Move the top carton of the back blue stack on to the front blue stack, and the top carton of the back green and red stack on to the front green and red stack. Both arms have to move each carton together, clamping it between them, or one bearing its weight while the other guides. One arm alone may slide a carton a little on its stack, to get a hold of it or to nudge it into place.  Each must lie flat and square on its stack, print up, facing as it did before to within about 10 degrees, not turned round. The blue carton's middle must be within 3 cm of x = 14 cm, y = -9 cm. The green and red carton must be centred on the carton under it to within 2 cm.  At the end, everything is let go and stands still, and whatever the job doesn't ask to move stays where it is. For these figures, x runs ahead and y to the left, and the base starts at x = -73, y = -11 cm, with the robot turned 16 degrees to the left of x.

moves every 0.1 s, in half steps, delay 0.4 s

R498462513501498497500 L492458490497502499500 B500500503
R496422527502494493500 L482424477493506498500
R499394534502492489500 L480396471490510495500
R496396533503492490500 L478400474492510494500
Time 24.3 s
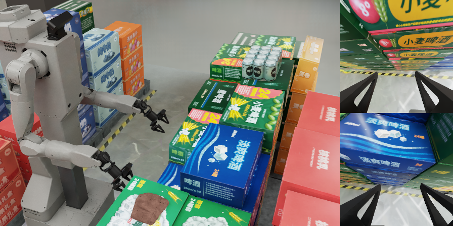C534 R450853585571563468472485405089e309821639 L494856723575564483467514407089e349821764 E500538

R492402532504494492500 L478406478492508496500
R494400532504494492500 L479406475492508496500
R494400532503494490500 L480402471490508495500
R496398533503492490500 L480400473492508494500
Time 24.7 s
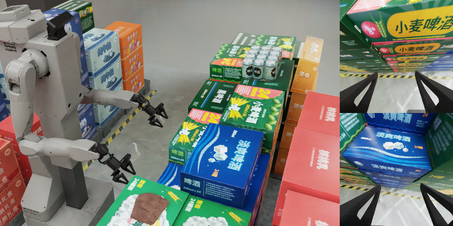C534 R450836591576560473475489404089e308821640 L491837719576561477463511408089e348821765 E500538

R496398531503492490500 L480402473492508496500
R496398531503494490500 L482400472492508496500
R496390531502494493500 L481392475492508496500
R495384535503492495500e469428297 L482388477495510497500
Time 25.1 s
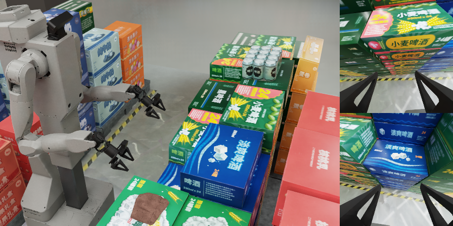C534 R449818598580557479479493403089e307820639 L487819714576557470459507409089e349820768 E500538

R493378534499490498500e480418247 L482380479497512499500e625422682
R491360535500488500500e499400228 L477364476498512501500e648408682
R488340544499486503500e519376215 L470350468501516502500e671386681
R486364539499488504500e521378244 L472374474501514502500e653390657
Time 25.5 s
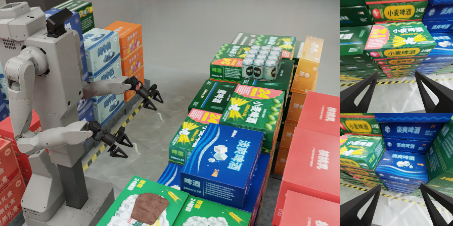C534 R449802604584552484482499402089e307816633 L484801710577553463456502410089e354815776 E500538

R483356548498486507500e539370259 L470364472503514503500e660382642
R481344549498484511500e558354261 L465354472506516506500e675366629
R479328551498482513500e580338268 L464340468507518508500e686350612
R481356538496486512500e567346300 L474368479508514506500e657362597
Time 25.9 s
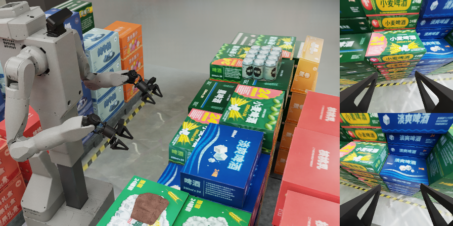C534 R450790606585550487485501401089e307809612 L483788707576551459452500412089e367807792 E500538

R481348538495484516500e584342319 L474364479511514509500e656358574
R481344538494484519500e597334336 L474360479514514510500e658352554
R483334544493482522500e597216281 L472348474515516512500e678280577
R484362535493486517500e576230305 L478376480512514511500e650294574
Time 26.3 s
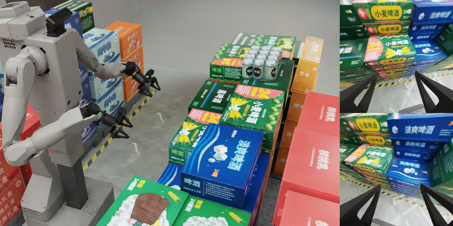C534 R450774613585552493491503400089e313798591 L479772702571553454446498416089e385795805 E500538

R482348536493484522500e578174300 L474362479515514514500e659230583
R479326530492486526500e580126306 L475340481518514515500e664176584
R477342518494490525500e566146328 L480356490517512513500e638196578
R473362507494494525500e549164344 L483376499515508514500e618214574
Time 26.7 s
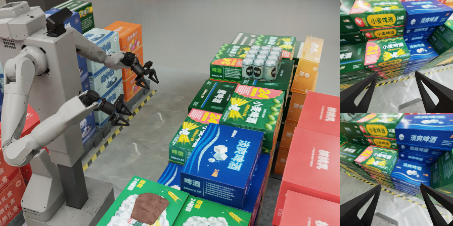C534 R451762619584555500498503400089e322784575 L475760697566556450441498420089e401781811 E500538

R471338508493492530500e555148357 L478352499518508517500e619194563
R469352496494496527500e539164371 L484364510518506517500e599210561
R468364488494500527500e526180383 L489378516516502516500e582226561
R468338492496498531500e534168395 L485350511519504519500e584212548
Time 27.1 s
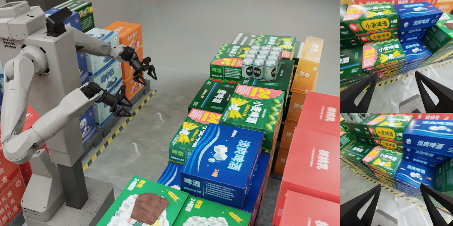C534 R452753625583556505505501400089e329770565 L473751692562558447436499423089e412767814 E500538

R467350484495500529500e521184406 L489362518517502518500e569226546
R467360477496504527500e510200416 L493372522514500516500e556242547
R468332486495500529500e519186426 L489346516517502520500e558228533
R468344479496502527500e510212435 L493356522517500518500e546252531
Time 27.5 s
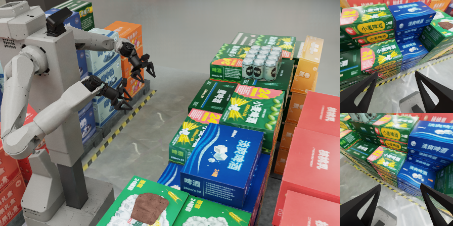C534 R452747629581558509511500401089e334758558 L471745689559560446432500427089e419755816 E500538

R470356474496504525500e504236444 L495368523514498516500e537274530
R470366472497506522500e496260451 L498380526511496515500e529296528
R470378468498508520500e492282456 L499392528511496513500e520320527
R472390467498508518500e488306464 L501404527510494511500e515342525
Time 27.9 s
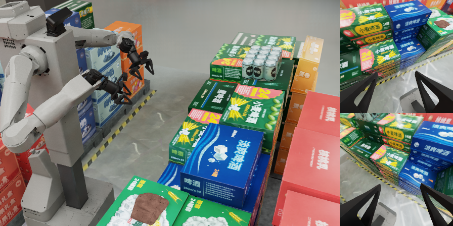C534 R452741632578562511515500401089e338746554 L469739687555563445429500429089e424743817 E500538

R474402467499508515500e483330470 L503414528508494510500e508364523
R478414467498510511500e483358474 L506428525504494507500e505390520
R483436470499508509500e483392480 L508448523504494505500e501424516
R485454475498508507500e485422486 L508468518503496503500e500452513
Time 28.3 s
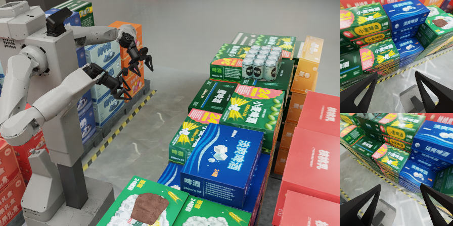C534 R450735633575565512516500401089e340733551 L468734687552567447428500430089e428732818 E500538

R490464478499506504500e488444489 L510478511
R496472482e491466492 L508490506
R501484489 L505500503
R499498496 L505502503
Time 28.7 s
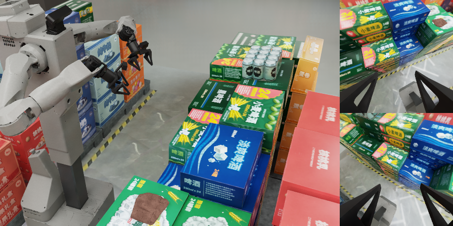C534 R448728631571569510514500401089e339720549 L467726689551570449429500429089e428720820 E500538

R499504496 L505504503
R499502496 L505504503
R499502496 L503502501
hold
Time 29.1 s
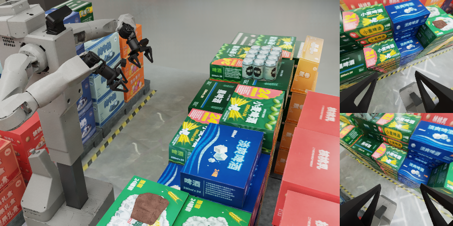C534 R448723629572569509513500401089e338715548 L468724690552569449430500429089e428718820 E500538

hold
hold
hold
hold
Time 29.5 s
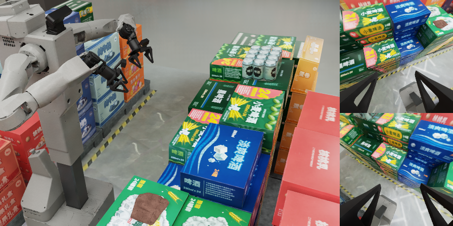C534 R448724629572569509512500401089e338715548 L469724690552569449430500429089e428718820 E500538

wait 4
Le497478505
Le495460510
L503486501e494448513
L505474503e493446511
L503486501e493446511
L500504500e491446510
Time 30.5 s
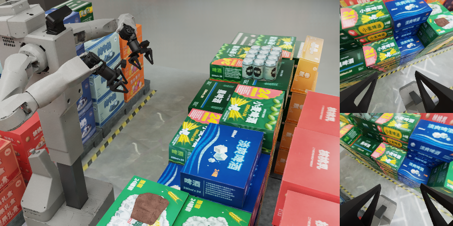C534 R448724629572569509512500401089e338715548 L468729690550572451430500429089e428716821 E500538

Le491442510
L503490501e489438510
L503490503e487438511
L503494503e486438509
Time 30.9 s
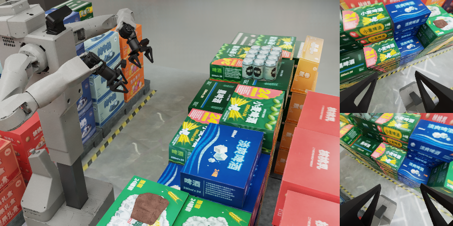C534 R448724629572569509512500401089e338715548 L468726690551570450430500429089e427708823 E500538

L501498504e487438506
Le487438504
L501494502e486436503
L500494500e485430501
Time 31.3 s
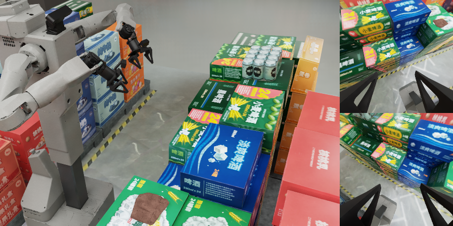C534 R448724629572569509512500401089e338715548 L468725690551570450430500429089e425700824 E500538

Le490444501
Le494458500
L501506504e497468503
R500496500 L499508504e499468503
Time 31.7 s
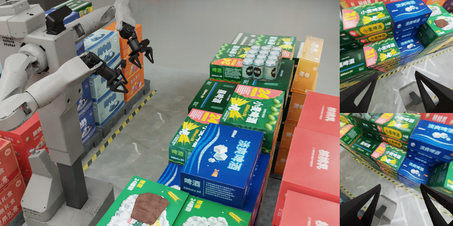C534 R448724629572569509512500401089e338715548 L469725691552570450430500428089e424693825 E500538

R501494502 L501506504e501470502
R499496503 Le501470502
R499496503 Le503474501
Le504476501
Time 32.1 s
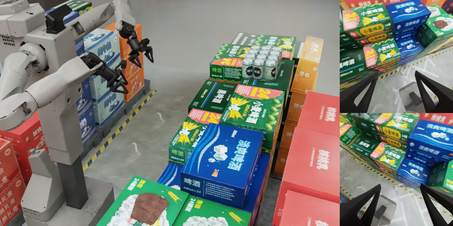C534 R448724628572569508511500401089e337714548 L469725691551570450431500428089e423688825 E500538

L498504501e504476501
L498506501e504472501
Le506470500
Le504470501
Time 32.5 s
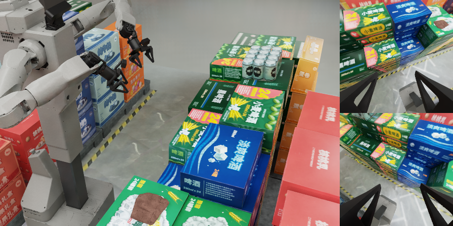C534 R448723628572569508511500401089e336711548 L469723690552569450431500428089e423684825 E500538

Le504468501
R498504501 Le504468501
R498504501 Le504470501
hold
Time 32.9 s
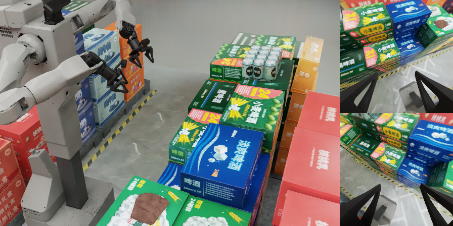C534 R448723628572569508511500401089e335706548 L469724690552570450430500428089e424680824 E500538

hold
R502508499 L500506500
R500512500 L500510500
R500510500 L500508500
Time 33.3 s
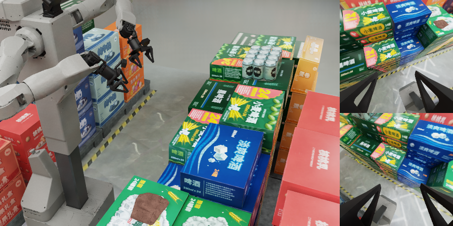C534 R448723628571570508511500401089e334701548 L469723690551570450431500428089e425676824 E500538

hold
hold
hold
hold
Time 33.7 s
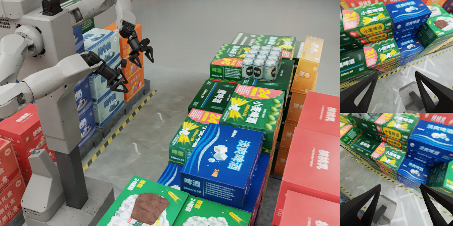C534 R448724628571570508511500401089e333700548 L469724690551570450431500428089e425675824 E500538

B504498500
B509496499
B513494499
B517492499
B518491499
B518491499
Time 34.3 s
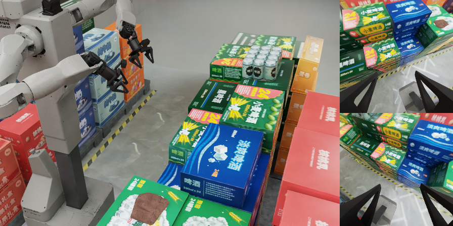C534 R448724628572569508511500401089e334700548 L469724690551570450430500428089e426676824 E500538

B518491499
B518491499
B518490499
B518490499
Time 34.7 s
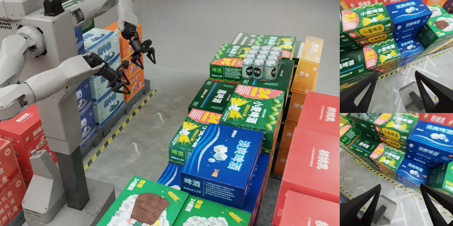C534 R452724625572569508511500401089e337700545 L473724687552570450431500428089e429676821 E500538

B518490499
B518490499
B519491499
B519491498
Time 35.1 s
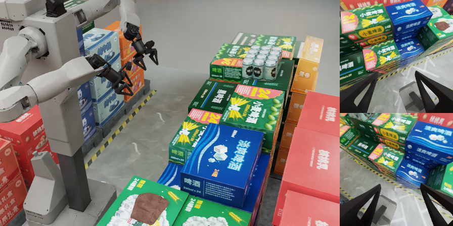C534 R455724621572569508511500401089e340700541 L476724683551570450430500428089e432676817 E500538

B519491498
B518490499
B518490499
B518490499
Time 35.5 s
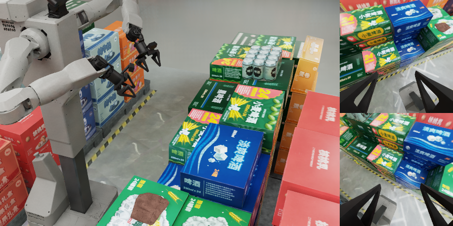C534 R459724617572569508511500401089e344700538 L480724679551570450430500428089e436676814 E500538

B518491499
B518491499
B518491498
B518490498
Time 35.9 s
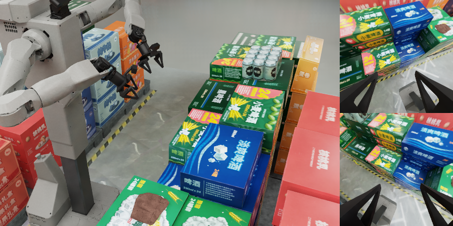C534 R462724613572569508511500401089e347700534 L484724675551570450430500428089e440676810 E500538

B519490499
B519490499
B519491499
B518491499
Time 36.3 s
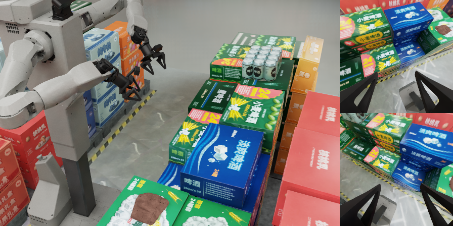C534 R466724610572569508511500401089e350700531 L487724671551570450430500429089e444676806 E500538

B518491499
B518491498
B518490498
B518490498
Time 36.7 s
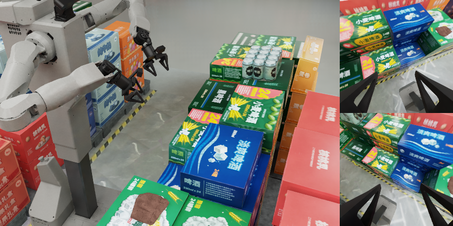C534 R469724606572569507510500401089e353700527 L491724668551570449430500429089e448676802 E500538

B518490499
B518490499
B519491499
B519491499
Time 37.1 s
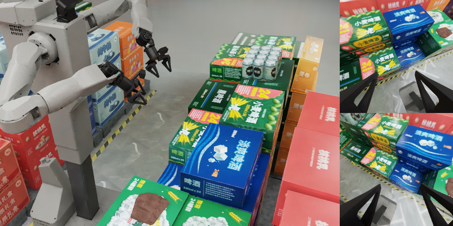C534 R473724602572569507510500401089e356700523 L494724663551570449429500429089e452676798 E500538

B519491499
B518491499
B518490498
B518490498
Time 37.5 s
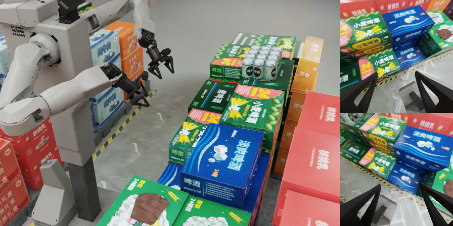C534 R476724598572569507510500400089e360700520 L498724660551570449429500429089e456676794 E500538

B518490499
B519490499
B519491499
B519491499
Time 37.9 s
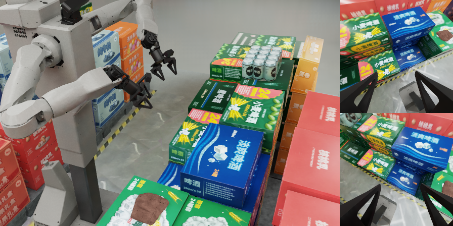C534 R479724594572569507510500400089e363700516 L501724655551570449429500429089e460676790 E500538

B518491499
B518491498
B518490498
B518490499
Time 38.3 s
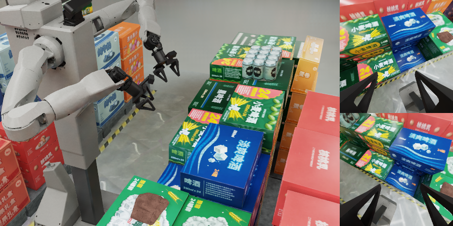C534 R483724590572569507509500400089e366700512 L505724652550570449429500430089e464676786 E500538

B518490499
B518490499
B518491499
B518491499
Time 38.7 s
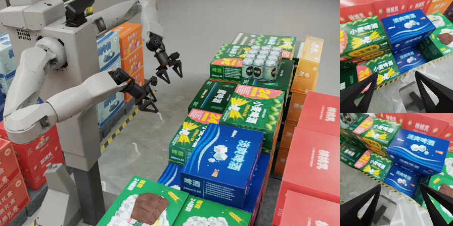C534 R486724586572569506509500400089e369700509 L509724647550570449429500430089e468676783 E500538

B519491499
B519491499
B519490498
B518490498
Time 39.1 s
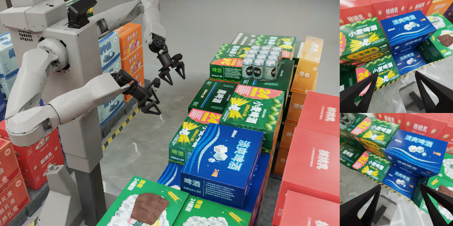C534 R489724582572569506509500400089e372700505 L512724644550570449429500430089e471676779 E500538

B518490498
B518490499
B518491499
B518491499
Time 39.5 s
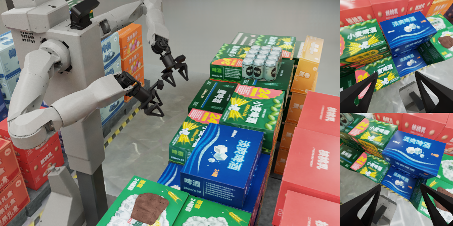C534 R493724578572569506509500400089e376700501 L516724639550570448428500430089e475676775 E500538

B518491499
B519491499
B519490499
B519490498
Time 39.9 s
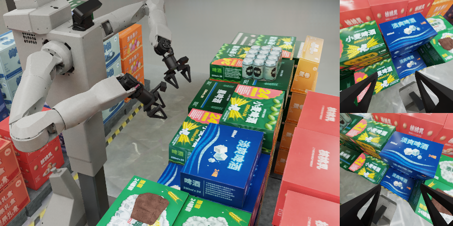C534 R496724574572569506508500400089e379700498 L519724635550570448428500430089e479676771 E500538

B518490498
B518491499
B518491499
B518491499
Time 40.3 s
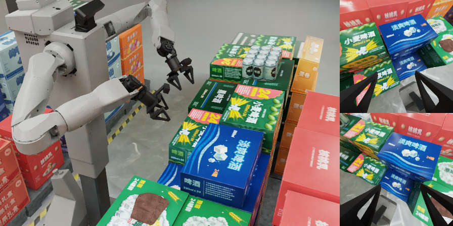C534 R500724570572569506508500400089e382700494 L523724631550570448428500430089e483676767 E500538

B518491499
B518490498
B519490498
B519490499
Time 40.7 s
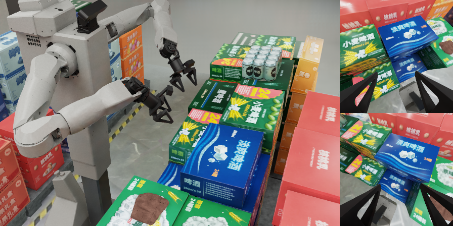C534 R503724566572569506508500400089e385700490 L526724627550570448428500431089e487676763 E500538

B519490499
B519491499
B518491499
B518491498
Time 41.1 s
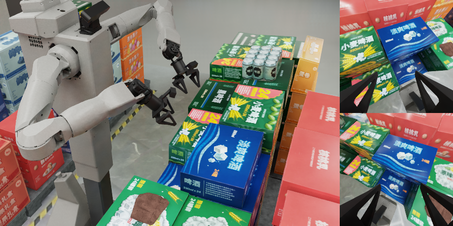C534 R506724562572569505507500400089e388700487 L529724623549570448428500431089e491676759 E500538

B518491498
B518490499
B518490499
B518490499
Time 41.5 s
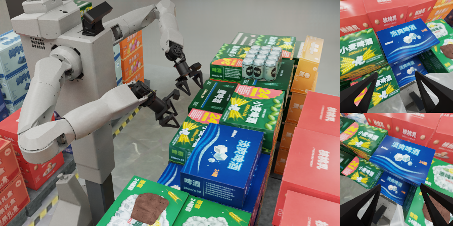C534 R510724558572569505507500400089e391700483 L533724619549570448428500431089e495676755 E500538

B518491499
B518491499
B519491498
B519491498
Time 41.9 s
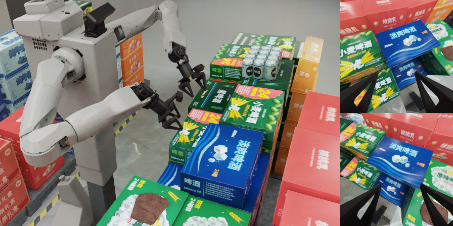C534 R513724554572569505507500400089e394700479 L536724615549570448427500431089e498676751 E500538

B519490499
B519490499
B518490499
B518490499
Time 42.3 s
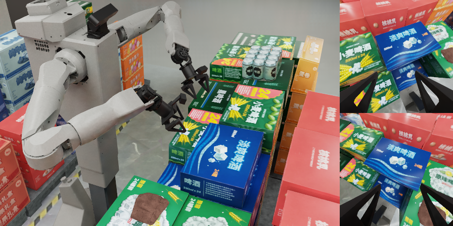C534 R516724550572569505507500400089e397700476 L540724611549570448427500431089e502676747 E500538

B518491498
B518491498
B514493499
B509495500
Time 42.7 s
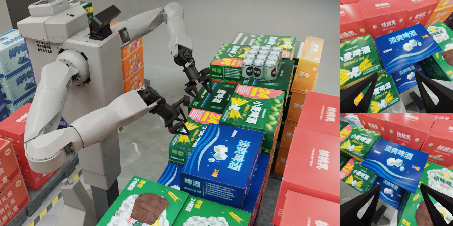C534 R519724546572569505507500400089e400700472 L543724607549570447427500432089e506676743 E500538

B505497500
hold
hold
hold
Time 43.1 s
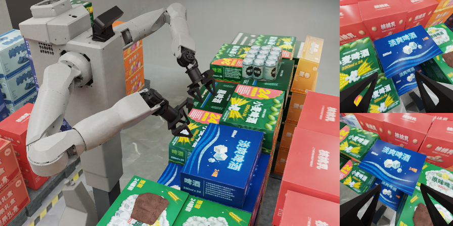C534 R522724542572569504506500400089e403700469 L546724603549570447427500432089e509676740 E500538

hold
R525508486499504503489 L526508490501496504489
R548518474500508506489 L552518479504492505489
R565524468502508510493 L569524473505490507494
R541512484500504506500 L537516479504496505500e524534469
R540512482500504506488e531476503 L537516479504496505488e523546471
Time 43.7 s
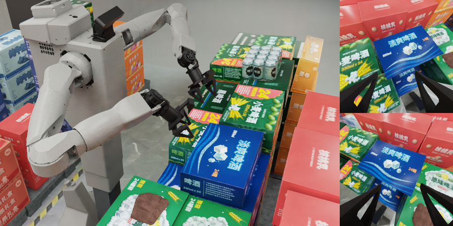C534 R523724542572570504506500400085e405701469 L547725603549570448427500432084e511676737 E500538

R549518476500506506488e536472505 L548528479506494509488e525548464
R569514462500510506494 L571542478508490510493e532542451
R551492477501506502500 L545534482505494507500
R543500485501504504489 L530528479505496507489
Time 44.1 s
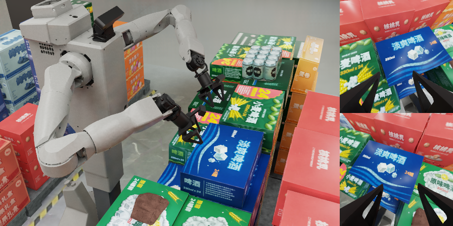C534 R532730537568574501501501400072e412702470 L557727598548572451430499429073e516678731 E500538

R548514481503506507489e540476510 L543524474506494509489
R564520466501510508493e551474514 L569520473506492509493e526536447
R545502482 L541512477504496505500e516542464
R549490483501504502488 L537526479505496507488e517538461
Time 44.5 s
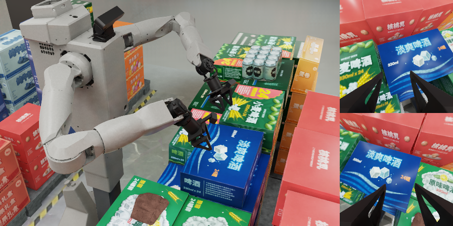C534 R542733531565576499496501400061e418699471 L567733595548576456433498425060e520685724 E500538

R552508479500504506488 L552540479506492509488
R567518467499508509493e556478521 L565538474507490508494
R542510486500504504500e537472513 L538514476504496505500
R544500487501504504489 L535512473502498506489
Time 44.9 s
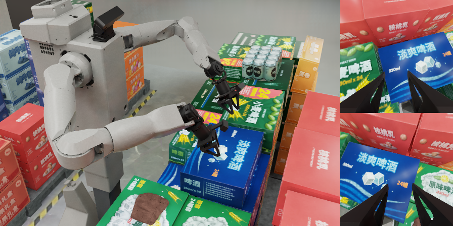C534 R551738526561579496492502400048e426697474 L577734591547579459437498423048e524688716 E500538

R556496478501508504489 L547516473503496507489
R567512463500510506493 L570522476507490506493
R542510487500504504500 L536514477504494505500e512514454
R540510488502504506488 L532514472502496506488e511516452
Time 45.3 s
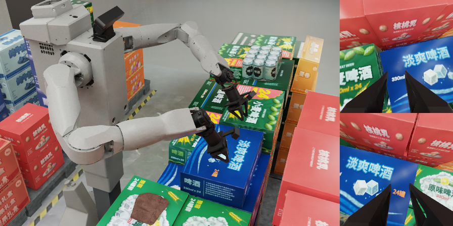C534 R559743522556583495488502401036e434695477 L587741587545582464440498420037e527691707 E500538

R550514480501506508488 L543526472505496507488
R566520465499510509494 L569526474507490506493
R540512488500504506500 L536516477504496505500
R540516493502502506491 L532518472502496506491
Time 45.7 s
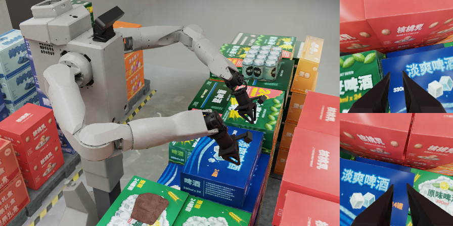C534 R570744517553584492483502402024e441695481 L596744583543584468443498418024e530692698 E500538

R546524481503504507491 L542524470503496507491
R557530464499510509495 L564530477505490507500
R548544481500506506495 L546544471505494507495
R544554491502504506495 L536554471504496505495
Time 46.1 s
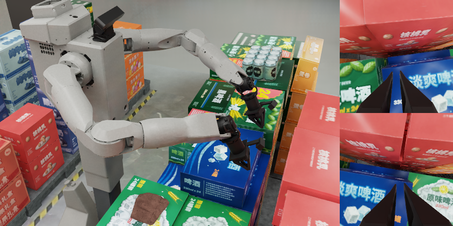C534 R579747512549587491479502402013e450696487 L606748578541587472447498415012e532694687 E500538

R530554494500502506500 L523552478e495534444
R516560496 L512558487e493538462
R509554501 L504562494
R504552500e506532515 L503554497
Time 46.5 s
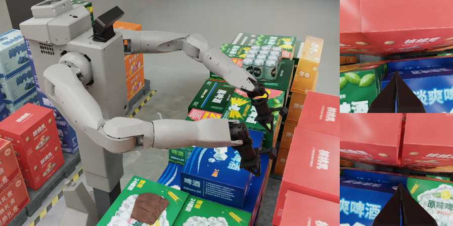C534 R589755506545589489473502404000e458698494 L618755575540589477452498412000e532697676 E500538

R503546497e505530513 L504544499
R501536502 L501530497
R494516507 L492512497
R488500509 L485500500
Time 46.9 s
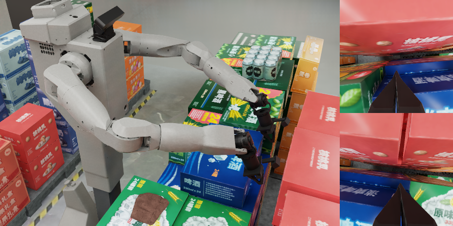C534 R591766504543590487473499404000e462702499 L620766574539589478452499412000e532703669 E500538

R488496509 L484502502501500502500
R489500504503500501500 L488506507
R491504504 L491510510501500504500
R489506504501500504500 L488508509502500506500
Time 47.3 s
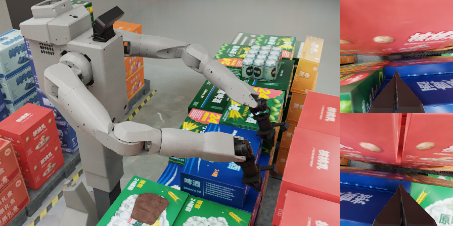C534 R590772505542590488473499404000e462706500 L619771573539589478452499412000e531705669 E500538

R488508507 L487506505
R488508509501498504500 L486508503
R490508508 L488508503
R491510506 L490508502
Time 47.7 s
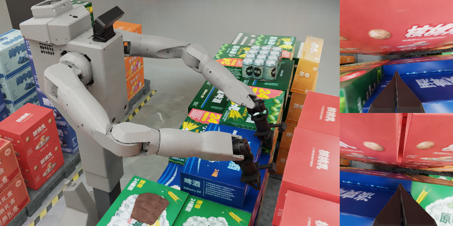C534 R590771506543590488472500404000e460706498 L617772574538590478452499412000e531706670 E500538

R491508506 L490510502
R491508506 L490508502
R491508506 L490510502
R491508506 L490510502
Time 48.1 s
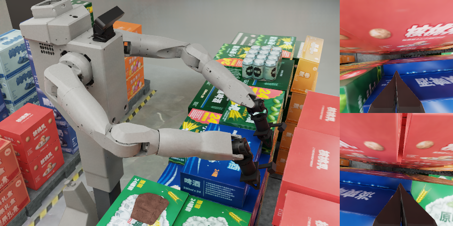C534 R589771506543590488472500404000e460706498 L617771574538590478452499412000e531706671 E500538

R491508506 L490508502
R491508506 L490508502
R482530514504496509500 L477528503504504509500
R473552519505494513500 L465552503505506513500
R468566523506494515500 L458564504507506517500
R461572526505494517500 L454572508509506516500
R459572527505494517500 L452572510509506516500
R455572529505492517500 L451570511509506516500
R450570531505492517500 L438570516509506516500
R444568533505494517500 L426570521508506514500e491534532
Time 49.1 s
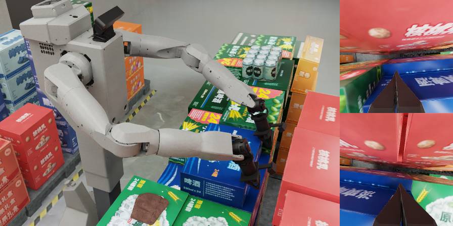C534 R589771506542590490473502404000e460706498 L617771574536591478452498412000e531706670 E500538

R441570534505492517500 L413570520507508517500e490534539
R441572535506492519500 L409578519506510521500
R440572533506492519500 L411584520508510520500
R438568529503494518500 L410584519508510520500
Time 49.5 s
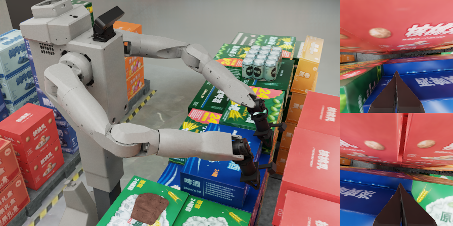C534 R589771507542590490473502404000e460706497 L616771574539590479453500412000e531706672 E500538

R437568532505492517500 L407588520509510522500
R443570529506492519500 L395600516510514526500e491530525
R442572532506492521500 L397586517510512524500
R447576530504492520500 L380616522514516529500e489530532
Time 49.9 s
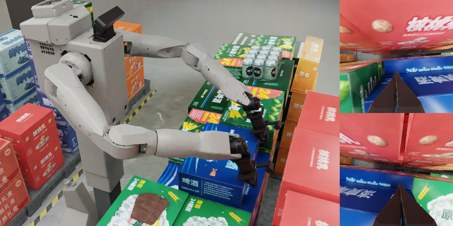C534 R586771508542590490473502404000e458706496 L613770577540589478453499411000e531708677 E500538

R440576534505490519500 L394598514507514523500e490524530
R442574533505490519500 L367632516512518530500e488534535
R500500500500500500500 L500500500500500500500 B500500500
R500500500 L500500500500500500500
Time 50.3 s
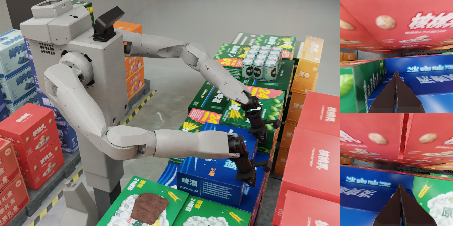C534 R585770509543590490472502404000e457706494 L614770579540589479456499410000e530708679 E500538

R496508506 L507492495
R496508506 L522480500498496494500
R494508507 L513484499
R493508505 L510484498
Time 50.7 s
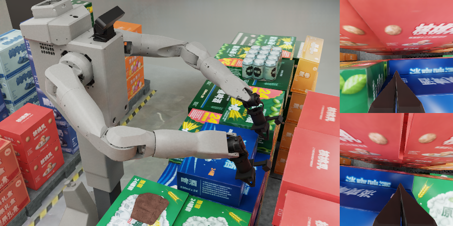C534 R585770509543590489473502404000e457706494 L612769580540590479455500411000e530708680 E500538

R493508505 L508488499
R495508504 L503492497
R496508506 L501496497
R495506504
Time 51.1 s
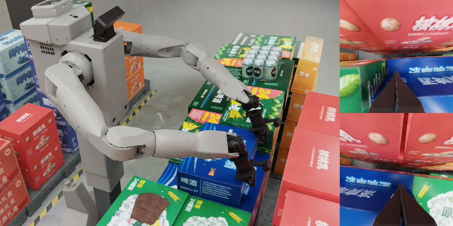C534 R585770509543590489473502404000e457706494 L614769580541589480456500410000e530708680 E500538

R495508504
R495506504
R495506504
R495506504 L506502489501504502500
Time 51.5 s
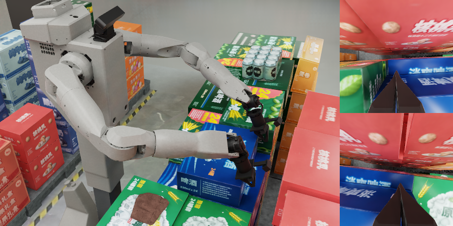C534 R585770509543590489473502404000e457706494 L614768580542589480456500410000e530708679 E500538

R495508504 L512504476501508504500
R495506504 L510502477501506504500
R495506504 L503504486
R495506504 L499512496e502490495
R495508504 L495512504e502490506
R495506504 L494502507
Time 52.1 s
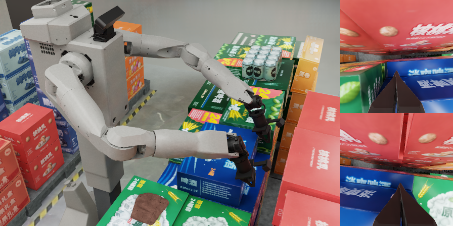C534 R585770509543590489473502404000e457706494 L617768577540589479454499411000e531707676 E500538

R495506504 L489500504
R495506504 L486504503499500503500
R495508504 L488510509
R495506504 L488510509501500504500
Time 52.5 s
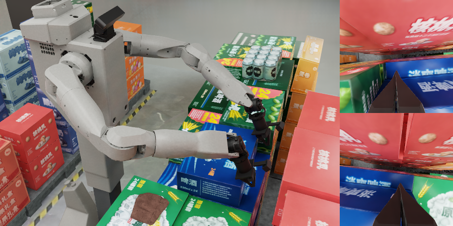C534 R585770509543590489473502404000e457706494 L615772576539590479453501412000e531707674 E500538

R495508504 L488512507
R495506504 L488512507501502504500
R495506504 L491508506
R495506504 L498504507
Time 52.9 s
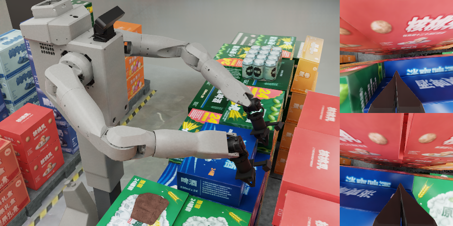C534 R585770509543590489473502404000e457706494 L614771576539590479452500412000e531707676 E500538

R495506504 L498504505
R495506504 L498504505
R495506504 L498502505
R495508504 L498502505
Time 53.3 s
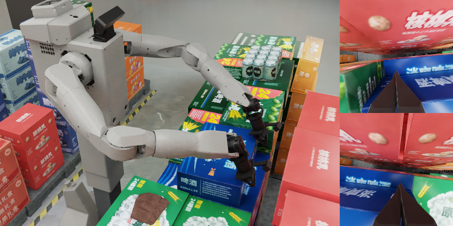C534 R585770509543590489473502404000e457706494 L613772576538590479452500412000e531707676 E500538

R495506504 L500502504
R495506504
R495508504
R495508504
R480532514503496507500 L491512499501502504500
R465556525505494513500 L482528498503504507500
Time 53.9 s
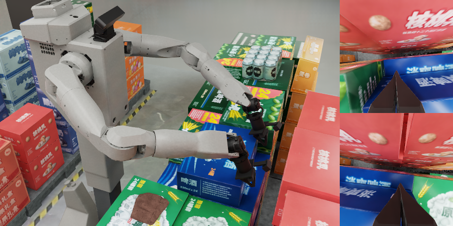C534 R585770509543590489473502404000e457706494 L613772577538590479452499412000e531707676 E500538

R463562527506494515500 L482532498503504507500
R459570531507492519500 L473544502506504509500
R453578538508490520500 L463556504507506512500
R449578539508490520500 L459558505507506512500
R447580540508490520500 L457560506507506512500
R438580544508490520500 L449558512507506512500
R429580549508490520500 L439556515507504512500
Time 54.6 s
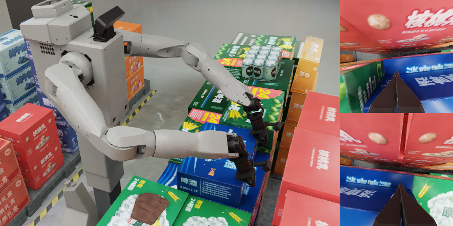C534 R585770509543590490472502404000e457707494 L612772576536591478451498413000e531707676 E500538

R421582550509488522500 L429558515506506515500
R422580552509488522500 L424564515507508517500
R410594561509488524500e471534488 L424570515507508517500
R414586555509488522500 L419574513507510517500
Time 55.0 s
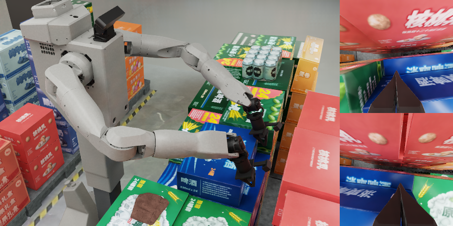C534 R584770509543590489472502404000e456707493 L612772577538590479452500412000e531707677 E500538

R408610562510486526500e473536491 L426576508505510519500
R416594559511486522500 L418578509508512520500
R420608559513486527500e482532498 L407600511509512522500e489530515
R420596559511486523500 L410586505508512520500
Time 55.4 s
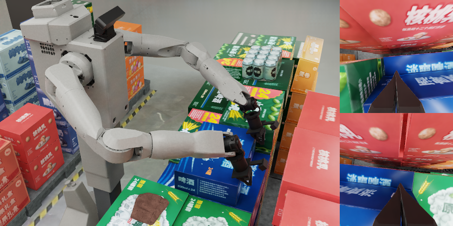C534 R582770509543589488471501404000e453707491 L610771578540589478453499412000e531708681 E500538

R407620575514484529500e478532494 L399608506510514526500e491530510
R415602568513486523500 L405590505507512523500
R415594563511486523500 L403582510507512523500
R419592562510486526500 L385606509510514526500e491524521
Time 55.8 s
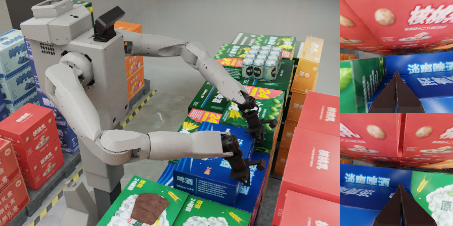C534 R580770510543589488471501404000e452708490 L609771580540589479454500411000e530708683 E500538

R414606570512484530500e485528500 L405588505508514525500e494516511
R419594562510486526500 L409584504508514525500
R418604565513484527500e483524496 L417584503509512522500
R419590562511486523500 L408586506509512522500
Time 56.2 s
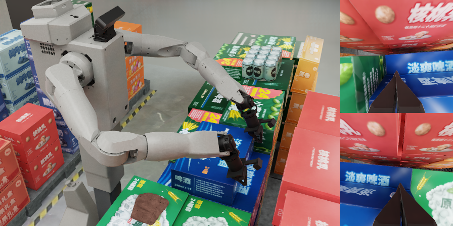C534 R577770511544589488471502404000e449708488 L607771581542588479454500411000e530709685 E500538

R414606571513484527500e483520496 L393604506510514526500e491524510
R416594565511484523500e482514492 L398584504509512522500
R408608577515482528500e482514492 L411584503508512525500
R416586565511486523500 L403584504508512525500
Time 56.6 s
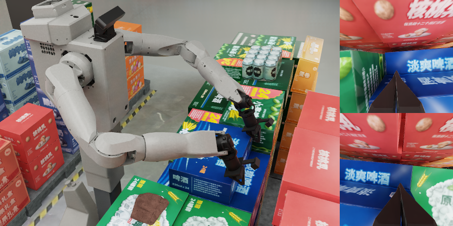C534 R575770511543589488470502405000e448708487 L605771582541589478454500411000e530708687 E500538

R427580559511486523500 L410582506507512523500
R417600574511484528500e487524499 L413584504507512523500
R433588559511486523500 L416584501508512525500
R462566541508490516500 L442556499505508517500e497512499
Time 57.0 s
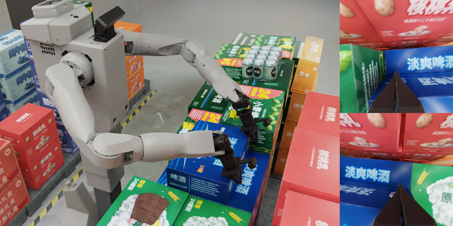C534 R572770512543589489471502404000e446708486 L603771582541589479454500411000e530708689 E500538

R481542527504494509500 L443564492507510517500e497512493
R494528517503494507500 L480532487504506509500
R509516507501496504500 L501518487502504506500
R506518509 L497518486
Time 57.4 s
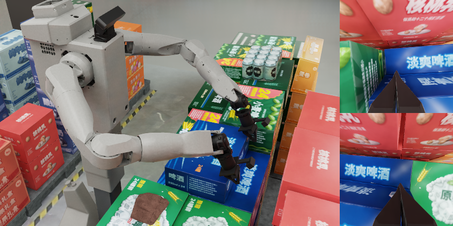C534 R570770513543590489471502404000e445708485 L602771583541589478453500412000e530708690 E500538

R501514513 L489514487
R495514509 L488512496
R494514507 L488510496
R500500500500500500500 L500500500500500500500
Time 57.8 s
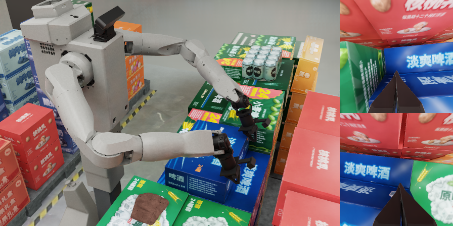C534 R571771513542590490473502404000e446707486 L602772582539590478452499412000e530708688 E500538

hold
hold
L497502497
L497502497
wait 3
R502458499 L501456497
R506416498 L506412498
R503394503499496498514 L498392494499506498514
R508388499494494491506 L502388495498508490506
R496412501489486487507 L490420506500514485508e503444533
R480444508484478487500e470456473 L475452514503522481500e498454544
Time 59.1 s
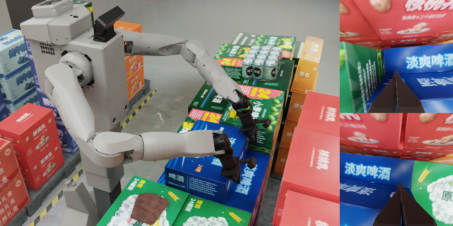C534 R569769515538592491474502403000e446705486 L600770582536591480452500413000e530705688 E500538

R468468517481474486509e462462470 L464470517506528476508
R462478517480472487508 L459478516504530477507
R467470520481472484511 L455486516504532479511
R465472520483472483508 L455486518504530479508
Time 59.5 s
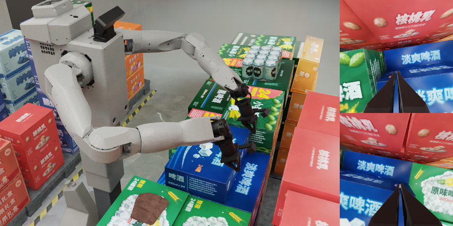C534 R568754518545589490484497401005e444699483 L596755581540588476442504418006e531698693 E500538

R465472520481472484511 L457482517504530477511
R462478519481472486508 L456478513503530475507
R463476521481472486511 L456478513503530475511
R466472522483472483508 L456480513502530478507
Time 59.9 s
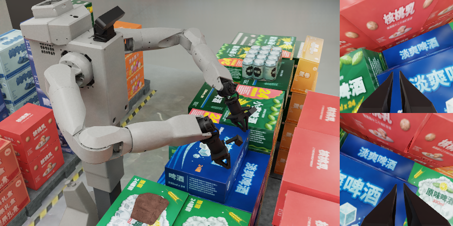C534 R559755523553584489505484401018e436697478 L587755583546583469427516433019e529696703 E500538

R468472521483472483511e457508483 L456480513502530478511e478508547
R466474522481472484507e455512485 L458478514503530475508e478514547
R461482522481472486510 L455488516504530477511
R456492524483472490507 L450494516504530479507
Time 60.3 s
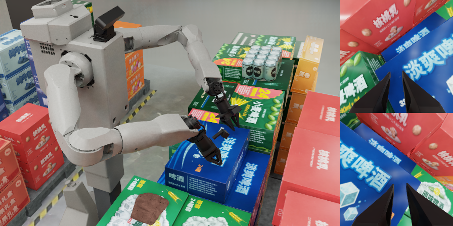C534 R550755529561579490524470407031e428696474 L576754586550577461417529452031e526695712 E500538

R464480523481472486511 L454486514504530479511
R471468520482472481508e457510489 L457474511502530478508e474512543
R473462524482472481511e455516490 L461470509501530476511e472520543
R464478523481472484508 L456482513502530473507
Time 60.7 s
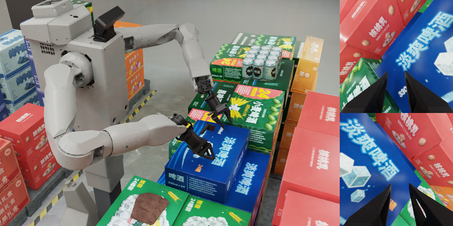C534 R541756535568574494540457419043e421697471 L566755588551571452414543472043e522696720 E500538

R450502526481470490511 L444506520505530481511
R460486524482470488508e454510492 L448496516503530481508
R468468523484474483511e452518493 L455476511501528476511e469512540
R462474524484476483507 L457472511501526476507e467520541
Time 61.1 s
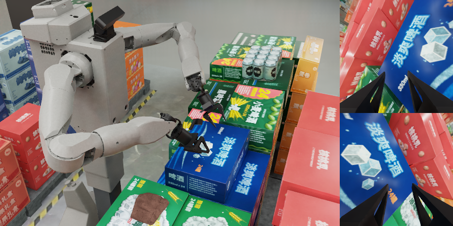C534 R534752540576565499549442435056e413698469 L557750590551563442419558492056e518697727 E500538

R436518530491482495505 L442502521500518485505e462528541
R439518526495490498500e451532500 L427534533503510497500
R460498518497496493500e456540503 L444528527502504499500
R454514518498498494500e455544505 L456516520
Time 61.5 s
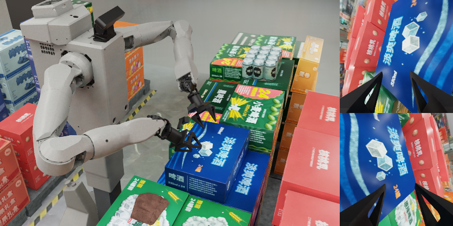C534 R525751546580560507555431454069e406700468 L547749592548558434428569509069e513698734 E500538

R434538524e451542507 L456518520496500495500e467538526
R436544523e455536505 L459522521e464544527
R462542513 L466548518e467550520
R488542503 L475560514e472548511
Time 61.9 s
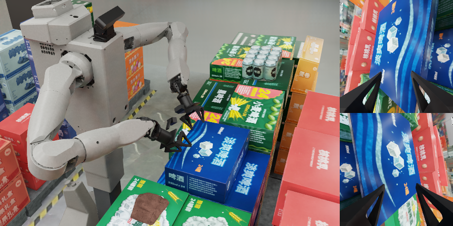C534 R517755550581558509556429458070e398705468 L533758597543560433428568515069e507702740 E500538

R506534493 L488558509e480544504
R512520497500500494500e493528509 L498546505
R521504494500500494500e495526509 L512524497
R523504493 L522502489
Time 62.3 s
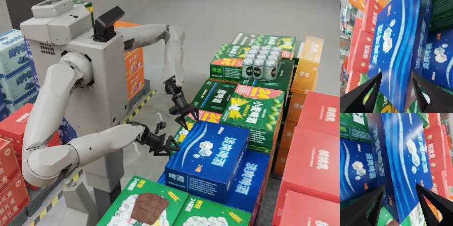C534 R505767554578562510559432457070e393712469 L527764600544559432429569514069e503708743 E500538

R522504491 L525490486e499518492
R523492493 L523488487e496518495
R527484492 L518494491
R524484490 L509504494
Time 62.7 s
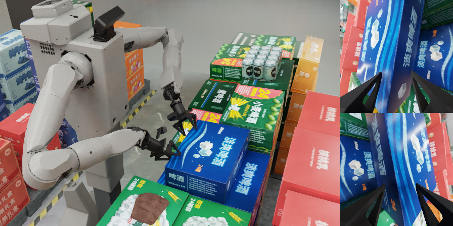C534 R507771553579560509558430457070e392715470 L527772601543561433428568514069e501713743 E500538

R523484489 L516492492
R525484488 L518488491
R522484489 L516488492
R518484491e499504503 L512488493
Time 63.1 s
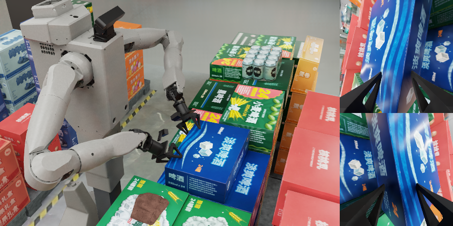C534 R509773553579560510558431458070e393717471 L531771599545559433429569514070e501715742 E500538

R518486491e499506503 L510488494
R518484491498502494500 L509488496
R517484489497502493500 L509486496
R516484491500500494500 L509488496
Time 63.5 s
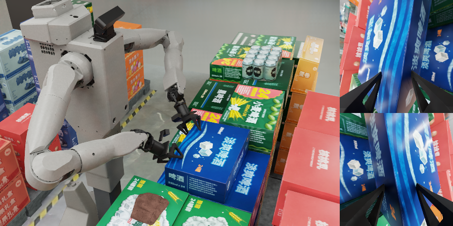C534 R510772553578562511560432457071e394717471 L531772599543560433428568514070e501716742 E500538

R518482491500500494500 L507490497
R517482489498500494500 L507492497
R517484489498502494500 L506492498
R517484489497502493500 L506492498
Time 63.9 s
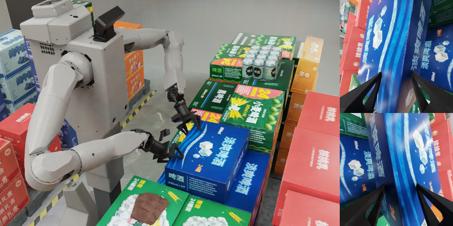C534 R510772553578561511559432457071e393718471 L531772599543560433428568515070e502716741 E500538

R498508490499502498500 L494516500503500501500
R483530490499502503500 L481540501504500505500
R481540484498504507500 L478548504506502509500
R477544485500504515500 L475546512507502512500
R476546488494506507500 L479540517504498500500
R473548491488506498500 L476540520502496488500
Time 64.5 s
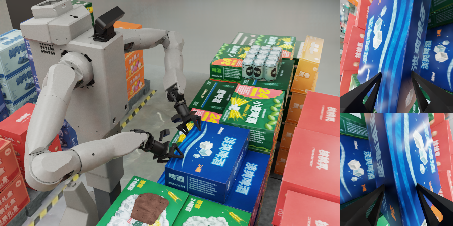C534 R510773553580559510557430458071e393718471 L531773598544560433429569514070e501716741 E500538

R472550494486508491500 L475544523500496483500e470534512
R476546494487508488500e479540517 L478540520500494483500e469538510
R485538489485510484500e479544519 L483540517496494480500
R490534487484512481500 L492530514495492476500
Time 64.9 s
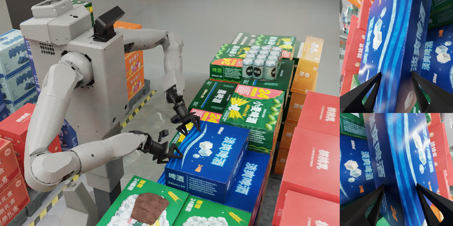C534 R509774553584554507552425459072e392720472 L530774598548555431433574512071e500718741 E500538

R493528483483512479500 L498524507493494477500
R500520483483510479500 L503520503492494475500
R506514483483510474500 L506514500492494473500
R515508479483512472500 L509510496491494471500e482544486
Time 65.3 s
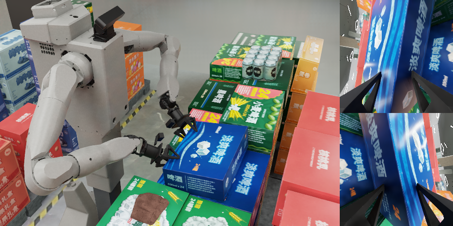C534 R507777554592540498536414465072e390727475 L528777600559541430447585505071e496724742 E500538

R514510482483512474500e490550530 L509506496488494470500e478546487
R518508480485512472500e487552533 L509502496486492469500
R521504481486508469500 L510496498486494469500
R520504479485506467500 L509490496486496469500
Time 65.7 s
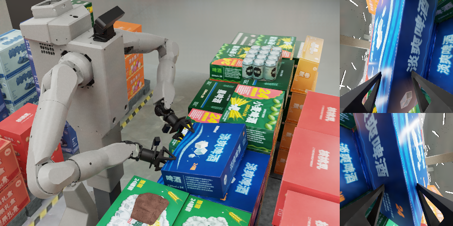C534 R504781555597524490520406471072e388735479 L525780600566527430462592499071e493730741 E500538

R525492477486504469500e486538529 L513478495485496467500
R528486474485506472500e480540531 L516472492486496465500e479538485
R517484483486504475500e475536529 L503468490488496470500e473536491
R503484492485502478500 L484468493488496475500
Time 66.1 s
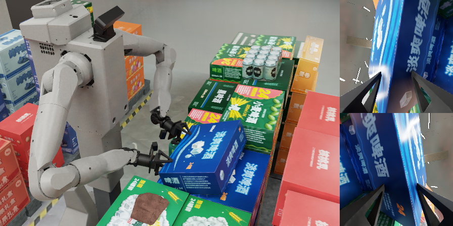C534 R502786555599508486504403478072e384744485 L523785601571511430477597492071e488738740 E500538

R498480494488500479500 L481468495487496477500
R500478494488500479500 L479468491487500477500
R503486497489500483505e472526526 L482476488488500479505e467536492
R507490495489500483505e466532533 L484480487488500481505e456542492
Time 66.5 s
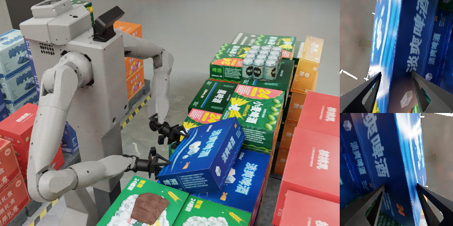C534 R501790556599497485495401485072e380750489 L522789602573500432490599489072e484744738 E500538

R506490498488500481505e467534537 L480480486486500480500e453542490
R500492500488500481500 L475478486485500478500
R503484501490500480500 L480468486485500478500
R511466500490500474500e484526530 L490444485481500473500
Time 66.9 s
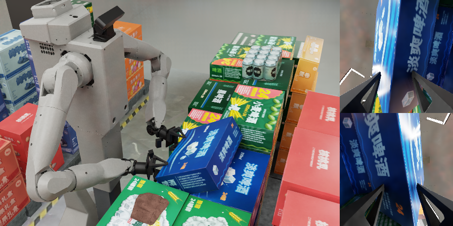C534 R499793556599492487490401491076e377753493 L518792602573494432498599488078e479749737 E500538

R521438498488500464500e480530538 L501410480475500463504e463530489
R558374484484502444500e486532540 L523344465461502449500e466528490
R605280467472502408500e485536544 L559242436440500418500e467530483
R637224455472504391500e496530538 L597156402421500396500e460536481
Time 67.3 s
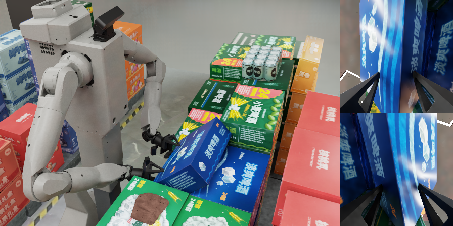C534 R490811560599504487503400491080e370758498 L510812605574506433489599497080e472755736 E500538

R634228454472502395500 L577198418430500409500e460534481
R650202454471500387500e495528536 L570212427433502412495e473528481
R634254452478502410500e485532544 L572212427436502413495
R582352463487502445500e479532549 L569212430436502413500e459530484
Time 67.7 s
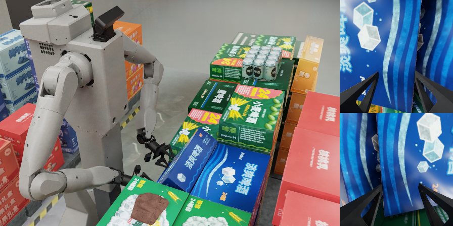C534 R479831563595528488526405486080e365760502 L503830611570528435472595510086e468756737 E500538

R500500500500500500500 L500500500500500500506 B500500500
R500500500500500500500 B500500500
R497508503500498506500 L512474493
R508494493 L512470491496500495500
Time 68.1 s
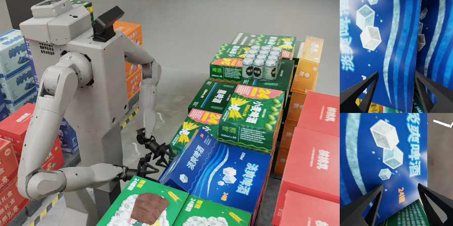C534 R487810564599498489497400493078e363761504 L503830611571527435473596510085e466757738 E500538

R513486489 L512472491496500495500
R510488487e515494488 L510472492495500493500
R511488489e515496490 L510472492495500493500
R515486488 L510472492493500494500
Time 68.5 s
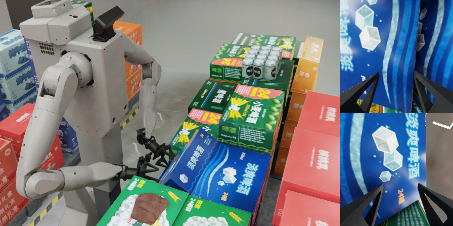C534 R487810565600499490498400493078e362762505 L503831611571528435472595510082e466757738 E500538

R507494495 L510472492495500493500
L509472490495500493500
R497502503 L509474490493500494500
L507476491493500494500
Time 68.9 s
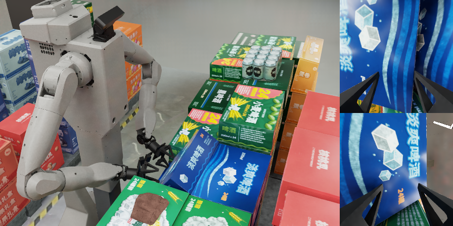C534 R488808563599498489497400494078e363761504 L503831611571528435472595510082e466757738 E500538

L508478493495500493500
L508478493495500493500
L506480493496500495500
L506482493496500495500
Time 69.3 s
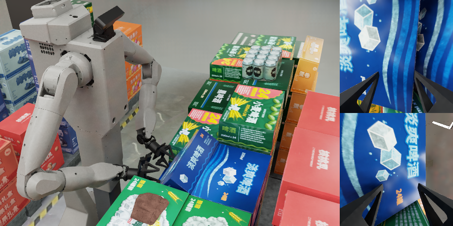C534 R488808563599498489497400494078e363761504 L503831611571529435471595511083e466757738 E500538

L506482493496500495500
L504484494496500495500
R474502510500500500511 L497496499494500491514
R446504521499500498511 L490510502493500488506
R440526522498502501507e443510535 L492518501493498477500
R445550518497502503500e438518550 L497524499493496471500
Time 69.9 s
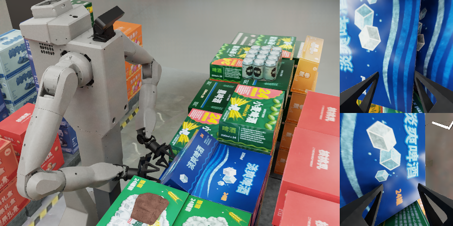C534 R488808563599497490497400494078e362761504 L503831611571529435471595510084e465758738 E500538

R459568510496504501500e447528562 L505526496493494472500
R467580509496504501500 L514530492495494476500e446548465
R482582503496504500500 L522528491499494486500e446542472
R500500500500500500500 L500500500500500500500
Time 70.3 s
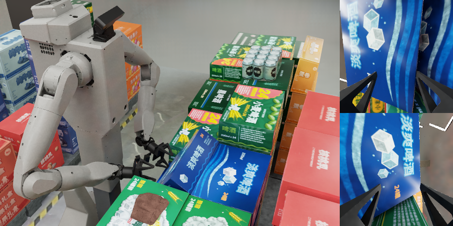C534 R481809565599494489494400496088e357762507 L501829611574510434488599502092e462760736 E500538

R500500500500500500500 L500500500500500500500
R499492496 L506500498
R495526493 L504504499
R499508503 L502506499
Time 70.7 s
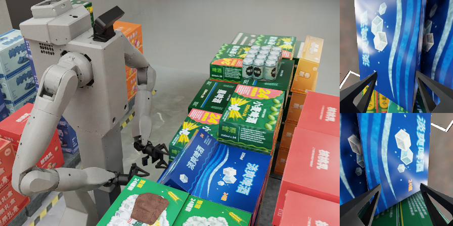C534 R476823567599497488496400498088e353766514 L499829612575498434500600498091e457764734 E500538

R500500504 L502508499
L502510499
L500512500
L500514500
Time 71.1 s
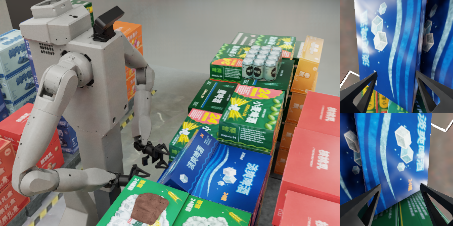C534 R477821565599493487493400500088e353766514 L499829612575500434498600498092e455764735 E500538

L500514500
L500516500
L500518500
L498520501
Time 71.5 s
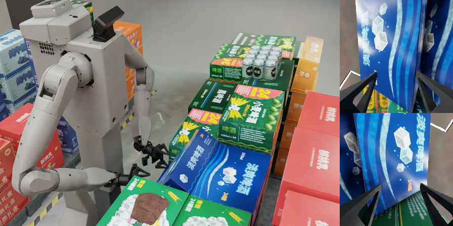C534 R477820565599493487493400500088e353766514 L499829612575498434499600497092e455765734 E500538

L498520501
L497520499
L499520498504498505500e514500492
L500520500504498505500e514500492
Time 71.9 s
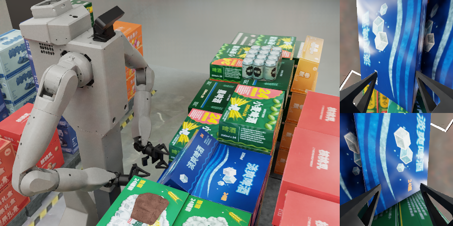C534 R477820565599493487493400500088e353766514 L499829612575497433501600497092e455765734 E500538

L500520500504500505500
L500520500504500505500
L500520500504500505500
R496520500 L499528503504498505500
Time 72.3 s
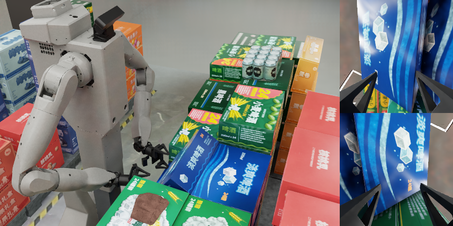C534 R477820565599493487493400500088e353766514 L499829612575497434501600497092e456765734 E500538

R494538500499502503500 L497538503507496506500
R494552502e479524551 L497544503508496505500
R497552503497502503500e474526560 L499552503510494509500e453522490
R499550503 L503556503511494511500e445524491
R504552500501502508500 L504560505512492515500e448524488
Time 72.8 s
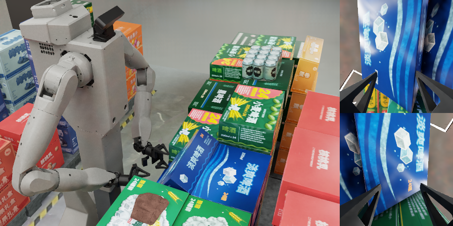C534 R477823565599493487493400500088e352767517 L499829612575495434503600496092e455765733 E500538

R525528488e502518532 L510560503513492516500
R536508482e502516532 L514558503513494516500
R526502490 L513556506513494516500
R513508506 L515556505513496516500e469514491
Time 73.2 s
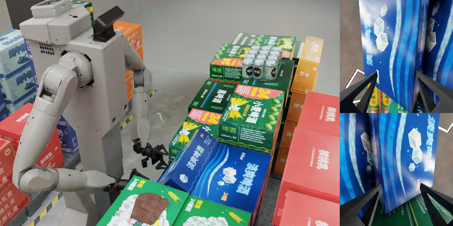C534 R475833567599496487496400501088e350770524 L499830611576492435507600496091e450768732 E500538

R513506501 L517556504513496516500e462516491
R517504493e499508520 L514554508510492515500
R521500492e498510522 L516552507510492515500
R514498497 L514550508510494515500
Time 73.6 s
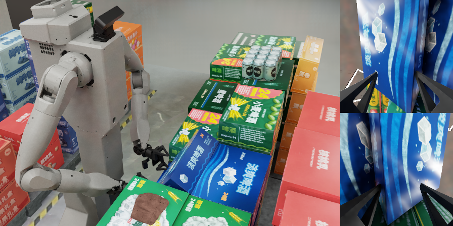C534 R481833563599495485496400501088e351773528 L500831610575493435506600497090e447769731 E500538

R507498502 L517550506511494517500e480510493
R512500498 L521550505511494517500e479510489
R500500500 L500500500500500500500
R500500500 L500500500
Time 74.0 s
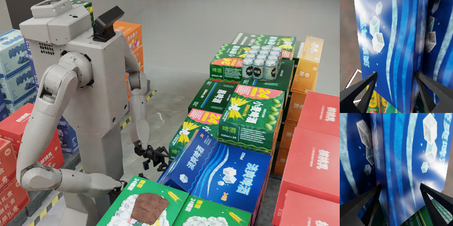C534 R484834561599497486497400501088e351774530 L501831610576492435507600496090e443771730 E500538

L501506502
R504498499 L501508502
L501510502
L500512500
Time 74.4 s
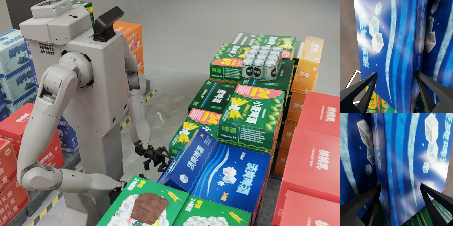C534 R484835561599497485497400501088e351774531 L501831609575492434507600497091e441771730 E500538

L500512500
L500514500
L498516501
L498518501502496506500
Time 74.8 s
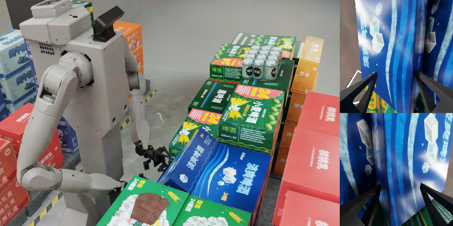C534 R484835561599497485497400501088e351774531 L501832609574491434508600496091e441771730 E500538

L498520501502496506500
L498520501504498505500
L498522501504498505500
L498524501504498505500
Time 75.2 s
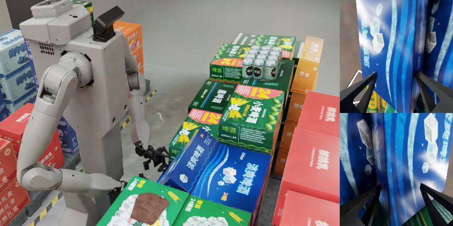C534 R484835561599497486497400501088e351774531 L501832610574490434509600495091e441771730 E500538

L498524501503498507500
L498524501503496507500
L498524501504498509500e507500497
L498524501504498509500e509500496
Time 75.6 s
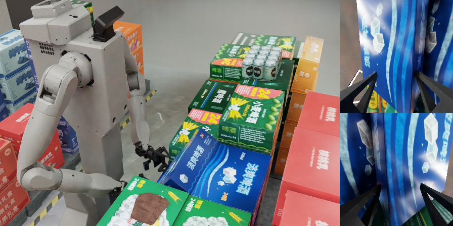C534 R484835562599496486497400501088e351774531 L501832610574489434510599495091e440772729 E500538

L500524500505498509500
L498524501505498509500
L498524501505496509500
L498524501504498509500
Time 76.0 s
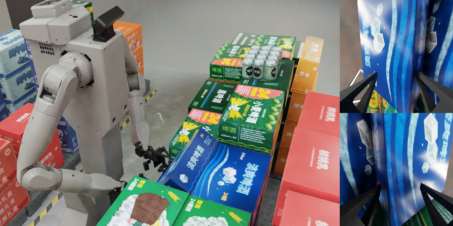C534 R484835562599496486497400501088e351774531 L501832610574489434510599495091e441772729 E500538

R503498501501500504500 L500530504509496518500
R504498500503502507500 L501534508513492529500
R506498498503502507500 L507536508517492532500
R507498497502502506500 L510538509516494530500
R505502496500500506500 L509538512515496527500e494494511
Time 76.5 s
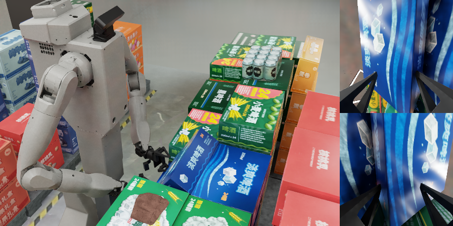C534 R484835562599497486497400501088e351774531 L501832610575490434509599495091e442771730 E500538

R509500495e497502508 L511540511512496519500e491500504
R510500492e496504512 L513540510510496513500
R508500493 L511540511509496512500
R506502498 L513540510509496512500
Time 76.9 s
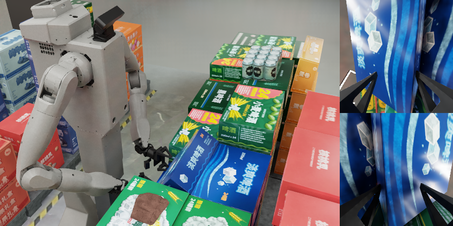C534 R485835562599501486501400499088e351774530 L503831609577504436496600501091e442770732 E500538

R507500497 L516540507509496512500
R507500497 L514540509509496512500
R507500497 L513538510509496512500
R507500497 L511538511509496512500
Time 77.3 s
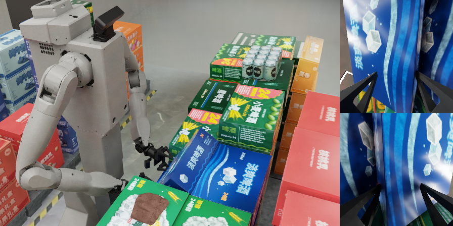C534 R486835562599502486502400500088e350774531 L503832609577504436495600501091e442770732 E500538

R507498497 L511538511509496512500
R509498496 L511538511509496512500
R507500497 L511538511508496510500
R507500497 L511538511509496512500
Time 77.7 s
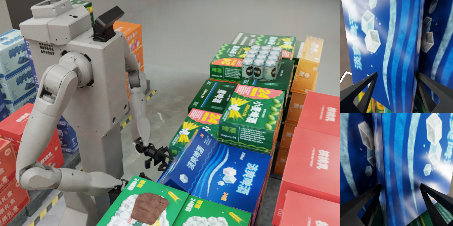C534 R486835562599502486502400500089e350774531 L503832608576505436495600501091e442770732 E500538

R507500497 L511538511509496512500
R507498497 L511538511509496512500
R507498497 L511538511509496512500
R519476495500502496500 L522516502505496507500
R533452491498500490500 L533494496503496501500
R533440491497500486500 L531480497499496498500
R533428491496500480500 L525464499498498494500
R531418492495500476500 L523452499494498490500
R531408492494498472500 L525442499492498484500
R529400493492498469500 L525434497488498481500
R529392493492498464500e498504507 L525424492487498479500
R531384492491500461500e500506511 L524416490486498475500
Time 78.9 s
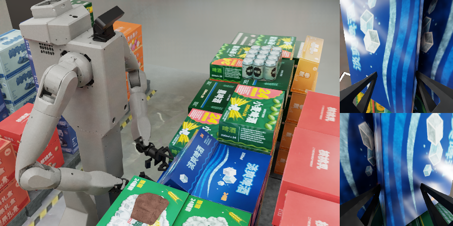C534 R486834562599505486505400499090e349773531 L504832608576508435492600503093e443769733 E500538

R532376494489500457500 L524406490483498472500e493502498
R532376494488502459500 L517406495482498471500e486502501
R530378495489500461500 L511406500479496469500
R528376493489500461500 L507404502477496468500
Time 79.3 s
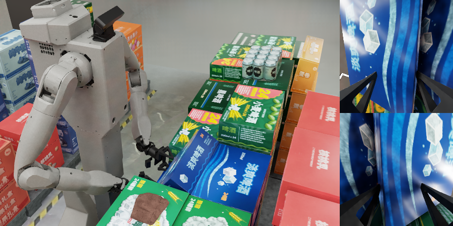C534 R486834562599506487506400498092e348773531 L504832608575510435491599504093e443768733 E500538

R526374494492500462500e496498500 L512390502475496463500
R524374495491500461500e494498500 L506400504479496468500
R525374492491500461500 L507400502479498468500
R523374493488500459500 L514382499477496464500
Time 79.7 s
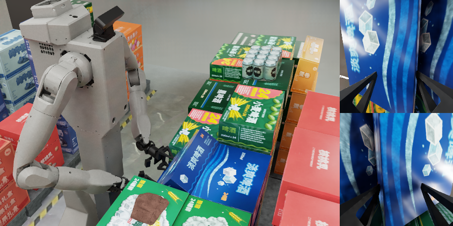C534 R485833562599508487507400498092e346773532 L503831609575511435490599505092e441768734 E500538

R521372494488500459500 L506398504479496469500e480496510
R522374491488502459500e497498499 L506402504480498471500e480496508
R523370489488502459500 L512386502479496468500e477496511
R520372490488502459500 L504402505483496472500
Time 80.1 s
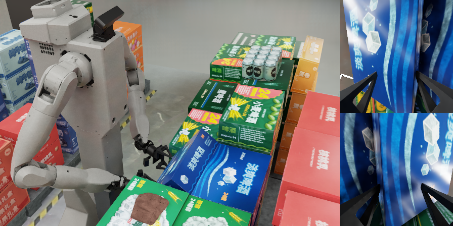C534 R482832564599509487509400497092e344772532 L500830610576510435490599505093e439768735 E500538

R525376486488502459500 L509406501480496471507
R526376485488502459500 L510406503480498471500
R526376483489502461500 L506406504480498471500
R524376484489502461500 L507406506480496471500e484494508
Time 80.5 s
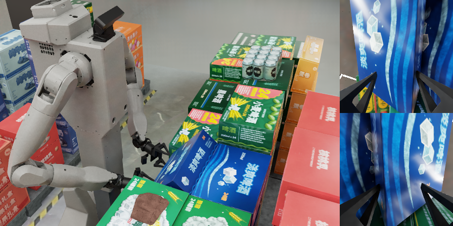C534 R479831565599510487510401497092e341770532 L498828612576511436490599505093e435766738 E500538

R526376483489502461500 L507406506480496471500e481496507
R527376481488504459500 L511394506479494469500e480494510
R527378481489504461500e497498499 L507410508484494476500
R529380480489504461500 L519398505483494472500
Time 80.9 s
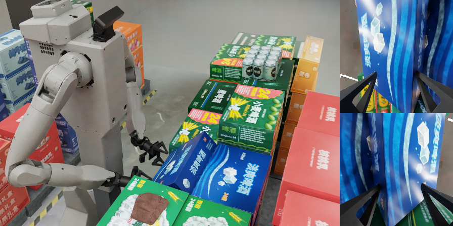C534 R477829566599511488511401496092e339769532 L495827613575511435490599505092e434765739 E500538

R526382479488504464500 L513416506487494479500
R530386477489502466500 L524408506486494475500
R539364474488504458500e503498492 L520416507487492479500
R526386479488502464500 L512434508492494484500e477494507
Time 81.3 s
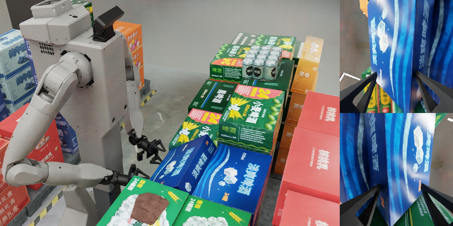C534 R473827568599511487510401496092e336767531 L492823614575508435491600503092e431764741 E500538

R526394479488504464500 L523422510492490484500e478494509
R526396479489504466500 L511440511493492488500
R524400480489504468500 L525436514496488489500e480492510
R524402480490504469500 L513452516497490493500e474492510
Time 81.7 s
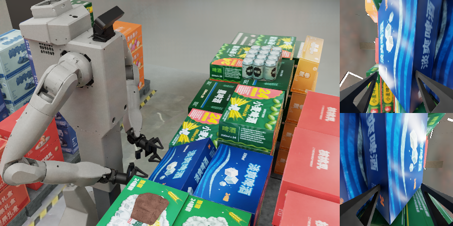C534 R472825568599511488510401496091e334766531 L490821615575505434494600501091e430763743 E500538

R520412479491504471500 L510472513497494493500
R518414480492504473500 L521476515500492496500
R517420483492504475500 L494562517517494526500e474496506
R519426482491504478500e493498505 L460614518523500538500e464494508
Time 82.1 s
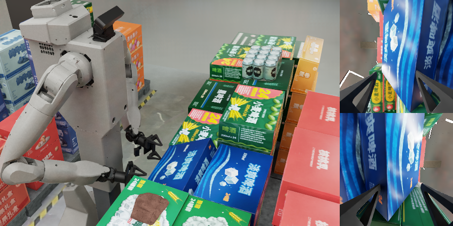C534 R471822568599510487509401496091e333765531 L488815616575501434497600498092e428762744 E500538

R517434483492504480500e494500507 L451618517522500539500
R515440483493504481500 L460610514519500538500
R513458484494502485500 L463620515522500539500
R509474486496502491500 L459632516523500542500
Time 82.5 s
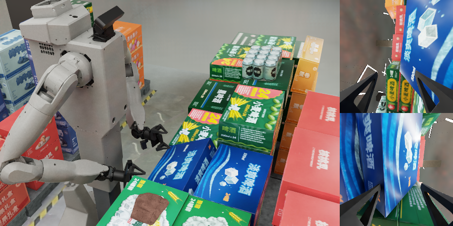C534 R469821568599510487509401496091e331764531 L497798616577483439514599490090e429762744 E500538

R513470484496504489500 L463622515522500539500
R508482486496504491500 L461622515522500539500
R506490487498504494500 L458620514521500537500
R504498488499502496500 L457622517522500539500
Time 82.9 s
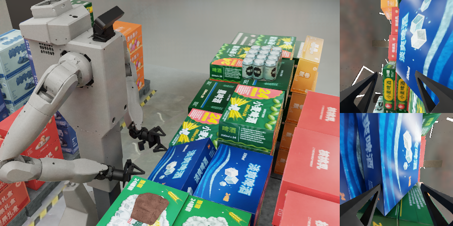C534 R469821569599511487510401495091e330763532 L495802616578489438509599493090e426761744 E500538

R504500488497502499500 L461616515519500538500
R503502490498502501500e497502510 L463610515518500536500
R501506491e495502510 L461610515519500533500
R495508493501502502500 L459610516520500535500
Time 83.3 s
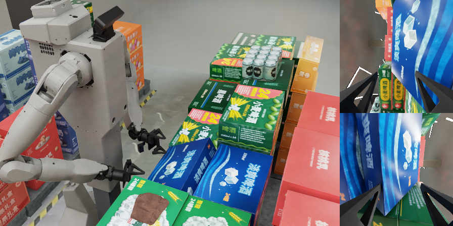C534 R469821569599510487510401495090e330764532 L494807616578494438504600496090e426762744 E500538

R495508498 L459612516520500535500
R495512498501502504500 L459610516518500536500
R499510498 L463608515518500534500
R498506501 L461602515517500532500
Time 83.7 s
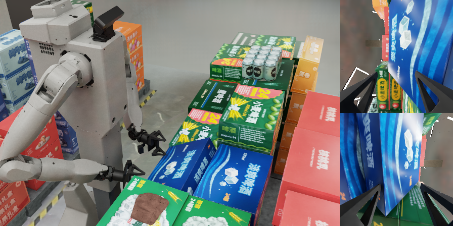C534 R469822568598511486510401495090e330764533 L494810616578497438501600497090e426762743 E500538

R503504501 L463598515519500531500
R502504499 L465596514519500531500
R504504500 L466596511516500530500
R500500500 L500500500500500500500
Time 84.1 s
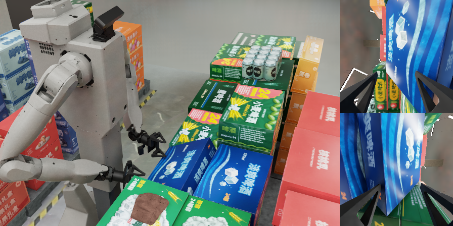C534 R469822568598512486511401495090e330764534 L495812615578499438499600498090e426763743 E500538

R500500500 L500500500
L489538504508500514500
L477592511516500530500
L469606514519500531500
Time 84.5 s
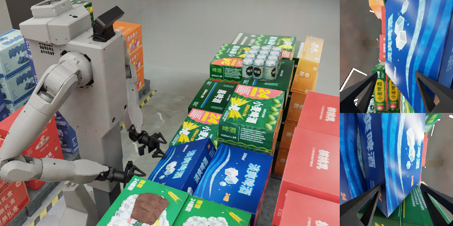C534 R470823568598512485512401495090e330765534 L496809614578495438503600495090e427763742 E500538

L465604514519500531500
L469600514519500531500
L469600514517500532500
L475574512513500523500
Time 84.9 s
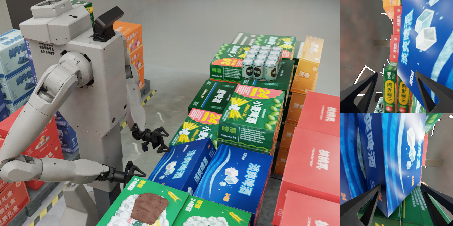C534 R470823568598512485512401495090e330765534 L500799613577484438513599490090e428764741 E500538

L485544506508500514500
L494522502505500507500
L498512501
L500506500
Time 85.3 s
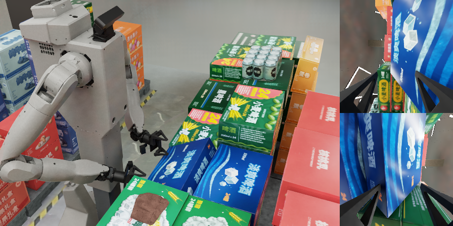C534 R470823567598512485512401494090e330765534 L496809614578496438502600496090e427764742 E500538

hold
hold
hold
R491490504500500504500 L474498510501500504500
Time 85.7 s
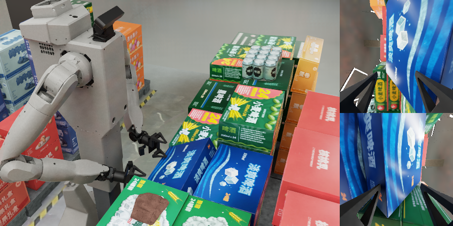C534 R470823567598512485512401494090e330765534 L496811614578499438500600498090e426763742 E500538

R481478507501498508500 L447492523506500509500
R485440506501496514495 L452476519513502516495
R491412504502496521495 L474460510519502521495
R510392494500494522489 L511438500519502521489
R523394487501494523492e506470444 L535428495518502519492
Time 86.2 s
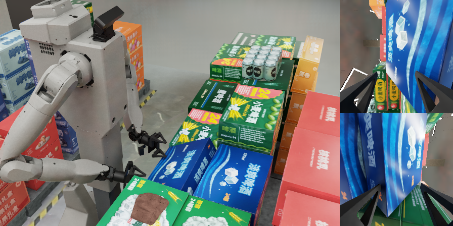C534 R469822567598516485515401494090e330763531 L492810616579501438498600499090e427761744 E500538

R548412470499494526475e525488456 L557432486521504522475
R563426462501496525480 L574434480521504522480
R574434464501494525470 L590430473521502522470e580504484
R582434453499494526482 L595430469521502522482e578514469
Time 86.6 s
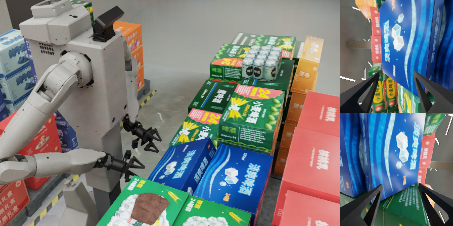C534 R469806567593534489533406494076e330757521 L488804616575526439477596514076e432755750 E500538

R589432448499494526470 L591432469522502524470
R592428449501494530481e606532469 L592428462523504525482
R591432451502496532473e616538478 L591436464524502527474e604522436
R591432451503498529485e626538481 L598436464524500529485e607526423
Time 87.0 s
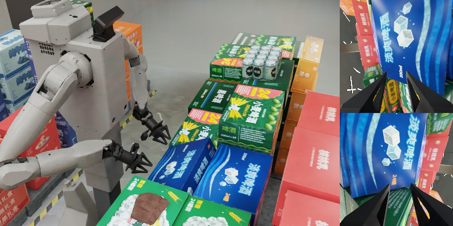C534 R480795560585552491552415493035e340757513 L503795614567550445461587531034e447753750 E500538

R571448468502500523500e604528487 L584442467518498523500e588524429
R569466468505504528500e615530491 L581454466519494527500e589526415
R573478467506508532500e629530499 L579470467521490531500e590526407
R576486468508512536500e639528503 L579480465521486532500e589524398
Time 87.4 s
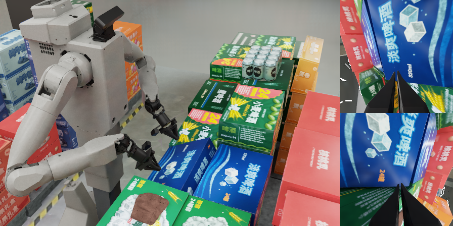C534 R492786552574566493566425493000e356761508 L513788610557566451449575542000e460756742 E500538

R578488469508516538500e647522507 L580484464520484533500e589520394
R581490470509516539500e655514506 L580486462520482533500e590510391
R583492470511518543500e660502503 L578488463520482533500e591498393
R586490468509518546500e665488498 L578488463520484533500e593486397
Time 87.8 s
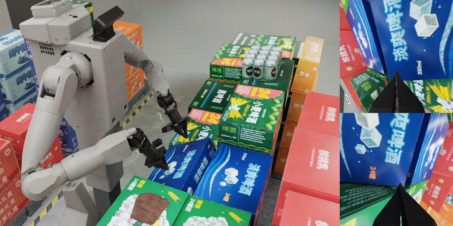C534 R501784547560579493579439489000e373765507 L525785606546581463435559549000e473759730 E500538

R587490466509520546500e667472492 L576490464522484534500e595472402
R587494466511520549500e666460491 L572496465522484534500e594462405
R587498466512520551500e665442482 L573498467522484534500e591454410
R580518468512516551500e649434476 L564518472520488535500e578456420
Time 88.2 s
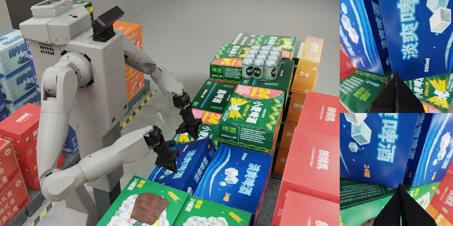C534 R511785543542591493588458480000e392767507 L537785602532592479421538548000e487760714 E500538

R569532473512512547500e630432475 L553532477517492532500e562462433
R556540474511510543500e610438478 L541538484514494525500e547468449
R542526477505508530500e580446479 L523516489506498510500
R531522479502506516500e550460480 L510514494
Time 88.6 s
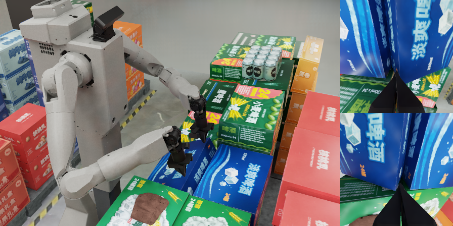C534 R519787540521598496594479472000e410762505 L546787598512599493412514544000e499755702 E500538

R520518486 L502520495
R510518492 L500526496e513484506
R500524496 L499526498e516478509
R497520499e502482484 L503510503
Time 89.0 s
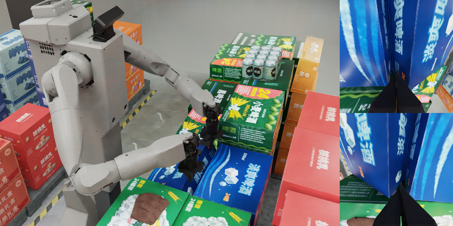C534 R526794538501600500595499468000e423756503 L551793596501600499410501543000e506750695 E500538

R499516503e505476479 L519498503
R502510493 L513506501
R513500484 L507516502e510488503
R507510491 L504516500e512484504
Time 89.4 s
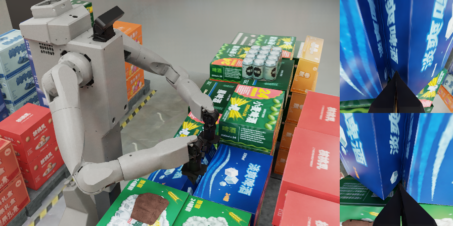C534 R527797538502600501594498467000e425753502 L548799595499600499411499545000e507749695 E500538

R501510497e504486488 L503508503
R499506498e504484488 L510498503
R499500496 L512494502
R508490488 L507498502
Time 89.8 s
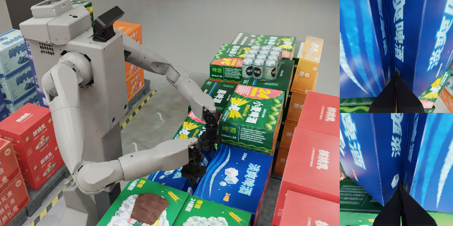C534 R528798537502600500594498467000e425751500 L549801595499600499411500545000e508748695 E500538

R506494493 L504500500
hold
hold
hold
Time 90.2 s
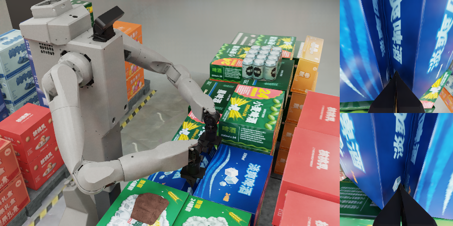C534 R527800538501600501595499468000e425750499 L550801595500600499410500544000e508747695 E500538

R499510498 L498510501
R497524499 L497522503503500501500
R496532501501500502500 L495530504
R493536503e500500500 L494534502
R493534505501500504500e502498499 L491534499e502498499
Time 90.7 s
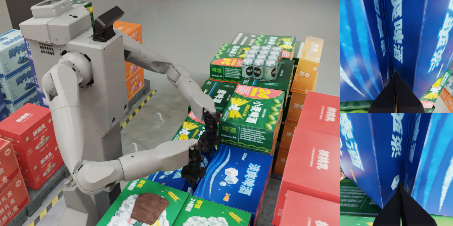C534 R527800537502600500595498467000e425750499 L551801595501600499410501544000e508747696 E500538

R493530503 L488534498e504496499
R499524498 L492528501501500504500
R500524500501500502500 L493524503
R497526503 L494526502
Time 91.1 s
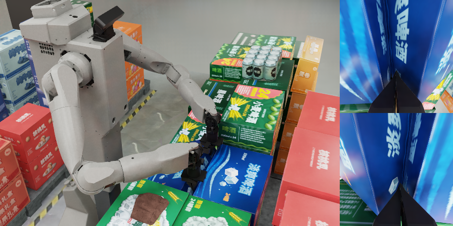C534 R526807538500600500595500468000e425751499 L552806596501600500410501543000e508748696 E500538

R496526506 L489528500
R496524506 L487528501501502504500
R494524507e502500499 L485528500502502506500
R493520505501500502514e501496497 L483526500502502506514
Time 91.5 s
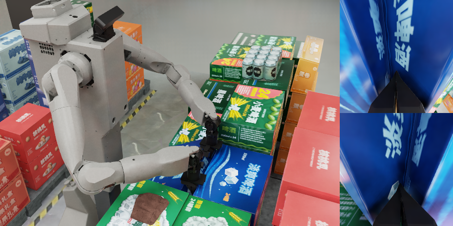C534 R527810536500600500594500466000e425751499 L553810597501600500409501542000e508748695 E500538

R493520505501498502507 L479524502502502506507
R489520504501498502509 L474522504502502506509
R487518505501498502509 L472526505503502507506
R485518506501498502513 L470526505503502507510
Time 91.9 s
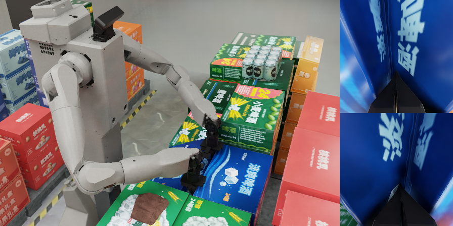C534 R527811536500600500594500466000e425752500 L554812596503600499409503542000e507749695 E500538

R483520507499498503512 L468526506503502507509
R481522507500496504516 L466526507503504507513
R483522507501496504514 L466526507503504507511
R481522507501496504517 L464526508503504507514
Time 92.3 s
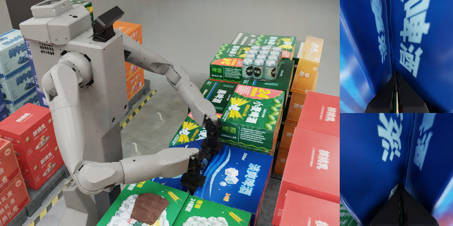C534 R527811536502600500594498465001e425751499 L554812596503600499409503542004e507749695 E500538

R481522507501498504514 L466526507503504507512
R481522507502498506517 L464526508504504509514
R481522507502498506514 L467524509504502509512
R481522507501496504517 L465526510504502509515
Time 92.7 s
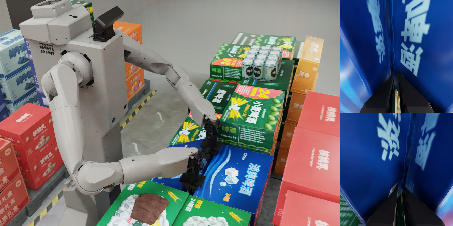C534 R526811537502600499594498466009e424751499 L553812596504600499409504542012e507749695 E500538

R481522507501496504515 L466526507503504507512
R480522508500496504517 L466524507501504508515
R481522507501498504512 L465528510504504509510
R485520506501498502512 L449536512503506514513e492508507
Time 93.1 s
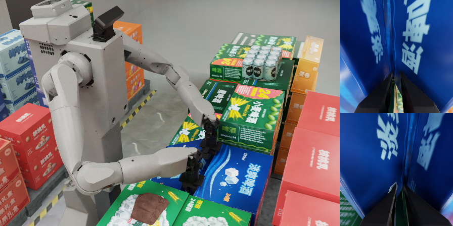C534 R525811537502600500594498465018e423751499 L552812597504600499409504541021e507749696 E500538

R488518503500500500508 L471522507500504506506
R491514504498500501510 L485510506501500502508
R490516502499500503507e497498497 L494500502500500500506
R492514501501498502505 L496498500
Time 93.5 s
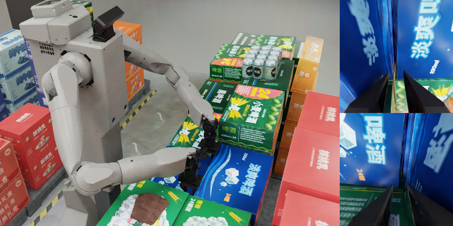C534 R523812538500600500594500467036e423751498 L548814597500600500410500543037e506750696 E500538

R496512500
R497506499
R497504499 L498504501
R497508499 L498508501
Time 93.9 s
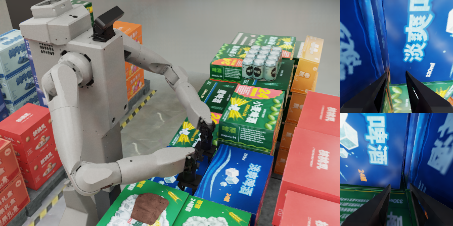C534 R522813539499600501594501467044e422751498 L545817598499600501410498543045e505750697 E500538

R498510501 L498510501
R500500500 L500500500
R500500500 L500500500
hold
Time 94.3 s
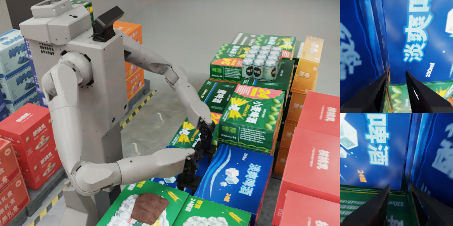C534 R521814539499600500595501467045e422751498 L545817598499600501410499543045e505750698 E500538

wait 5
R494458502 L493458503
R488414507 L487414505
R488392503499500492500 L491392504495502493500
R503390492497498482500 L504390500490502487500e529442540
R499410492497496475508 L502410506486504482509e515454550
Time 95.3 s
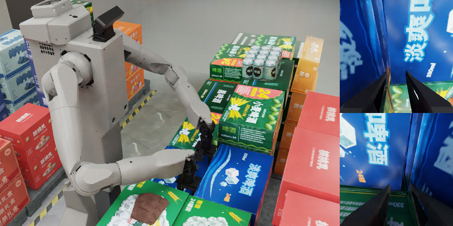C534 R520814539498600500595502468045e421750497 L544816599498600502410498543045e506749699 E500538

R498424494497496471508 L503418507480506478509
R495438498498494468511 L500430506477506475511
R491444499498494467508 L497440508477506475507
R493444498497494465511 L494444507477508475510
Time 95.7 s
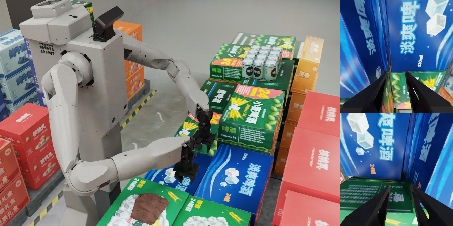C534 R520792539508600501595492469048e418745491 L543795599505600495411506545048e509742705 E500538

R492442497498492467507 L494444507477508475507
R495442498498492467510 L493442505477508475511
R495442498497492465507e441512498 L495440504477508475508
R494444500499492466511e441518502 L493442505477508475511
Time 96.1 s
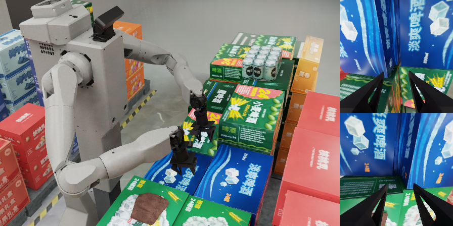C534 R520779539533594499591468473061e410743487 L545781598524595478417532546061e506739715 E500538

R492448501499492466508 L493442505477508475507
R490448502498492467511 L493444505477508475510
R489446500498492467507 L493444505478508477507
R494442500499494466510e448508503 L493444505480508476511
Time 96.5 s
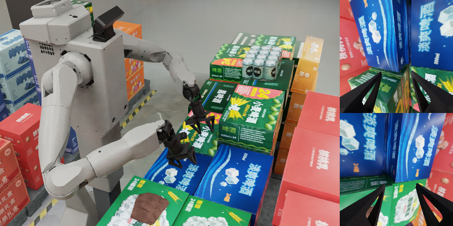C534 R522765538557582500580445478073e400743485 L546767598540583460428555542073e501739724 E500538

R496442500499494466507e449510507 L493444505479508474507
R493476505499496481500 L493470503488504485500
R491504506 L493498505
R494510502 L496506501
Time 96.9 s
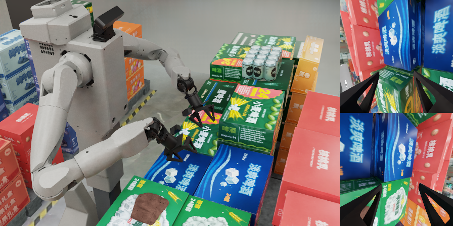C534 R522752537576565502565426483085e390744485 L546753598552566445442574534085e496738732 E500538

L497504499
R500500496 L497504499
hold
L497502499
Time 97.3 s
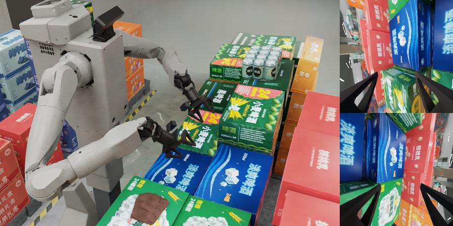C534 R520749539581558504558420485089e385745486 L546748599556558441449580531088e493737736 E500538

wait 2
Le512476508
Le523452515
L506492504e528438517
L516482509e528436517
L510490503e529436512
L496508501e526436511
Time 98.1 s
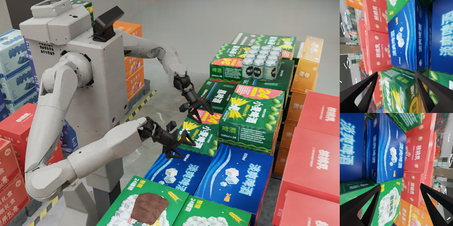C534 R521749539581558504558420485089e385745486 L543752597552561440446578533088e495734736 E500538

L501504504e526436511
L507496506e524432512
L507496506e523434508
L505498507e522436506
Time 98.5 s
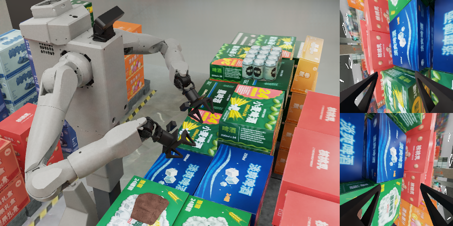C534 R521749539581558504558420485089e385745486 L545749598554559440448579532088e500725738 E500538

L502504506e521438505
L502502506
L503498503
L500508504
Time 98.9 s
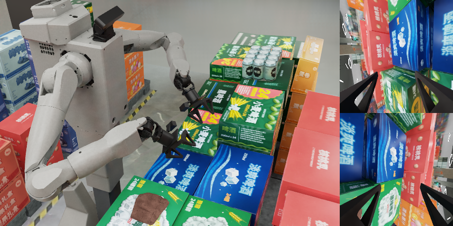C534 R521749539581558504558420485089e385745486 L545748598555559440449580531088e503716738 E500538

L495514504
L496508501
hold
hold
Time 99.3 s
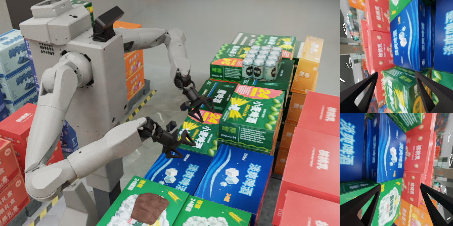C534 R521749539581558504558420485089e385745486 L546748598555558440449580531088e505711739 E500538

hold
Re503476481
Re506450465 L498504501
R502494495e509432458
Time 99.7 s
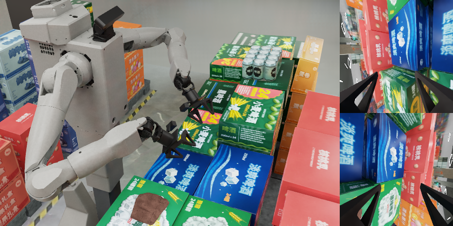C534 R521749539581558504558420485089e385744485 L546748598555559441448580531088e505710739 E500538

R505486490e512430459
R503488492e512430461
R496506500e509428464
R498504494e510428466
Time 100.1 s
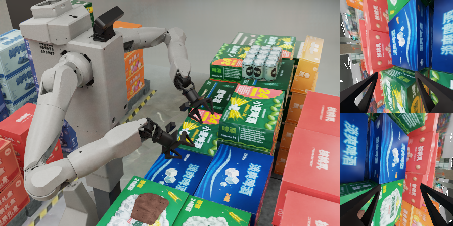C534 R520750540580559505559421485089e386739482 L545749598555559441448580531088e505710739 E500538

R497502493e511428468
R500494489e512430470
R500498489e511432474
R499500492e512436476
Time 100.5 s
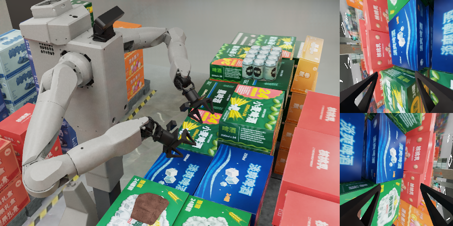C534 R521749540581559505559420486089e388729476 L545749598555559441448580531088e505710739 E500538

R496506495e512440480
R498502494e512442480
R500500494e510442483
R500498494
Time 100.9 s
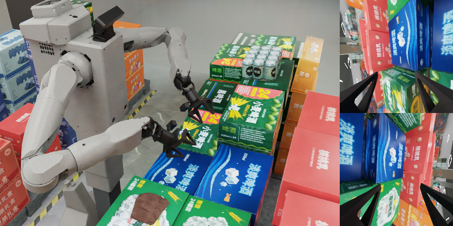C534 R521748540581558504558420486089e390720472 L545749598555559441448580531088e505710739 E500538

R498500494
R495510498
R493518503
R496510501
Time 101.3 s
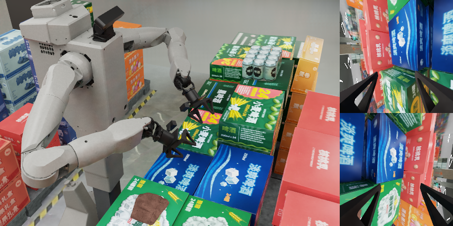C534 R521747539581558504558420486089e392713470 L545749598555559441448580531088e505710739 E500538

hold
R504494499
hold
R498504501
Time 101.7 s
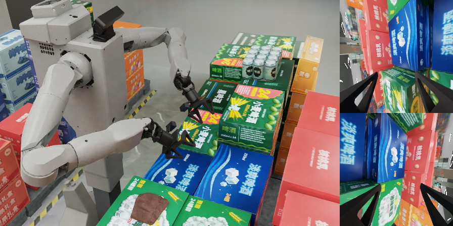C534 R520750539580559504559421485089e392711469 L545749598555559441448580531088e505710739 E500538

R498504501
R498504501
hold
hold
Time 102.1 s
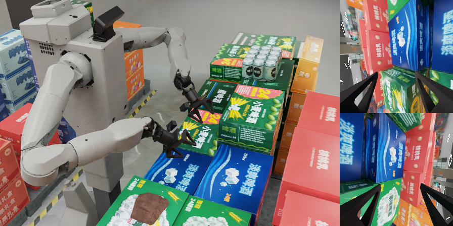C534 R521748539581558504558420485089e392710469 L545749598555559441448580531088e505710739 E500538

hold
R500494500513508501500 L500494500490492508500
R500488500526516500500 L500488500481484518500
R501484497530518499500 L499490503476482522500
R496496500530518501500 L495494504479482523500
R494496502531520503500 L495498504480482525500
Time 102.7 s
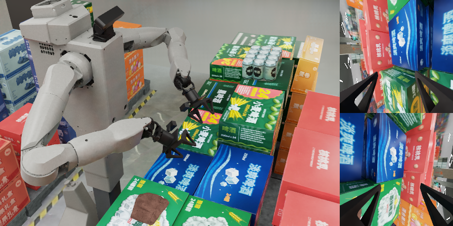C534 R521748539581559504559421481089e392711469 L546748598555559440446579528088e505711739 E500538

R493498505531520503500 L496496501479480523500
R496492506530518501500 L496494501478480521500
R497494503530518501500 L492498501479482523500
R496496506531518503500 L491498499479484523500e493510503
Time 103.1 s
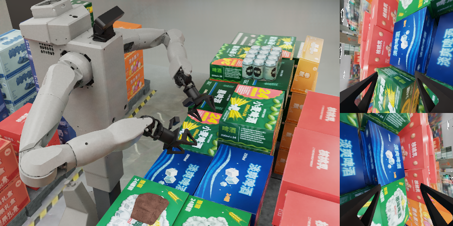C534 R521744538582557505553427456089e390713470 L546744599554557438431572507088e503714740 E500538

R496494506530518501500e496506501 L493496498479482523500e494508502
R497494508532518500500e496502500 L495488498478482521500
R498488505532516500500 L497482497476482520500
R504476499530518499500 L493492498479482523500
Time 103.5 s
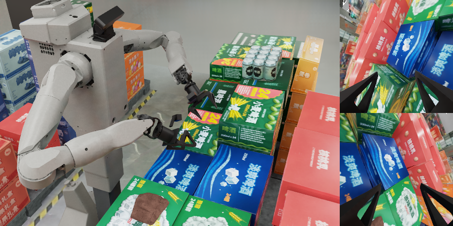C534 R521741537583555506545439435089e389716471 L547742600555555437422561485088e501717741 E500538

R498486501529520502500 L490496497481482527500e501506497
R496488506528520506500 L491488495484482526500e510498492
R496486512528518511500e517500500 L499470496485482523500
R499476509527520513500e529490497 L500462496490480523500
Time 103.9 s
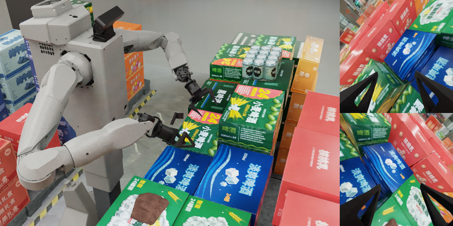C534 R522737537584554506535455418089e389717471 L547738600556554436418545466088e500719741 E500538

R505458502524522512500 L498466494494480528500
R508448499521522511500 L490474491495482530500e529484476
R503464507523518515500 L492472490492480529500e532468479
R501470508524518516500e536470494 L499460496492476529500e535458480
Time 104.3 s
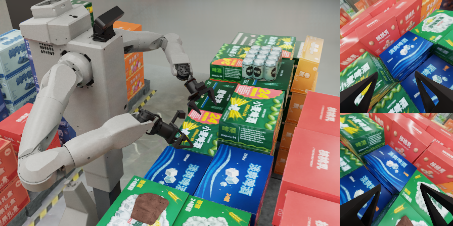C534 R520737538580560506524477406089e390719472 L547734601555558440418526449088e501720739 E500538

R502466506524520516500e536454488 L508446499491476527500
R506466498516516509500e526458490 L509460496494488513500
R508466493507510502500e515474494 L503486492e512486491
R507480495 L498504494e506492498
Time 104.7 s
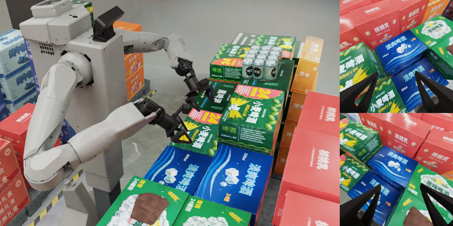C534 R520729539574567504513493401089e396717471 L544731600548568445422505438088e505718735 E500538

hold
R499506503 L503492497
L501494497
hold
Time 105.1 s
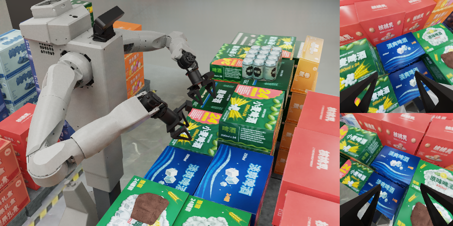C534 R521724539572569504506500400089e400712470 L545728600547571447425499434088e508714733 E500538

hold
B501505500
B501510500
B501515500
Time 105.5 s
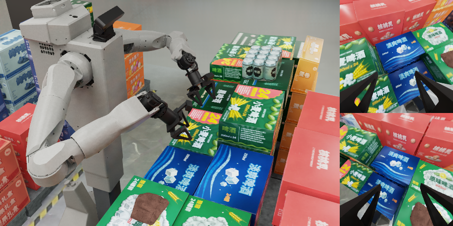C534 R521725539572569504506500400089e400712471 L545726599547570446425499433088e509714734 E500538

B501519500
B501520500
B501520499
B501520499
B502520500
B502520500
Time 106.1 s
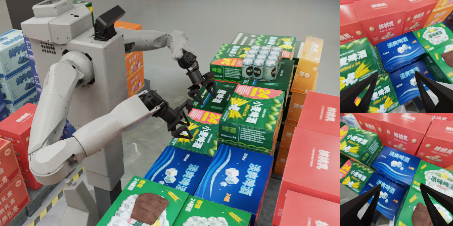C534 R522725542572569504506500400089e401712474 L547726603547570446425499433088e510714737 E500538

B502520500
B502521499
B501521499
B501521500
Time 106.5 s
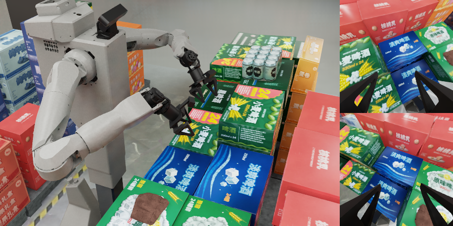C534 R524725547572569504506500400089e403712478 L549726607547570446425499433088e512714741 E500538

B501520500
B501520500
B502520499
B502520499
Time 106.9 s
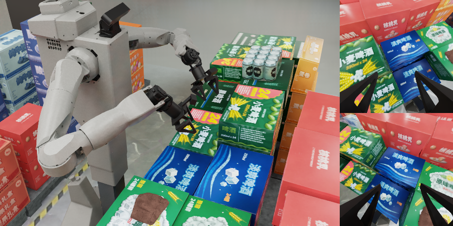C534 R526725552572569504506500400089e405712483 L551726612547570446425499433088e514714746 E500538

B502521499
B502521500
B501521500
B501520500
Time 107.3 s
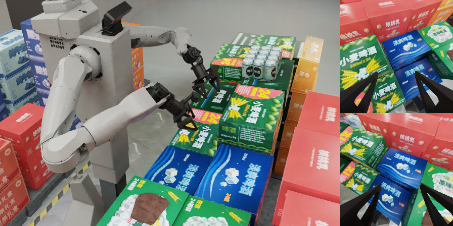C534 R528725556572569504506500400089e407712488 L553726617547570446425499433088e516714751 E500538

B501520500
B501520499
B502520499
B502520500
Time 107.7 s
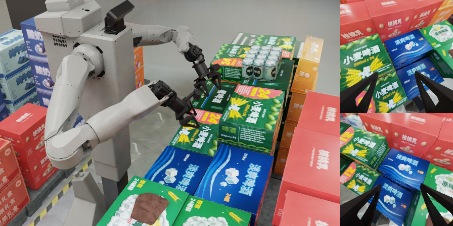C534 R530725561572569504506500400089e409712492 L555726622547570446425499433088e518714755 E500538

B502520500
B502521499
B501521499
B501521500
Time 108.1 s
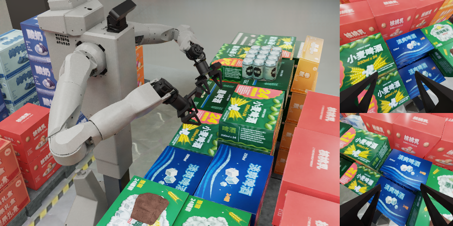C534 R532725566572569504506500400089e411712497 L557726626547570446425499434088e520714760 E500538

B501521500
B501520499
B502520499
B502520500
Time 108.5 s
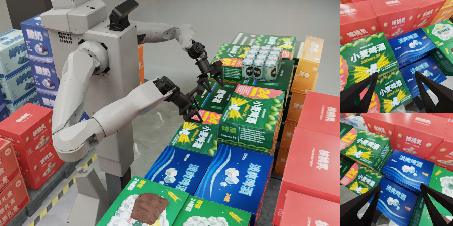C534 R534725570572569504506500400089e413712502 L559726631547570446425499434088e522714764 E500538

B502520500
B502520499
B501520499
B501520499
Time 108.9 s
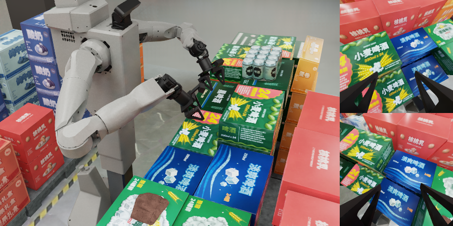C534 R536725575572569504506500400089e415712506 L561726635547570446425499434088e524714769 E500538

B501520499
B502521500
B502521500
B502521500
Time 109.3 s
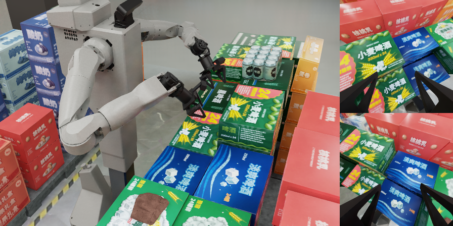C534 R538725579572569504506500400089e417712511 L563726639547570446425499434088e526714774 E500538

B502521499
B501520499
B501520499
B501520500
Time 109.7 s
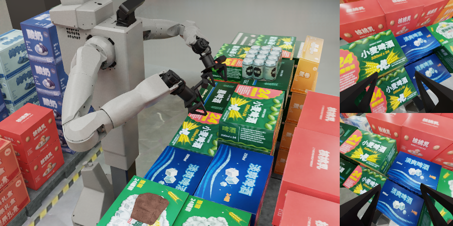C534 R540725584572569504505500400089e419712516 L565726644547570446425499434088e529714778 E500538

B501520500
B502520499
B502520499
B502520500
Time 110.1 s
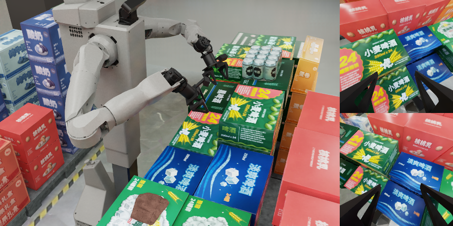C534 R542725588572569504505500400089e421712520 L567726649547570446425499434088e531714783 E500538

B502521500
B501521499
B501521499
B501521500
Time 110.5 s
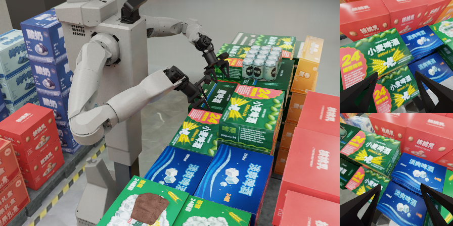C534 R544725593572569504505500400089e423712525 L569726653547570446425499434088e533714787 E500538

B501520500
B502520499
B502520499
B502520499
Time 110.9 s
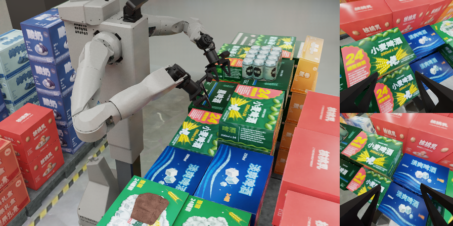C534 R546725597572569503505500400089e425712530 L571726658547570446425499434088e535714792 E500538

B502520499
B501520500
B501520500
B501521500
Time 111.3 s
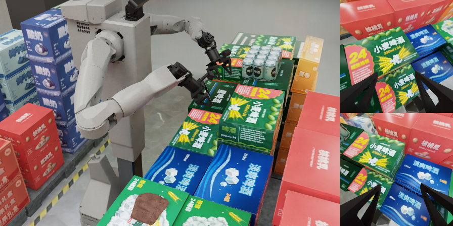C534 R548725602572569503505500400089e427712534 L573726662547570446425499434088e537714796 E500538

B501521499
B502521499
B502521499
B502520500
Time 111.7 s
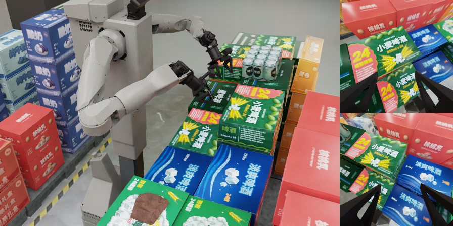C534 R550725606572569503505500400089e428712539 L575726666547570446425499434088e539714801 E500538

B502520500
B501520499
B501520499
B501520500
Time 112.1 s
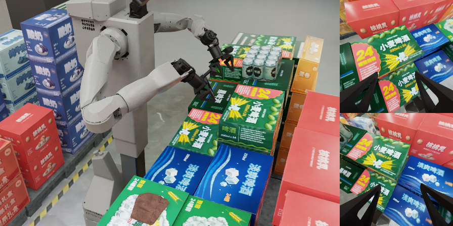C534 R552725611572569503505500400089e430712544 L577726671547570446425499434088e542714805 E500538

B501520500
B502521499
B502521499
B502521499
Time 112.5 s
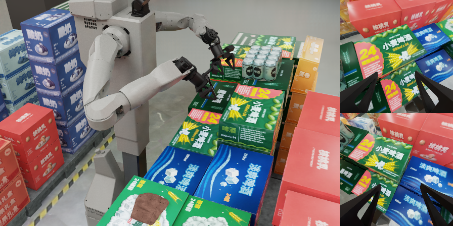C534 R554725615572569503505500400089e432712548 L579726675547570446425499434088e544714810 E500538

B502521500
B501520500
B501520500
B501520499
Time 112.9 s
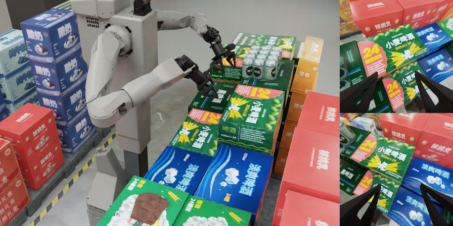C534 R556725620572569503505500400089e434712553 L581726680547570446424499434088e546714814 E500538

B502520499
B502520500
B502520500
B501520499
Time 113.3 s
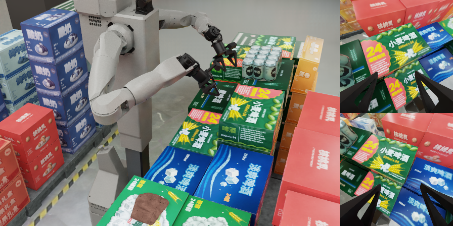C534 R558725624572569503505500400089e436712557 L583726685547570446424499434088e548714819 E500538

B501521499
B501516500
B501511500
B501506500
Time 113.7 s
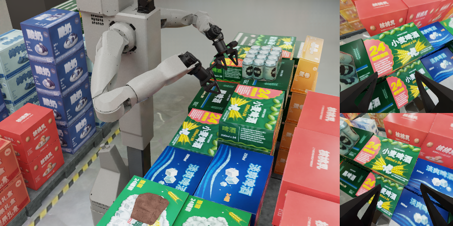C534 R560725629572569503504500400089e438712562 L585726689547570446424499435088e550714823 E500538

hold
hold
hold
R527510491493490505492 L526510489509508496493
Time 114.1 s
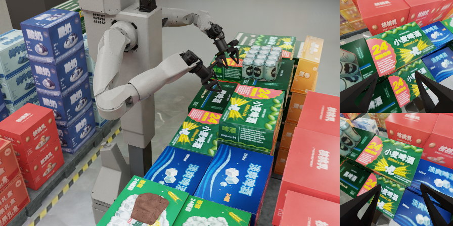C534 R561725632572569503504500400089e440712565 L587726692546570445424499435088e552714826 E500538

R553520481487480510492 L552520479517518495493
R551518483488484507495e539478499 L552512479515514494495e527472476
R553510487487484505492e542466498 L547516476514516497491e529460477
R561506481483478507492e550442495 L552508474517524493491e535436475
R559496471484484504495 L562498483516516491495
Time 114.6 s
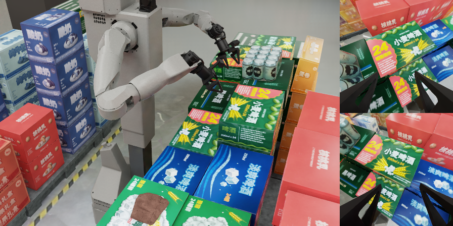C534 R565728630569572504511495401081e442712566 L592727691545572447421505439081e554713825 E500538

R567496473483482505492e552422494 L567500479518518491492e535422470
R573500472479476507492e562402498 L570502471520524490492e540406460
R564502476482478508495e554404499 L559504476518520491495e535408464
R577506471478474509491e568396507 L573510472522524491492e538402452
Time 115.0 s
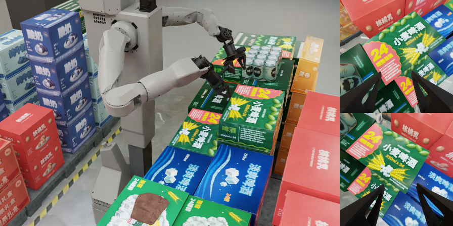C534 R574732628565576506522489403072e449707566 L599733687540577449415510449072e558707820 E500538

R592508462474468511491e581400514 L587508469526528489492e539406438
R584504463476472510495e573412515 L579504472521524489495e535420442
R592506460472470511492e583420524 L585506469525526487492e535428432
R598506460470468512492e590428530 L587506464525528487492e533438424
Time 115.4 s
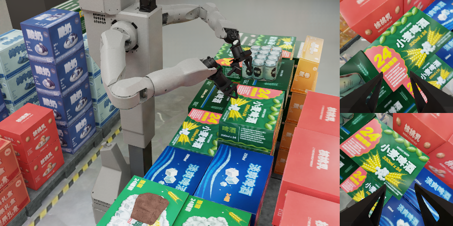C534 R581735626561579507532484406060e456698566 L606735684536579451410516459060e563696815 E500538

R580500469477476507495e574450528 L566496471518520491495
R575498478481478506492e569464530 L552500468514518492492
R571504484483476507492 L550510469517522495492
R552510485485484506495 L556508479516514491495e515500448
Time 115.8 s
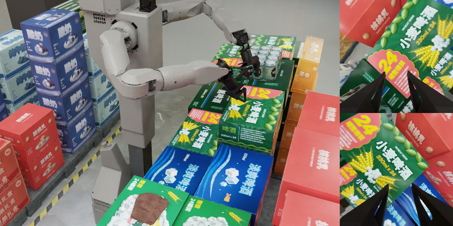C534 R593740621554584507549476416046e467688568 L619740680532585458406525478046e568686807 E500538

R554508489485482506491e553496530 L548504469514516492491e514510445
R563506489485476506491e560502536 L545520466516522496491
R555512482487484505495 L546536485518514497495
R550522490486484508492 L545516473516516496492e512508439
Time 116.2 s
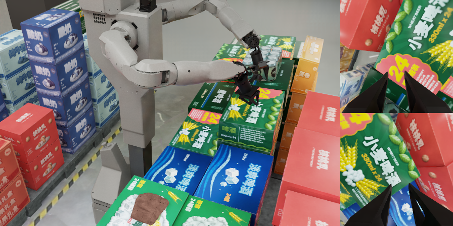C534 R605742615548588502561469427038e479681574 L631741676532588465405532493038e572679795 E500538

R558520489485478511492e561508544 L550510464517524495492e510516429
R556506483484484504495e550522538 L553510472511516491495
R559502495489482505492 L541524472514516497492
R554528491485478511492 L542532472518522497492
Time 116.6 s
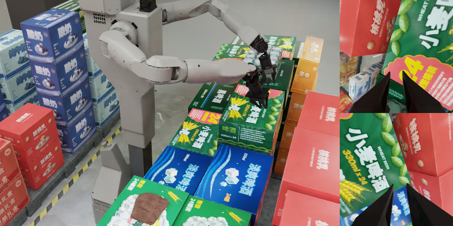C534 R614745613543590503572468439025e489680580 L638746672527591470405531509025e575679784 E500538

R551520481483484507495e551524546 L551520481517516493495e503530434
R555514497487482505495e551536550 L541516468515516494495e500542431
R557530496489478509495 L543530463514520497495
R538540482488488507500 L537542485514514497500
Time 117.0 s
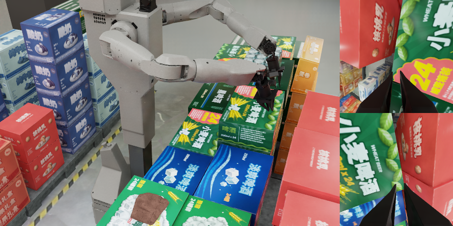C534 R625748608538593497581465453012e499682588 L650749668528593476410534525012e576681772 E500538

R529548501492490506496 L518552482511510500496
R530556500493488505500e533562549 L518562480511510500500e490564444
R526542494495492504500e526562541 L525546487507506497500e491566456
R509562505e514564529 L502566490
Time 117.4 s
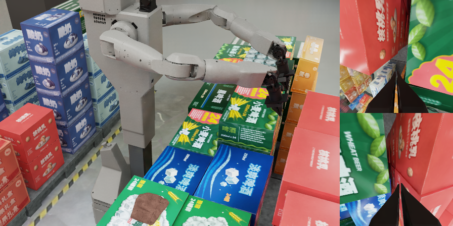C534 R635751604535593492587464467003e509687598 L660751664531593481415536538003e576686759 E500538

R497572503 L494572496
R497566503 L496564500
R502546499 L501546497e491550489
R504532498e502540514 L501536497e489550489
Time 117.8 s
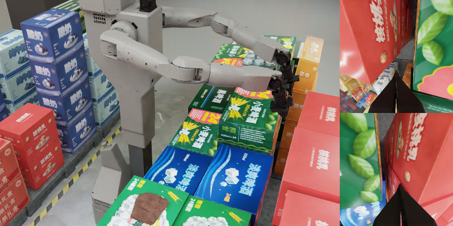C534 R641757605534594492589465472000e514694605 L663757661530594483417535544000e574694751 E500538

R505516502e501536513 L497532497
R493514509 L484530504
R481518506 L483514505
R486506503 L488504503
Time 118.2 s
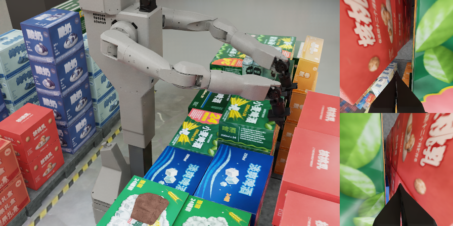C534 R640768604533594491590466473000e514702607 L664765660531593483417536544000e573701749 E500538

R491504499497502499500 L496506510501502497500e498520516
R491506504 L499510513e498524520
R490510508e488518492 L493522516
R494510507e491520495 L489528515500500500500
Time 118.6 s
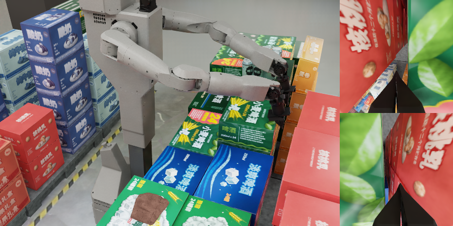C534 R639769606533594493590466473000e514705607 L660769659529594483417534545000e572704750 E500538

R493514505 L493518509
R494510500 L498508505
R497502497 L497506503
L497506503
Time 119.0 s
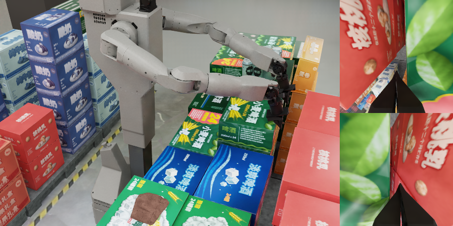C534 R639769607535593491589464473000e512706605 L660770662531594483418535546000e572706752 E500538

L497508503
L500506504
L500506504
L499506503
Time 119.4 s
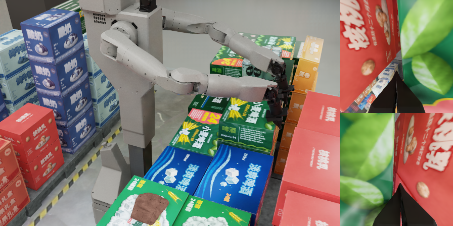C534 R638770607534594491590465473000e512707605 L660770662532593482419537545000e573707754 E500538

L499506503
L499504503
L498504501
L498504501
L498504501
L498504501
L498504501
L498504501
L498504501
R494500502 L493504503
R489502505 L487504505
R490502506 L488504507
R491504504 L488504507
R493506503 L487504505502502506500
R493506503 L486504504502502506500
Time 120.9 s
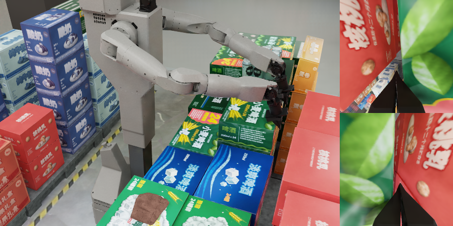C534 R637770607535593490589464472000e511707605 L661769662534592482419538545000e573707754 E500538

R493508503 L486506504502502506500
R492508501 L486506502502502506500
R494508500 L487506501503500507500
R494508500 L487504501503500507500
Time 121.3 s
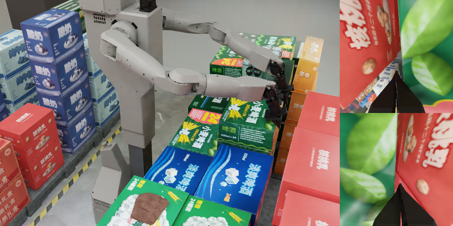C534 R637769606535593490589463472000e510707603 L661769662535592482420539545000e573707755 E500538

R494508500 L485504500502502506500
R493508503 L487504501
R494508502 L487504501
R494508500 L487506501502500506500
R478530509505500511500 L471530508506500515500
R462556518510500520500 L454558515509500522500
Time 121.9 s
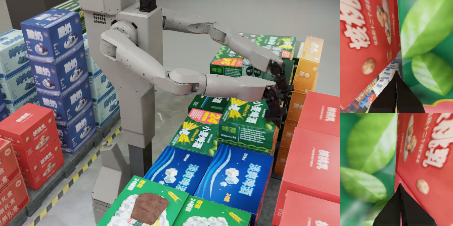C534 R637769606535593490589463472000e510707603 L661769662535592482420539545000e573707755 E500538

R463558520510500518500 L456556514508500520500
R459564526508498520500 L450560515508502520500
R451572529507496523500 L441568514510504524500
R448574532508496525500 L437568515510504524500
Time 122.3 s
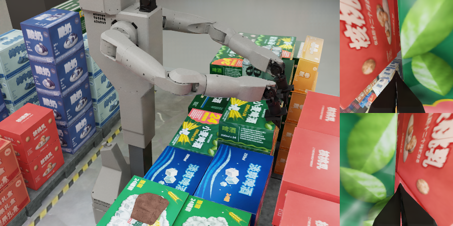C534 R637769607534593491589464471000e510707603 L660769662533593482419538545000e573707755 E500538

R444574532508496525500 L434568514513504525500
R435570536507496523500 L426566520513504525500
R425568538507496523500 L415564525513504525500e494530528
R421566544510496524500 L407562526510504524500e496532538
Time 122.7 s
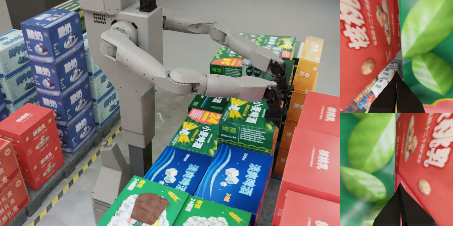C534 R636769607533594493589466470000e510707603 L660770662532593482418537544000e573707755 E500538

R415566546511496526500 L405570527511504526500
R403586553512494530500e469538478 L388582534513504531500e496528543
R407580552512494528500 L389574531510506530500
R387606573515490535500e465546478 L370594531514508538500e494532542
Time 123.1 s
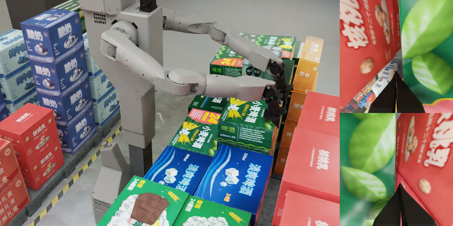C534 R635768608534594492589465470000e509707601 L659769663534592482419538544000e573708757 E500538

R405590563513490527500e467544479 L374582520510510535500e494530542
R397608575519490540500e478544494 L345608517512512545500e493538540
R411590572517490532500e480538493 L366584501507514538500e493530531
R419590566518492534500 L335608494509518548500e491536532
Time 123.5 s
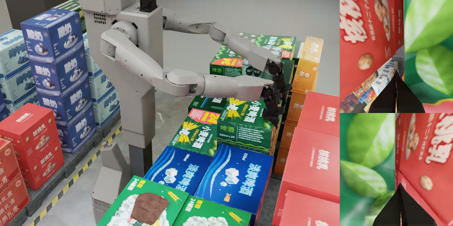C534 R633767606537592489587461470000e507707599 L662770667538591485419541541000e573709760 E500538

R422590569517492536500 L364586484505516539500
R413606583520488539500e495536509 L318614473508522551500e491538521
R425590570515490533500 L355588466503520540500
R428586568515490531500 L339606460508520551500e491532495
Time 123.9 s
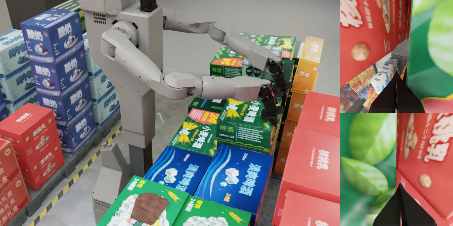C534 R632767606537592488587461470000e505708596 L666770674541590488418542538000e573709763 E500538

R428586566515492533500 L362586463506518541500
R429586564515492533500e497528508 L368582463505518539500
R430588566515492531500 L368580463506516541500
R431586565515492531500 L370580462506516541500
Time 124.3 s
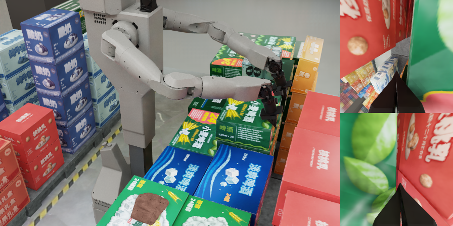C534 R631767607536593489587462470000e505708596 L663770675540591487417541538000e573710766 E500538

R431584563515492531500 L347596453508520546500e492528486
R431582563515492531500 L370582462508516540500
R500500500500500500500 L500500500500500500500 B500500500
L500500500500500500500 B500500500
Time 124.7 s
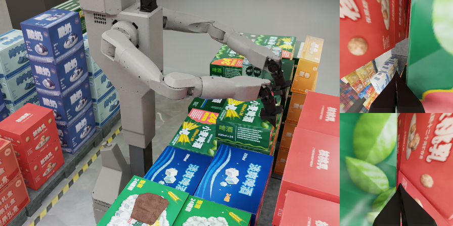C534 R631767607536593489588463469000e505708596 L662770675539591487418541539000e573710767 E500538

R494510507 L487510495
R496510510 L486510493
R502504506502498506500 L493500488501502508500
R511496500504498509500 L499490481503502512500
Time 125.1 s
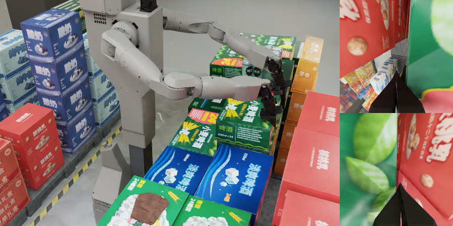C534 R631767607536593489588463470000e505708596 L662770675539591487417541539000e573711766 E500538

R510498498505498513500 L490486470505504517500
R511500495503500514500 L485482463503506518500
R512500493503500514500 L482480456501506519500
R512500493503498514500 L481476454501506519500
R510504498505498511500 L482478456502506516500
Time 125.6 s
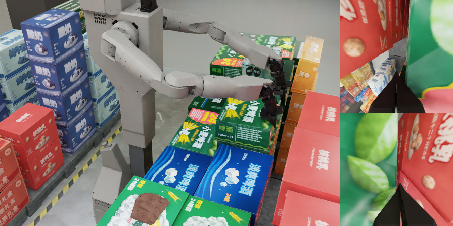C534 R631768607529595492590470470000e508707599 L661771675531594490414532540000e573709762 E500538

R505508502504500509500 L482482462501504513500
R506504504 L488486470498502505500
R502498506 L491486482
R499494507 L489486489
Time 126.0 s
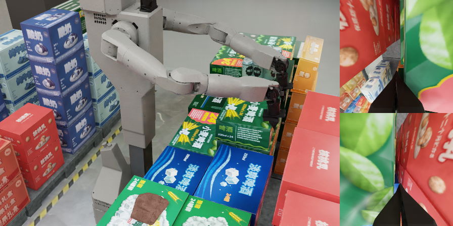C534 R630770604517598495593482469000e513706605 L658771671516598493412518543000e573708754 E500538

R498494505 L489486489
R494498507 L485490491499502503500
R489502511502498504500 L480494493500502506500
R486504514504498505500 L475496491500504506500
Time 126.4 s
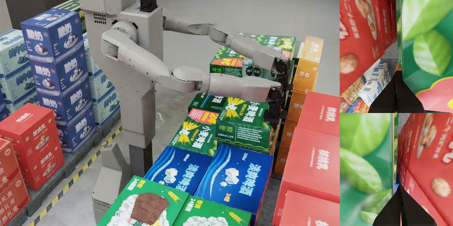C534 R630771605515599496594484469000e514706607 L656770669515599493411517543000e573707750 E500538

R483506516504498505500 L471496492499504509500
R485506515505498507500 L473496492499504509500
R484506513505498507500 L473498492500502511500
R485506515504498509500 L475498491502502510500
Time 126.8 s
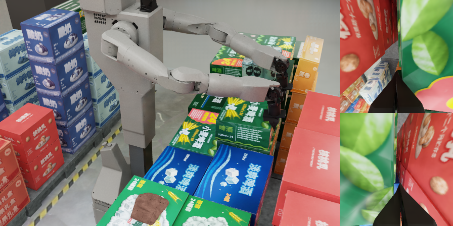C534 R630770604517598495593482468000e513706605 L656769669516598493412518543000e573707752 E500538

R484506513504498509500 L475498491500502511500
R484506513506498508500 L475498493499502509500
R485506515506498508500 L476500495501502508500
R485506515506498508500 L475500491501504508500
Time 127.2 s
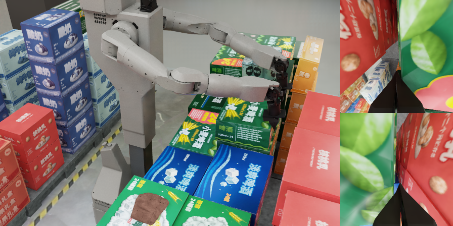C534 R630770604518598494593481469000e512706604 L656769669517598492412518544000e573707753 E500538

R484506513505498507500 L474498489502504510500
R484506513503498507500 L475498491502504510500
R485506515506498508500 L476500495502502510500
R484506513506498508500 L476500495501502508500
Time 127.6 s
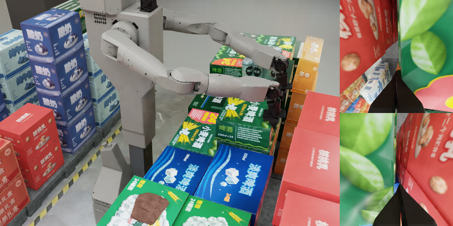C534 R630770604518598494593481469000e512706604 L656769669517598492412518543000e573707753 E500538

R484506513504498509500 L476500495501502508500
R484506513504498509500 L475500493501504508500
R485506515506498508500 L475500491500504511500
R485506515506498508500 L475500491500504511500
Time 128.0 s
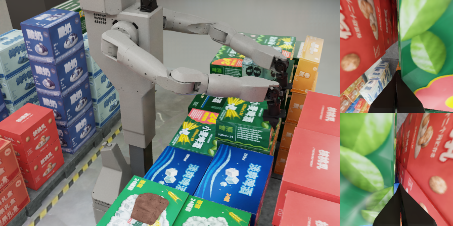C534 R630770604518598494593481469000e512706604 L656769669517598492412518543000e573707753 E500538

R466526523509498516500 L455522497503504518500
R449550534510498524500 L437548504509504527500
R447554535512498525500 L438554506509504527500
R445560540513498527500 L431556505509504527500
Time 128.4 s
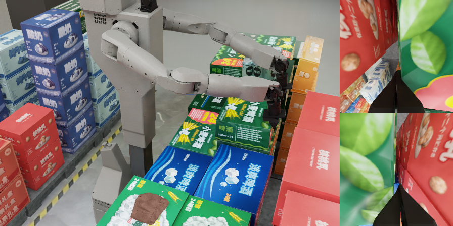C534 R630770604518598494593481469000e512706604 L656769669516598492412518543000e573707753 E500538

R440566544514496529500 L424558505510504529500
R438566545511494528500 L422556506510504529500
R436566545511494528500 L421554507510506530500
R427564549511494528500 L413550510510506530500
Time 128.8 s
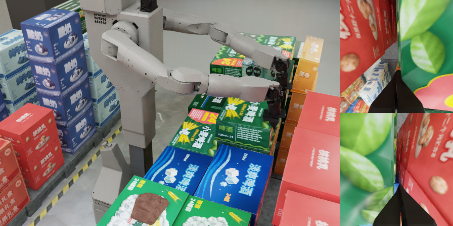C534 R630770605517598496593483467000e513706604 L656769669515599492411516543000e573707752 E500538

R420562552511494528500 L404546513510506530500
R415566556514494529500 L382556514512508534500e499518535
R408566559515494531500 L387544514508508531500
R400580573516490534500e473538481 L378560509512510539500e498516522
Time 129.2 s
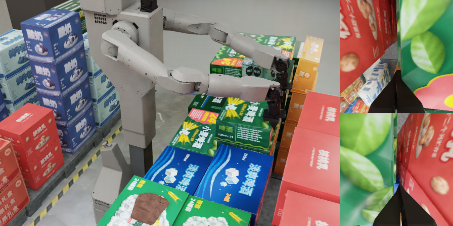C534 R629770605517599495593483467000e513706604 L655769669514599492411516543000e573707753 E500538

R405570569517490532500 L386548506509510533500e500508526
R387592598523486540500e472544484 L355560506513512542500e500512532
R405576585521488530500 L362552496506514536500e501510534
R380602617528482541500e466548480 L376546499508510540500
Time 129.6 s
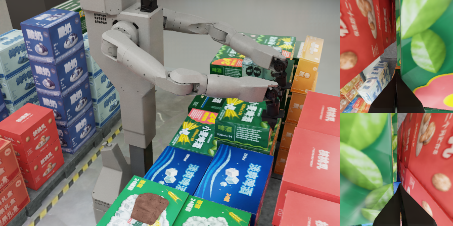C534 R628770601519598492591480465000e511706602 L655769671516598493411518542000e574707756 E500538

R408592592520486528500e473546487 L356560492510512546500e496518510
R416584578519490535500 L375546487508514540500
R404602603523486540500e489544505 L343560481510516550500e498514505
R421586587519488531500 L372546473505516539500
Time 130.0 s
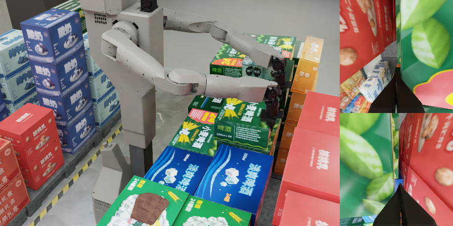C534 R626769602519598492592479465000e509706600 L655769673519598494411520540000e575706760 E500538

R420578585519490531500 L376542473505514539500
R410600607521486535500e488542503 L348560463506518545500e497514497
R422584589519488531500 L371544467503514540500e498506496
R409602614522484538500e492540506 L380538465503514540500
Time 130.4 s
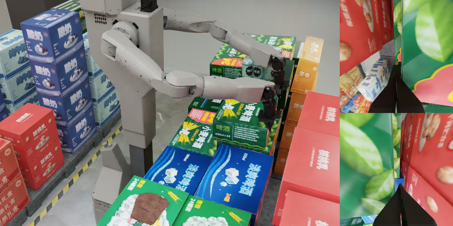C534 R624769601517598493592482464000e507707597 L654769677518598496410518540000e575707762 E500538

R428582599520486528500 L380538465503514540500
R423576597521488530500 L372536468503514540500e497514499
R422572595519488531500 L372536469505514537500
R426568593520488533500 L345548456505518543500e497512497
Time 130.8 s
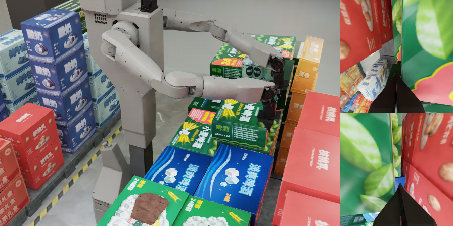C534 R622769600517598492592482464000e506707596 L653769677518598496410518540000e575706763 E500538

R416582615523484536500e496532506 L368536459503516538500e498506494
R420568600521488530500 L366534464502514542500
R423564597521488530500 L342552453502518547500e497514493
R415574609524486538500e496526506 L368540459503516540500e499506492
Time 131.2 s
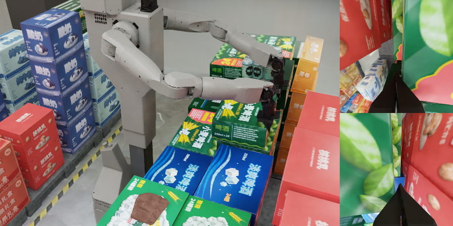C534 R622769600516598492592482464000e505707595 L654769679520598497410519540000e575707764 E500538

R425564596522488532500 L328554441502522551500e497510488
R413578618526484541500e502524510 L363534446502518540500
R431560600522486532500e501516508 L367534449500516543500e497514482
R434556598522488532500 L367536451501516539500
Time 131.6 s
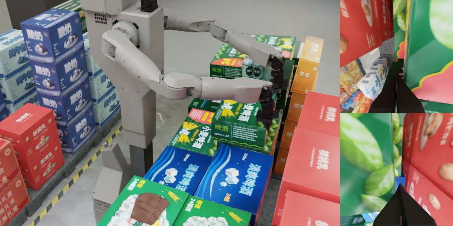C534 R621769601519598491591479465000e504707594 L654770681518598498409518538000e575707765 E500538

R439556594520488528500 L351546438500520543500e497514482
R430554598520488528500 L365536450500518537500e500506494 B495500499
R423564614524486531500e498524505 L370534452500516537500
R425558602522488528500 L362536459501516539500
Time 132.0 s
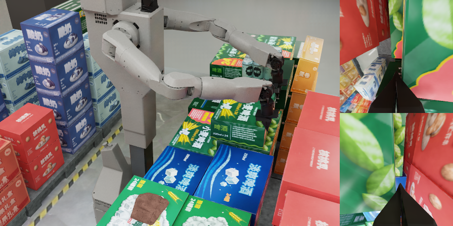C534 R620768601516598492592482465000e504706593 L653770682517599498409516538000e575706767 E500538

R405582642528480536500e492530501 L344544447501518545500e496516491
R431566610522484528500 L365536456501516540500
R433560605524486531500 L318554430502522551500e496516484
R434558603522488532500 L364540441500518537500e498510486
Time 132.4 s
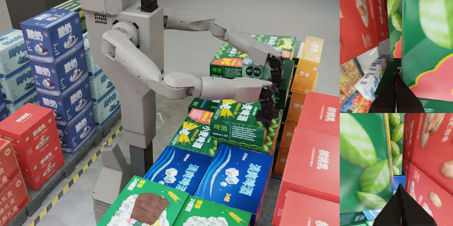C534 R619768601515599492592483464000e504706593 L651769682518598497410518539000e575706768 E500538

R426572621525484535500e506528515 L335552425499522546500e498512479
R434564603524486531500 L364534437498520538500
R438558603523486530500 L342546426499522546500e497518477
R437554599521488530500 L366536436501518539500e498508479
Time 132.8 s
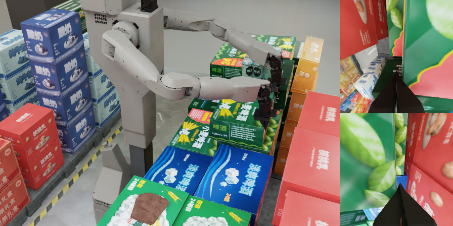C534 R618767601517598491592481464000e502706591 L651770684517599498409516537000e575707769 E500538

R437554599521488530500 L371532438498518538500
R438550597521488530500 L373530437498518538500
R438548597521488530500 L373526437498518538500
R440546596521488530500 L352532422498522542500e498512475
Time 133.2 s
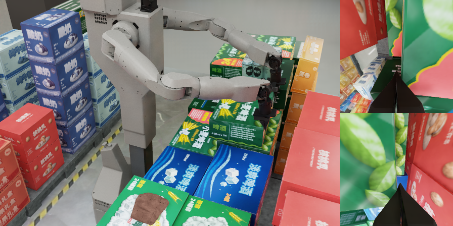C534 R618767602516598492592482465000e502706592 L651769684517599499409516538000e575706770 E500538

R440544596522488528500 L373528437500518537500
R500500500500500500500 L500500500500500500500 B500500500
R500500500 L500500500
R497504510 L491502493
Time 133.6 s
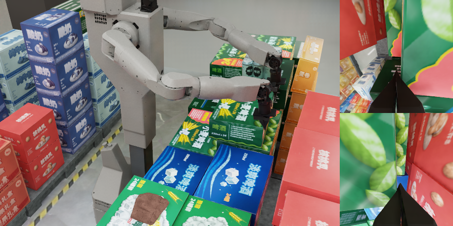C534 R617767602515599492592483465000e502705591 L650769684516599499409515538000e575706770 E500538

R496506512 L488504492
R496506512 L488504492
R496506512 L488504492
R507502512 L495498483
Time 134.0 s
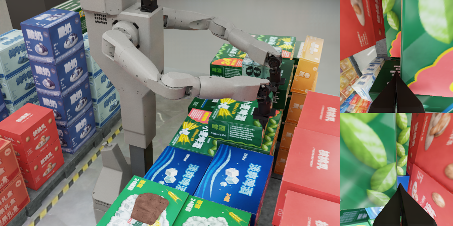C534 R617767603514599492592484465000e502705591 L649769684516599499409515539000e575705770 E500538

R520498511 L499492472498504505500
R524500523504498500500 L493490455497504503500
R528500532 L490484444493504499500
R525498531501500493500 L486480439492504497500
R524498527501500493500 L487482447492502497500
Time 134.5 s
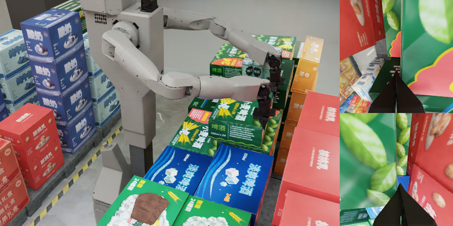C534 R617767603512599493592486464000e503705592 L649770683513599499409512539000e575705769 E500538

R519500520 L491484456492502497500
R516500517 L488486464493502499500
R511500517 L487486469
R509500516 L486486471
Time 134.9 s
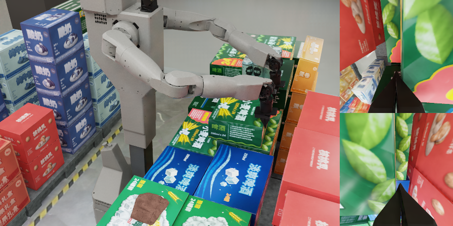C534 R619769609512599495593487465000e506706595 L647770677513599497409513540000e575705765 E500538

R507500512 L486486471495504498500
R503498514 L483488474495504498500
R498498512 L480490482
R495498513 L483490490
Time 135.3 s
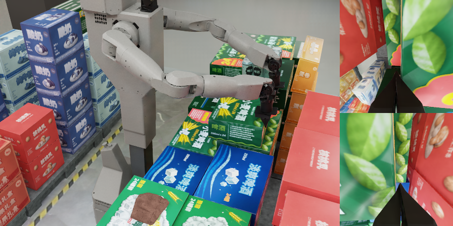C534 R620769610513599495592486464000e507706596 L646770674514599496409514539000e575706764 E500538

R491500515 L482488492
R493500514 L482490492
R495502513 L483492490498502505500
R496502512 L483492490499502507500
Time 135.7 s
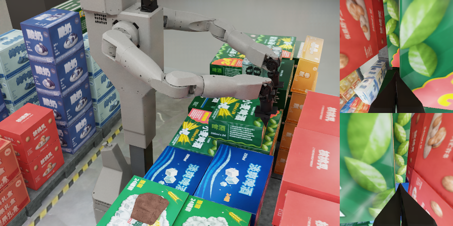C534 R621769611515599493592483464000e506706596 L644768672516598494410518539000e575706765 E500538

R497502514 L482492488499502507500
R497502514 L483492490499502507500
R496502512 L483492490499502507500
R496502512 L484492492500502506500
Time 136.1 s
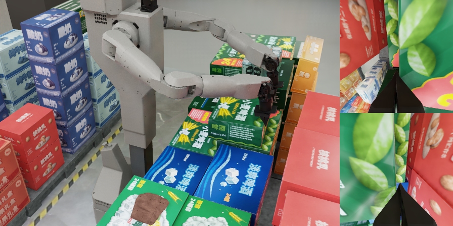C534 R620768611516598493592482465000e505706595 L644768672517598493410518539000e575706766 E500538

R496502512 L484492492500502506500
R478520526508498510500 L462514496502504516500
R459540538512496519500 L441538503505504524500
R458544539513496521500 L441542503506504526500
R451550544514498524500 L432546502507504527500
R442556549515498526500 L423550501508504529500
R441556550515496526500 L419550503508504529500
R438556553516496528500 L416550502508506531500
R430554556516496528500 L411546504508506529500
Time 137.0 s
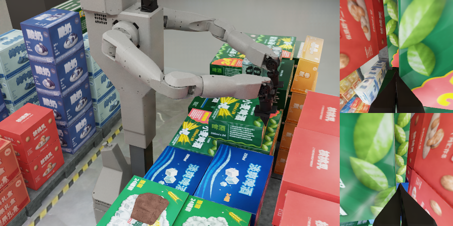C534 R620768611515599494592484464000e506706595 L644768672515599493410517539000e575706765 E500538

R423552560516496528500 L404544509508506529500
R417552562516496528500 L399542511508506529500e496516517
R412554564516496530500 L390544510508508531500
R413556563516496528500 L382548511509508537500e496514517
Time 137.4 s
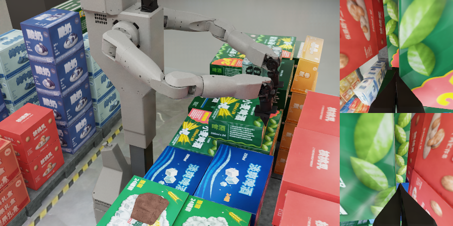C534 R620768611515599495592484464000e505706594 L644768672515599493409516539000e575706766 E500538

R412552566516494528500 L388542511509508533500
R413552563516494528500 L393542509507506534500
R397562576517494532500e476522484 L374552508509508537500e496516517
R401554570518494529500 L383542509506508532500
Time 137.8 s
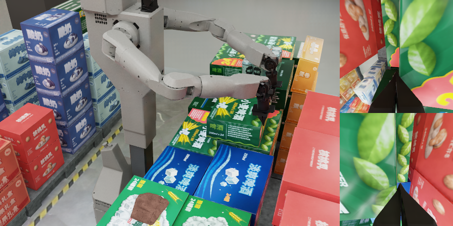C534 R616767613515599494592484464000e503706592 L641768673516599494410517539000e575706768 E500538

R394570580521494537500e481524490 L391546512507508534500
R403560568517496530500 L388544507507508534500
R407562564517496532500 L389544509509506533500
R410562565517494530500 L390542511508506531500
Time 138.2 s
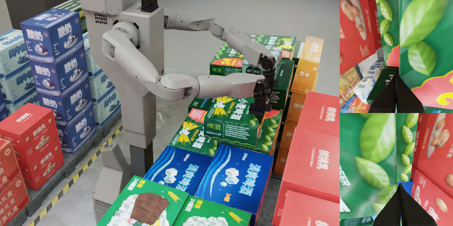C534 R614767613515599494592483464000e500706589 L638768675516599494409517538000e575707772 E500538

R407558564515494531500 L388540511509508533500
R397574577518494534500e482526492 L391540508507508534500
R405564569517494532500 L387538510508508536500
R407562564518494534500 L387540510508508536500
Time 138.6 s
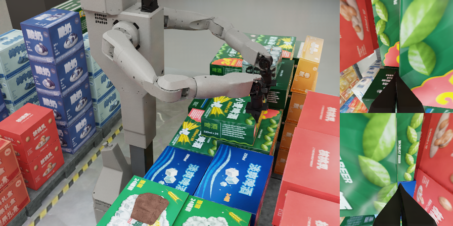C534 R610766615515599495592484463000e498706587 L635768676516598494409517538000e575706775 E500538

R396582579520492537500e486528497 L391538508508508536500
R414570565517494532500 L396536506508508536500
R422568558516496533500 L402538504509508533500
R410590571517494536500e495528504 L406534502509508533500
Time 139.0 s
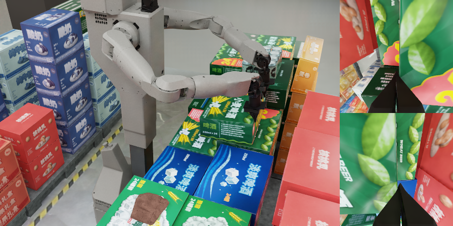C534 R607765616516599494592483464000e496706585 L633766677517598493409518538000e575706777 E500538

R440564549513496525500 L424524499507506527500
R453550539510496520500 L439516495505506522500
R462540533509496518500 L449510493503506518500
R467534531506496515500 L455508490502506516500
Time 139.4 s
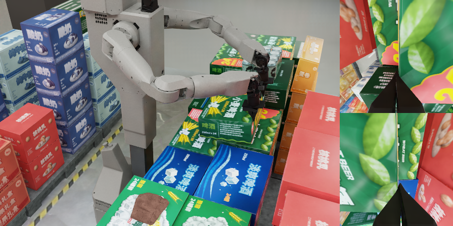C534 R606764616515599495592484464000e495705585 L631765678515599494409516539000e575705778 E500538

R468530528506498515500 L457508490502506516500
R481520521504498509500 L471502488500504511500
R492510512502498506500 L485492485500504504500
R490512513502498506500 L483492485500504504500
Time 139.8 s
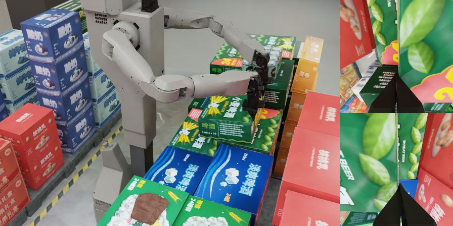C534 R606764616515599495592484464000e495705584 L631765678515599494410516539000e575705778 E500538

R489514515502498506500 L481494486500504504500
R489514515502498506500 L481498486499504507500
R489514515504498505500 L481502486499504507500
R500500500500500500500 L500500500500500500500
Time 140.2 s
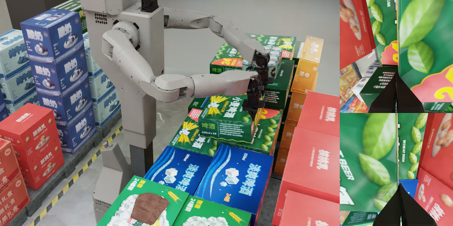C534 R606764616515599494592484464000e495704585 L631765678515599495410516540000e575705778 E500538

R500500500 L500500500
R498502505 L497500497
R497500508 L492498492
R497500508 L491496493
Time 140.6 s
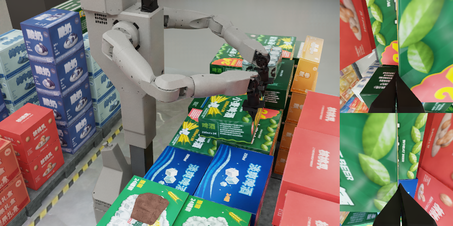C534 R606764616515599494592483464000e495704585 L631765678515599494410516540000e575705778 E500538

R497500508 L491496495
R495500509 L491496495
R495500509 L491496495
R495500509 L491496495
R495500509 L491496495
R497500508 L491496495
R495500509 L491496495
R495500509 L492494497
R500500506 L497494493
R506500504 L501496491
R512500504 L506494489
R516498502 L509492485
R513462501 L505448487
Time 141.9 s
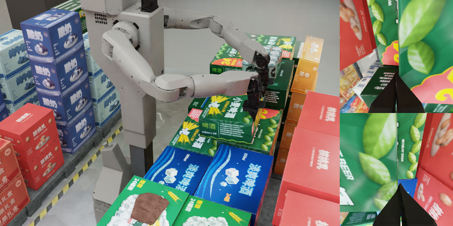C534 R606764616516599493592483464000e496704585 L632766677516599495410517540000e575705777 E500538

R510426504501498497500 L501406487496502502500
R495416513504498488514 L484396493488502496514
R482422520506496478508 L470406495478502489508
R459458517508498471517 L455444512473502483517
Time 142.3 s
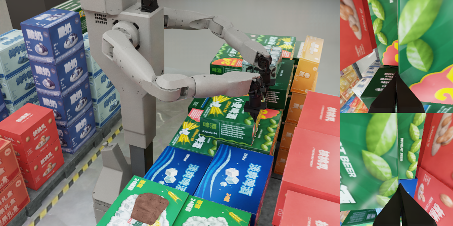C534 R607765614513599494592485463000e496703585 L634767677514599496410515540000e575704776 E500538

R441490515509498468509 L446474527473500481509
R449514508507498480507 L457498526481500491507
R445514514507498480513 L453498522481500491513
R452496524508498471512 L451482513473500483512
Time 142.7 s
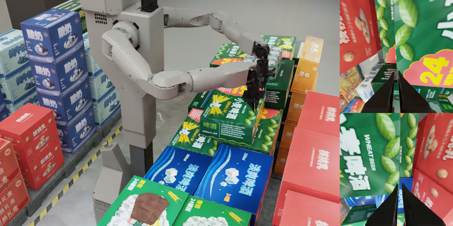C534 R605748620525597498591476465011e490702581 L627749675519597484412524540010e574702784 E500538

R458486524507496475507 L448476506477502486507
R453500511506500478513 L455490521478500488512
R450498516507500469512 L453488522474498485512
R452500524506496478507 L447494518479502491508
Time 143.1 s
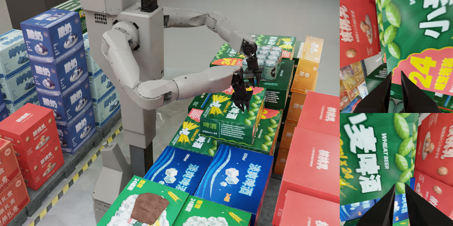C534 R593751624541591505586463465027e475708574 L616750680526592470414536536027e569708799 E500538

R447508518507498480512 L450496521480502489513
R448498521508498471512 L454484519473500483512
R457488522506496474508 L451482512478502488507
R446506516506498478513 L448496521480500489512
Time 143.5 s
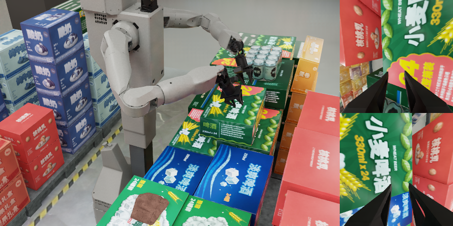C534 R583749627554583509580452464039e460714569 L604750684531585457417546531039e562714812 E500538

R446500522508498473512 L450488521473498483512
R453496523508498477507 L447488513478502488507
R448510515507500484510 L446498522484500492510e460498551
R449504519504500479510 L445498525481500491510e457494552
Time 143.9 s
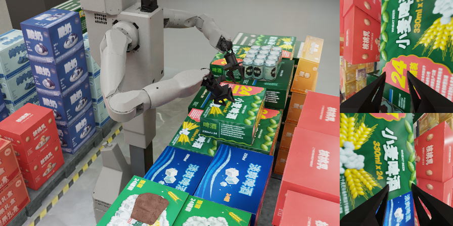C534 R575749631566574513572442463055e446717567 L597749687539574446422558522054e554719823 E500538

R455500521503498481506 L456490518485500489506
R447518519503500492500 L455508521491500493500
R449522519 L455516521496498495500
R449520523501500493500 L450514521496500495500
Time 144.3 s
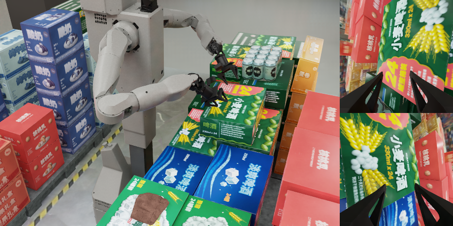C534 R565748636577561517563433461069e434718566 L585748690543563435426566515069e546721832 E500538

R469514513 L469506515
R478510509 L482500509
R482506508 L484500509
R482504508 L484498509
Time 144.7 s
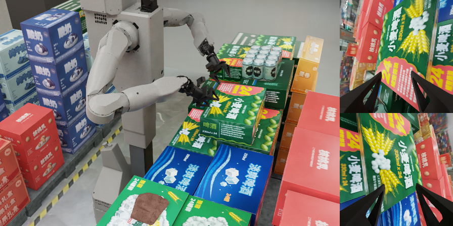C534 R554753640579559519561431460070e425718566 L574752694544560433427568513069e540721838 E500538

R482506508 L486498508
R487504505 L492496506
R491500504 L494494502
R494498502 L496492502
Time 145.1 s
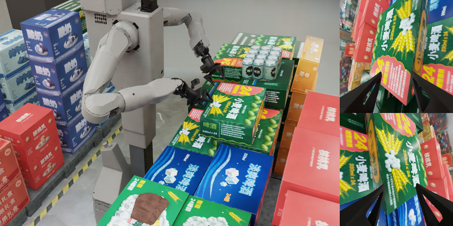C534 R549756642579559519561432460070e420717566 L569755697544560433427567513069e537720842 E500538

R494500502 L496492502e502488504
R494500502 L496492502e502488504
R495498504e498492496 L500488500
R500496500 L511478495495498493500
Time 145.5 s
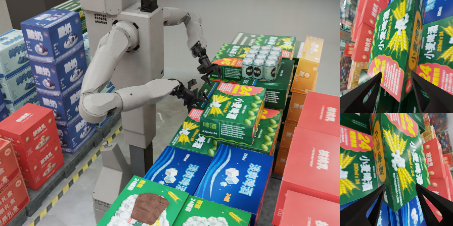C534 R545758643578559519561432460070e418716566 L566757698544560433427567513069e535720843 E500538

R507488497 L511482495496498495500
R515478494498502494500 L511482495496498495500
R511486495 L511482495496498495500
R510488498 L511484495
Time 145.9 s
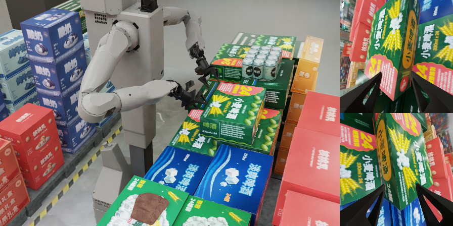C534 R542762645577561520563433460070e417716566 L563759699543561433427567513069e534719844 E500538

R506492498 L511484495
R504494498 L507488497
R504496498 L504492498
R502498499 L502494499
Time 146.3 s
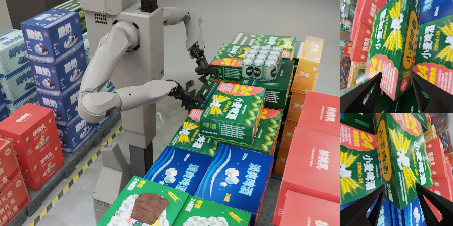C534 R543760644578559519561432460070e417715566 L564758699544560433427568512069e535719844 E500538

hold
hold
hold
R514522497 L515520494
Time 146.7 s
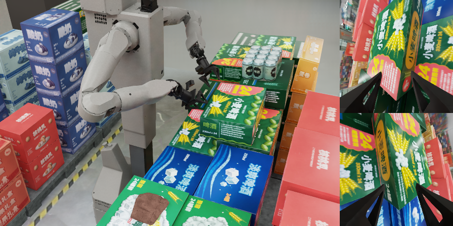C534 R543759644579559519561431460070e418716566 L564757699545559433428568511069e535719844 E500538

R525538492 L525538488
R522534491 L524536490
R513530495 L513528488
R511528495 L509524490
R515524494 L515522489
R518516492 L520516490
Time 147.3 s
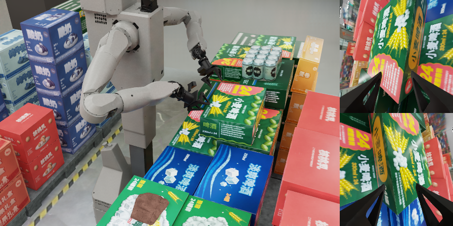C534 R548763642579558518560431460070e419717566 L569761698546558433428569510069e535720843 E500538

R517508495 L517508489
R510506498 L507506491
R510504498 L508504492
R513502495 L510502492
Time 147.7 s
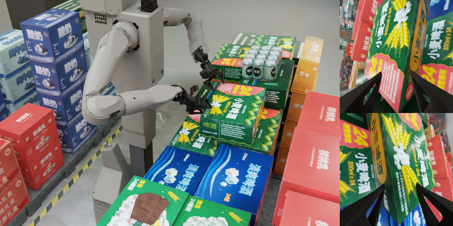C534 R550766642579558518560431460070e421720567 L572764697546558433428569510069e536722841 E500538

R512502493 L510502494
R515502489 L512500493
R519500488 L516502491
R516498487 L514502492
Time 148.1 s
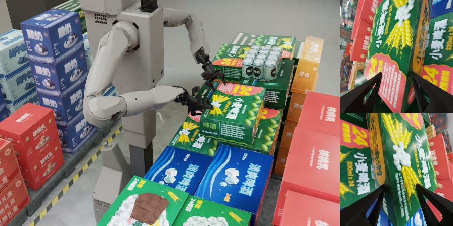C534 R551768642578559519562432460070e422721567 L573765696545558433428568511069e537723840 E500538

R516496487498502494500 L513500495
R515494485498504494500 L513498499e507494497
R515494485498504494500 L513498499
R515494485497504493500 L514494498
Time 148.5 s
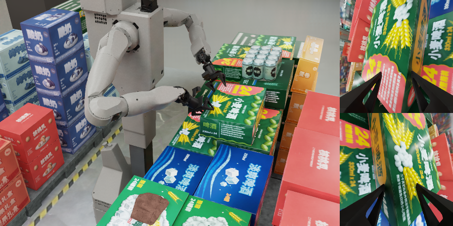C534 R552769642577561521563434460070e423721567 L573766695543560433427567512070e538723839 E500538

R514494486497502493500 L513496499
R514494486497504493500 L513496499
R515494485497504493500 L513496499
R515494483498504494500 L511496500
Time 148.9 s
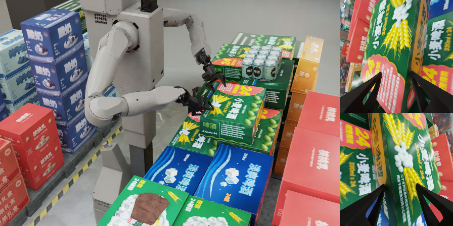C534 R552769643577561521563434460070e423721567 L573766694543560433426567512070e538723839 E500538

R514494486498504494500 L511496500
R513494484496504495500 L513496499
R497516493497504499500 L497520510503500501500
R477538503500502504500 L484544519507500506500
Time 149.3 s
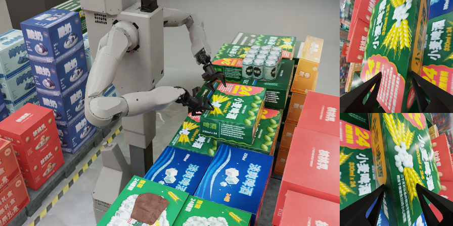C534 R552769643577560521563434460071e423721567 L573766694543560433426567512070e538723839 E500538

R464552506499502509500 L477558523508500510500
R459562506501502517500 L473566524511500515500
R458568509504500524500 L472564520511500517500
R458574509501500517500 L474560521509498507500
R456578507495502509500 L471562523506496498500
R456576507492504501500 L471562525503496492500
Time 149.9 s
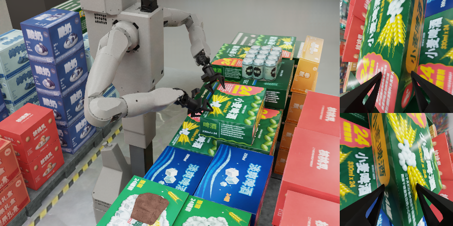C534 R551771643579559519561432460071e422722568 L572771696542561433426566513070e537723840 E500538

R453576506493504503500 L471564523503496492500
R456576509492504501500 L471564518503496492500
R461576510492504501500 L472564516503496492500
R463576509494504500500 L473564513503496492500
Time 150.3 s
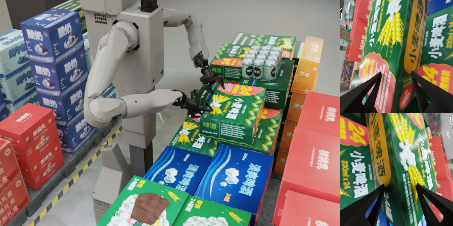C534 R551772643584552515553424462072e421724569 L572771696549554432433573509071e535725840 E500538

R463574509494504500500 L472566511503498492500
R467574509493504499500 L473564509501498491500
R470572506493504499500 L475564508501496491500
R477566503491504495500 L483558505500496489500
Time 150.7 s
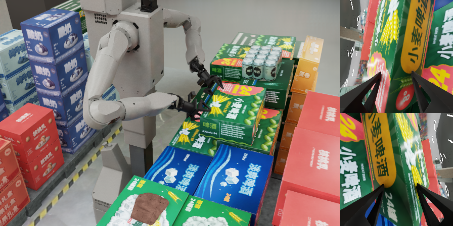C534 R550773643592539509539414467072e419727570 L572773697560540431446584502071e533728840 E500538

R485560500491504493500 L490552502498496486500
R495554498491504489500 L494544502496496484500
R500546496490506487500 L494556502494494474500e485542480
R496546495491506489500 L497552497491494473500
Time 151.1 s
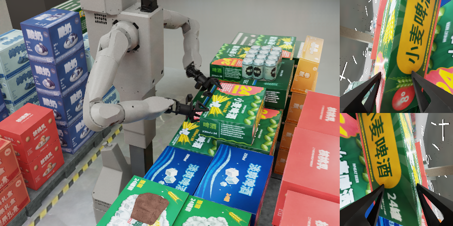C534 R549774644597524504524407472072e418731572 L570774697568525431461592496072e530733840 E500538

R502564488485508480500e507546527 L500540496496496484500
R497552497488508481500 L498550496493494477500e483548475
R500500500500500500500 L500500500500500500500
R500500500500500500500 L500500500500500500500
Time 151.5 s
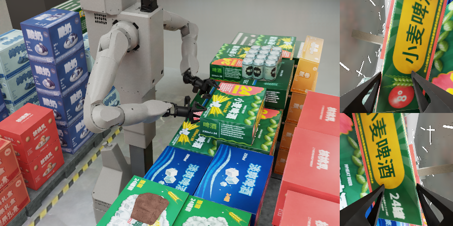C534 R548773645599511502511403476071e418735575 L568774697571512431474596489071e528736839 E500538

R497504499 L498510501
R497508497 L493500499
R500506496 L498504501
R500504496 L498506501
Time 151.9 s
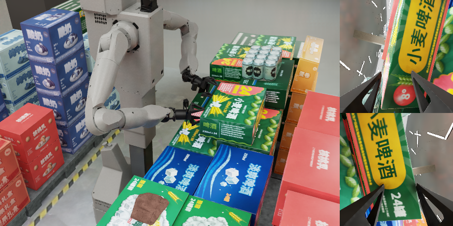C534 R547774646600498500498402480071e418739577 L569772698572508431477596487071e528735840 E500538

R500506496 L498504501
R487490501500500506500 L487488505502500504500
R476472505502500510500 L476472510503502507500
R481470501508498518500 L480470508506504515500
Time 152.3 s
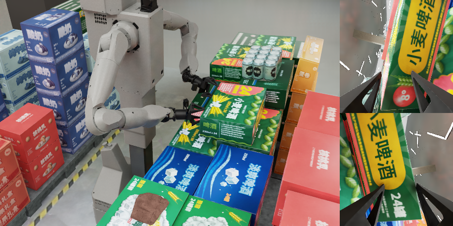C534 R547774646600496499496402481071e417738577 L568771697571508430475596486071e528734840 E500538

R492476497511494526500 L493480505511504521500
R501478493513494531500 L504484500512504523500
R503476490513494531500 L509478501509502522500
R502476495513494531500 L506480500510504524500
R500478496513494531500 L504482498511504526500
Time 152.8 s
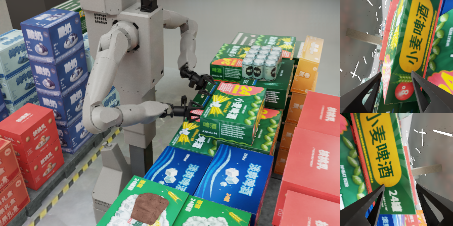C534 R544772647599510501510403476071e416734574 L563769699568521429463593493071e528731842 E500538

R503478492512494530500 L508482499510504524500
R503478492512494530500 L508480499509504522500
R504480494513494531500 L506484500512504523500
R504478494515494531500 L508484499512504523500
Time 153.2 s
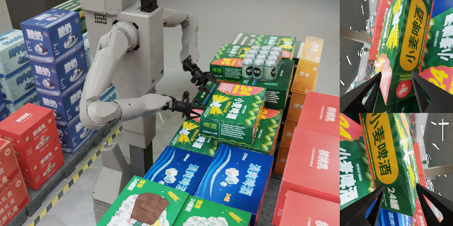C534 R544769645594533506534411468071e415726570 L564767699560539430447585501071e531726844 E500538

R517488489509496522500 L520492492507502517500
R528500484506496515500 L531502487505502511500
R528514489503498507500 L531516487502502506500
R522518495 L524516486
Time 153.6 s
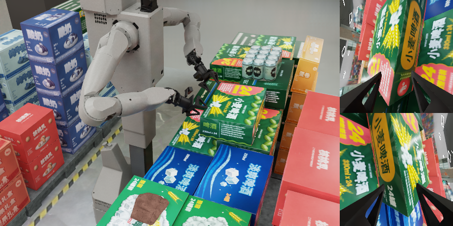C534 R545767643583553514554425461071e417721568 L565765699549555432432573510071e534722843 E500538

R512512502 L511510491
R510508503 L510506492
R511506500 L513504490
R510504498 L511502489
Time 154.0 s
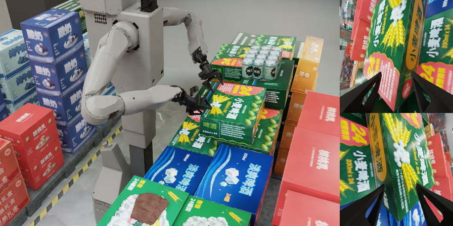C534 R550767640580558516559430460071e420719567 L571766698547558433429570511071e536721842 E500538

R512502497 L511502491
R515500494 L510500492
R513500495 L510500494
R500500500500500500500 L500500500
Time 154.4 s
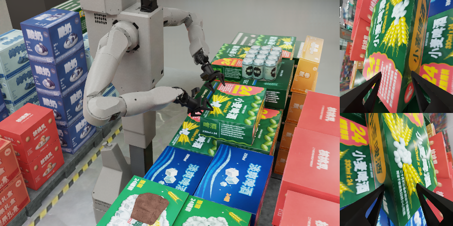C534 R551769641579559517560431460071e422721567 L573767696547558433429570511071e537722841 E500538

R500500500 L500500500
hold
hold
R491524504502500504500 L492530506505500507500
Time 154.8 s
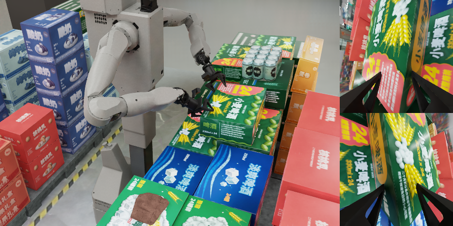C534 R551770641578560518561432460071e422721568 L574767696546558433429569511071e537722840 E500538

R483552511502500510500 L485560511508500514500
R486554508502500510500 L489560509508500514500
R477564512503500518500 L480562510511500515500
R457586511505500528500e498512505 L465574521514500523500
R444596512507498534500 L456590529518500529500
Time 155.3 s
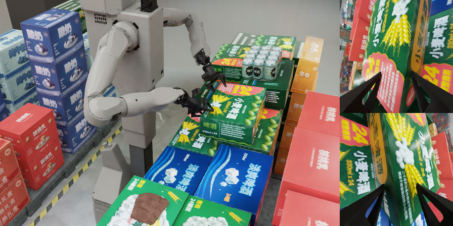C534 R551771641578560518561432460071e422722568 L574770697545560434427568512071e537723840 E500538

R424630514510498546500e492510506 L444602538521500535500
R421634513504500537500e485514506 L442610543520500528500
R425630511498502527500 L438618549519498520500
R421622509500502530500 L436612550520498522500
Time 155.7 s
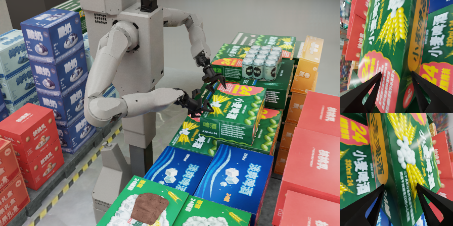C534 R551771641578560518561431460072e422722568 L574771697545560434428568512071e537723840 E500538

R404644509502502542500e477512507 L434606549524498531500
R418620510504502535500 L436604548523500536500
R406650502504504546500e479512507 L437604546523500536500
R421624509502502536500 L437604546523500536500
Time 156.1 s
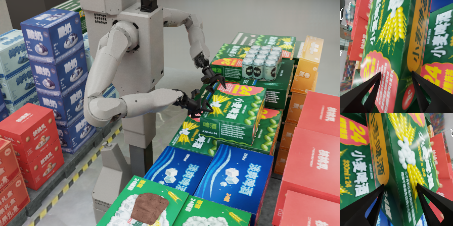C534 R551771642580557517559429461071e422722568 L574772697550555433432573510073e536724840 E500538

R427614506500502532500 L442602543521498524500
R434612501497504523500 L448602541517496515500
R433610500493506516500 L450602540514494507500
R435602501493506514500 L455598538513494505500
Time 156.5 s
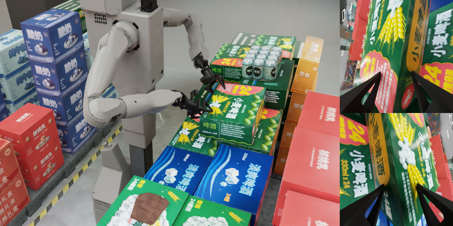C534 R551772642583554516556426462072e421723568 L573772697549556433432573511073e535724840 E500538

R440596497492506512500 L462592535512494502500
R448590495491506510500 L469586530509494501500
R458582493492508506500 L476578525507494497500e488516498
R466578492490508502500 L483572522506494493500e492518497
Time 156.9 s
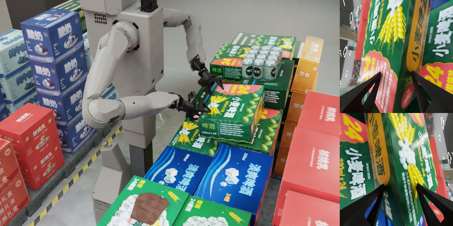C534 R549774643588546512547419465073e419725569 L571775698556548432440580507073e533726841 E500538

R474572494489506500500 L488564518503496492500
R480564493490506497500 L493558514503496490500
R482556492491506495500 L495552513502494488500
R484548492490506491500 L498546512499494487500
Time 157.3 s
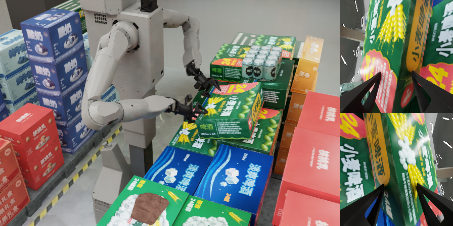C534 R546778644593535507536412469072e417728571 L568778699564537432451587501072e531730841 E500538

R486540493489506489500 L499538507498494484500
R491532493490506487500 L500530506495494483500
R499522492491508482500 L502520506493494479500
R505514491489508479500 L506514504493494477500
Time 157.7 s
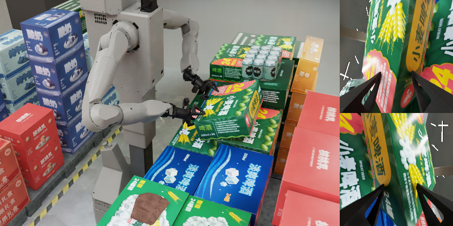C534 R544781644597523504523406474072e416732573 L567781699569525432463593496072e529734840 E500538

R510504487485506480500 L514504498495494476500
R516496487482506483500 L522494495499494477500
R522460485486506477500 L526460489494496474500
R523432482490506471500 L529428486488498470500e492516492
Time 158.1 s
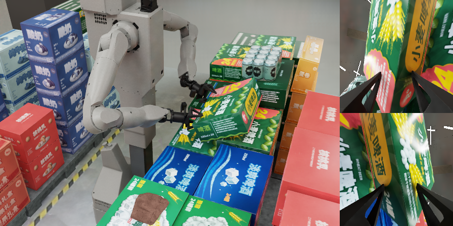C534 R543785645599510499510403479072e416737576 L565785700573511432476597490071e527738838 E500538

R517434484493504473500 L523430488487498473500e484518498
R512442487491504473500e489512509 L512438493487498473500
R510448487492504475500e486516512 L507444495488498475500
R503464492496504480500 L506456493490498480500
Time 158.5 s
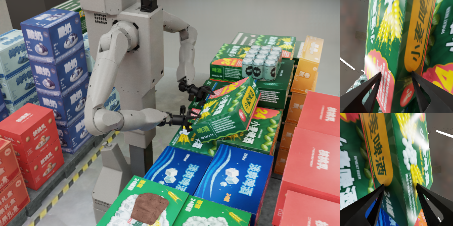C534 R542786645600505497504401485072e416740578 L564787700574506433484598491071e525742837 E500538

R500482494497504488500 L504476494493500488500e482518499
R492502497498502496500 L499498492e475522497
R489518505 L494512491501502497500e471528497
R487522510503500501500e478520520 L488514492500502496500e468530496
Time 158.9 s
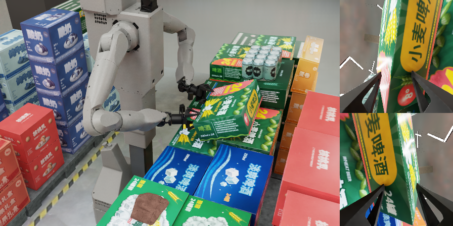C534 R542779645599490497490401489071e414742579 L564779700574492434497599484071e522744837 E500538

R494512507e477526522 L482522492
R493514509501500497500 L485516491500502500500
R490518513 L494506491
R494514511 L497504493499500498500e481520495
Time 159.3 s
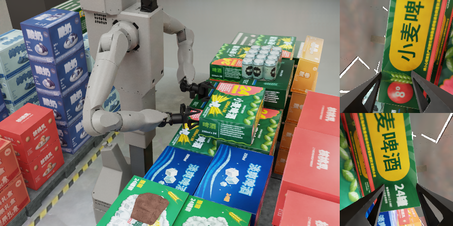C534 R542778643599487495487401490071e413743581 L566776699574487434502598483071e520746837 E500538

R492524507502500506500e483516516 L490524497502500504500e473522498
R490538508504500509500e480518519 L481550501505500511500
R483554511504498516500 L480556504508500514500
R485544515503498512500 L491536499506500509500
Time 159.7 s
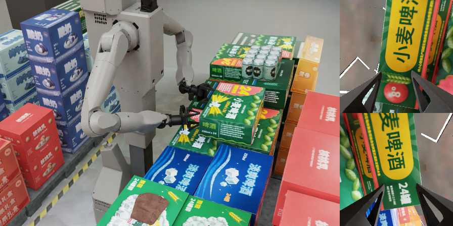C534 R541781644599487494486401490071e410747584 L564778698573486433503599483071e518749836 E500538

R496524506503500507500 L497524499504500505500
R501520502503500507500 L498522496505500507500e484512498
R502520504503498507500e489510511 L497522499503500507500e482512499
R502520504500498506500e488512513 L495520498502500506500
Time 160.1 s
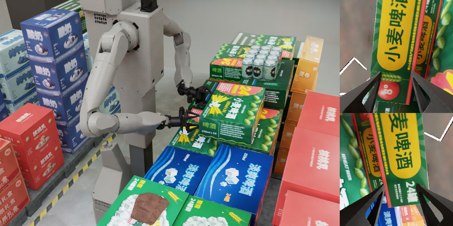C534 R539787646600493494492401489071e408748586 L562786698574493433497599486071e514751836 E500538

R498518505502500506500 L492522497
R494526511503500507500 L497520497502500506500
R497520508502500506500 L498518496502500506500
R500518506502500506500 L498516496
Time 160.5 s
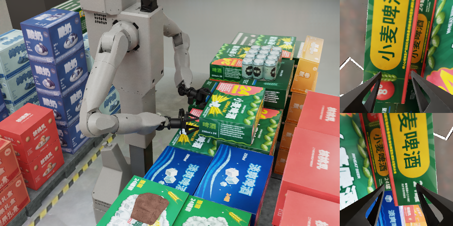C534 R541789644600495494494401489071e408749587 L563788698575497433494599488071e513752836 E500538

R500512504 L498512496
R502506504 L500508496
R504504505 L501504493
R508504503 L505504491
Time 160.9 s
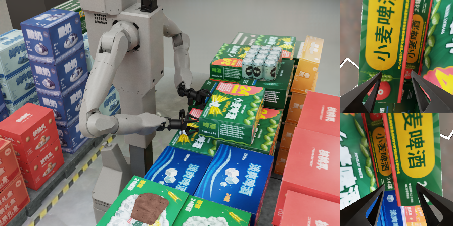C534 R541792645600498494498401488071e407751588 L563791698574499433492599490071e513753835 E500538

R500500500 L500500500
R500500500 L500500500
hold
hold
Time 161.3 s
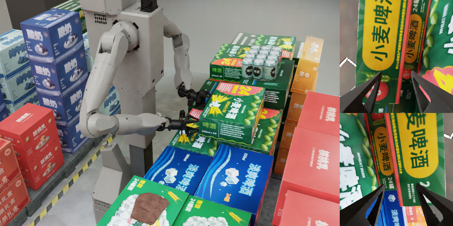C534 R541794645600499493499401487071e407751588 L563792697574500433492599490071e513753835 E500538

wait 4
R484470509502500504500 L483470507502500504500
R467438515502498506500 L466438516503500507500
R471426514508496514500 L474426517504502516500
R486444503512494525500 L494444517509504527500
R501454497517494530500 L508458514511504532500
R512444493516494528500 L518448512508504531500
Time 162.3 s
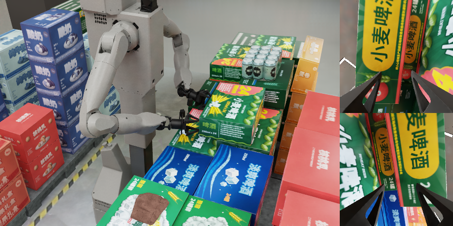C534 R539788647600502494501401485071e407748586 L560787697574502433489599490071e513751837 E500538

R511448495516492528500 L515448509508504531500
R508448499516492528500 L512452508509504533500
R509450496515494531500 L513452510509504533500
R510450498515494531500 L515450509508504531500
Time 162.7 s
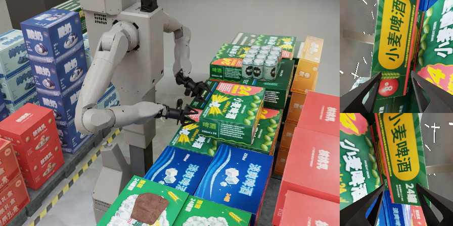C534 R537780648597524500524406474071e406739580 L559779700569524432465594498071e517741843 E500538

R516450496516494528500 L516454508510506530500
R517454495515494526500 L520460507510504530500
R531476487509496516500 L537476496505502517500
R540496482503498507500 L545494488502500506500
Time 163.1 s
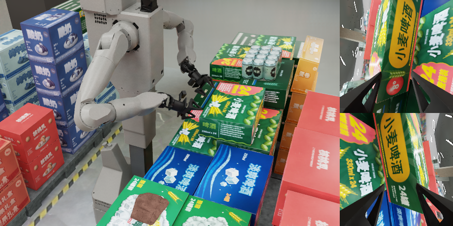C534 R539772649588546510546418465071e409731574 L560771701557545432442581505071e522732846 E500538

R538508482 L542508487502500504500
R530510490504498505500 L530508488
R519504494 L516502491
R515504494 L514504492
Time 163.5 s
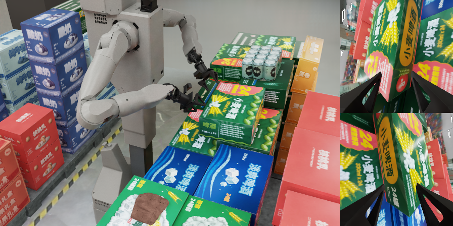C534 R544766646582555516557427461071e413728572 L566766701549556433432572510071e526727846 E500538

R513508495 L512508493
R513510495 L514510492
R514510497 L513508495
R509506496 L509506494
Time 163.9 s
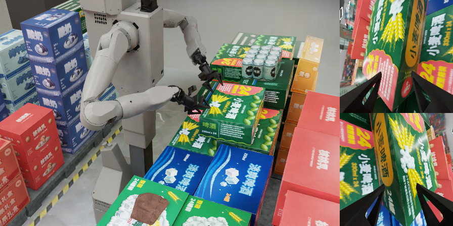C534 R548768645580557518559430461071e417730572 L570768700548557433430571511071e528729844 E500538

R509506496 L509506494
R510506498 L510506494
R509506496 L509504494
R506504500 L505500496
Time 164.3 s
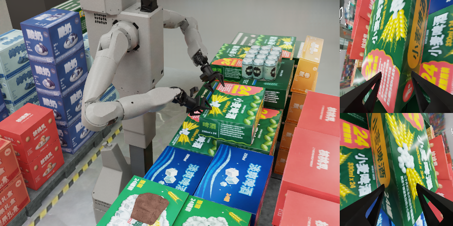C534 R550769644580557518559430460071e418731572 L572769699548557433430571510071e529730842 E500538

hold
hold
hold
hold
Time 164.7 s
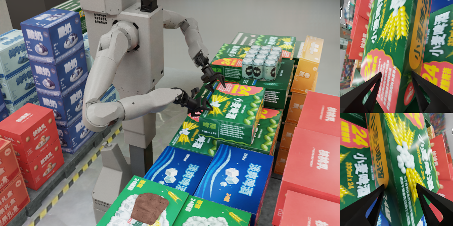C534 R551770644580557518559430460071e418732573 L573770698547557433430570510071e529731842 E500538

hold
hold
hold
R489526505500500506500 L491528510506500509500
R479554511502500514500 L482556520509500516500
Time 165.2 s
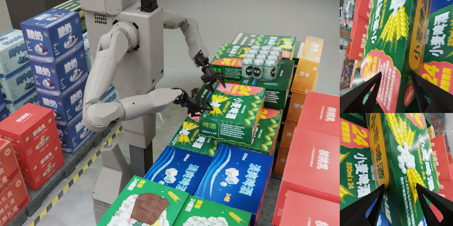C534 R551771644580558518560430460071e419732573 L573770698547557433430570511071e529731842 E500538

R484550513503500514500 L486550514507500512500
R472560511504500520500 L478560520511500517500
R455578512507500527500e493504503 L466578529514500524500
R447592513507500534500 L456590535518500529500
R436604513510498539500 L448602541521500535500
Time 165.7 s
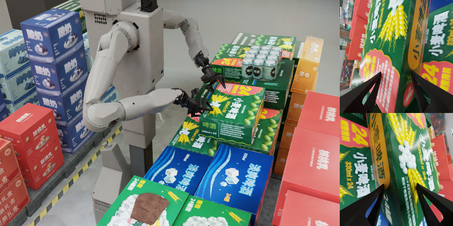C534 R551771644580557517559429461071e419732573 L573771698547558433430570511071e529731842 E500538

R427608513506500534500 L444608547520498527500
R420614511501502528500 L439614551519498520500
R420612509495502519500 L439610551516496513500
R423606508494502518500 L444604549515496511500
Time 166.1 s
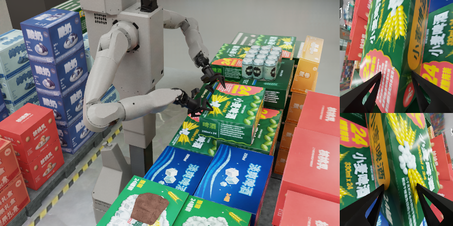C534 R551771644580557517559429461072e418733573 L573771698547558433430570512071e529731842 E500538

R432596504495504515500 L454598545513494505500
R442588500494506511500 L466588542512494502500
R451580496492506506500 L474578537508494499500
R462568492492508501500 L485568532507492495500
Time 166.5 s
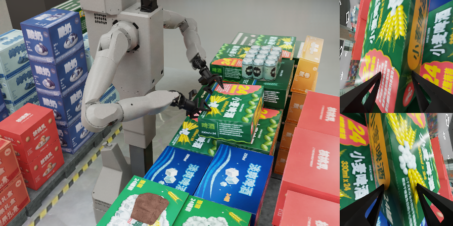C534 R548774645585550514552423464072e415733574 L570774699552551432436577509072e526732843 E500538

R471558488490508497500 L494556528503492490500
R479546487489508494500 L500544526501492487500
R488538486489508489500 L503534523499492483500
R494528485489508485500 L507526517498492479500
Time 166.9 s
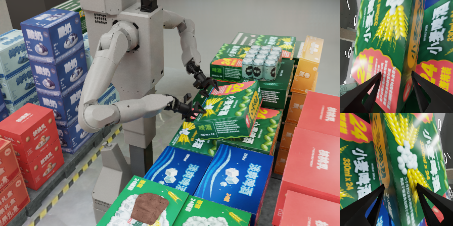C534 R543780647589544510545417467072e411735576 L565780702557545431443582506071e522734845 E500538

R495522489489506483500 L504520509495494478500
R501514491490506480500 L503512503492496480500
R508502492490506476500 L505500496488496477500
R523472488487506464500 L525468487480494461500e489530485
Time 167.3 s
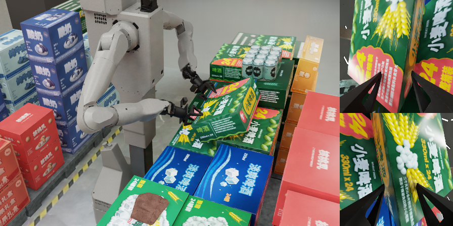C534 R540785648593535506535411471071e408738578 L564786704565535432454589502071e519736845 E500538

R542434481485508452500 L553422481466490432500e487538479
R577392466476510426500e514540524 L555412482463490426500e486542476
R563404474476510432500 L574392476465490426500e495540472
R574376463474510431500e518532518 L569408485471490425500e493542473
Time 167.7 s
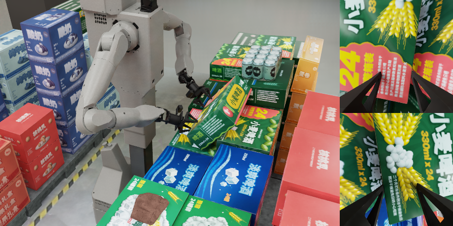C534 R532800650592540504539412473072e406742581 L556798708563542434449586506072e516738845 E500538

R500500500500500500500 L500500500500500500500 B500500500
R500500500500500500500 L500500500500500500500
R502486495 L497488508
R503484497495500487500 L486520514505500511500
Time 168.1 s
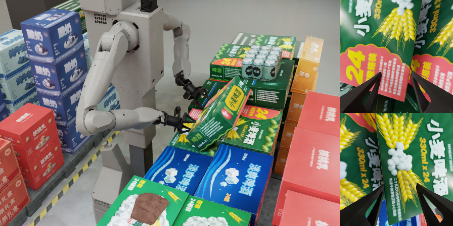C534 R534799651597523501522404481072e405744583 L557792707569525432465594498071e514740845 E500538

R507488495 L491508510e499492507
R507488495 L493508505
R507488495 L497506503
R507486495
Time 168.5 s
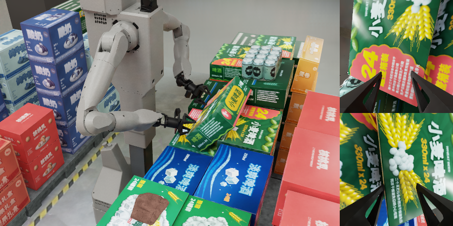C534 R534799651597522502522404481071e405746584 L558790707570522432467594497069e513741845 E500538

R507488495
R506490493
R494496500 L479504511501500497506
R483504505498502494500 L456506520500500496506
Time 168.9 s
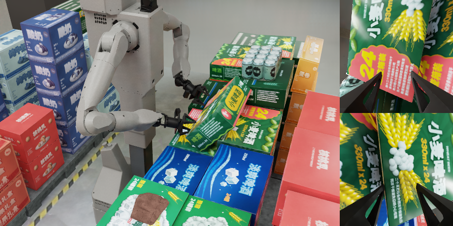C534 R534799651597522501522404481071e405746584 L556792707569524432466594498069e513740846 E500538

R483508505489506485507 L459520517502498484507
R487514505484508481507 L466536505503498475500
R492520506483510479508 L481542495502496467506
R496522506483510479500 L485540489501496465500
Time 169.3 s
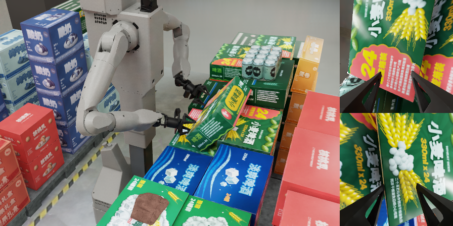C534 R533799650598520500520404481071e404747586 L555791709571521433469595496074e512741846 E500538

R503526503488508486500 L498542486500496474500
R509530501493504492500e495534535 L508546484500498485500e471550471
R505524502e487524527 L508530488501500491500e469534482
R504518500 L509518490
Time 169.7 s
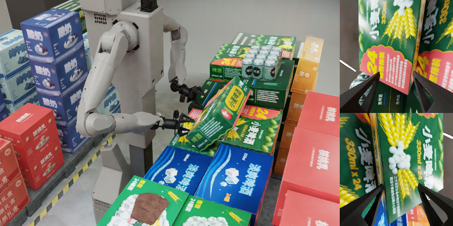C534 R532798650600501493501400494081e404752590 L551796710575505435491600497080e508746843 E500538

R505520502502500506500 L511514489
R507518501502500506500 L517508489
R509514501 L517508489
R507512501e492510512 L513504488e486514493
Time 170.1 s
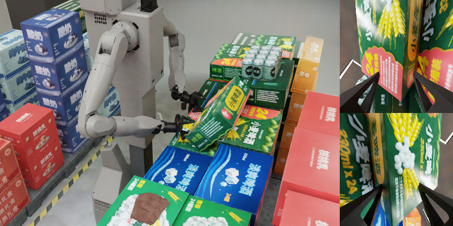C534 R534801649599495490495400498081e403757595 L554802708577498436499600497080e505753839 E500538

R508512499e490510513 L511504489e482516494
R503510501 L502504495
R504508500 L496510495
R510506498 L502508495
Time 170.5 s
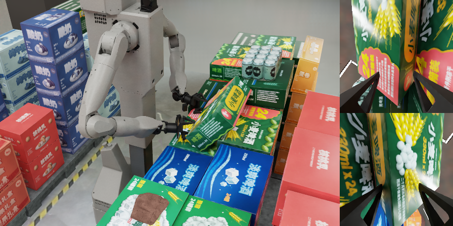C534 R536802649599496490496400498082e403758596 L557803706576499435499600498080e505754838 E500538

R512506497 L506504493
R508504499 L500502496
R506504500e496506506 L498500496e488506498
R506504500e496506506 Le489506500
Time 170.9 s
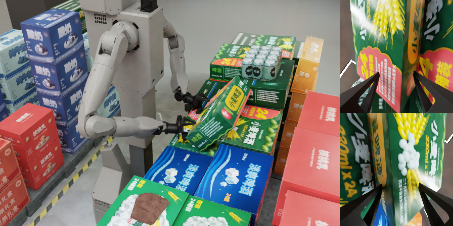C534 R537802648599496490496400498082e402759597 L559803705576499435499600497080e504756837 E500538

R504504500 L495504498
R504504500 L495504498
R506504500 L497502499
R506504500
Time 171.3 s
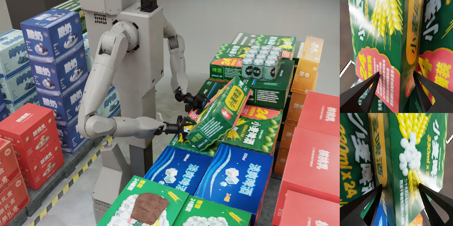C534 R537803648599497490496400498082e402759597 L560803705576499435500600497080e504756837 E500538

R506504500
R506504500
R523476493498500496500 L516474491495500493500
R540450486497500486500 L535448481490500487500
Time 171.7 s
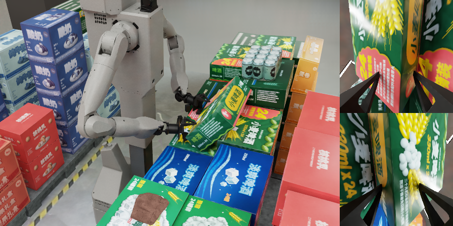C534 R537803648599497490496400498082e402759598 L560803705576499435499600497080e503756836 E500538

R543428484494500481500 L538434478489500483500
R544406482493500473500 L540420481487500479500
R544388480493500466500 L544402480485498474500
R543370478490500461500e512506502 L545384479483498468500e506508489
R535376481494500464500e502506504 L537390485482500471500e498506494
R525382483495502466500 L527398493479500476500
R520386485496502465500 L522400495480500478500
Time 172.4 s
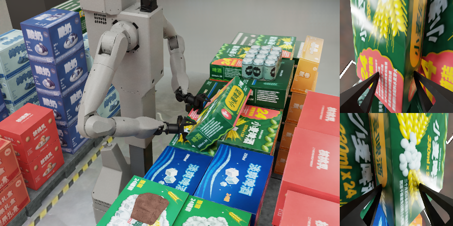C534 R537803648600497491497400498083e402759598 L561802704576498435500600497082e503757836 E500538

R517388489496500465495 L518402497480500478500
R515390490497500467504 L516404498482500477495
R516394491497500467500e494502502 L515406494480500478495e493500503
R514396492497500467505e491502506 L517408493481500480494e493502503
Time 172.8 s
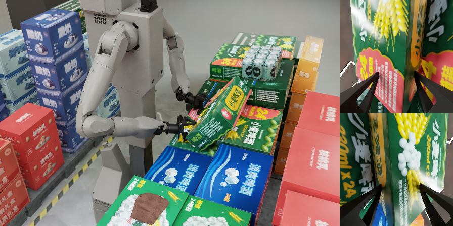C534 R537802648600499492499400496084e399759599 L561802704575499434498600496083e501757837 E500538

R513400490496500469500 L515410494483500479500
R514404492497500471504 L513412495484502481500
R515404494499500470500 L513414495484502481500
R516406496499500472500 L513416495482502482495
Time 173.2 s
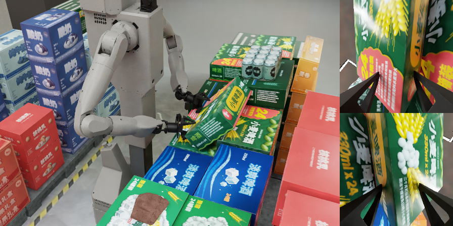C534 R535801649600499493499400492081e397758599 L559801705575500434495600494080e499756838 E500538

R517396493498500468500 L512418493482500482505
R515402494499500470506 L510416494482502483500
R514406497499498472500e496500500 L508418493482502483500
R512408497499498472500e494498500 L506418493482502483506e493498505
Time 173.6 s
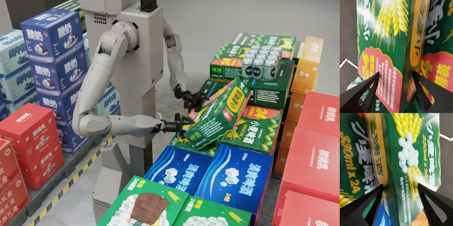C534 R533802650600502493501401490077e395758599 L558801706575502433492599494078e498755840 E500538

R509412501499498472500 L506422493482502483500e493498505
R516398498497500467500 L507422491484500483500
R514410498497500471500 L513422488485500480500
R513434499497500477500 L510444492490502485500
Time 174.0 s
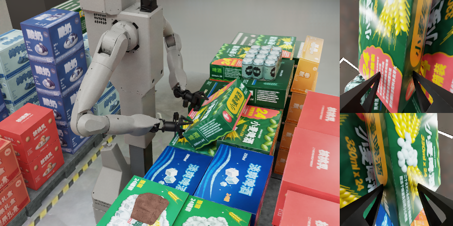C534 R532801650600503494502401487074e394757599 L556800707574504433488599492075e497754841 E500538

R511450500499500481500 L504460494491502489500
R509460501500500485500 L502470495493502492500
R512458502500500485500 L506468493493500492500
R512466502499500487500 L504476494493500494500
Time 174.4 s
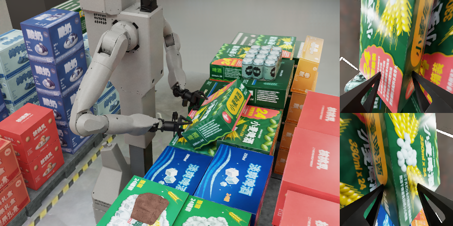C534 R531801650600503494503401486075e393756599 L555800707574504433487599492074e496754841 E500538

R510474503501500491500 L503484492496500495500
R510478503501500493500 L503488492497500497500
R508482503500498494500 L503492492
R506488504500498496500 L504496494497502499514
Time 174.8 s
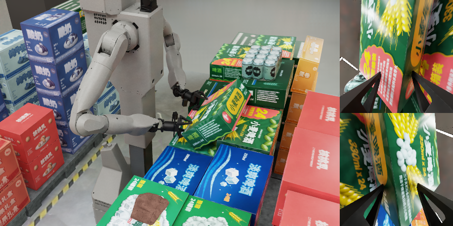C534 R531801650600503494502401485075e393756599 L555800707574504433487599492073e496754841 E500538

R506492504 L501502497500502500500
R504496505502500499500 L502508499503500501495
R506498504 L500508500503500501487
R506498504 L502502499500500500492
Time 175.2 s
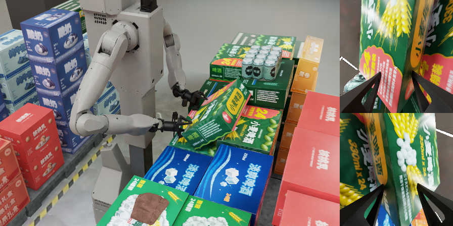C534 R531801650600503494502401485074e393757599 L555800706574504433487599491077e496755841 E500538

R507496506 L503498501
R509496505 L503498501
R508498503 L504498498
R500500500 L500500500
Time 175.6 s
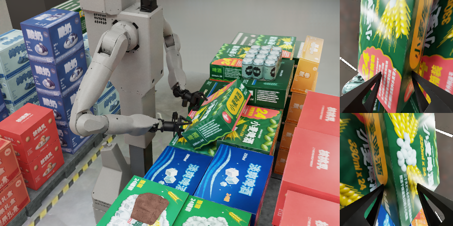C534 R531801650600502494501401485074e393757600 L555801706573505432486599491071e496755841 E500538

hold
hold
hold
hold
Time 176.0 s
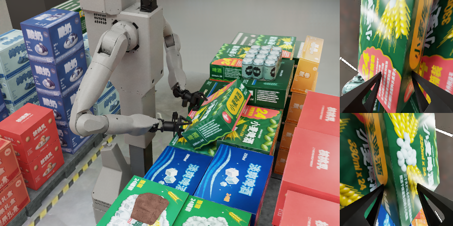C534 R531801650600502493501401485074e392756600 L555801706573504432486599491071e496754841 E500538

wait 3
R471498503 L478498520501502502500
R441498504503500501500 L456496542500502504500
R431498506 L451498548
R439508494512492513490 L470506553500506515493
R446522483522484523490 L490504554497512525493
R454520467528482525488 L505498561495516530488
R456520460528482527494 L517496562495516530493
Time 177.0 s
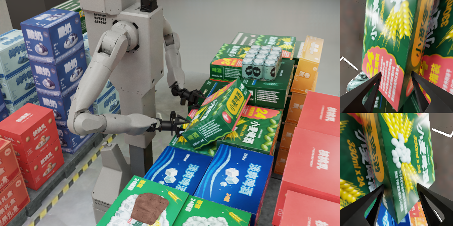C534 R524797649600497493496401485073e389752597 L550798710573503432486599490071e495750845 E500538

R456522466528480527489 L516496560496516532488
R455522469528480527493 L513496557496516532493
R456524466528480527489 L511498558496516532489
R458522465528480527493 L514498557496516532493
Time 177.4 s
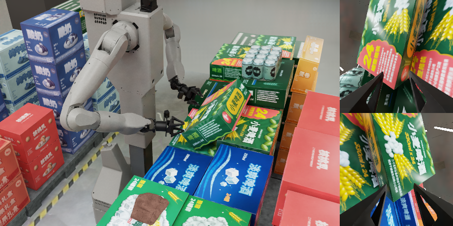C534 R519796642600508502508405468057e385739588 L550799720565513425466593487057e498737854 E500538

R470522469528480527488 L522500543496516532488
R482524471528480527493 L528502532496516532493
R496522476530480525489 L539504521495516530489
R507522474529482523493 L541500511492516529493
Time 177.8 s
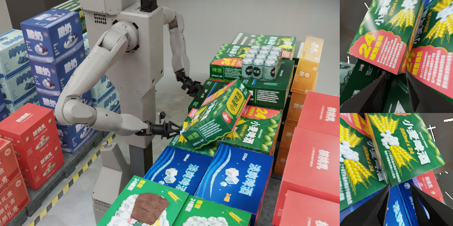C534 R514796634597518517524416452042e386724579 L552798730551523417443581487042e504722860 E500538

R509520475529482523488 L542502509493514531488
R507520475529480523493 L542502509493514531493
R505520476529480523489 L542500509492514529488
R508518473528482521493 L544500508492514529493
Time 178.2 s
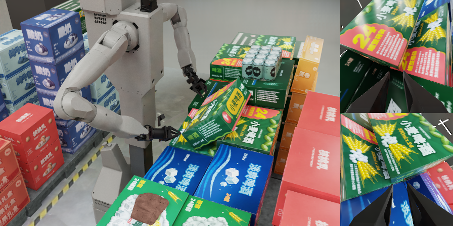C534 R514797629591526534542432440027e388715574 L556799734535529411424565492027e508715861 E500538

R509518475528482521491 L543500506492514529491
R510518477530482520495 L543500504491514530500
R521524483530482520491 L547506494491514530491
R533530485530482520495 L554514484492514529500
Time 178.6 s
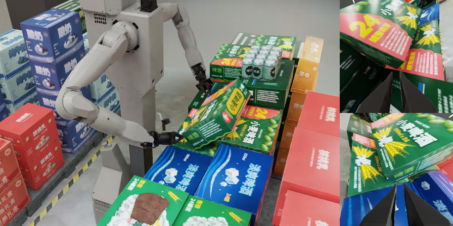C534 R518798623582529550557451434012e391716573 L563801736518531407411545498012e510716860 E500538

R548538496526486515500 L557522464492510523500
R557542503521488513500 L557526453492508518500
R556544510520488511500e560580525 L549530450492508518500e532574440
R555546512520488511500 L551528449492508518500e536568434
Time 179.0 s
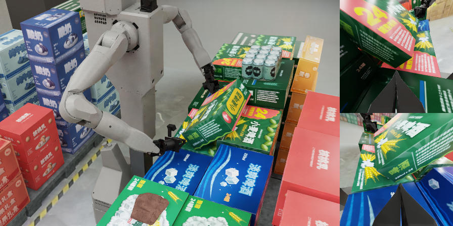C534 R523801617571528564570473434000e396723574 L570803736500529404403524507000e513723855 E500538

R556546510520488511500 L551528451494508517500
R557540507517490510500 L552526453493506516500
R536528513514490507500 L532514463496504510500
R523526519509492505500 L523512467496502506500
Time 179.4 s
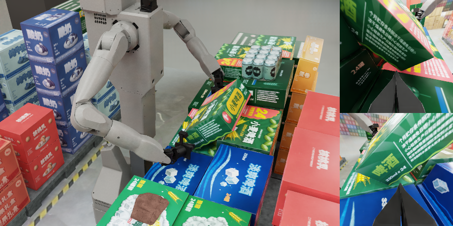C534 R535808616565524572576486436000e406738579 L579809729490525404401511513000e518737845 E500538

R515528520507492506500 L517512472498502505500
R510534520505494507500 L519516477
R505530524507494506500 L514510475499502503500
R503524523507494506500 L507506480497504503500
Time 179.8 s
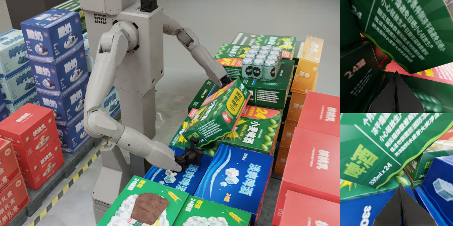C534 R546810615562520576578492438000e417748584 L587813721486521403401504515000e522747834 E500538

R500520517504492505500 L507506484
R498518516504492505500 L508506488
R498518516504494505500 L505506487499502503500
R497522519504494505500 L505506487
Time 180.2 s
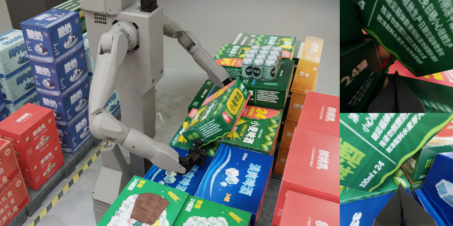C534 R550814616561519577579496438000e422752586 L590816718485520403401502516000e524750829 E500538

R493522520504494505500 L505504487
R489518520503494503500 L503506490
R485514517503494503500 L498504496
R482514514503494503500 L496504500
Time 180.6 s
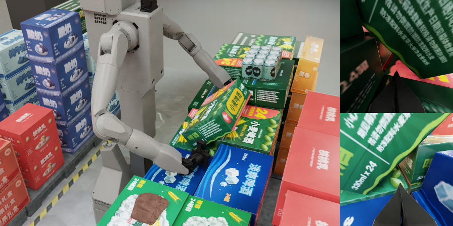C534 R553815616561519577579497439000e425754587 L591817716483519403401501517000e525752826 E500538

R482514514502494504500 L496506500
R483514516502494504500 L497504499
R482512514503494503500 L497504499
R487510510 L496504500
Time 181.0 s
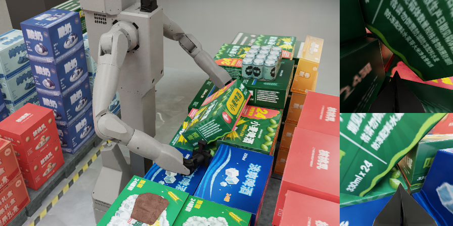C534 R554816617560519577579497439000e426755588 L592816715484518403401501517000e526753825 E500538

R493506505 L497504499
R495504504
R497502503
hold
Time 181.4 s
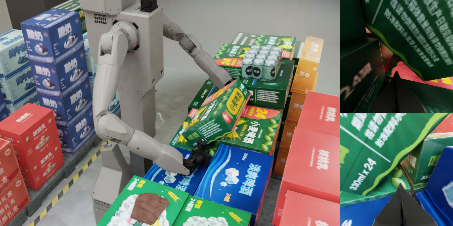C534 R553817618558519579580499441000e426755588 L592816715484518403401501517000e526753825 E500538

hold
hold
hold
hold
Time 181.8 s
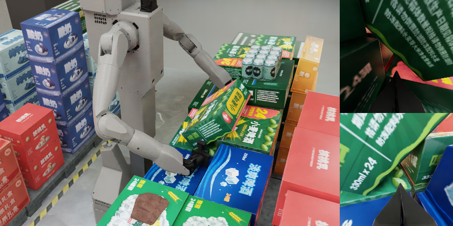C534 R553817619558519579581499441000e426755588 L592816715484518403401501516000e526753825 E500538

R494502513 L494502490
R489502522 L489502483
R487504522 L487502479
R491506521 L485504478
R501504513 L483504479
R506500510 L483504479
R506498510 L484504483
R506500510 L485504484
R506502515 L484504483
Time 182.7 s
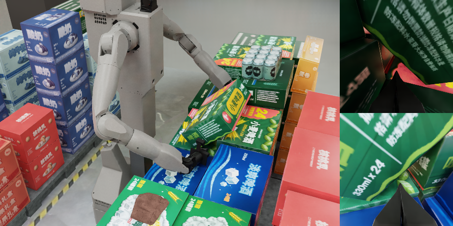C534 R551818624558518580581499442000e425755589 L592817712485519403401501515000e526753824 E500538

R500500500 L500500500500500500500
R500500500 L500500500
hold
hold
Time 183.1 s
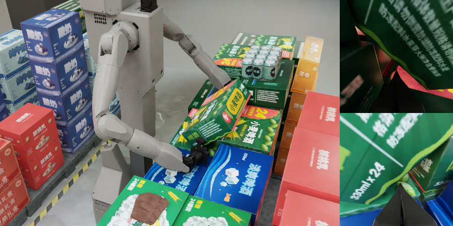C534 R552818625558518580581499441000e426755589 L591817710485519403401501515000e526754824 E500538

R495488515502496499500 L473488487498506501500
R490478534504492499500 L449478475494510502500
R489476543503490497500 L449474475492512501500
R486476545504488494500 L455472486491514499500
R483472554508484493500 L447468480489520500500
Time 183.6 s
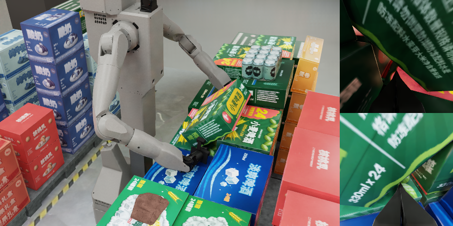C534 R552817627557518580581499442000e426756589 L590816709485519403401501516000e525754824 E500538

R482468561510482492500 L441464476489522500500
R479466560510482492500 L439464477487520499500
R476466557510484492500 L440462479487518499500
R475466555509484490500 L442460478487516499500
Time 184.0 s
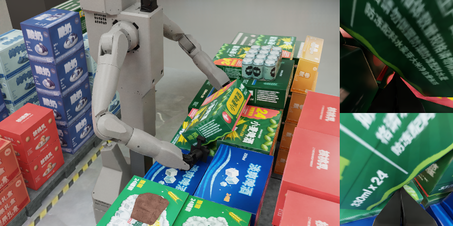C534 R552817627558520579581500441000e424755588 L588816708485519403401500515000e525753825 E500538

R481460553509486490500 L443458478485516500500
R485458549508488488500 L447456476485514500500
R487456548510488487500 L450452477483514500500
R488454550510488487500 L452452476483512500500
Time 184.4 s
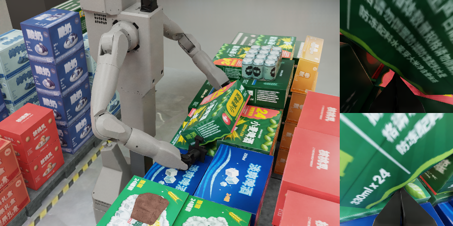C534 R547818629555520581582502443000e422754588 L584817710482521404402499518000e524753827 E500538

R489452548510490487500 L452452477483512500500
R490450545510490487500 L453450476483512501500
R492448544512490487500 L453450476483512501500
R495446545511490485500 L441440468479514502500
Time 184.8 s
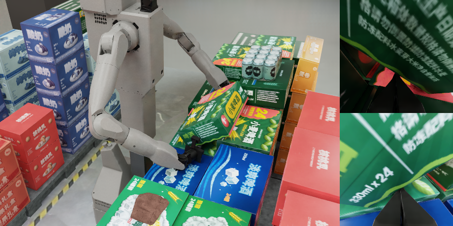C534 R543820630554521581583502444000e420753587 L581817711480522404402500520000e524752828 E500538

R490446545511488485500 L447450476481510501500
R492446544511488485500 L451450475481512501500
R499444544511490485500 L452450472481510501500
R499426555514488481500 L451448475481512501500
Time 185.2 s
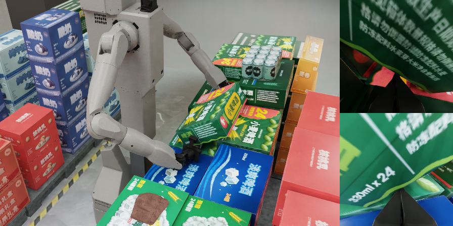C534 R540820631555522581582503444000e417752587 L579818712480522405402499520000e523751830 E500538

R491442547511490485500 L447448476481514501500
R492442544511490485500 L450448477481514501500
R493442546511488485500 L445446477481512501500
R495440545513490484500 L448448474483512501500
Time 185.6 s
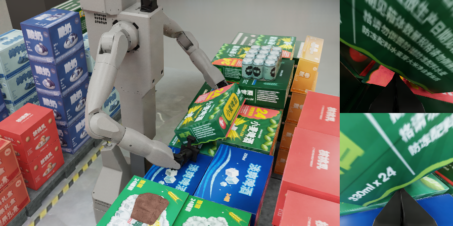C534 R537821632554522581583503444000e415751586 L576818713481522404402500519000e521750832 E500538

R499440544513492484500 L450446473481512501500
R500438541513492484500 L450446473481512501500
R497440545513490484500 L448444474479512502500
R499440544512490482500 L448444474478512500500
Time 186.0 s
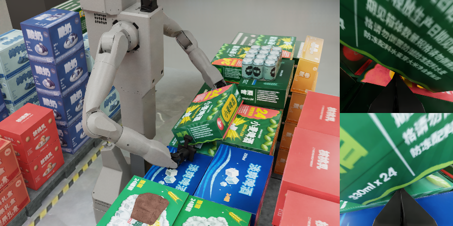C534 R533821633553523581583503445000e412750586 L574818714481523405402499520000e520749834 E500538

R499438546512492482500 L450444473478512500500
R502438542513492484500 L456442471479512502500
R509438544515490483500 L459442469479512502500
R516440534513492484500 L470448469481510501500
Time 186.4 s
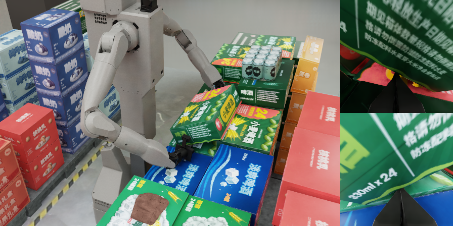C534 R530821634553524581583503445000e411749585 L571818715481523405402499520000e519748835 E500538

R518442527513494484500 L475450471481508501500
R521444524511496485500 L480452472483506501500
R523448519511496485500 L483456475483506501500
R526450515511498485500 L488458475485504500500
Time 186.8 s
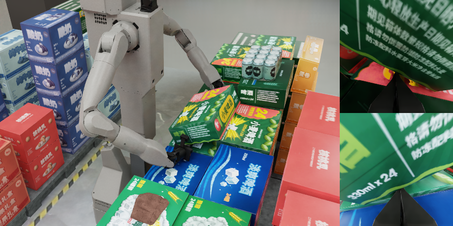C534 R529821634553524581583503444000e410748585 L570818716480523405402499520000e519748836 E500538

R527452513509500485500 L491460478485502500500
R529452512509500485500 L491462478486502502500
R529452512509500485500 L488462477486504502500
R527452513509500485500 L489462479486504502500
R527452513509500485500 L489462479486504502500
R527452513509500485500 L486464477486504502500
R500500500500500500500 L500500500500500500500
hold
R503494501 L501494497
R503494501 L501494497
R503494503 L501494497
R503494503 L499494498
R503494503 L501494497
R503494501 L501496497
R503496501 L499496498
R503496501 L499496498
R503496501 L499496498
R503496501 L499496498
R503496501
R503496501 L499496498
R503496501
R520496492501506493500 L519498492496496500500
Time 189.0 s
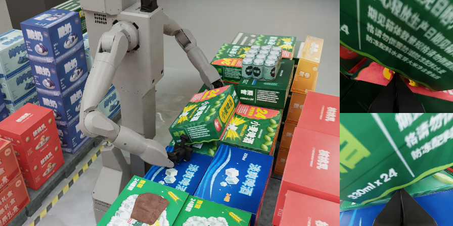C534 R529821634553524581583504445000e410748585 L570818716481523405402499520000e519748836 E500538

R540496481504510488500 L540498486491494499500
R553490476504510490500 L550494480492494501500
R500500500500500500500 L500500500500500500500
R500500500 L500500500500500500500
R502500495 L494508502
R500500496 L496508502
R502500495 L497506503
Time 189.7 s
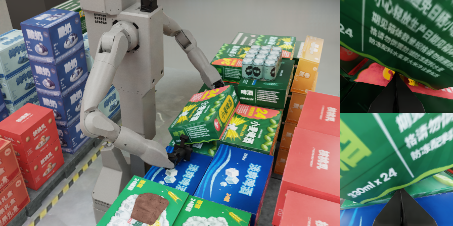C534 R529821634550521584585502448000e410749585 L570817716479520404402499521000e519748835 E500538

R502500495 L497506503
R502500495 L497506503
R501500497 L497506503
L499504503
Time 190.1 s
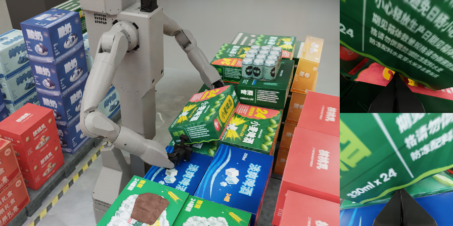C534 R529821634552522583585502447000e410749585 L570817716478519404402499522000e519748836 E500538

hold
hold
hold
R502500488 L507502506
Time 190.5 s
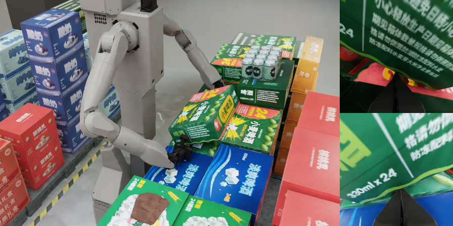C534 R529821634552522583584502447000e410749585 L569817716478519404403499522000e519748835 E500538

R505500485 L512502508
R513500479 L522504506
R522502474 L531504502
R541498468499506498500 L547500489500492500500
R562494466498512496500 L559496480502488499500
R585482459497516497500 L560492471502488499500
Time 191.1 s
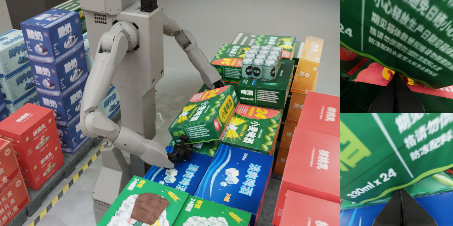C534 R529821634551521583585503447000e410749585 L569818717475520405403499525000e519749835 E500538

R613476443494520496500e550516505 L549488467502492499500
R612470447495518493500 L542488470502492499500
R561484470491504499500 L536490472499494498500
R514522492493498509500 L532496478
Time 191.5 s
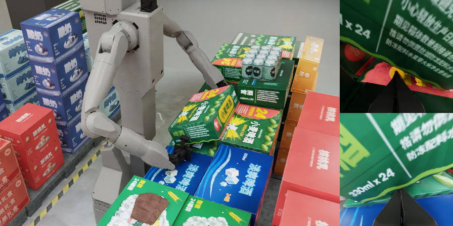C534 R529820634549519585586505450000e414750586 L576817714478520405403499523000e522750831 E500538

R498540505495496513500 L525500481
R500538511495496513500 L518496480
R499532507493496514500 L514496481
R499530507492494512500 L514498481
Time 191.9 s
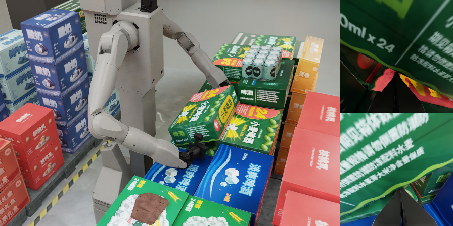C534 R550809625561513578579497439000e421752586 L582815709480519404402499520000e524752828 E500538

R500528511494494511500 L514498481
R502526510493496509500 L514498481
R499524509493496509500 L515496483
R493524509493494509500 L514496486
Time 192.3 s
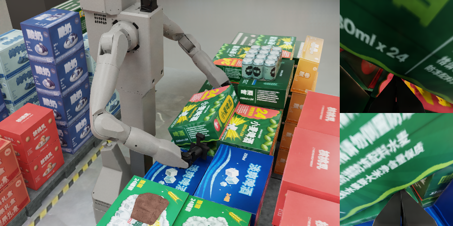C534 R553810626561515578579499439000e422753587 L584813705480519404402499520000e525753825 E500538

R491526510496494510500 L511496489
R489526509495494509500 L508496494
R490526506495496509500 L507496497
R487524505495496509500 L506496498
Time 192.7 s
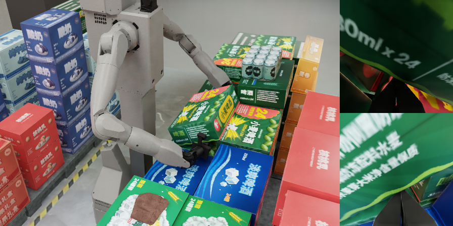C534 R554809626560516578579499439000e424753587 L585813703480520404402499520000e526754824 E500538

R500500500500500500500 L500500500
R500500500
R496504502
R496504502
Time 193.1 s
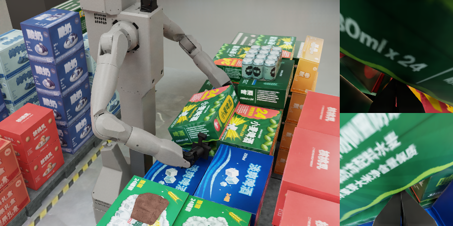C534 R554810626560516578579499439000e424753587 L586813703481521404402499520000e526754823 E500538

R496504502
R498504501
R498504501
R496504502
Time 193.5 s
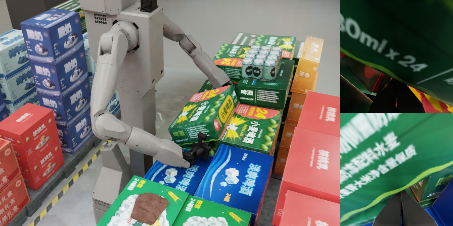C534 R554809626561515578579499438000e423754587 L586813703481520404402500519000e526754823 E500538

R498504501
R498504501
R498504501
hold
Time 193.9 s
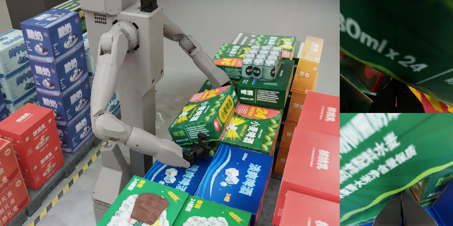C534 R554809626561515578579499439000e424753587 L586813703482520404402500519000e526754823 E500538

R497506499496496506500 L504498509
R497508497493494509500 L508496514
R497508497493494509500 L506496515500498500500
R494508496 L506492515
R490508497 L508490514
R487510499 L509488511
R483512501 L509488511
R484512502 L506490510
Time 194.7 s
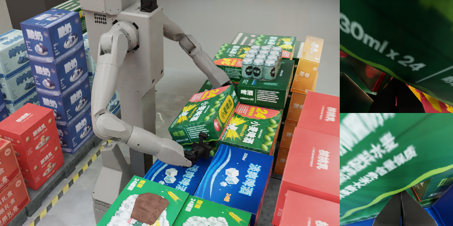C534 R554810626556520580582501442000e425753586 L586812704482520404402499518000e526753824 E500538

R486510502 L506494508
R487508501 L504496505
R487510501 L503498503
R490510502 L503498503
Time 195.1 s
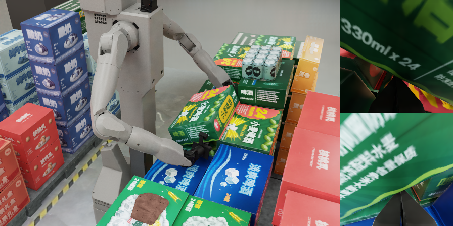C534 R554810625558520579581500441000e424752586 L587811705482520404402499518000e526752826 E500538

R490510502 L503498503
R492510501 L503498503
R492508501 L503500503
R496506500
R496506500
R497506499
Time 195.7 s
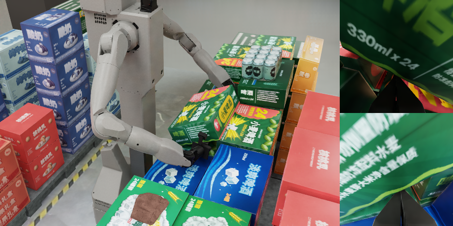C534 R553809625557520579581500441000e424752586 L587810705482520404402499518000e526752826 E500538

R499504498
R489496520502494499500 L475496493496508502500
R481490543506488498500 L450490484494516502500
R470484564507482497500 L427484476493522503500
R461478585511474495500 L411474467489528505500
R461478583510474494500 L416470470488524503500
R463476578510476492500 L421468472486522502500
R464476575510478492500 L398468462484526502500
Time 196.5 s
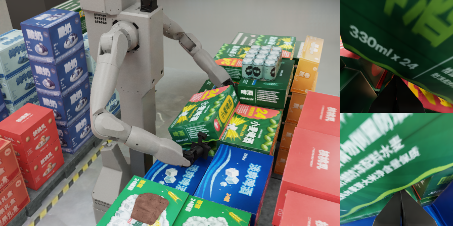C534 R552809625558520579581500441000e423752586 L587810706482520404402499519000e526751826 E500538

R461474574511478491500 L419468471486520502500
R466470570511480491500 L428464471486520502500
R473466567511482491500 L434462471486518502500
R476464564511484489500 L437460472485516500500
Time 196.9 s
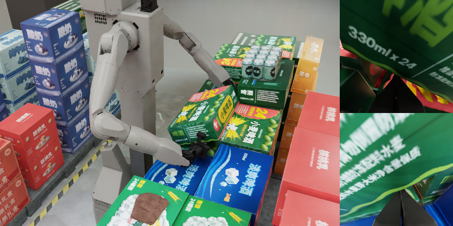C534 R550810626556522580582501442000e422751585 L585811707480521404402499520000e526751827 E500538

R478462563511484489500 L440456470483516501500
R479460560511484489500 L442456470482516499500
R487452557512486487500 L441450468482516499500
R497442555513488484500 L451438464478514498500
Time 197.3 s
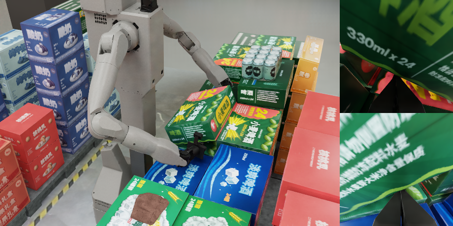C534 R546812628555522580582502443000e419751585 L581812709479522405402498521000e524750829 E500538

R510428550513490479500 L461426462475512497500
R519416546516492476500 L469422461475510497500
R539386553519494468500e510500498 L476398447469508498500e506498498
R533398543516494472500 L477410453470506500500
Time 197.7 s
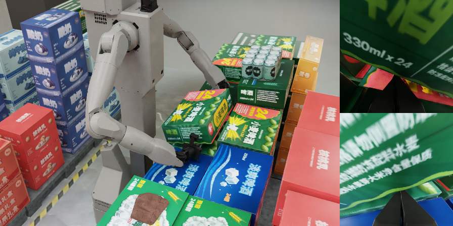C534 R539819631552526582583506445000e416750585 L575817712477525406403495523000e523750831 E500538

R532406536516496476500 L480416452472506496500
R537410528516498476500 L492406438468504496500e506506489
R558386530519500468500e517504499 L501418444469502498500
R557408522515500472500 L505422444471502497500
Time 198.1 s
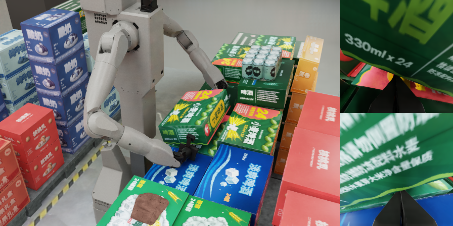C534 R535819633550526583584506447000e414750585 L572818714475525407403495525000e522749833 E500538

R563420515514504475500 L510430446475500497500
R565422510514504475500 L516432448474498495500
R565426506514506475500 L522434448474498495500
R567430501512508476500 L527438450477496496500
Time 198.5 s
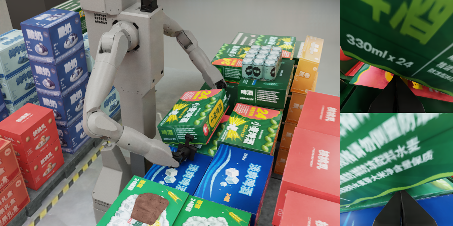C534 R534820633549525583585506448000e414749585 L571818714475524406403496525000e521749833 E500538

R568434496511510478500 L532444450477492496500
R567438490510512481500 L538446454479490496500
R565442489508512482500 L541450457480488498500
R565446491508512482500 L546452460480486497500
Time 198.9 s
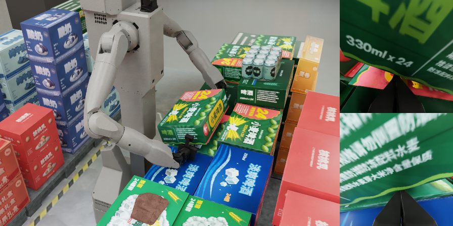C534 R534819633549522584586505449000e415750586 L571818714473523406404497527000e521750833 E500538

R567448495508510482500 L551452460480486497500
R566450497508510482500 L554454459481486497500
R558454494509508484500 L559456459481484497500
R554458495507508484500 L562456462481482497500
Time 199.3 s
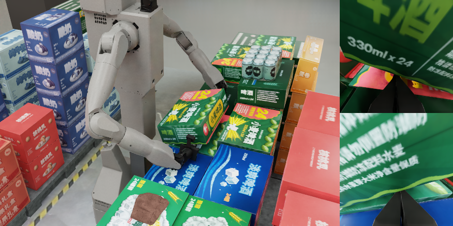C534 R537818633551519584585503448000e417752586 L571817714472520406404499528000e521751832 E500538

R552462494507508486500 L567456462481478497500
R551462497507508486500 L579446451480476497500e512516471
R548464500506508487500 L568456455480478499500
R543464500504506490500 L588444445478472498500e517516467
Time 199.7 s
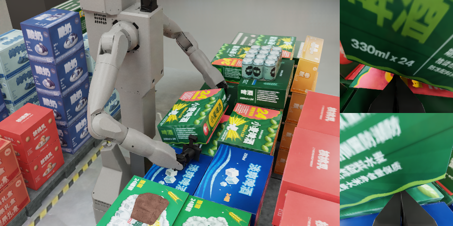C534 R541817632553516583584500446000e419753587 L571817714470518406405500530000e521751831 E500538

R540466497504506490500 L571456452478476500500
R529482491503506492500 L588462450481468501500e518512471
R520498485499506498500 L568488466488472503500e514510477
R510510466496508501500 L592496482493464503500e519502484
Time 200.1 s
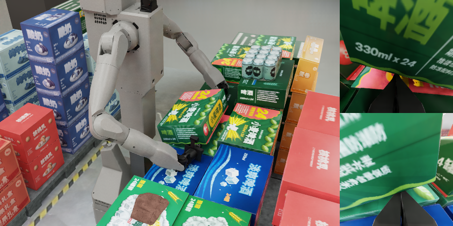C534 R544817631555514583584499445000e420755589 L572817715469517407405502532000e520752830 E500538

R497520443493510505500 L593506517497468503500
R497516454495508504500 L603508504495462504500e514504486
R489520451496506506500 L590516524500466504500e515494494
R486518456498504505500 L625514538492456507500e517498489
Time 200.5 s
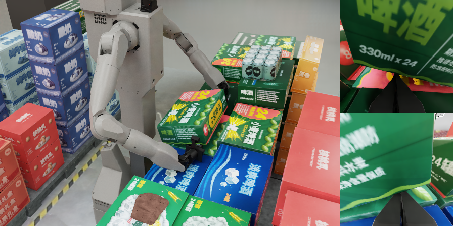C534 R545817630555513582583498444000e421755589 L572817715468518407406503533000e520752830 E500538

R485520458 L605522546498466505500e510500494
R494516470 L633518541487454510500e516504485
R494518470495504504500 L622520545492456507500
R494516470495504504500 L623540552506456504500e509500494
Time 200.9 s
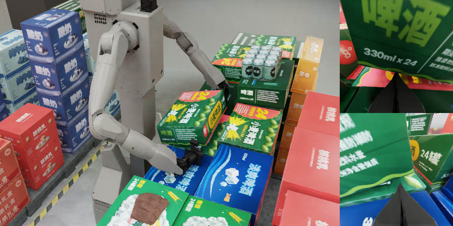C534 R544819623557515580582499442000e420754588 L571819716466525409407504536000e521752830 E500538

R492518469496504506500 L607536551504462505500e509498496
R497518476496504506500 L626540555504454505500e512498493
R497520477496504506500 L612536552504460505500
R499520481496506506500 L627540552501454508500e509502490
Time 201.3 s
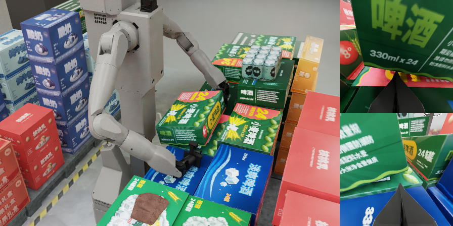C534 R543819620557514581582498443000e420753587 L572817717466518408407503535000e522752830 E500538

R498522479496506506500 L610540548500458506500e510500494
R497524477496506506500 L623550553507454506500e511496495
R496526474496506506500 L599546546508464503500
R495528472496506506500 L545548536516482502500
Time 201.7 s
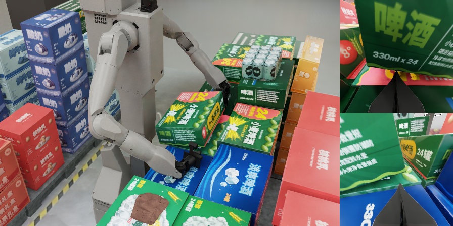C534 R542819619557515581582498443000e420753587 L572817718464516408407503536000e522752830 E500538

R496528474494506507500 L534560540515488505500
R498528475494508507500 L514560533517492504500
R499530477494508507500 L511550528514494503500
R500500500500500500500 L500500500500500500500 B500500500
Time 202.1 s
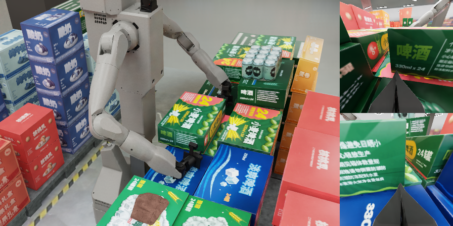C534 R542819619556514582583498444000e420753587 L586815721480511403402503520000e523751829 E500538

L500500500500500500500
R498504496 L494506500
R500506494 L495516504
R500506494 L497512503
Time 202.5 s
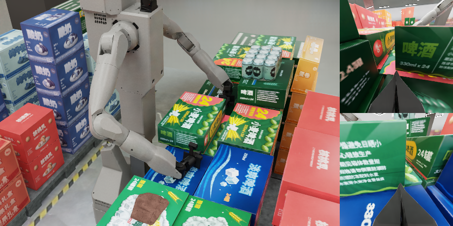C534 R542819619556514582583498444000e421753587 L587816721480512403402504520000e523752828 E500538

R500504496 L496512502
R500504496 L499508503
R499504498 L498504501
R501504497
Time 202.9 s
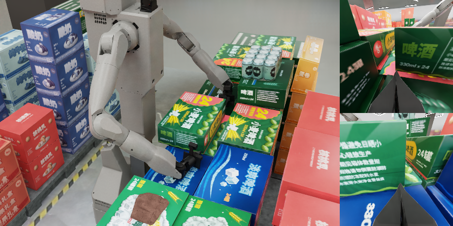C534 R542819619556514582583498444000e421753587 L587815720480511403402504520000e523752829 E500538

R499504498
R499504498
hold
R475488497497504503500 L476496503505498502500
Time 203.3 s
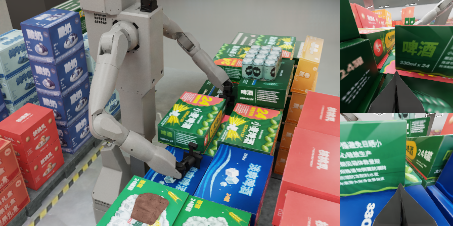C534 R542819619556514582583498444000e419752587 L587816721480512403402503520000e523751829 E500538

R449472497496506506500 L452490504512496504500
R427462495494504507500 L434486512514496503500
R425472507 L432492523510498503500
R430480520 L428496531
R430488530 L425500533
R429492537 L423504533
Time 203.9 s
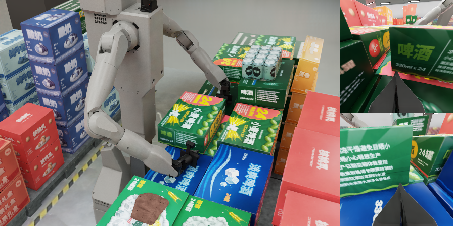C534 R534817618558519579581500441000e413747584 L580814720484518403401501517000e520748835 E500538

R426494536 L426502534
R427494534 L427500532
R455492522 L453500521
R456492524 L451500524
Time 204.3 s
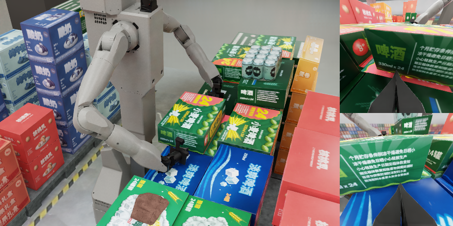C534 R521814622559520579580500440000e403738580 L567814726484519403401500516000e515741844 E500538

R449490529 L443498525
R435488537 L425496528
R451494522 L453502523
R452494526 L451502524
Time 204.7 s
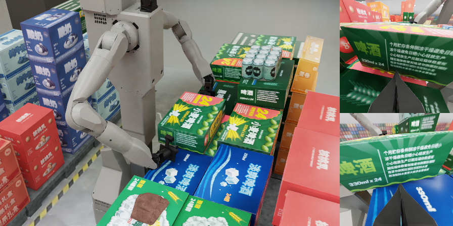C534 R510816627558521578580500440000e396731578 L556814730484520403401499516000e512735850 E500538

R448490527 L443500525
R438486534 L427496527
R455492522 L453500523
R452496526 L451502524
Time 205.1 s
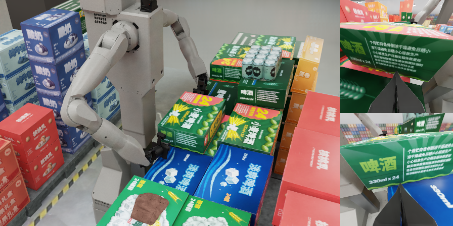C534 R499816632558521579580501441000e392725577 L545815735483520403401499517000e509729854 E500538

R447492530 L443498525
R437488536 L427496527
R455492522 L453500523
R466494538 L450502505
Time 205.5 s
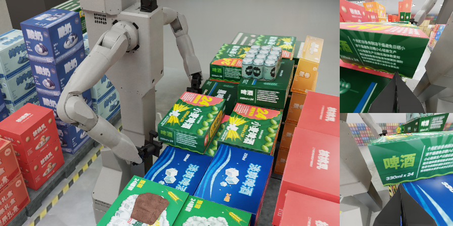C534 R488816636558521579580500441000e389720576 L535814739484520403401499517000e507724858 E500538

R475490549 L446498489
R482486551 L449494486
R501490540 L469498478
R519494536 L490500470
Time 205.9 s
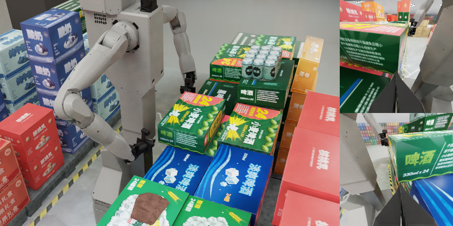C534 R478816641558522579581500441000e387716575 L524815743483521404401499517000e505720860 E500538

R530492531 L498498464
R530488527 L497498467
R526488522 L500496472
R522490517 L502498478
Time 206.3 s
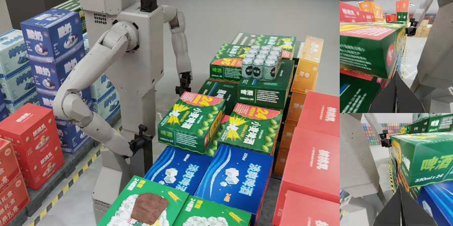C534 R476816649557521579581500441000e386717576 L517814739483521404401499517000e504721860 E500538

R521490515e494516511 L501496480
R521488515e492516512 L501498480
R516490517 L501498480
R501496523 L501498482
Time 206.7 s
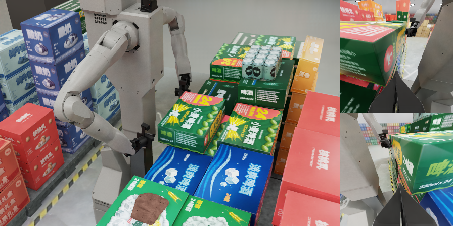C534 R479816653558521579581501441000e385721578 L516814734483521404401498517000e503725859 E500538

R502494516 L502496488
R507490508 L502496495
R507490506 L503498497
R507492506 L503498497
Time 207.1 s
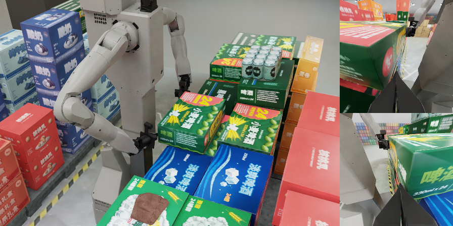C534 R482815654559521578580499440000e385723579 L516815732483521404401498517000e503726858 E500538

R507490506 L503498497
R506490504
R504492505
R503496501
hold
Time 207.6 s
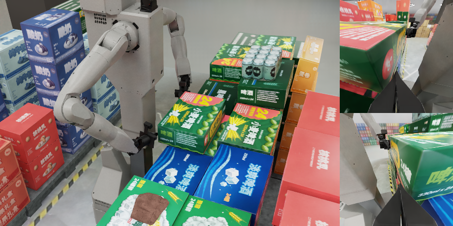C534 R482815655558520579580500440000e385724579 L516814731483520404401499517000e503727858 E500538

hold
hold
R526496485500506500500 L529496492499494498500
R553492472499512498500 L558492483498488496500
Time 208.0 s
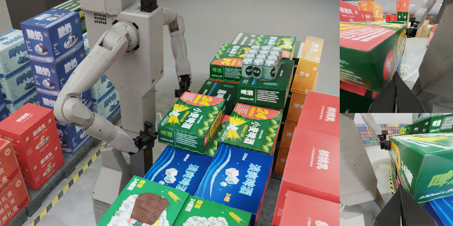C534 R483814655558520579581500441000e385724579 L516814731483520404401499517000e503727858 E500538

R553494476498510496500 L553492481498490496500
R555490476500512494500 L554490485498488496500
R572484460500520494500 L579484481496480495500
R584480447499526492500 L596480481495476493500
R596474433498530490500 L614476482495472493500
R601474429498530490500 L618476487495472493500
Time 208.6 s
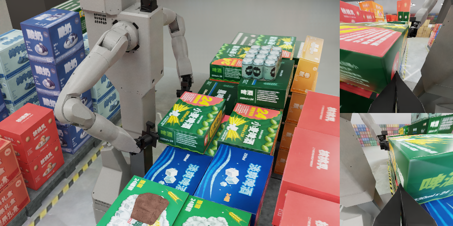C534 R486814654558519579581500441000e385725579 L519813729484520403401500516000e504728857 E500538

R604472427496530491500 L624474491495472493500
R609470423496530491500 L631474494495470493500
R613470417496530491500 L640474495496470491500
R619468415495532489500 L645472495496470491500
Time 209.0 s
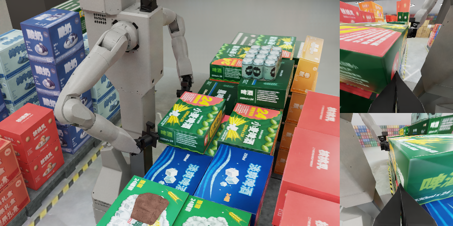C534 R486814654558518580581501441000e385726580 L519813729483520403402499517000e504728857 E500538

R611468412495534489500 L638472495496468491500
R620464397495540487500e513502495 L649468495495464489500e514496497
R614466410495534487500 L638472495496470491500
R608466410497534488500 L633472498495468489500
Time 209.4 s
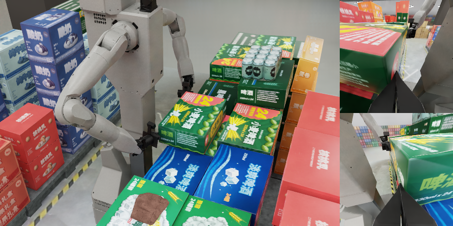C534 R487814654556519581582502443000e385727580 L522813729481519404402498519000e504729857 E500538

R613466411497534488500 L635472492494468490500
R606466411495532487500 L629474493494470491500
R612466409495532487500 L635472492494470491500
R607464409495534487500 L632472496496468491500
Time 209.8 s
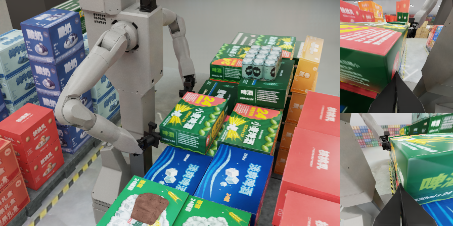C534 R489814653557519580582502442000e385727581 L524813729482519404402498518000e504729856 E500538

R623464389494540485500e515502494 L629472499496468491500
R607464407495534487500 L628472502496466491500
R614464408495534489500 L636472499496468491500
R613464411497534488500 L632474496496468491500
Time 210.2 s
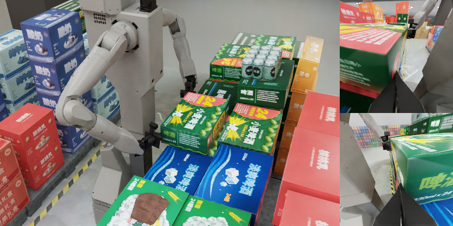C534 R489814653556519581582502443000e386728581 L525813729481518404402498519000e505730856 E500538

R609464412497534486500 L630474497496468491500
R615464410495536487500 L637472496496468491500
R607464409495534487500 L631472498496468491500
R628464390492540486500e517504493 L629472499496468491500
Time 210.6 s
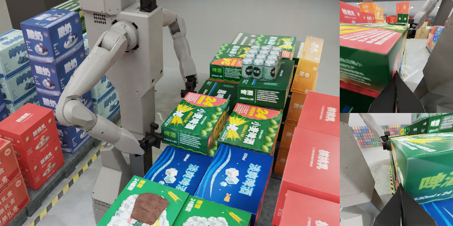C534 R490814652555519581583502444000e386729581 L526813729481518404402498519000e505730856 E500538

R610464408495536487500 L629472499496466491500
R617464410495536487500 L637472498496466491500
R612464409495536487500 L634472500496468491500
R609462408495536489500 L668470498497460488500e515500494
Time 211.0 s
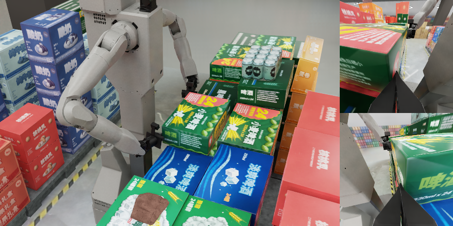C534 R491814652555518582583502444000e386729581 L527813728481518404402498519000e505731855 E500538

R606462405495536489500 L636476500498466490500
R602462406497536486500 L630476501498466490500
R618460387494540485500e514498492 L624476501496468491500
R602464407495536487500 L624476501496466491500
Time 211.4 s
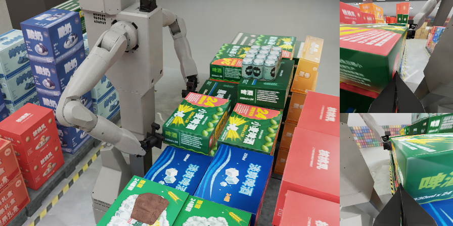C534 R492814652555519581583502444000e386730582 L528812728480518404402498520000e505731855 E500538

R611464407495536487500 L634476500496466491500
R627460392494540485500e517506495 L631476498496468491500
R611462407497536486500 L631476498496466491500
R606462409497536486500 L629476499499466492500
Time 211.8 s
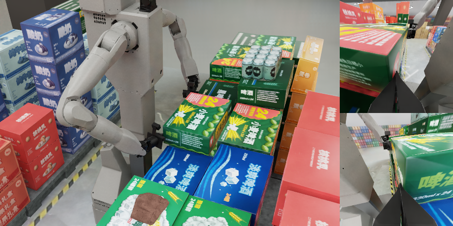C534 R493814651555519581582502443000e386730582 L529812728481518404402499519000e505731855 E500538

R617458396494540485500e516498491 L626474503499466492500e511494500
R603462408495536489500 L629474504499466492500
R602462411497536488500 L624476503497466493500
R598464412497534486500 L621476500496466491500
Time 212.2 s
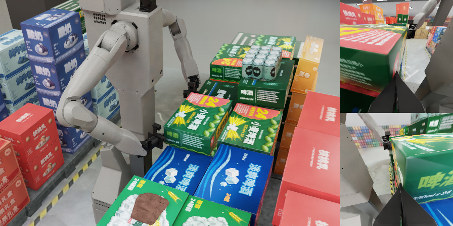C534 R493814651555519581583502444000e386731582 L530813728480518404402499520000e505732855 E500538

R577470430495528489500 L597482504497472493500
R562476440496524491500 L577488508500478494500
R552480448497520493500 L565492510500482496500
R548482454497518493500 L557494507500482496500
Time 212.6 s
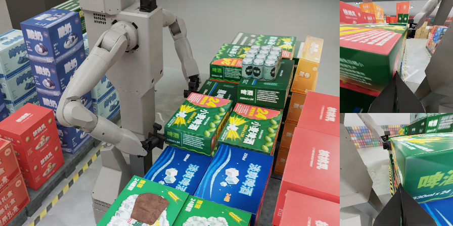C534 R494814651556519581582502443000e386731582 L530812727481518404402499519000e505732855 E500538

R542484461498516494500 L550496506500484496500
R539488469498514494500 L541500505501488497500
R537490474498512494500 L536502503501490497500
R533490476497512497500 L532502504503490497500
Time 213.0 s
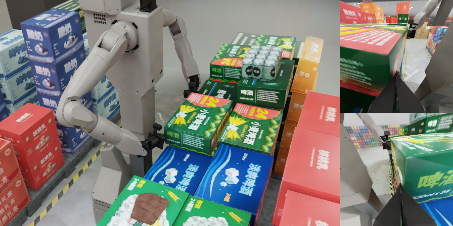C534 R494814650556519581582502443000e386731582 L530812727481518404402498519000e505732855 E500538

R528492478497510497500 L526504505503492497500
R525492481498510496500 L522506506504492498500
R520492485498508496500 L518506508502494499500
R516496487499506498500 L514508507
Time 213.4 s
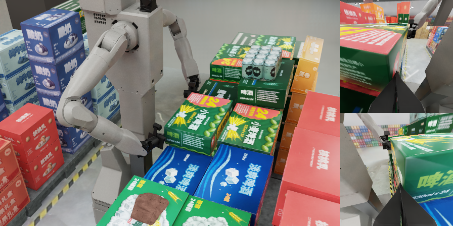C534 R494814650556519581582501443000e386731582 L530812727481518403402499519000e505732855 E500538

R518496486499508498500 L514506507
R518494486499508498500 L514508503
R518494486499506498500 L514508503
R518494486499508498500 L514508503
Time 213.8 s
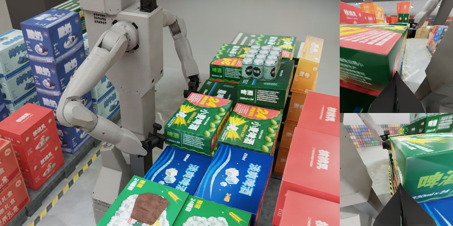C534 R494814650556520580582501443000e386730582 L530812727482518403402499519000e505731855 E500538

R500500500500500500500 L500500500500500500500
hold
hold
R503500497
R503500497
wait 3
R524492486501508497500 L531494496499492498500
R548482474500514494500 L560486493498486494500
R548482474500512494500 L560486493498486496500
R567476462501518491500 L586482493498480494500
R588466451500524489500 L616476494494472491500
R583466449500524489500 L612476493494470491500
R592462439499528487500 L630472495494466492500
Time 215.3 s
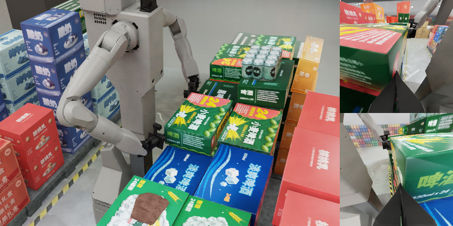C534 R494814650556520581582501443000e387730582 L530813727481519404402499519000e505732855 E500538

R604456427500534485500 L650466497496460491500
R599456425500532485500 L647466500496460491500
R593456425499532487500 L641466501496462491500
R593458425499530487500 L639466506494464490500
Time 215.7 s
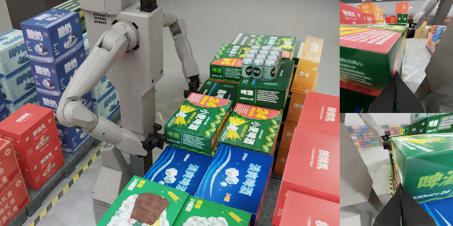C534 R494814650555519581583501444000e387731582 L530813727480518404402500520000e506732854 E500538

R606452416498532486500e514500492 L667462507495458487500e516492498
R600456429499528487500 L644466508494464490500
R599458429498530486500 L688456505492454486500e520494496
R596458428498530486500 L645468505495466489500
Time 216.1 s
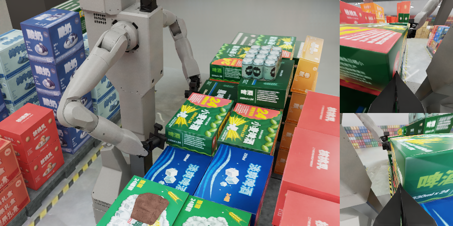C534 R496813650557519580582502442000e387732582 L532813727482518403402499518000e506732854 E500538

R591458428498530486500 L671466501497458486500e517496495
R591458426498530486500 L640468499495464489500
R598458427498530486500 L642468502495464489500
R604458432498530486500 L644468508495464489500
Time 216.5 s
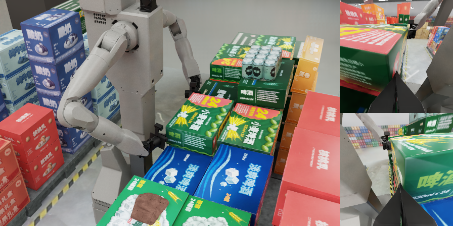C534 R496813650556519581582502443000e387732582 L532812727482518403402499518000e505733854 E500538

R603458430497530486500 L643468506495464489500
R599456425497530486500 L642468504496462491500
R594454423499532487500 L642468504494462492500
R592454419499532487500 L642468504494462492500
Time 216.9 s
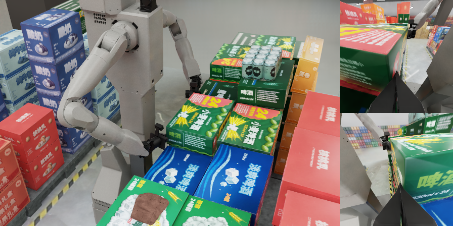C534 R497813650556518581582502443000e387732583 L533812727481518404402499520000e506733854 E500538

R590454420499532487500 L642468504495462489500
R590456420498532486500 L642468502495462489500
R592456419498532486500 L642468502495462489500
R592456419498532486500 L642468502495462489500
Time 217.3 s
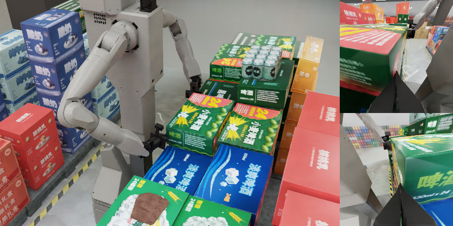C534 R497813650555519581582502444000e387733583 L533812727480517404402499520000e506733854 E500538

R592454419498532486500 L643470500495462489500
R593456421498532486500 L643468500495462489500
R593456421498532486500 L641468501495460489500
R593454421498532486500 L642468503495460489500
R593456421498532486500 L642468504496460491500
R500500500500500500500 L500500500500500500500 B500500500
hold
R510496492 L515496500
R511494491 L517496499
R511494491 L520496501
R489492489 L502492516
R467488488 L488488533
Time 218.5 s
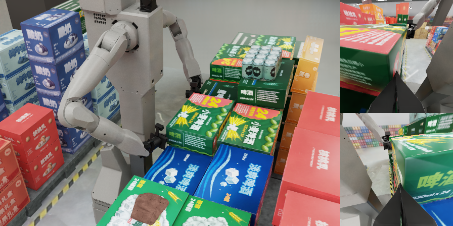C534 R497813650555519581583502444000e387731582 L533812727480517404402499521000e506732854 E500538

R450480479 L484478552
R443478476 L480474558
R441474477 L480470558
R444472473 L483466554
R462484485 L487480536
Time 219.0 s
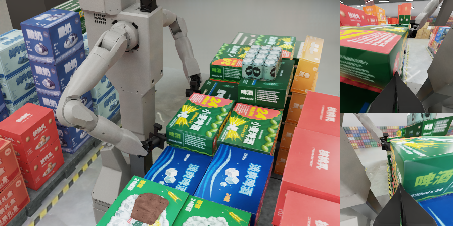C534 R494810646559518579580500440000e386726580 L534810731484517403401501517000e506728856 E500538

R477498496 L490494517
R489504509 L490500502
R489504511 L488500498
R489504509 L488500498
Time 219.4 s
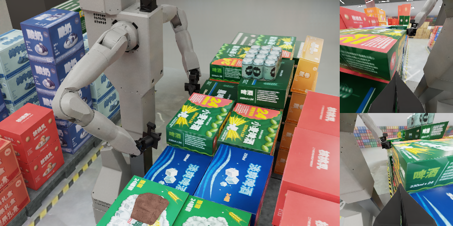C534 R486805640558519579581500441000e386716575 L533805741484519403401501517000e507718860 E500538

R489504509 L491500499
R492504506 L494500500
R495502504
hold
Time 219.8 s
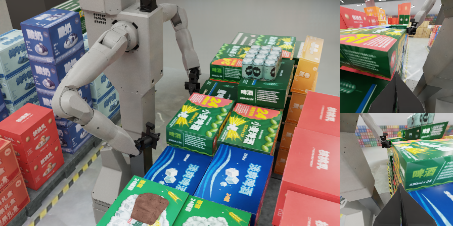C534 R486805640558519579581500441000e386713575 L533805741484519403401501517000e507716861 E500538

hold
hold
hold
hold
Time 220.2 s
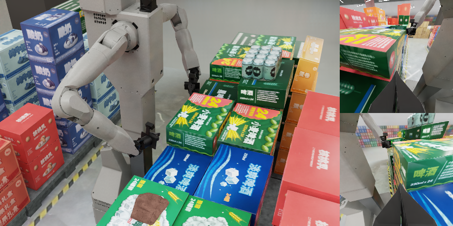C534 R486805641558519579581501441000e386713575 L532805741483518403401501517000e507716861 E500538

hold
hold
hold
hold
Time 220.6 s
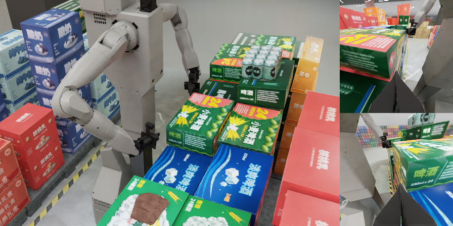C534 R486805641558519579581501441000e386713575 L532805741483518403401501517000e507716861 E500538

hold
hold
hold
hold
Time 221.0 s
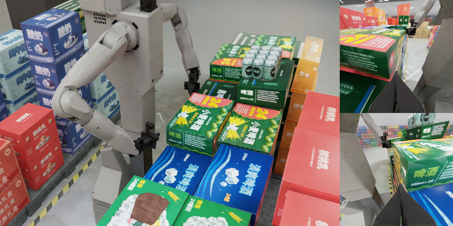C534 R486805641558519579581501441000e386713575 L532805741483518403401501517000e507716861 E500538

hold
hold
hold
hold
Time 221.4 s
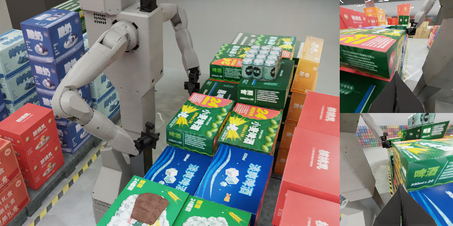C534 R486805641558519579581501441000e386713575 L532805741483518403401501517000e507716861 E500538

done
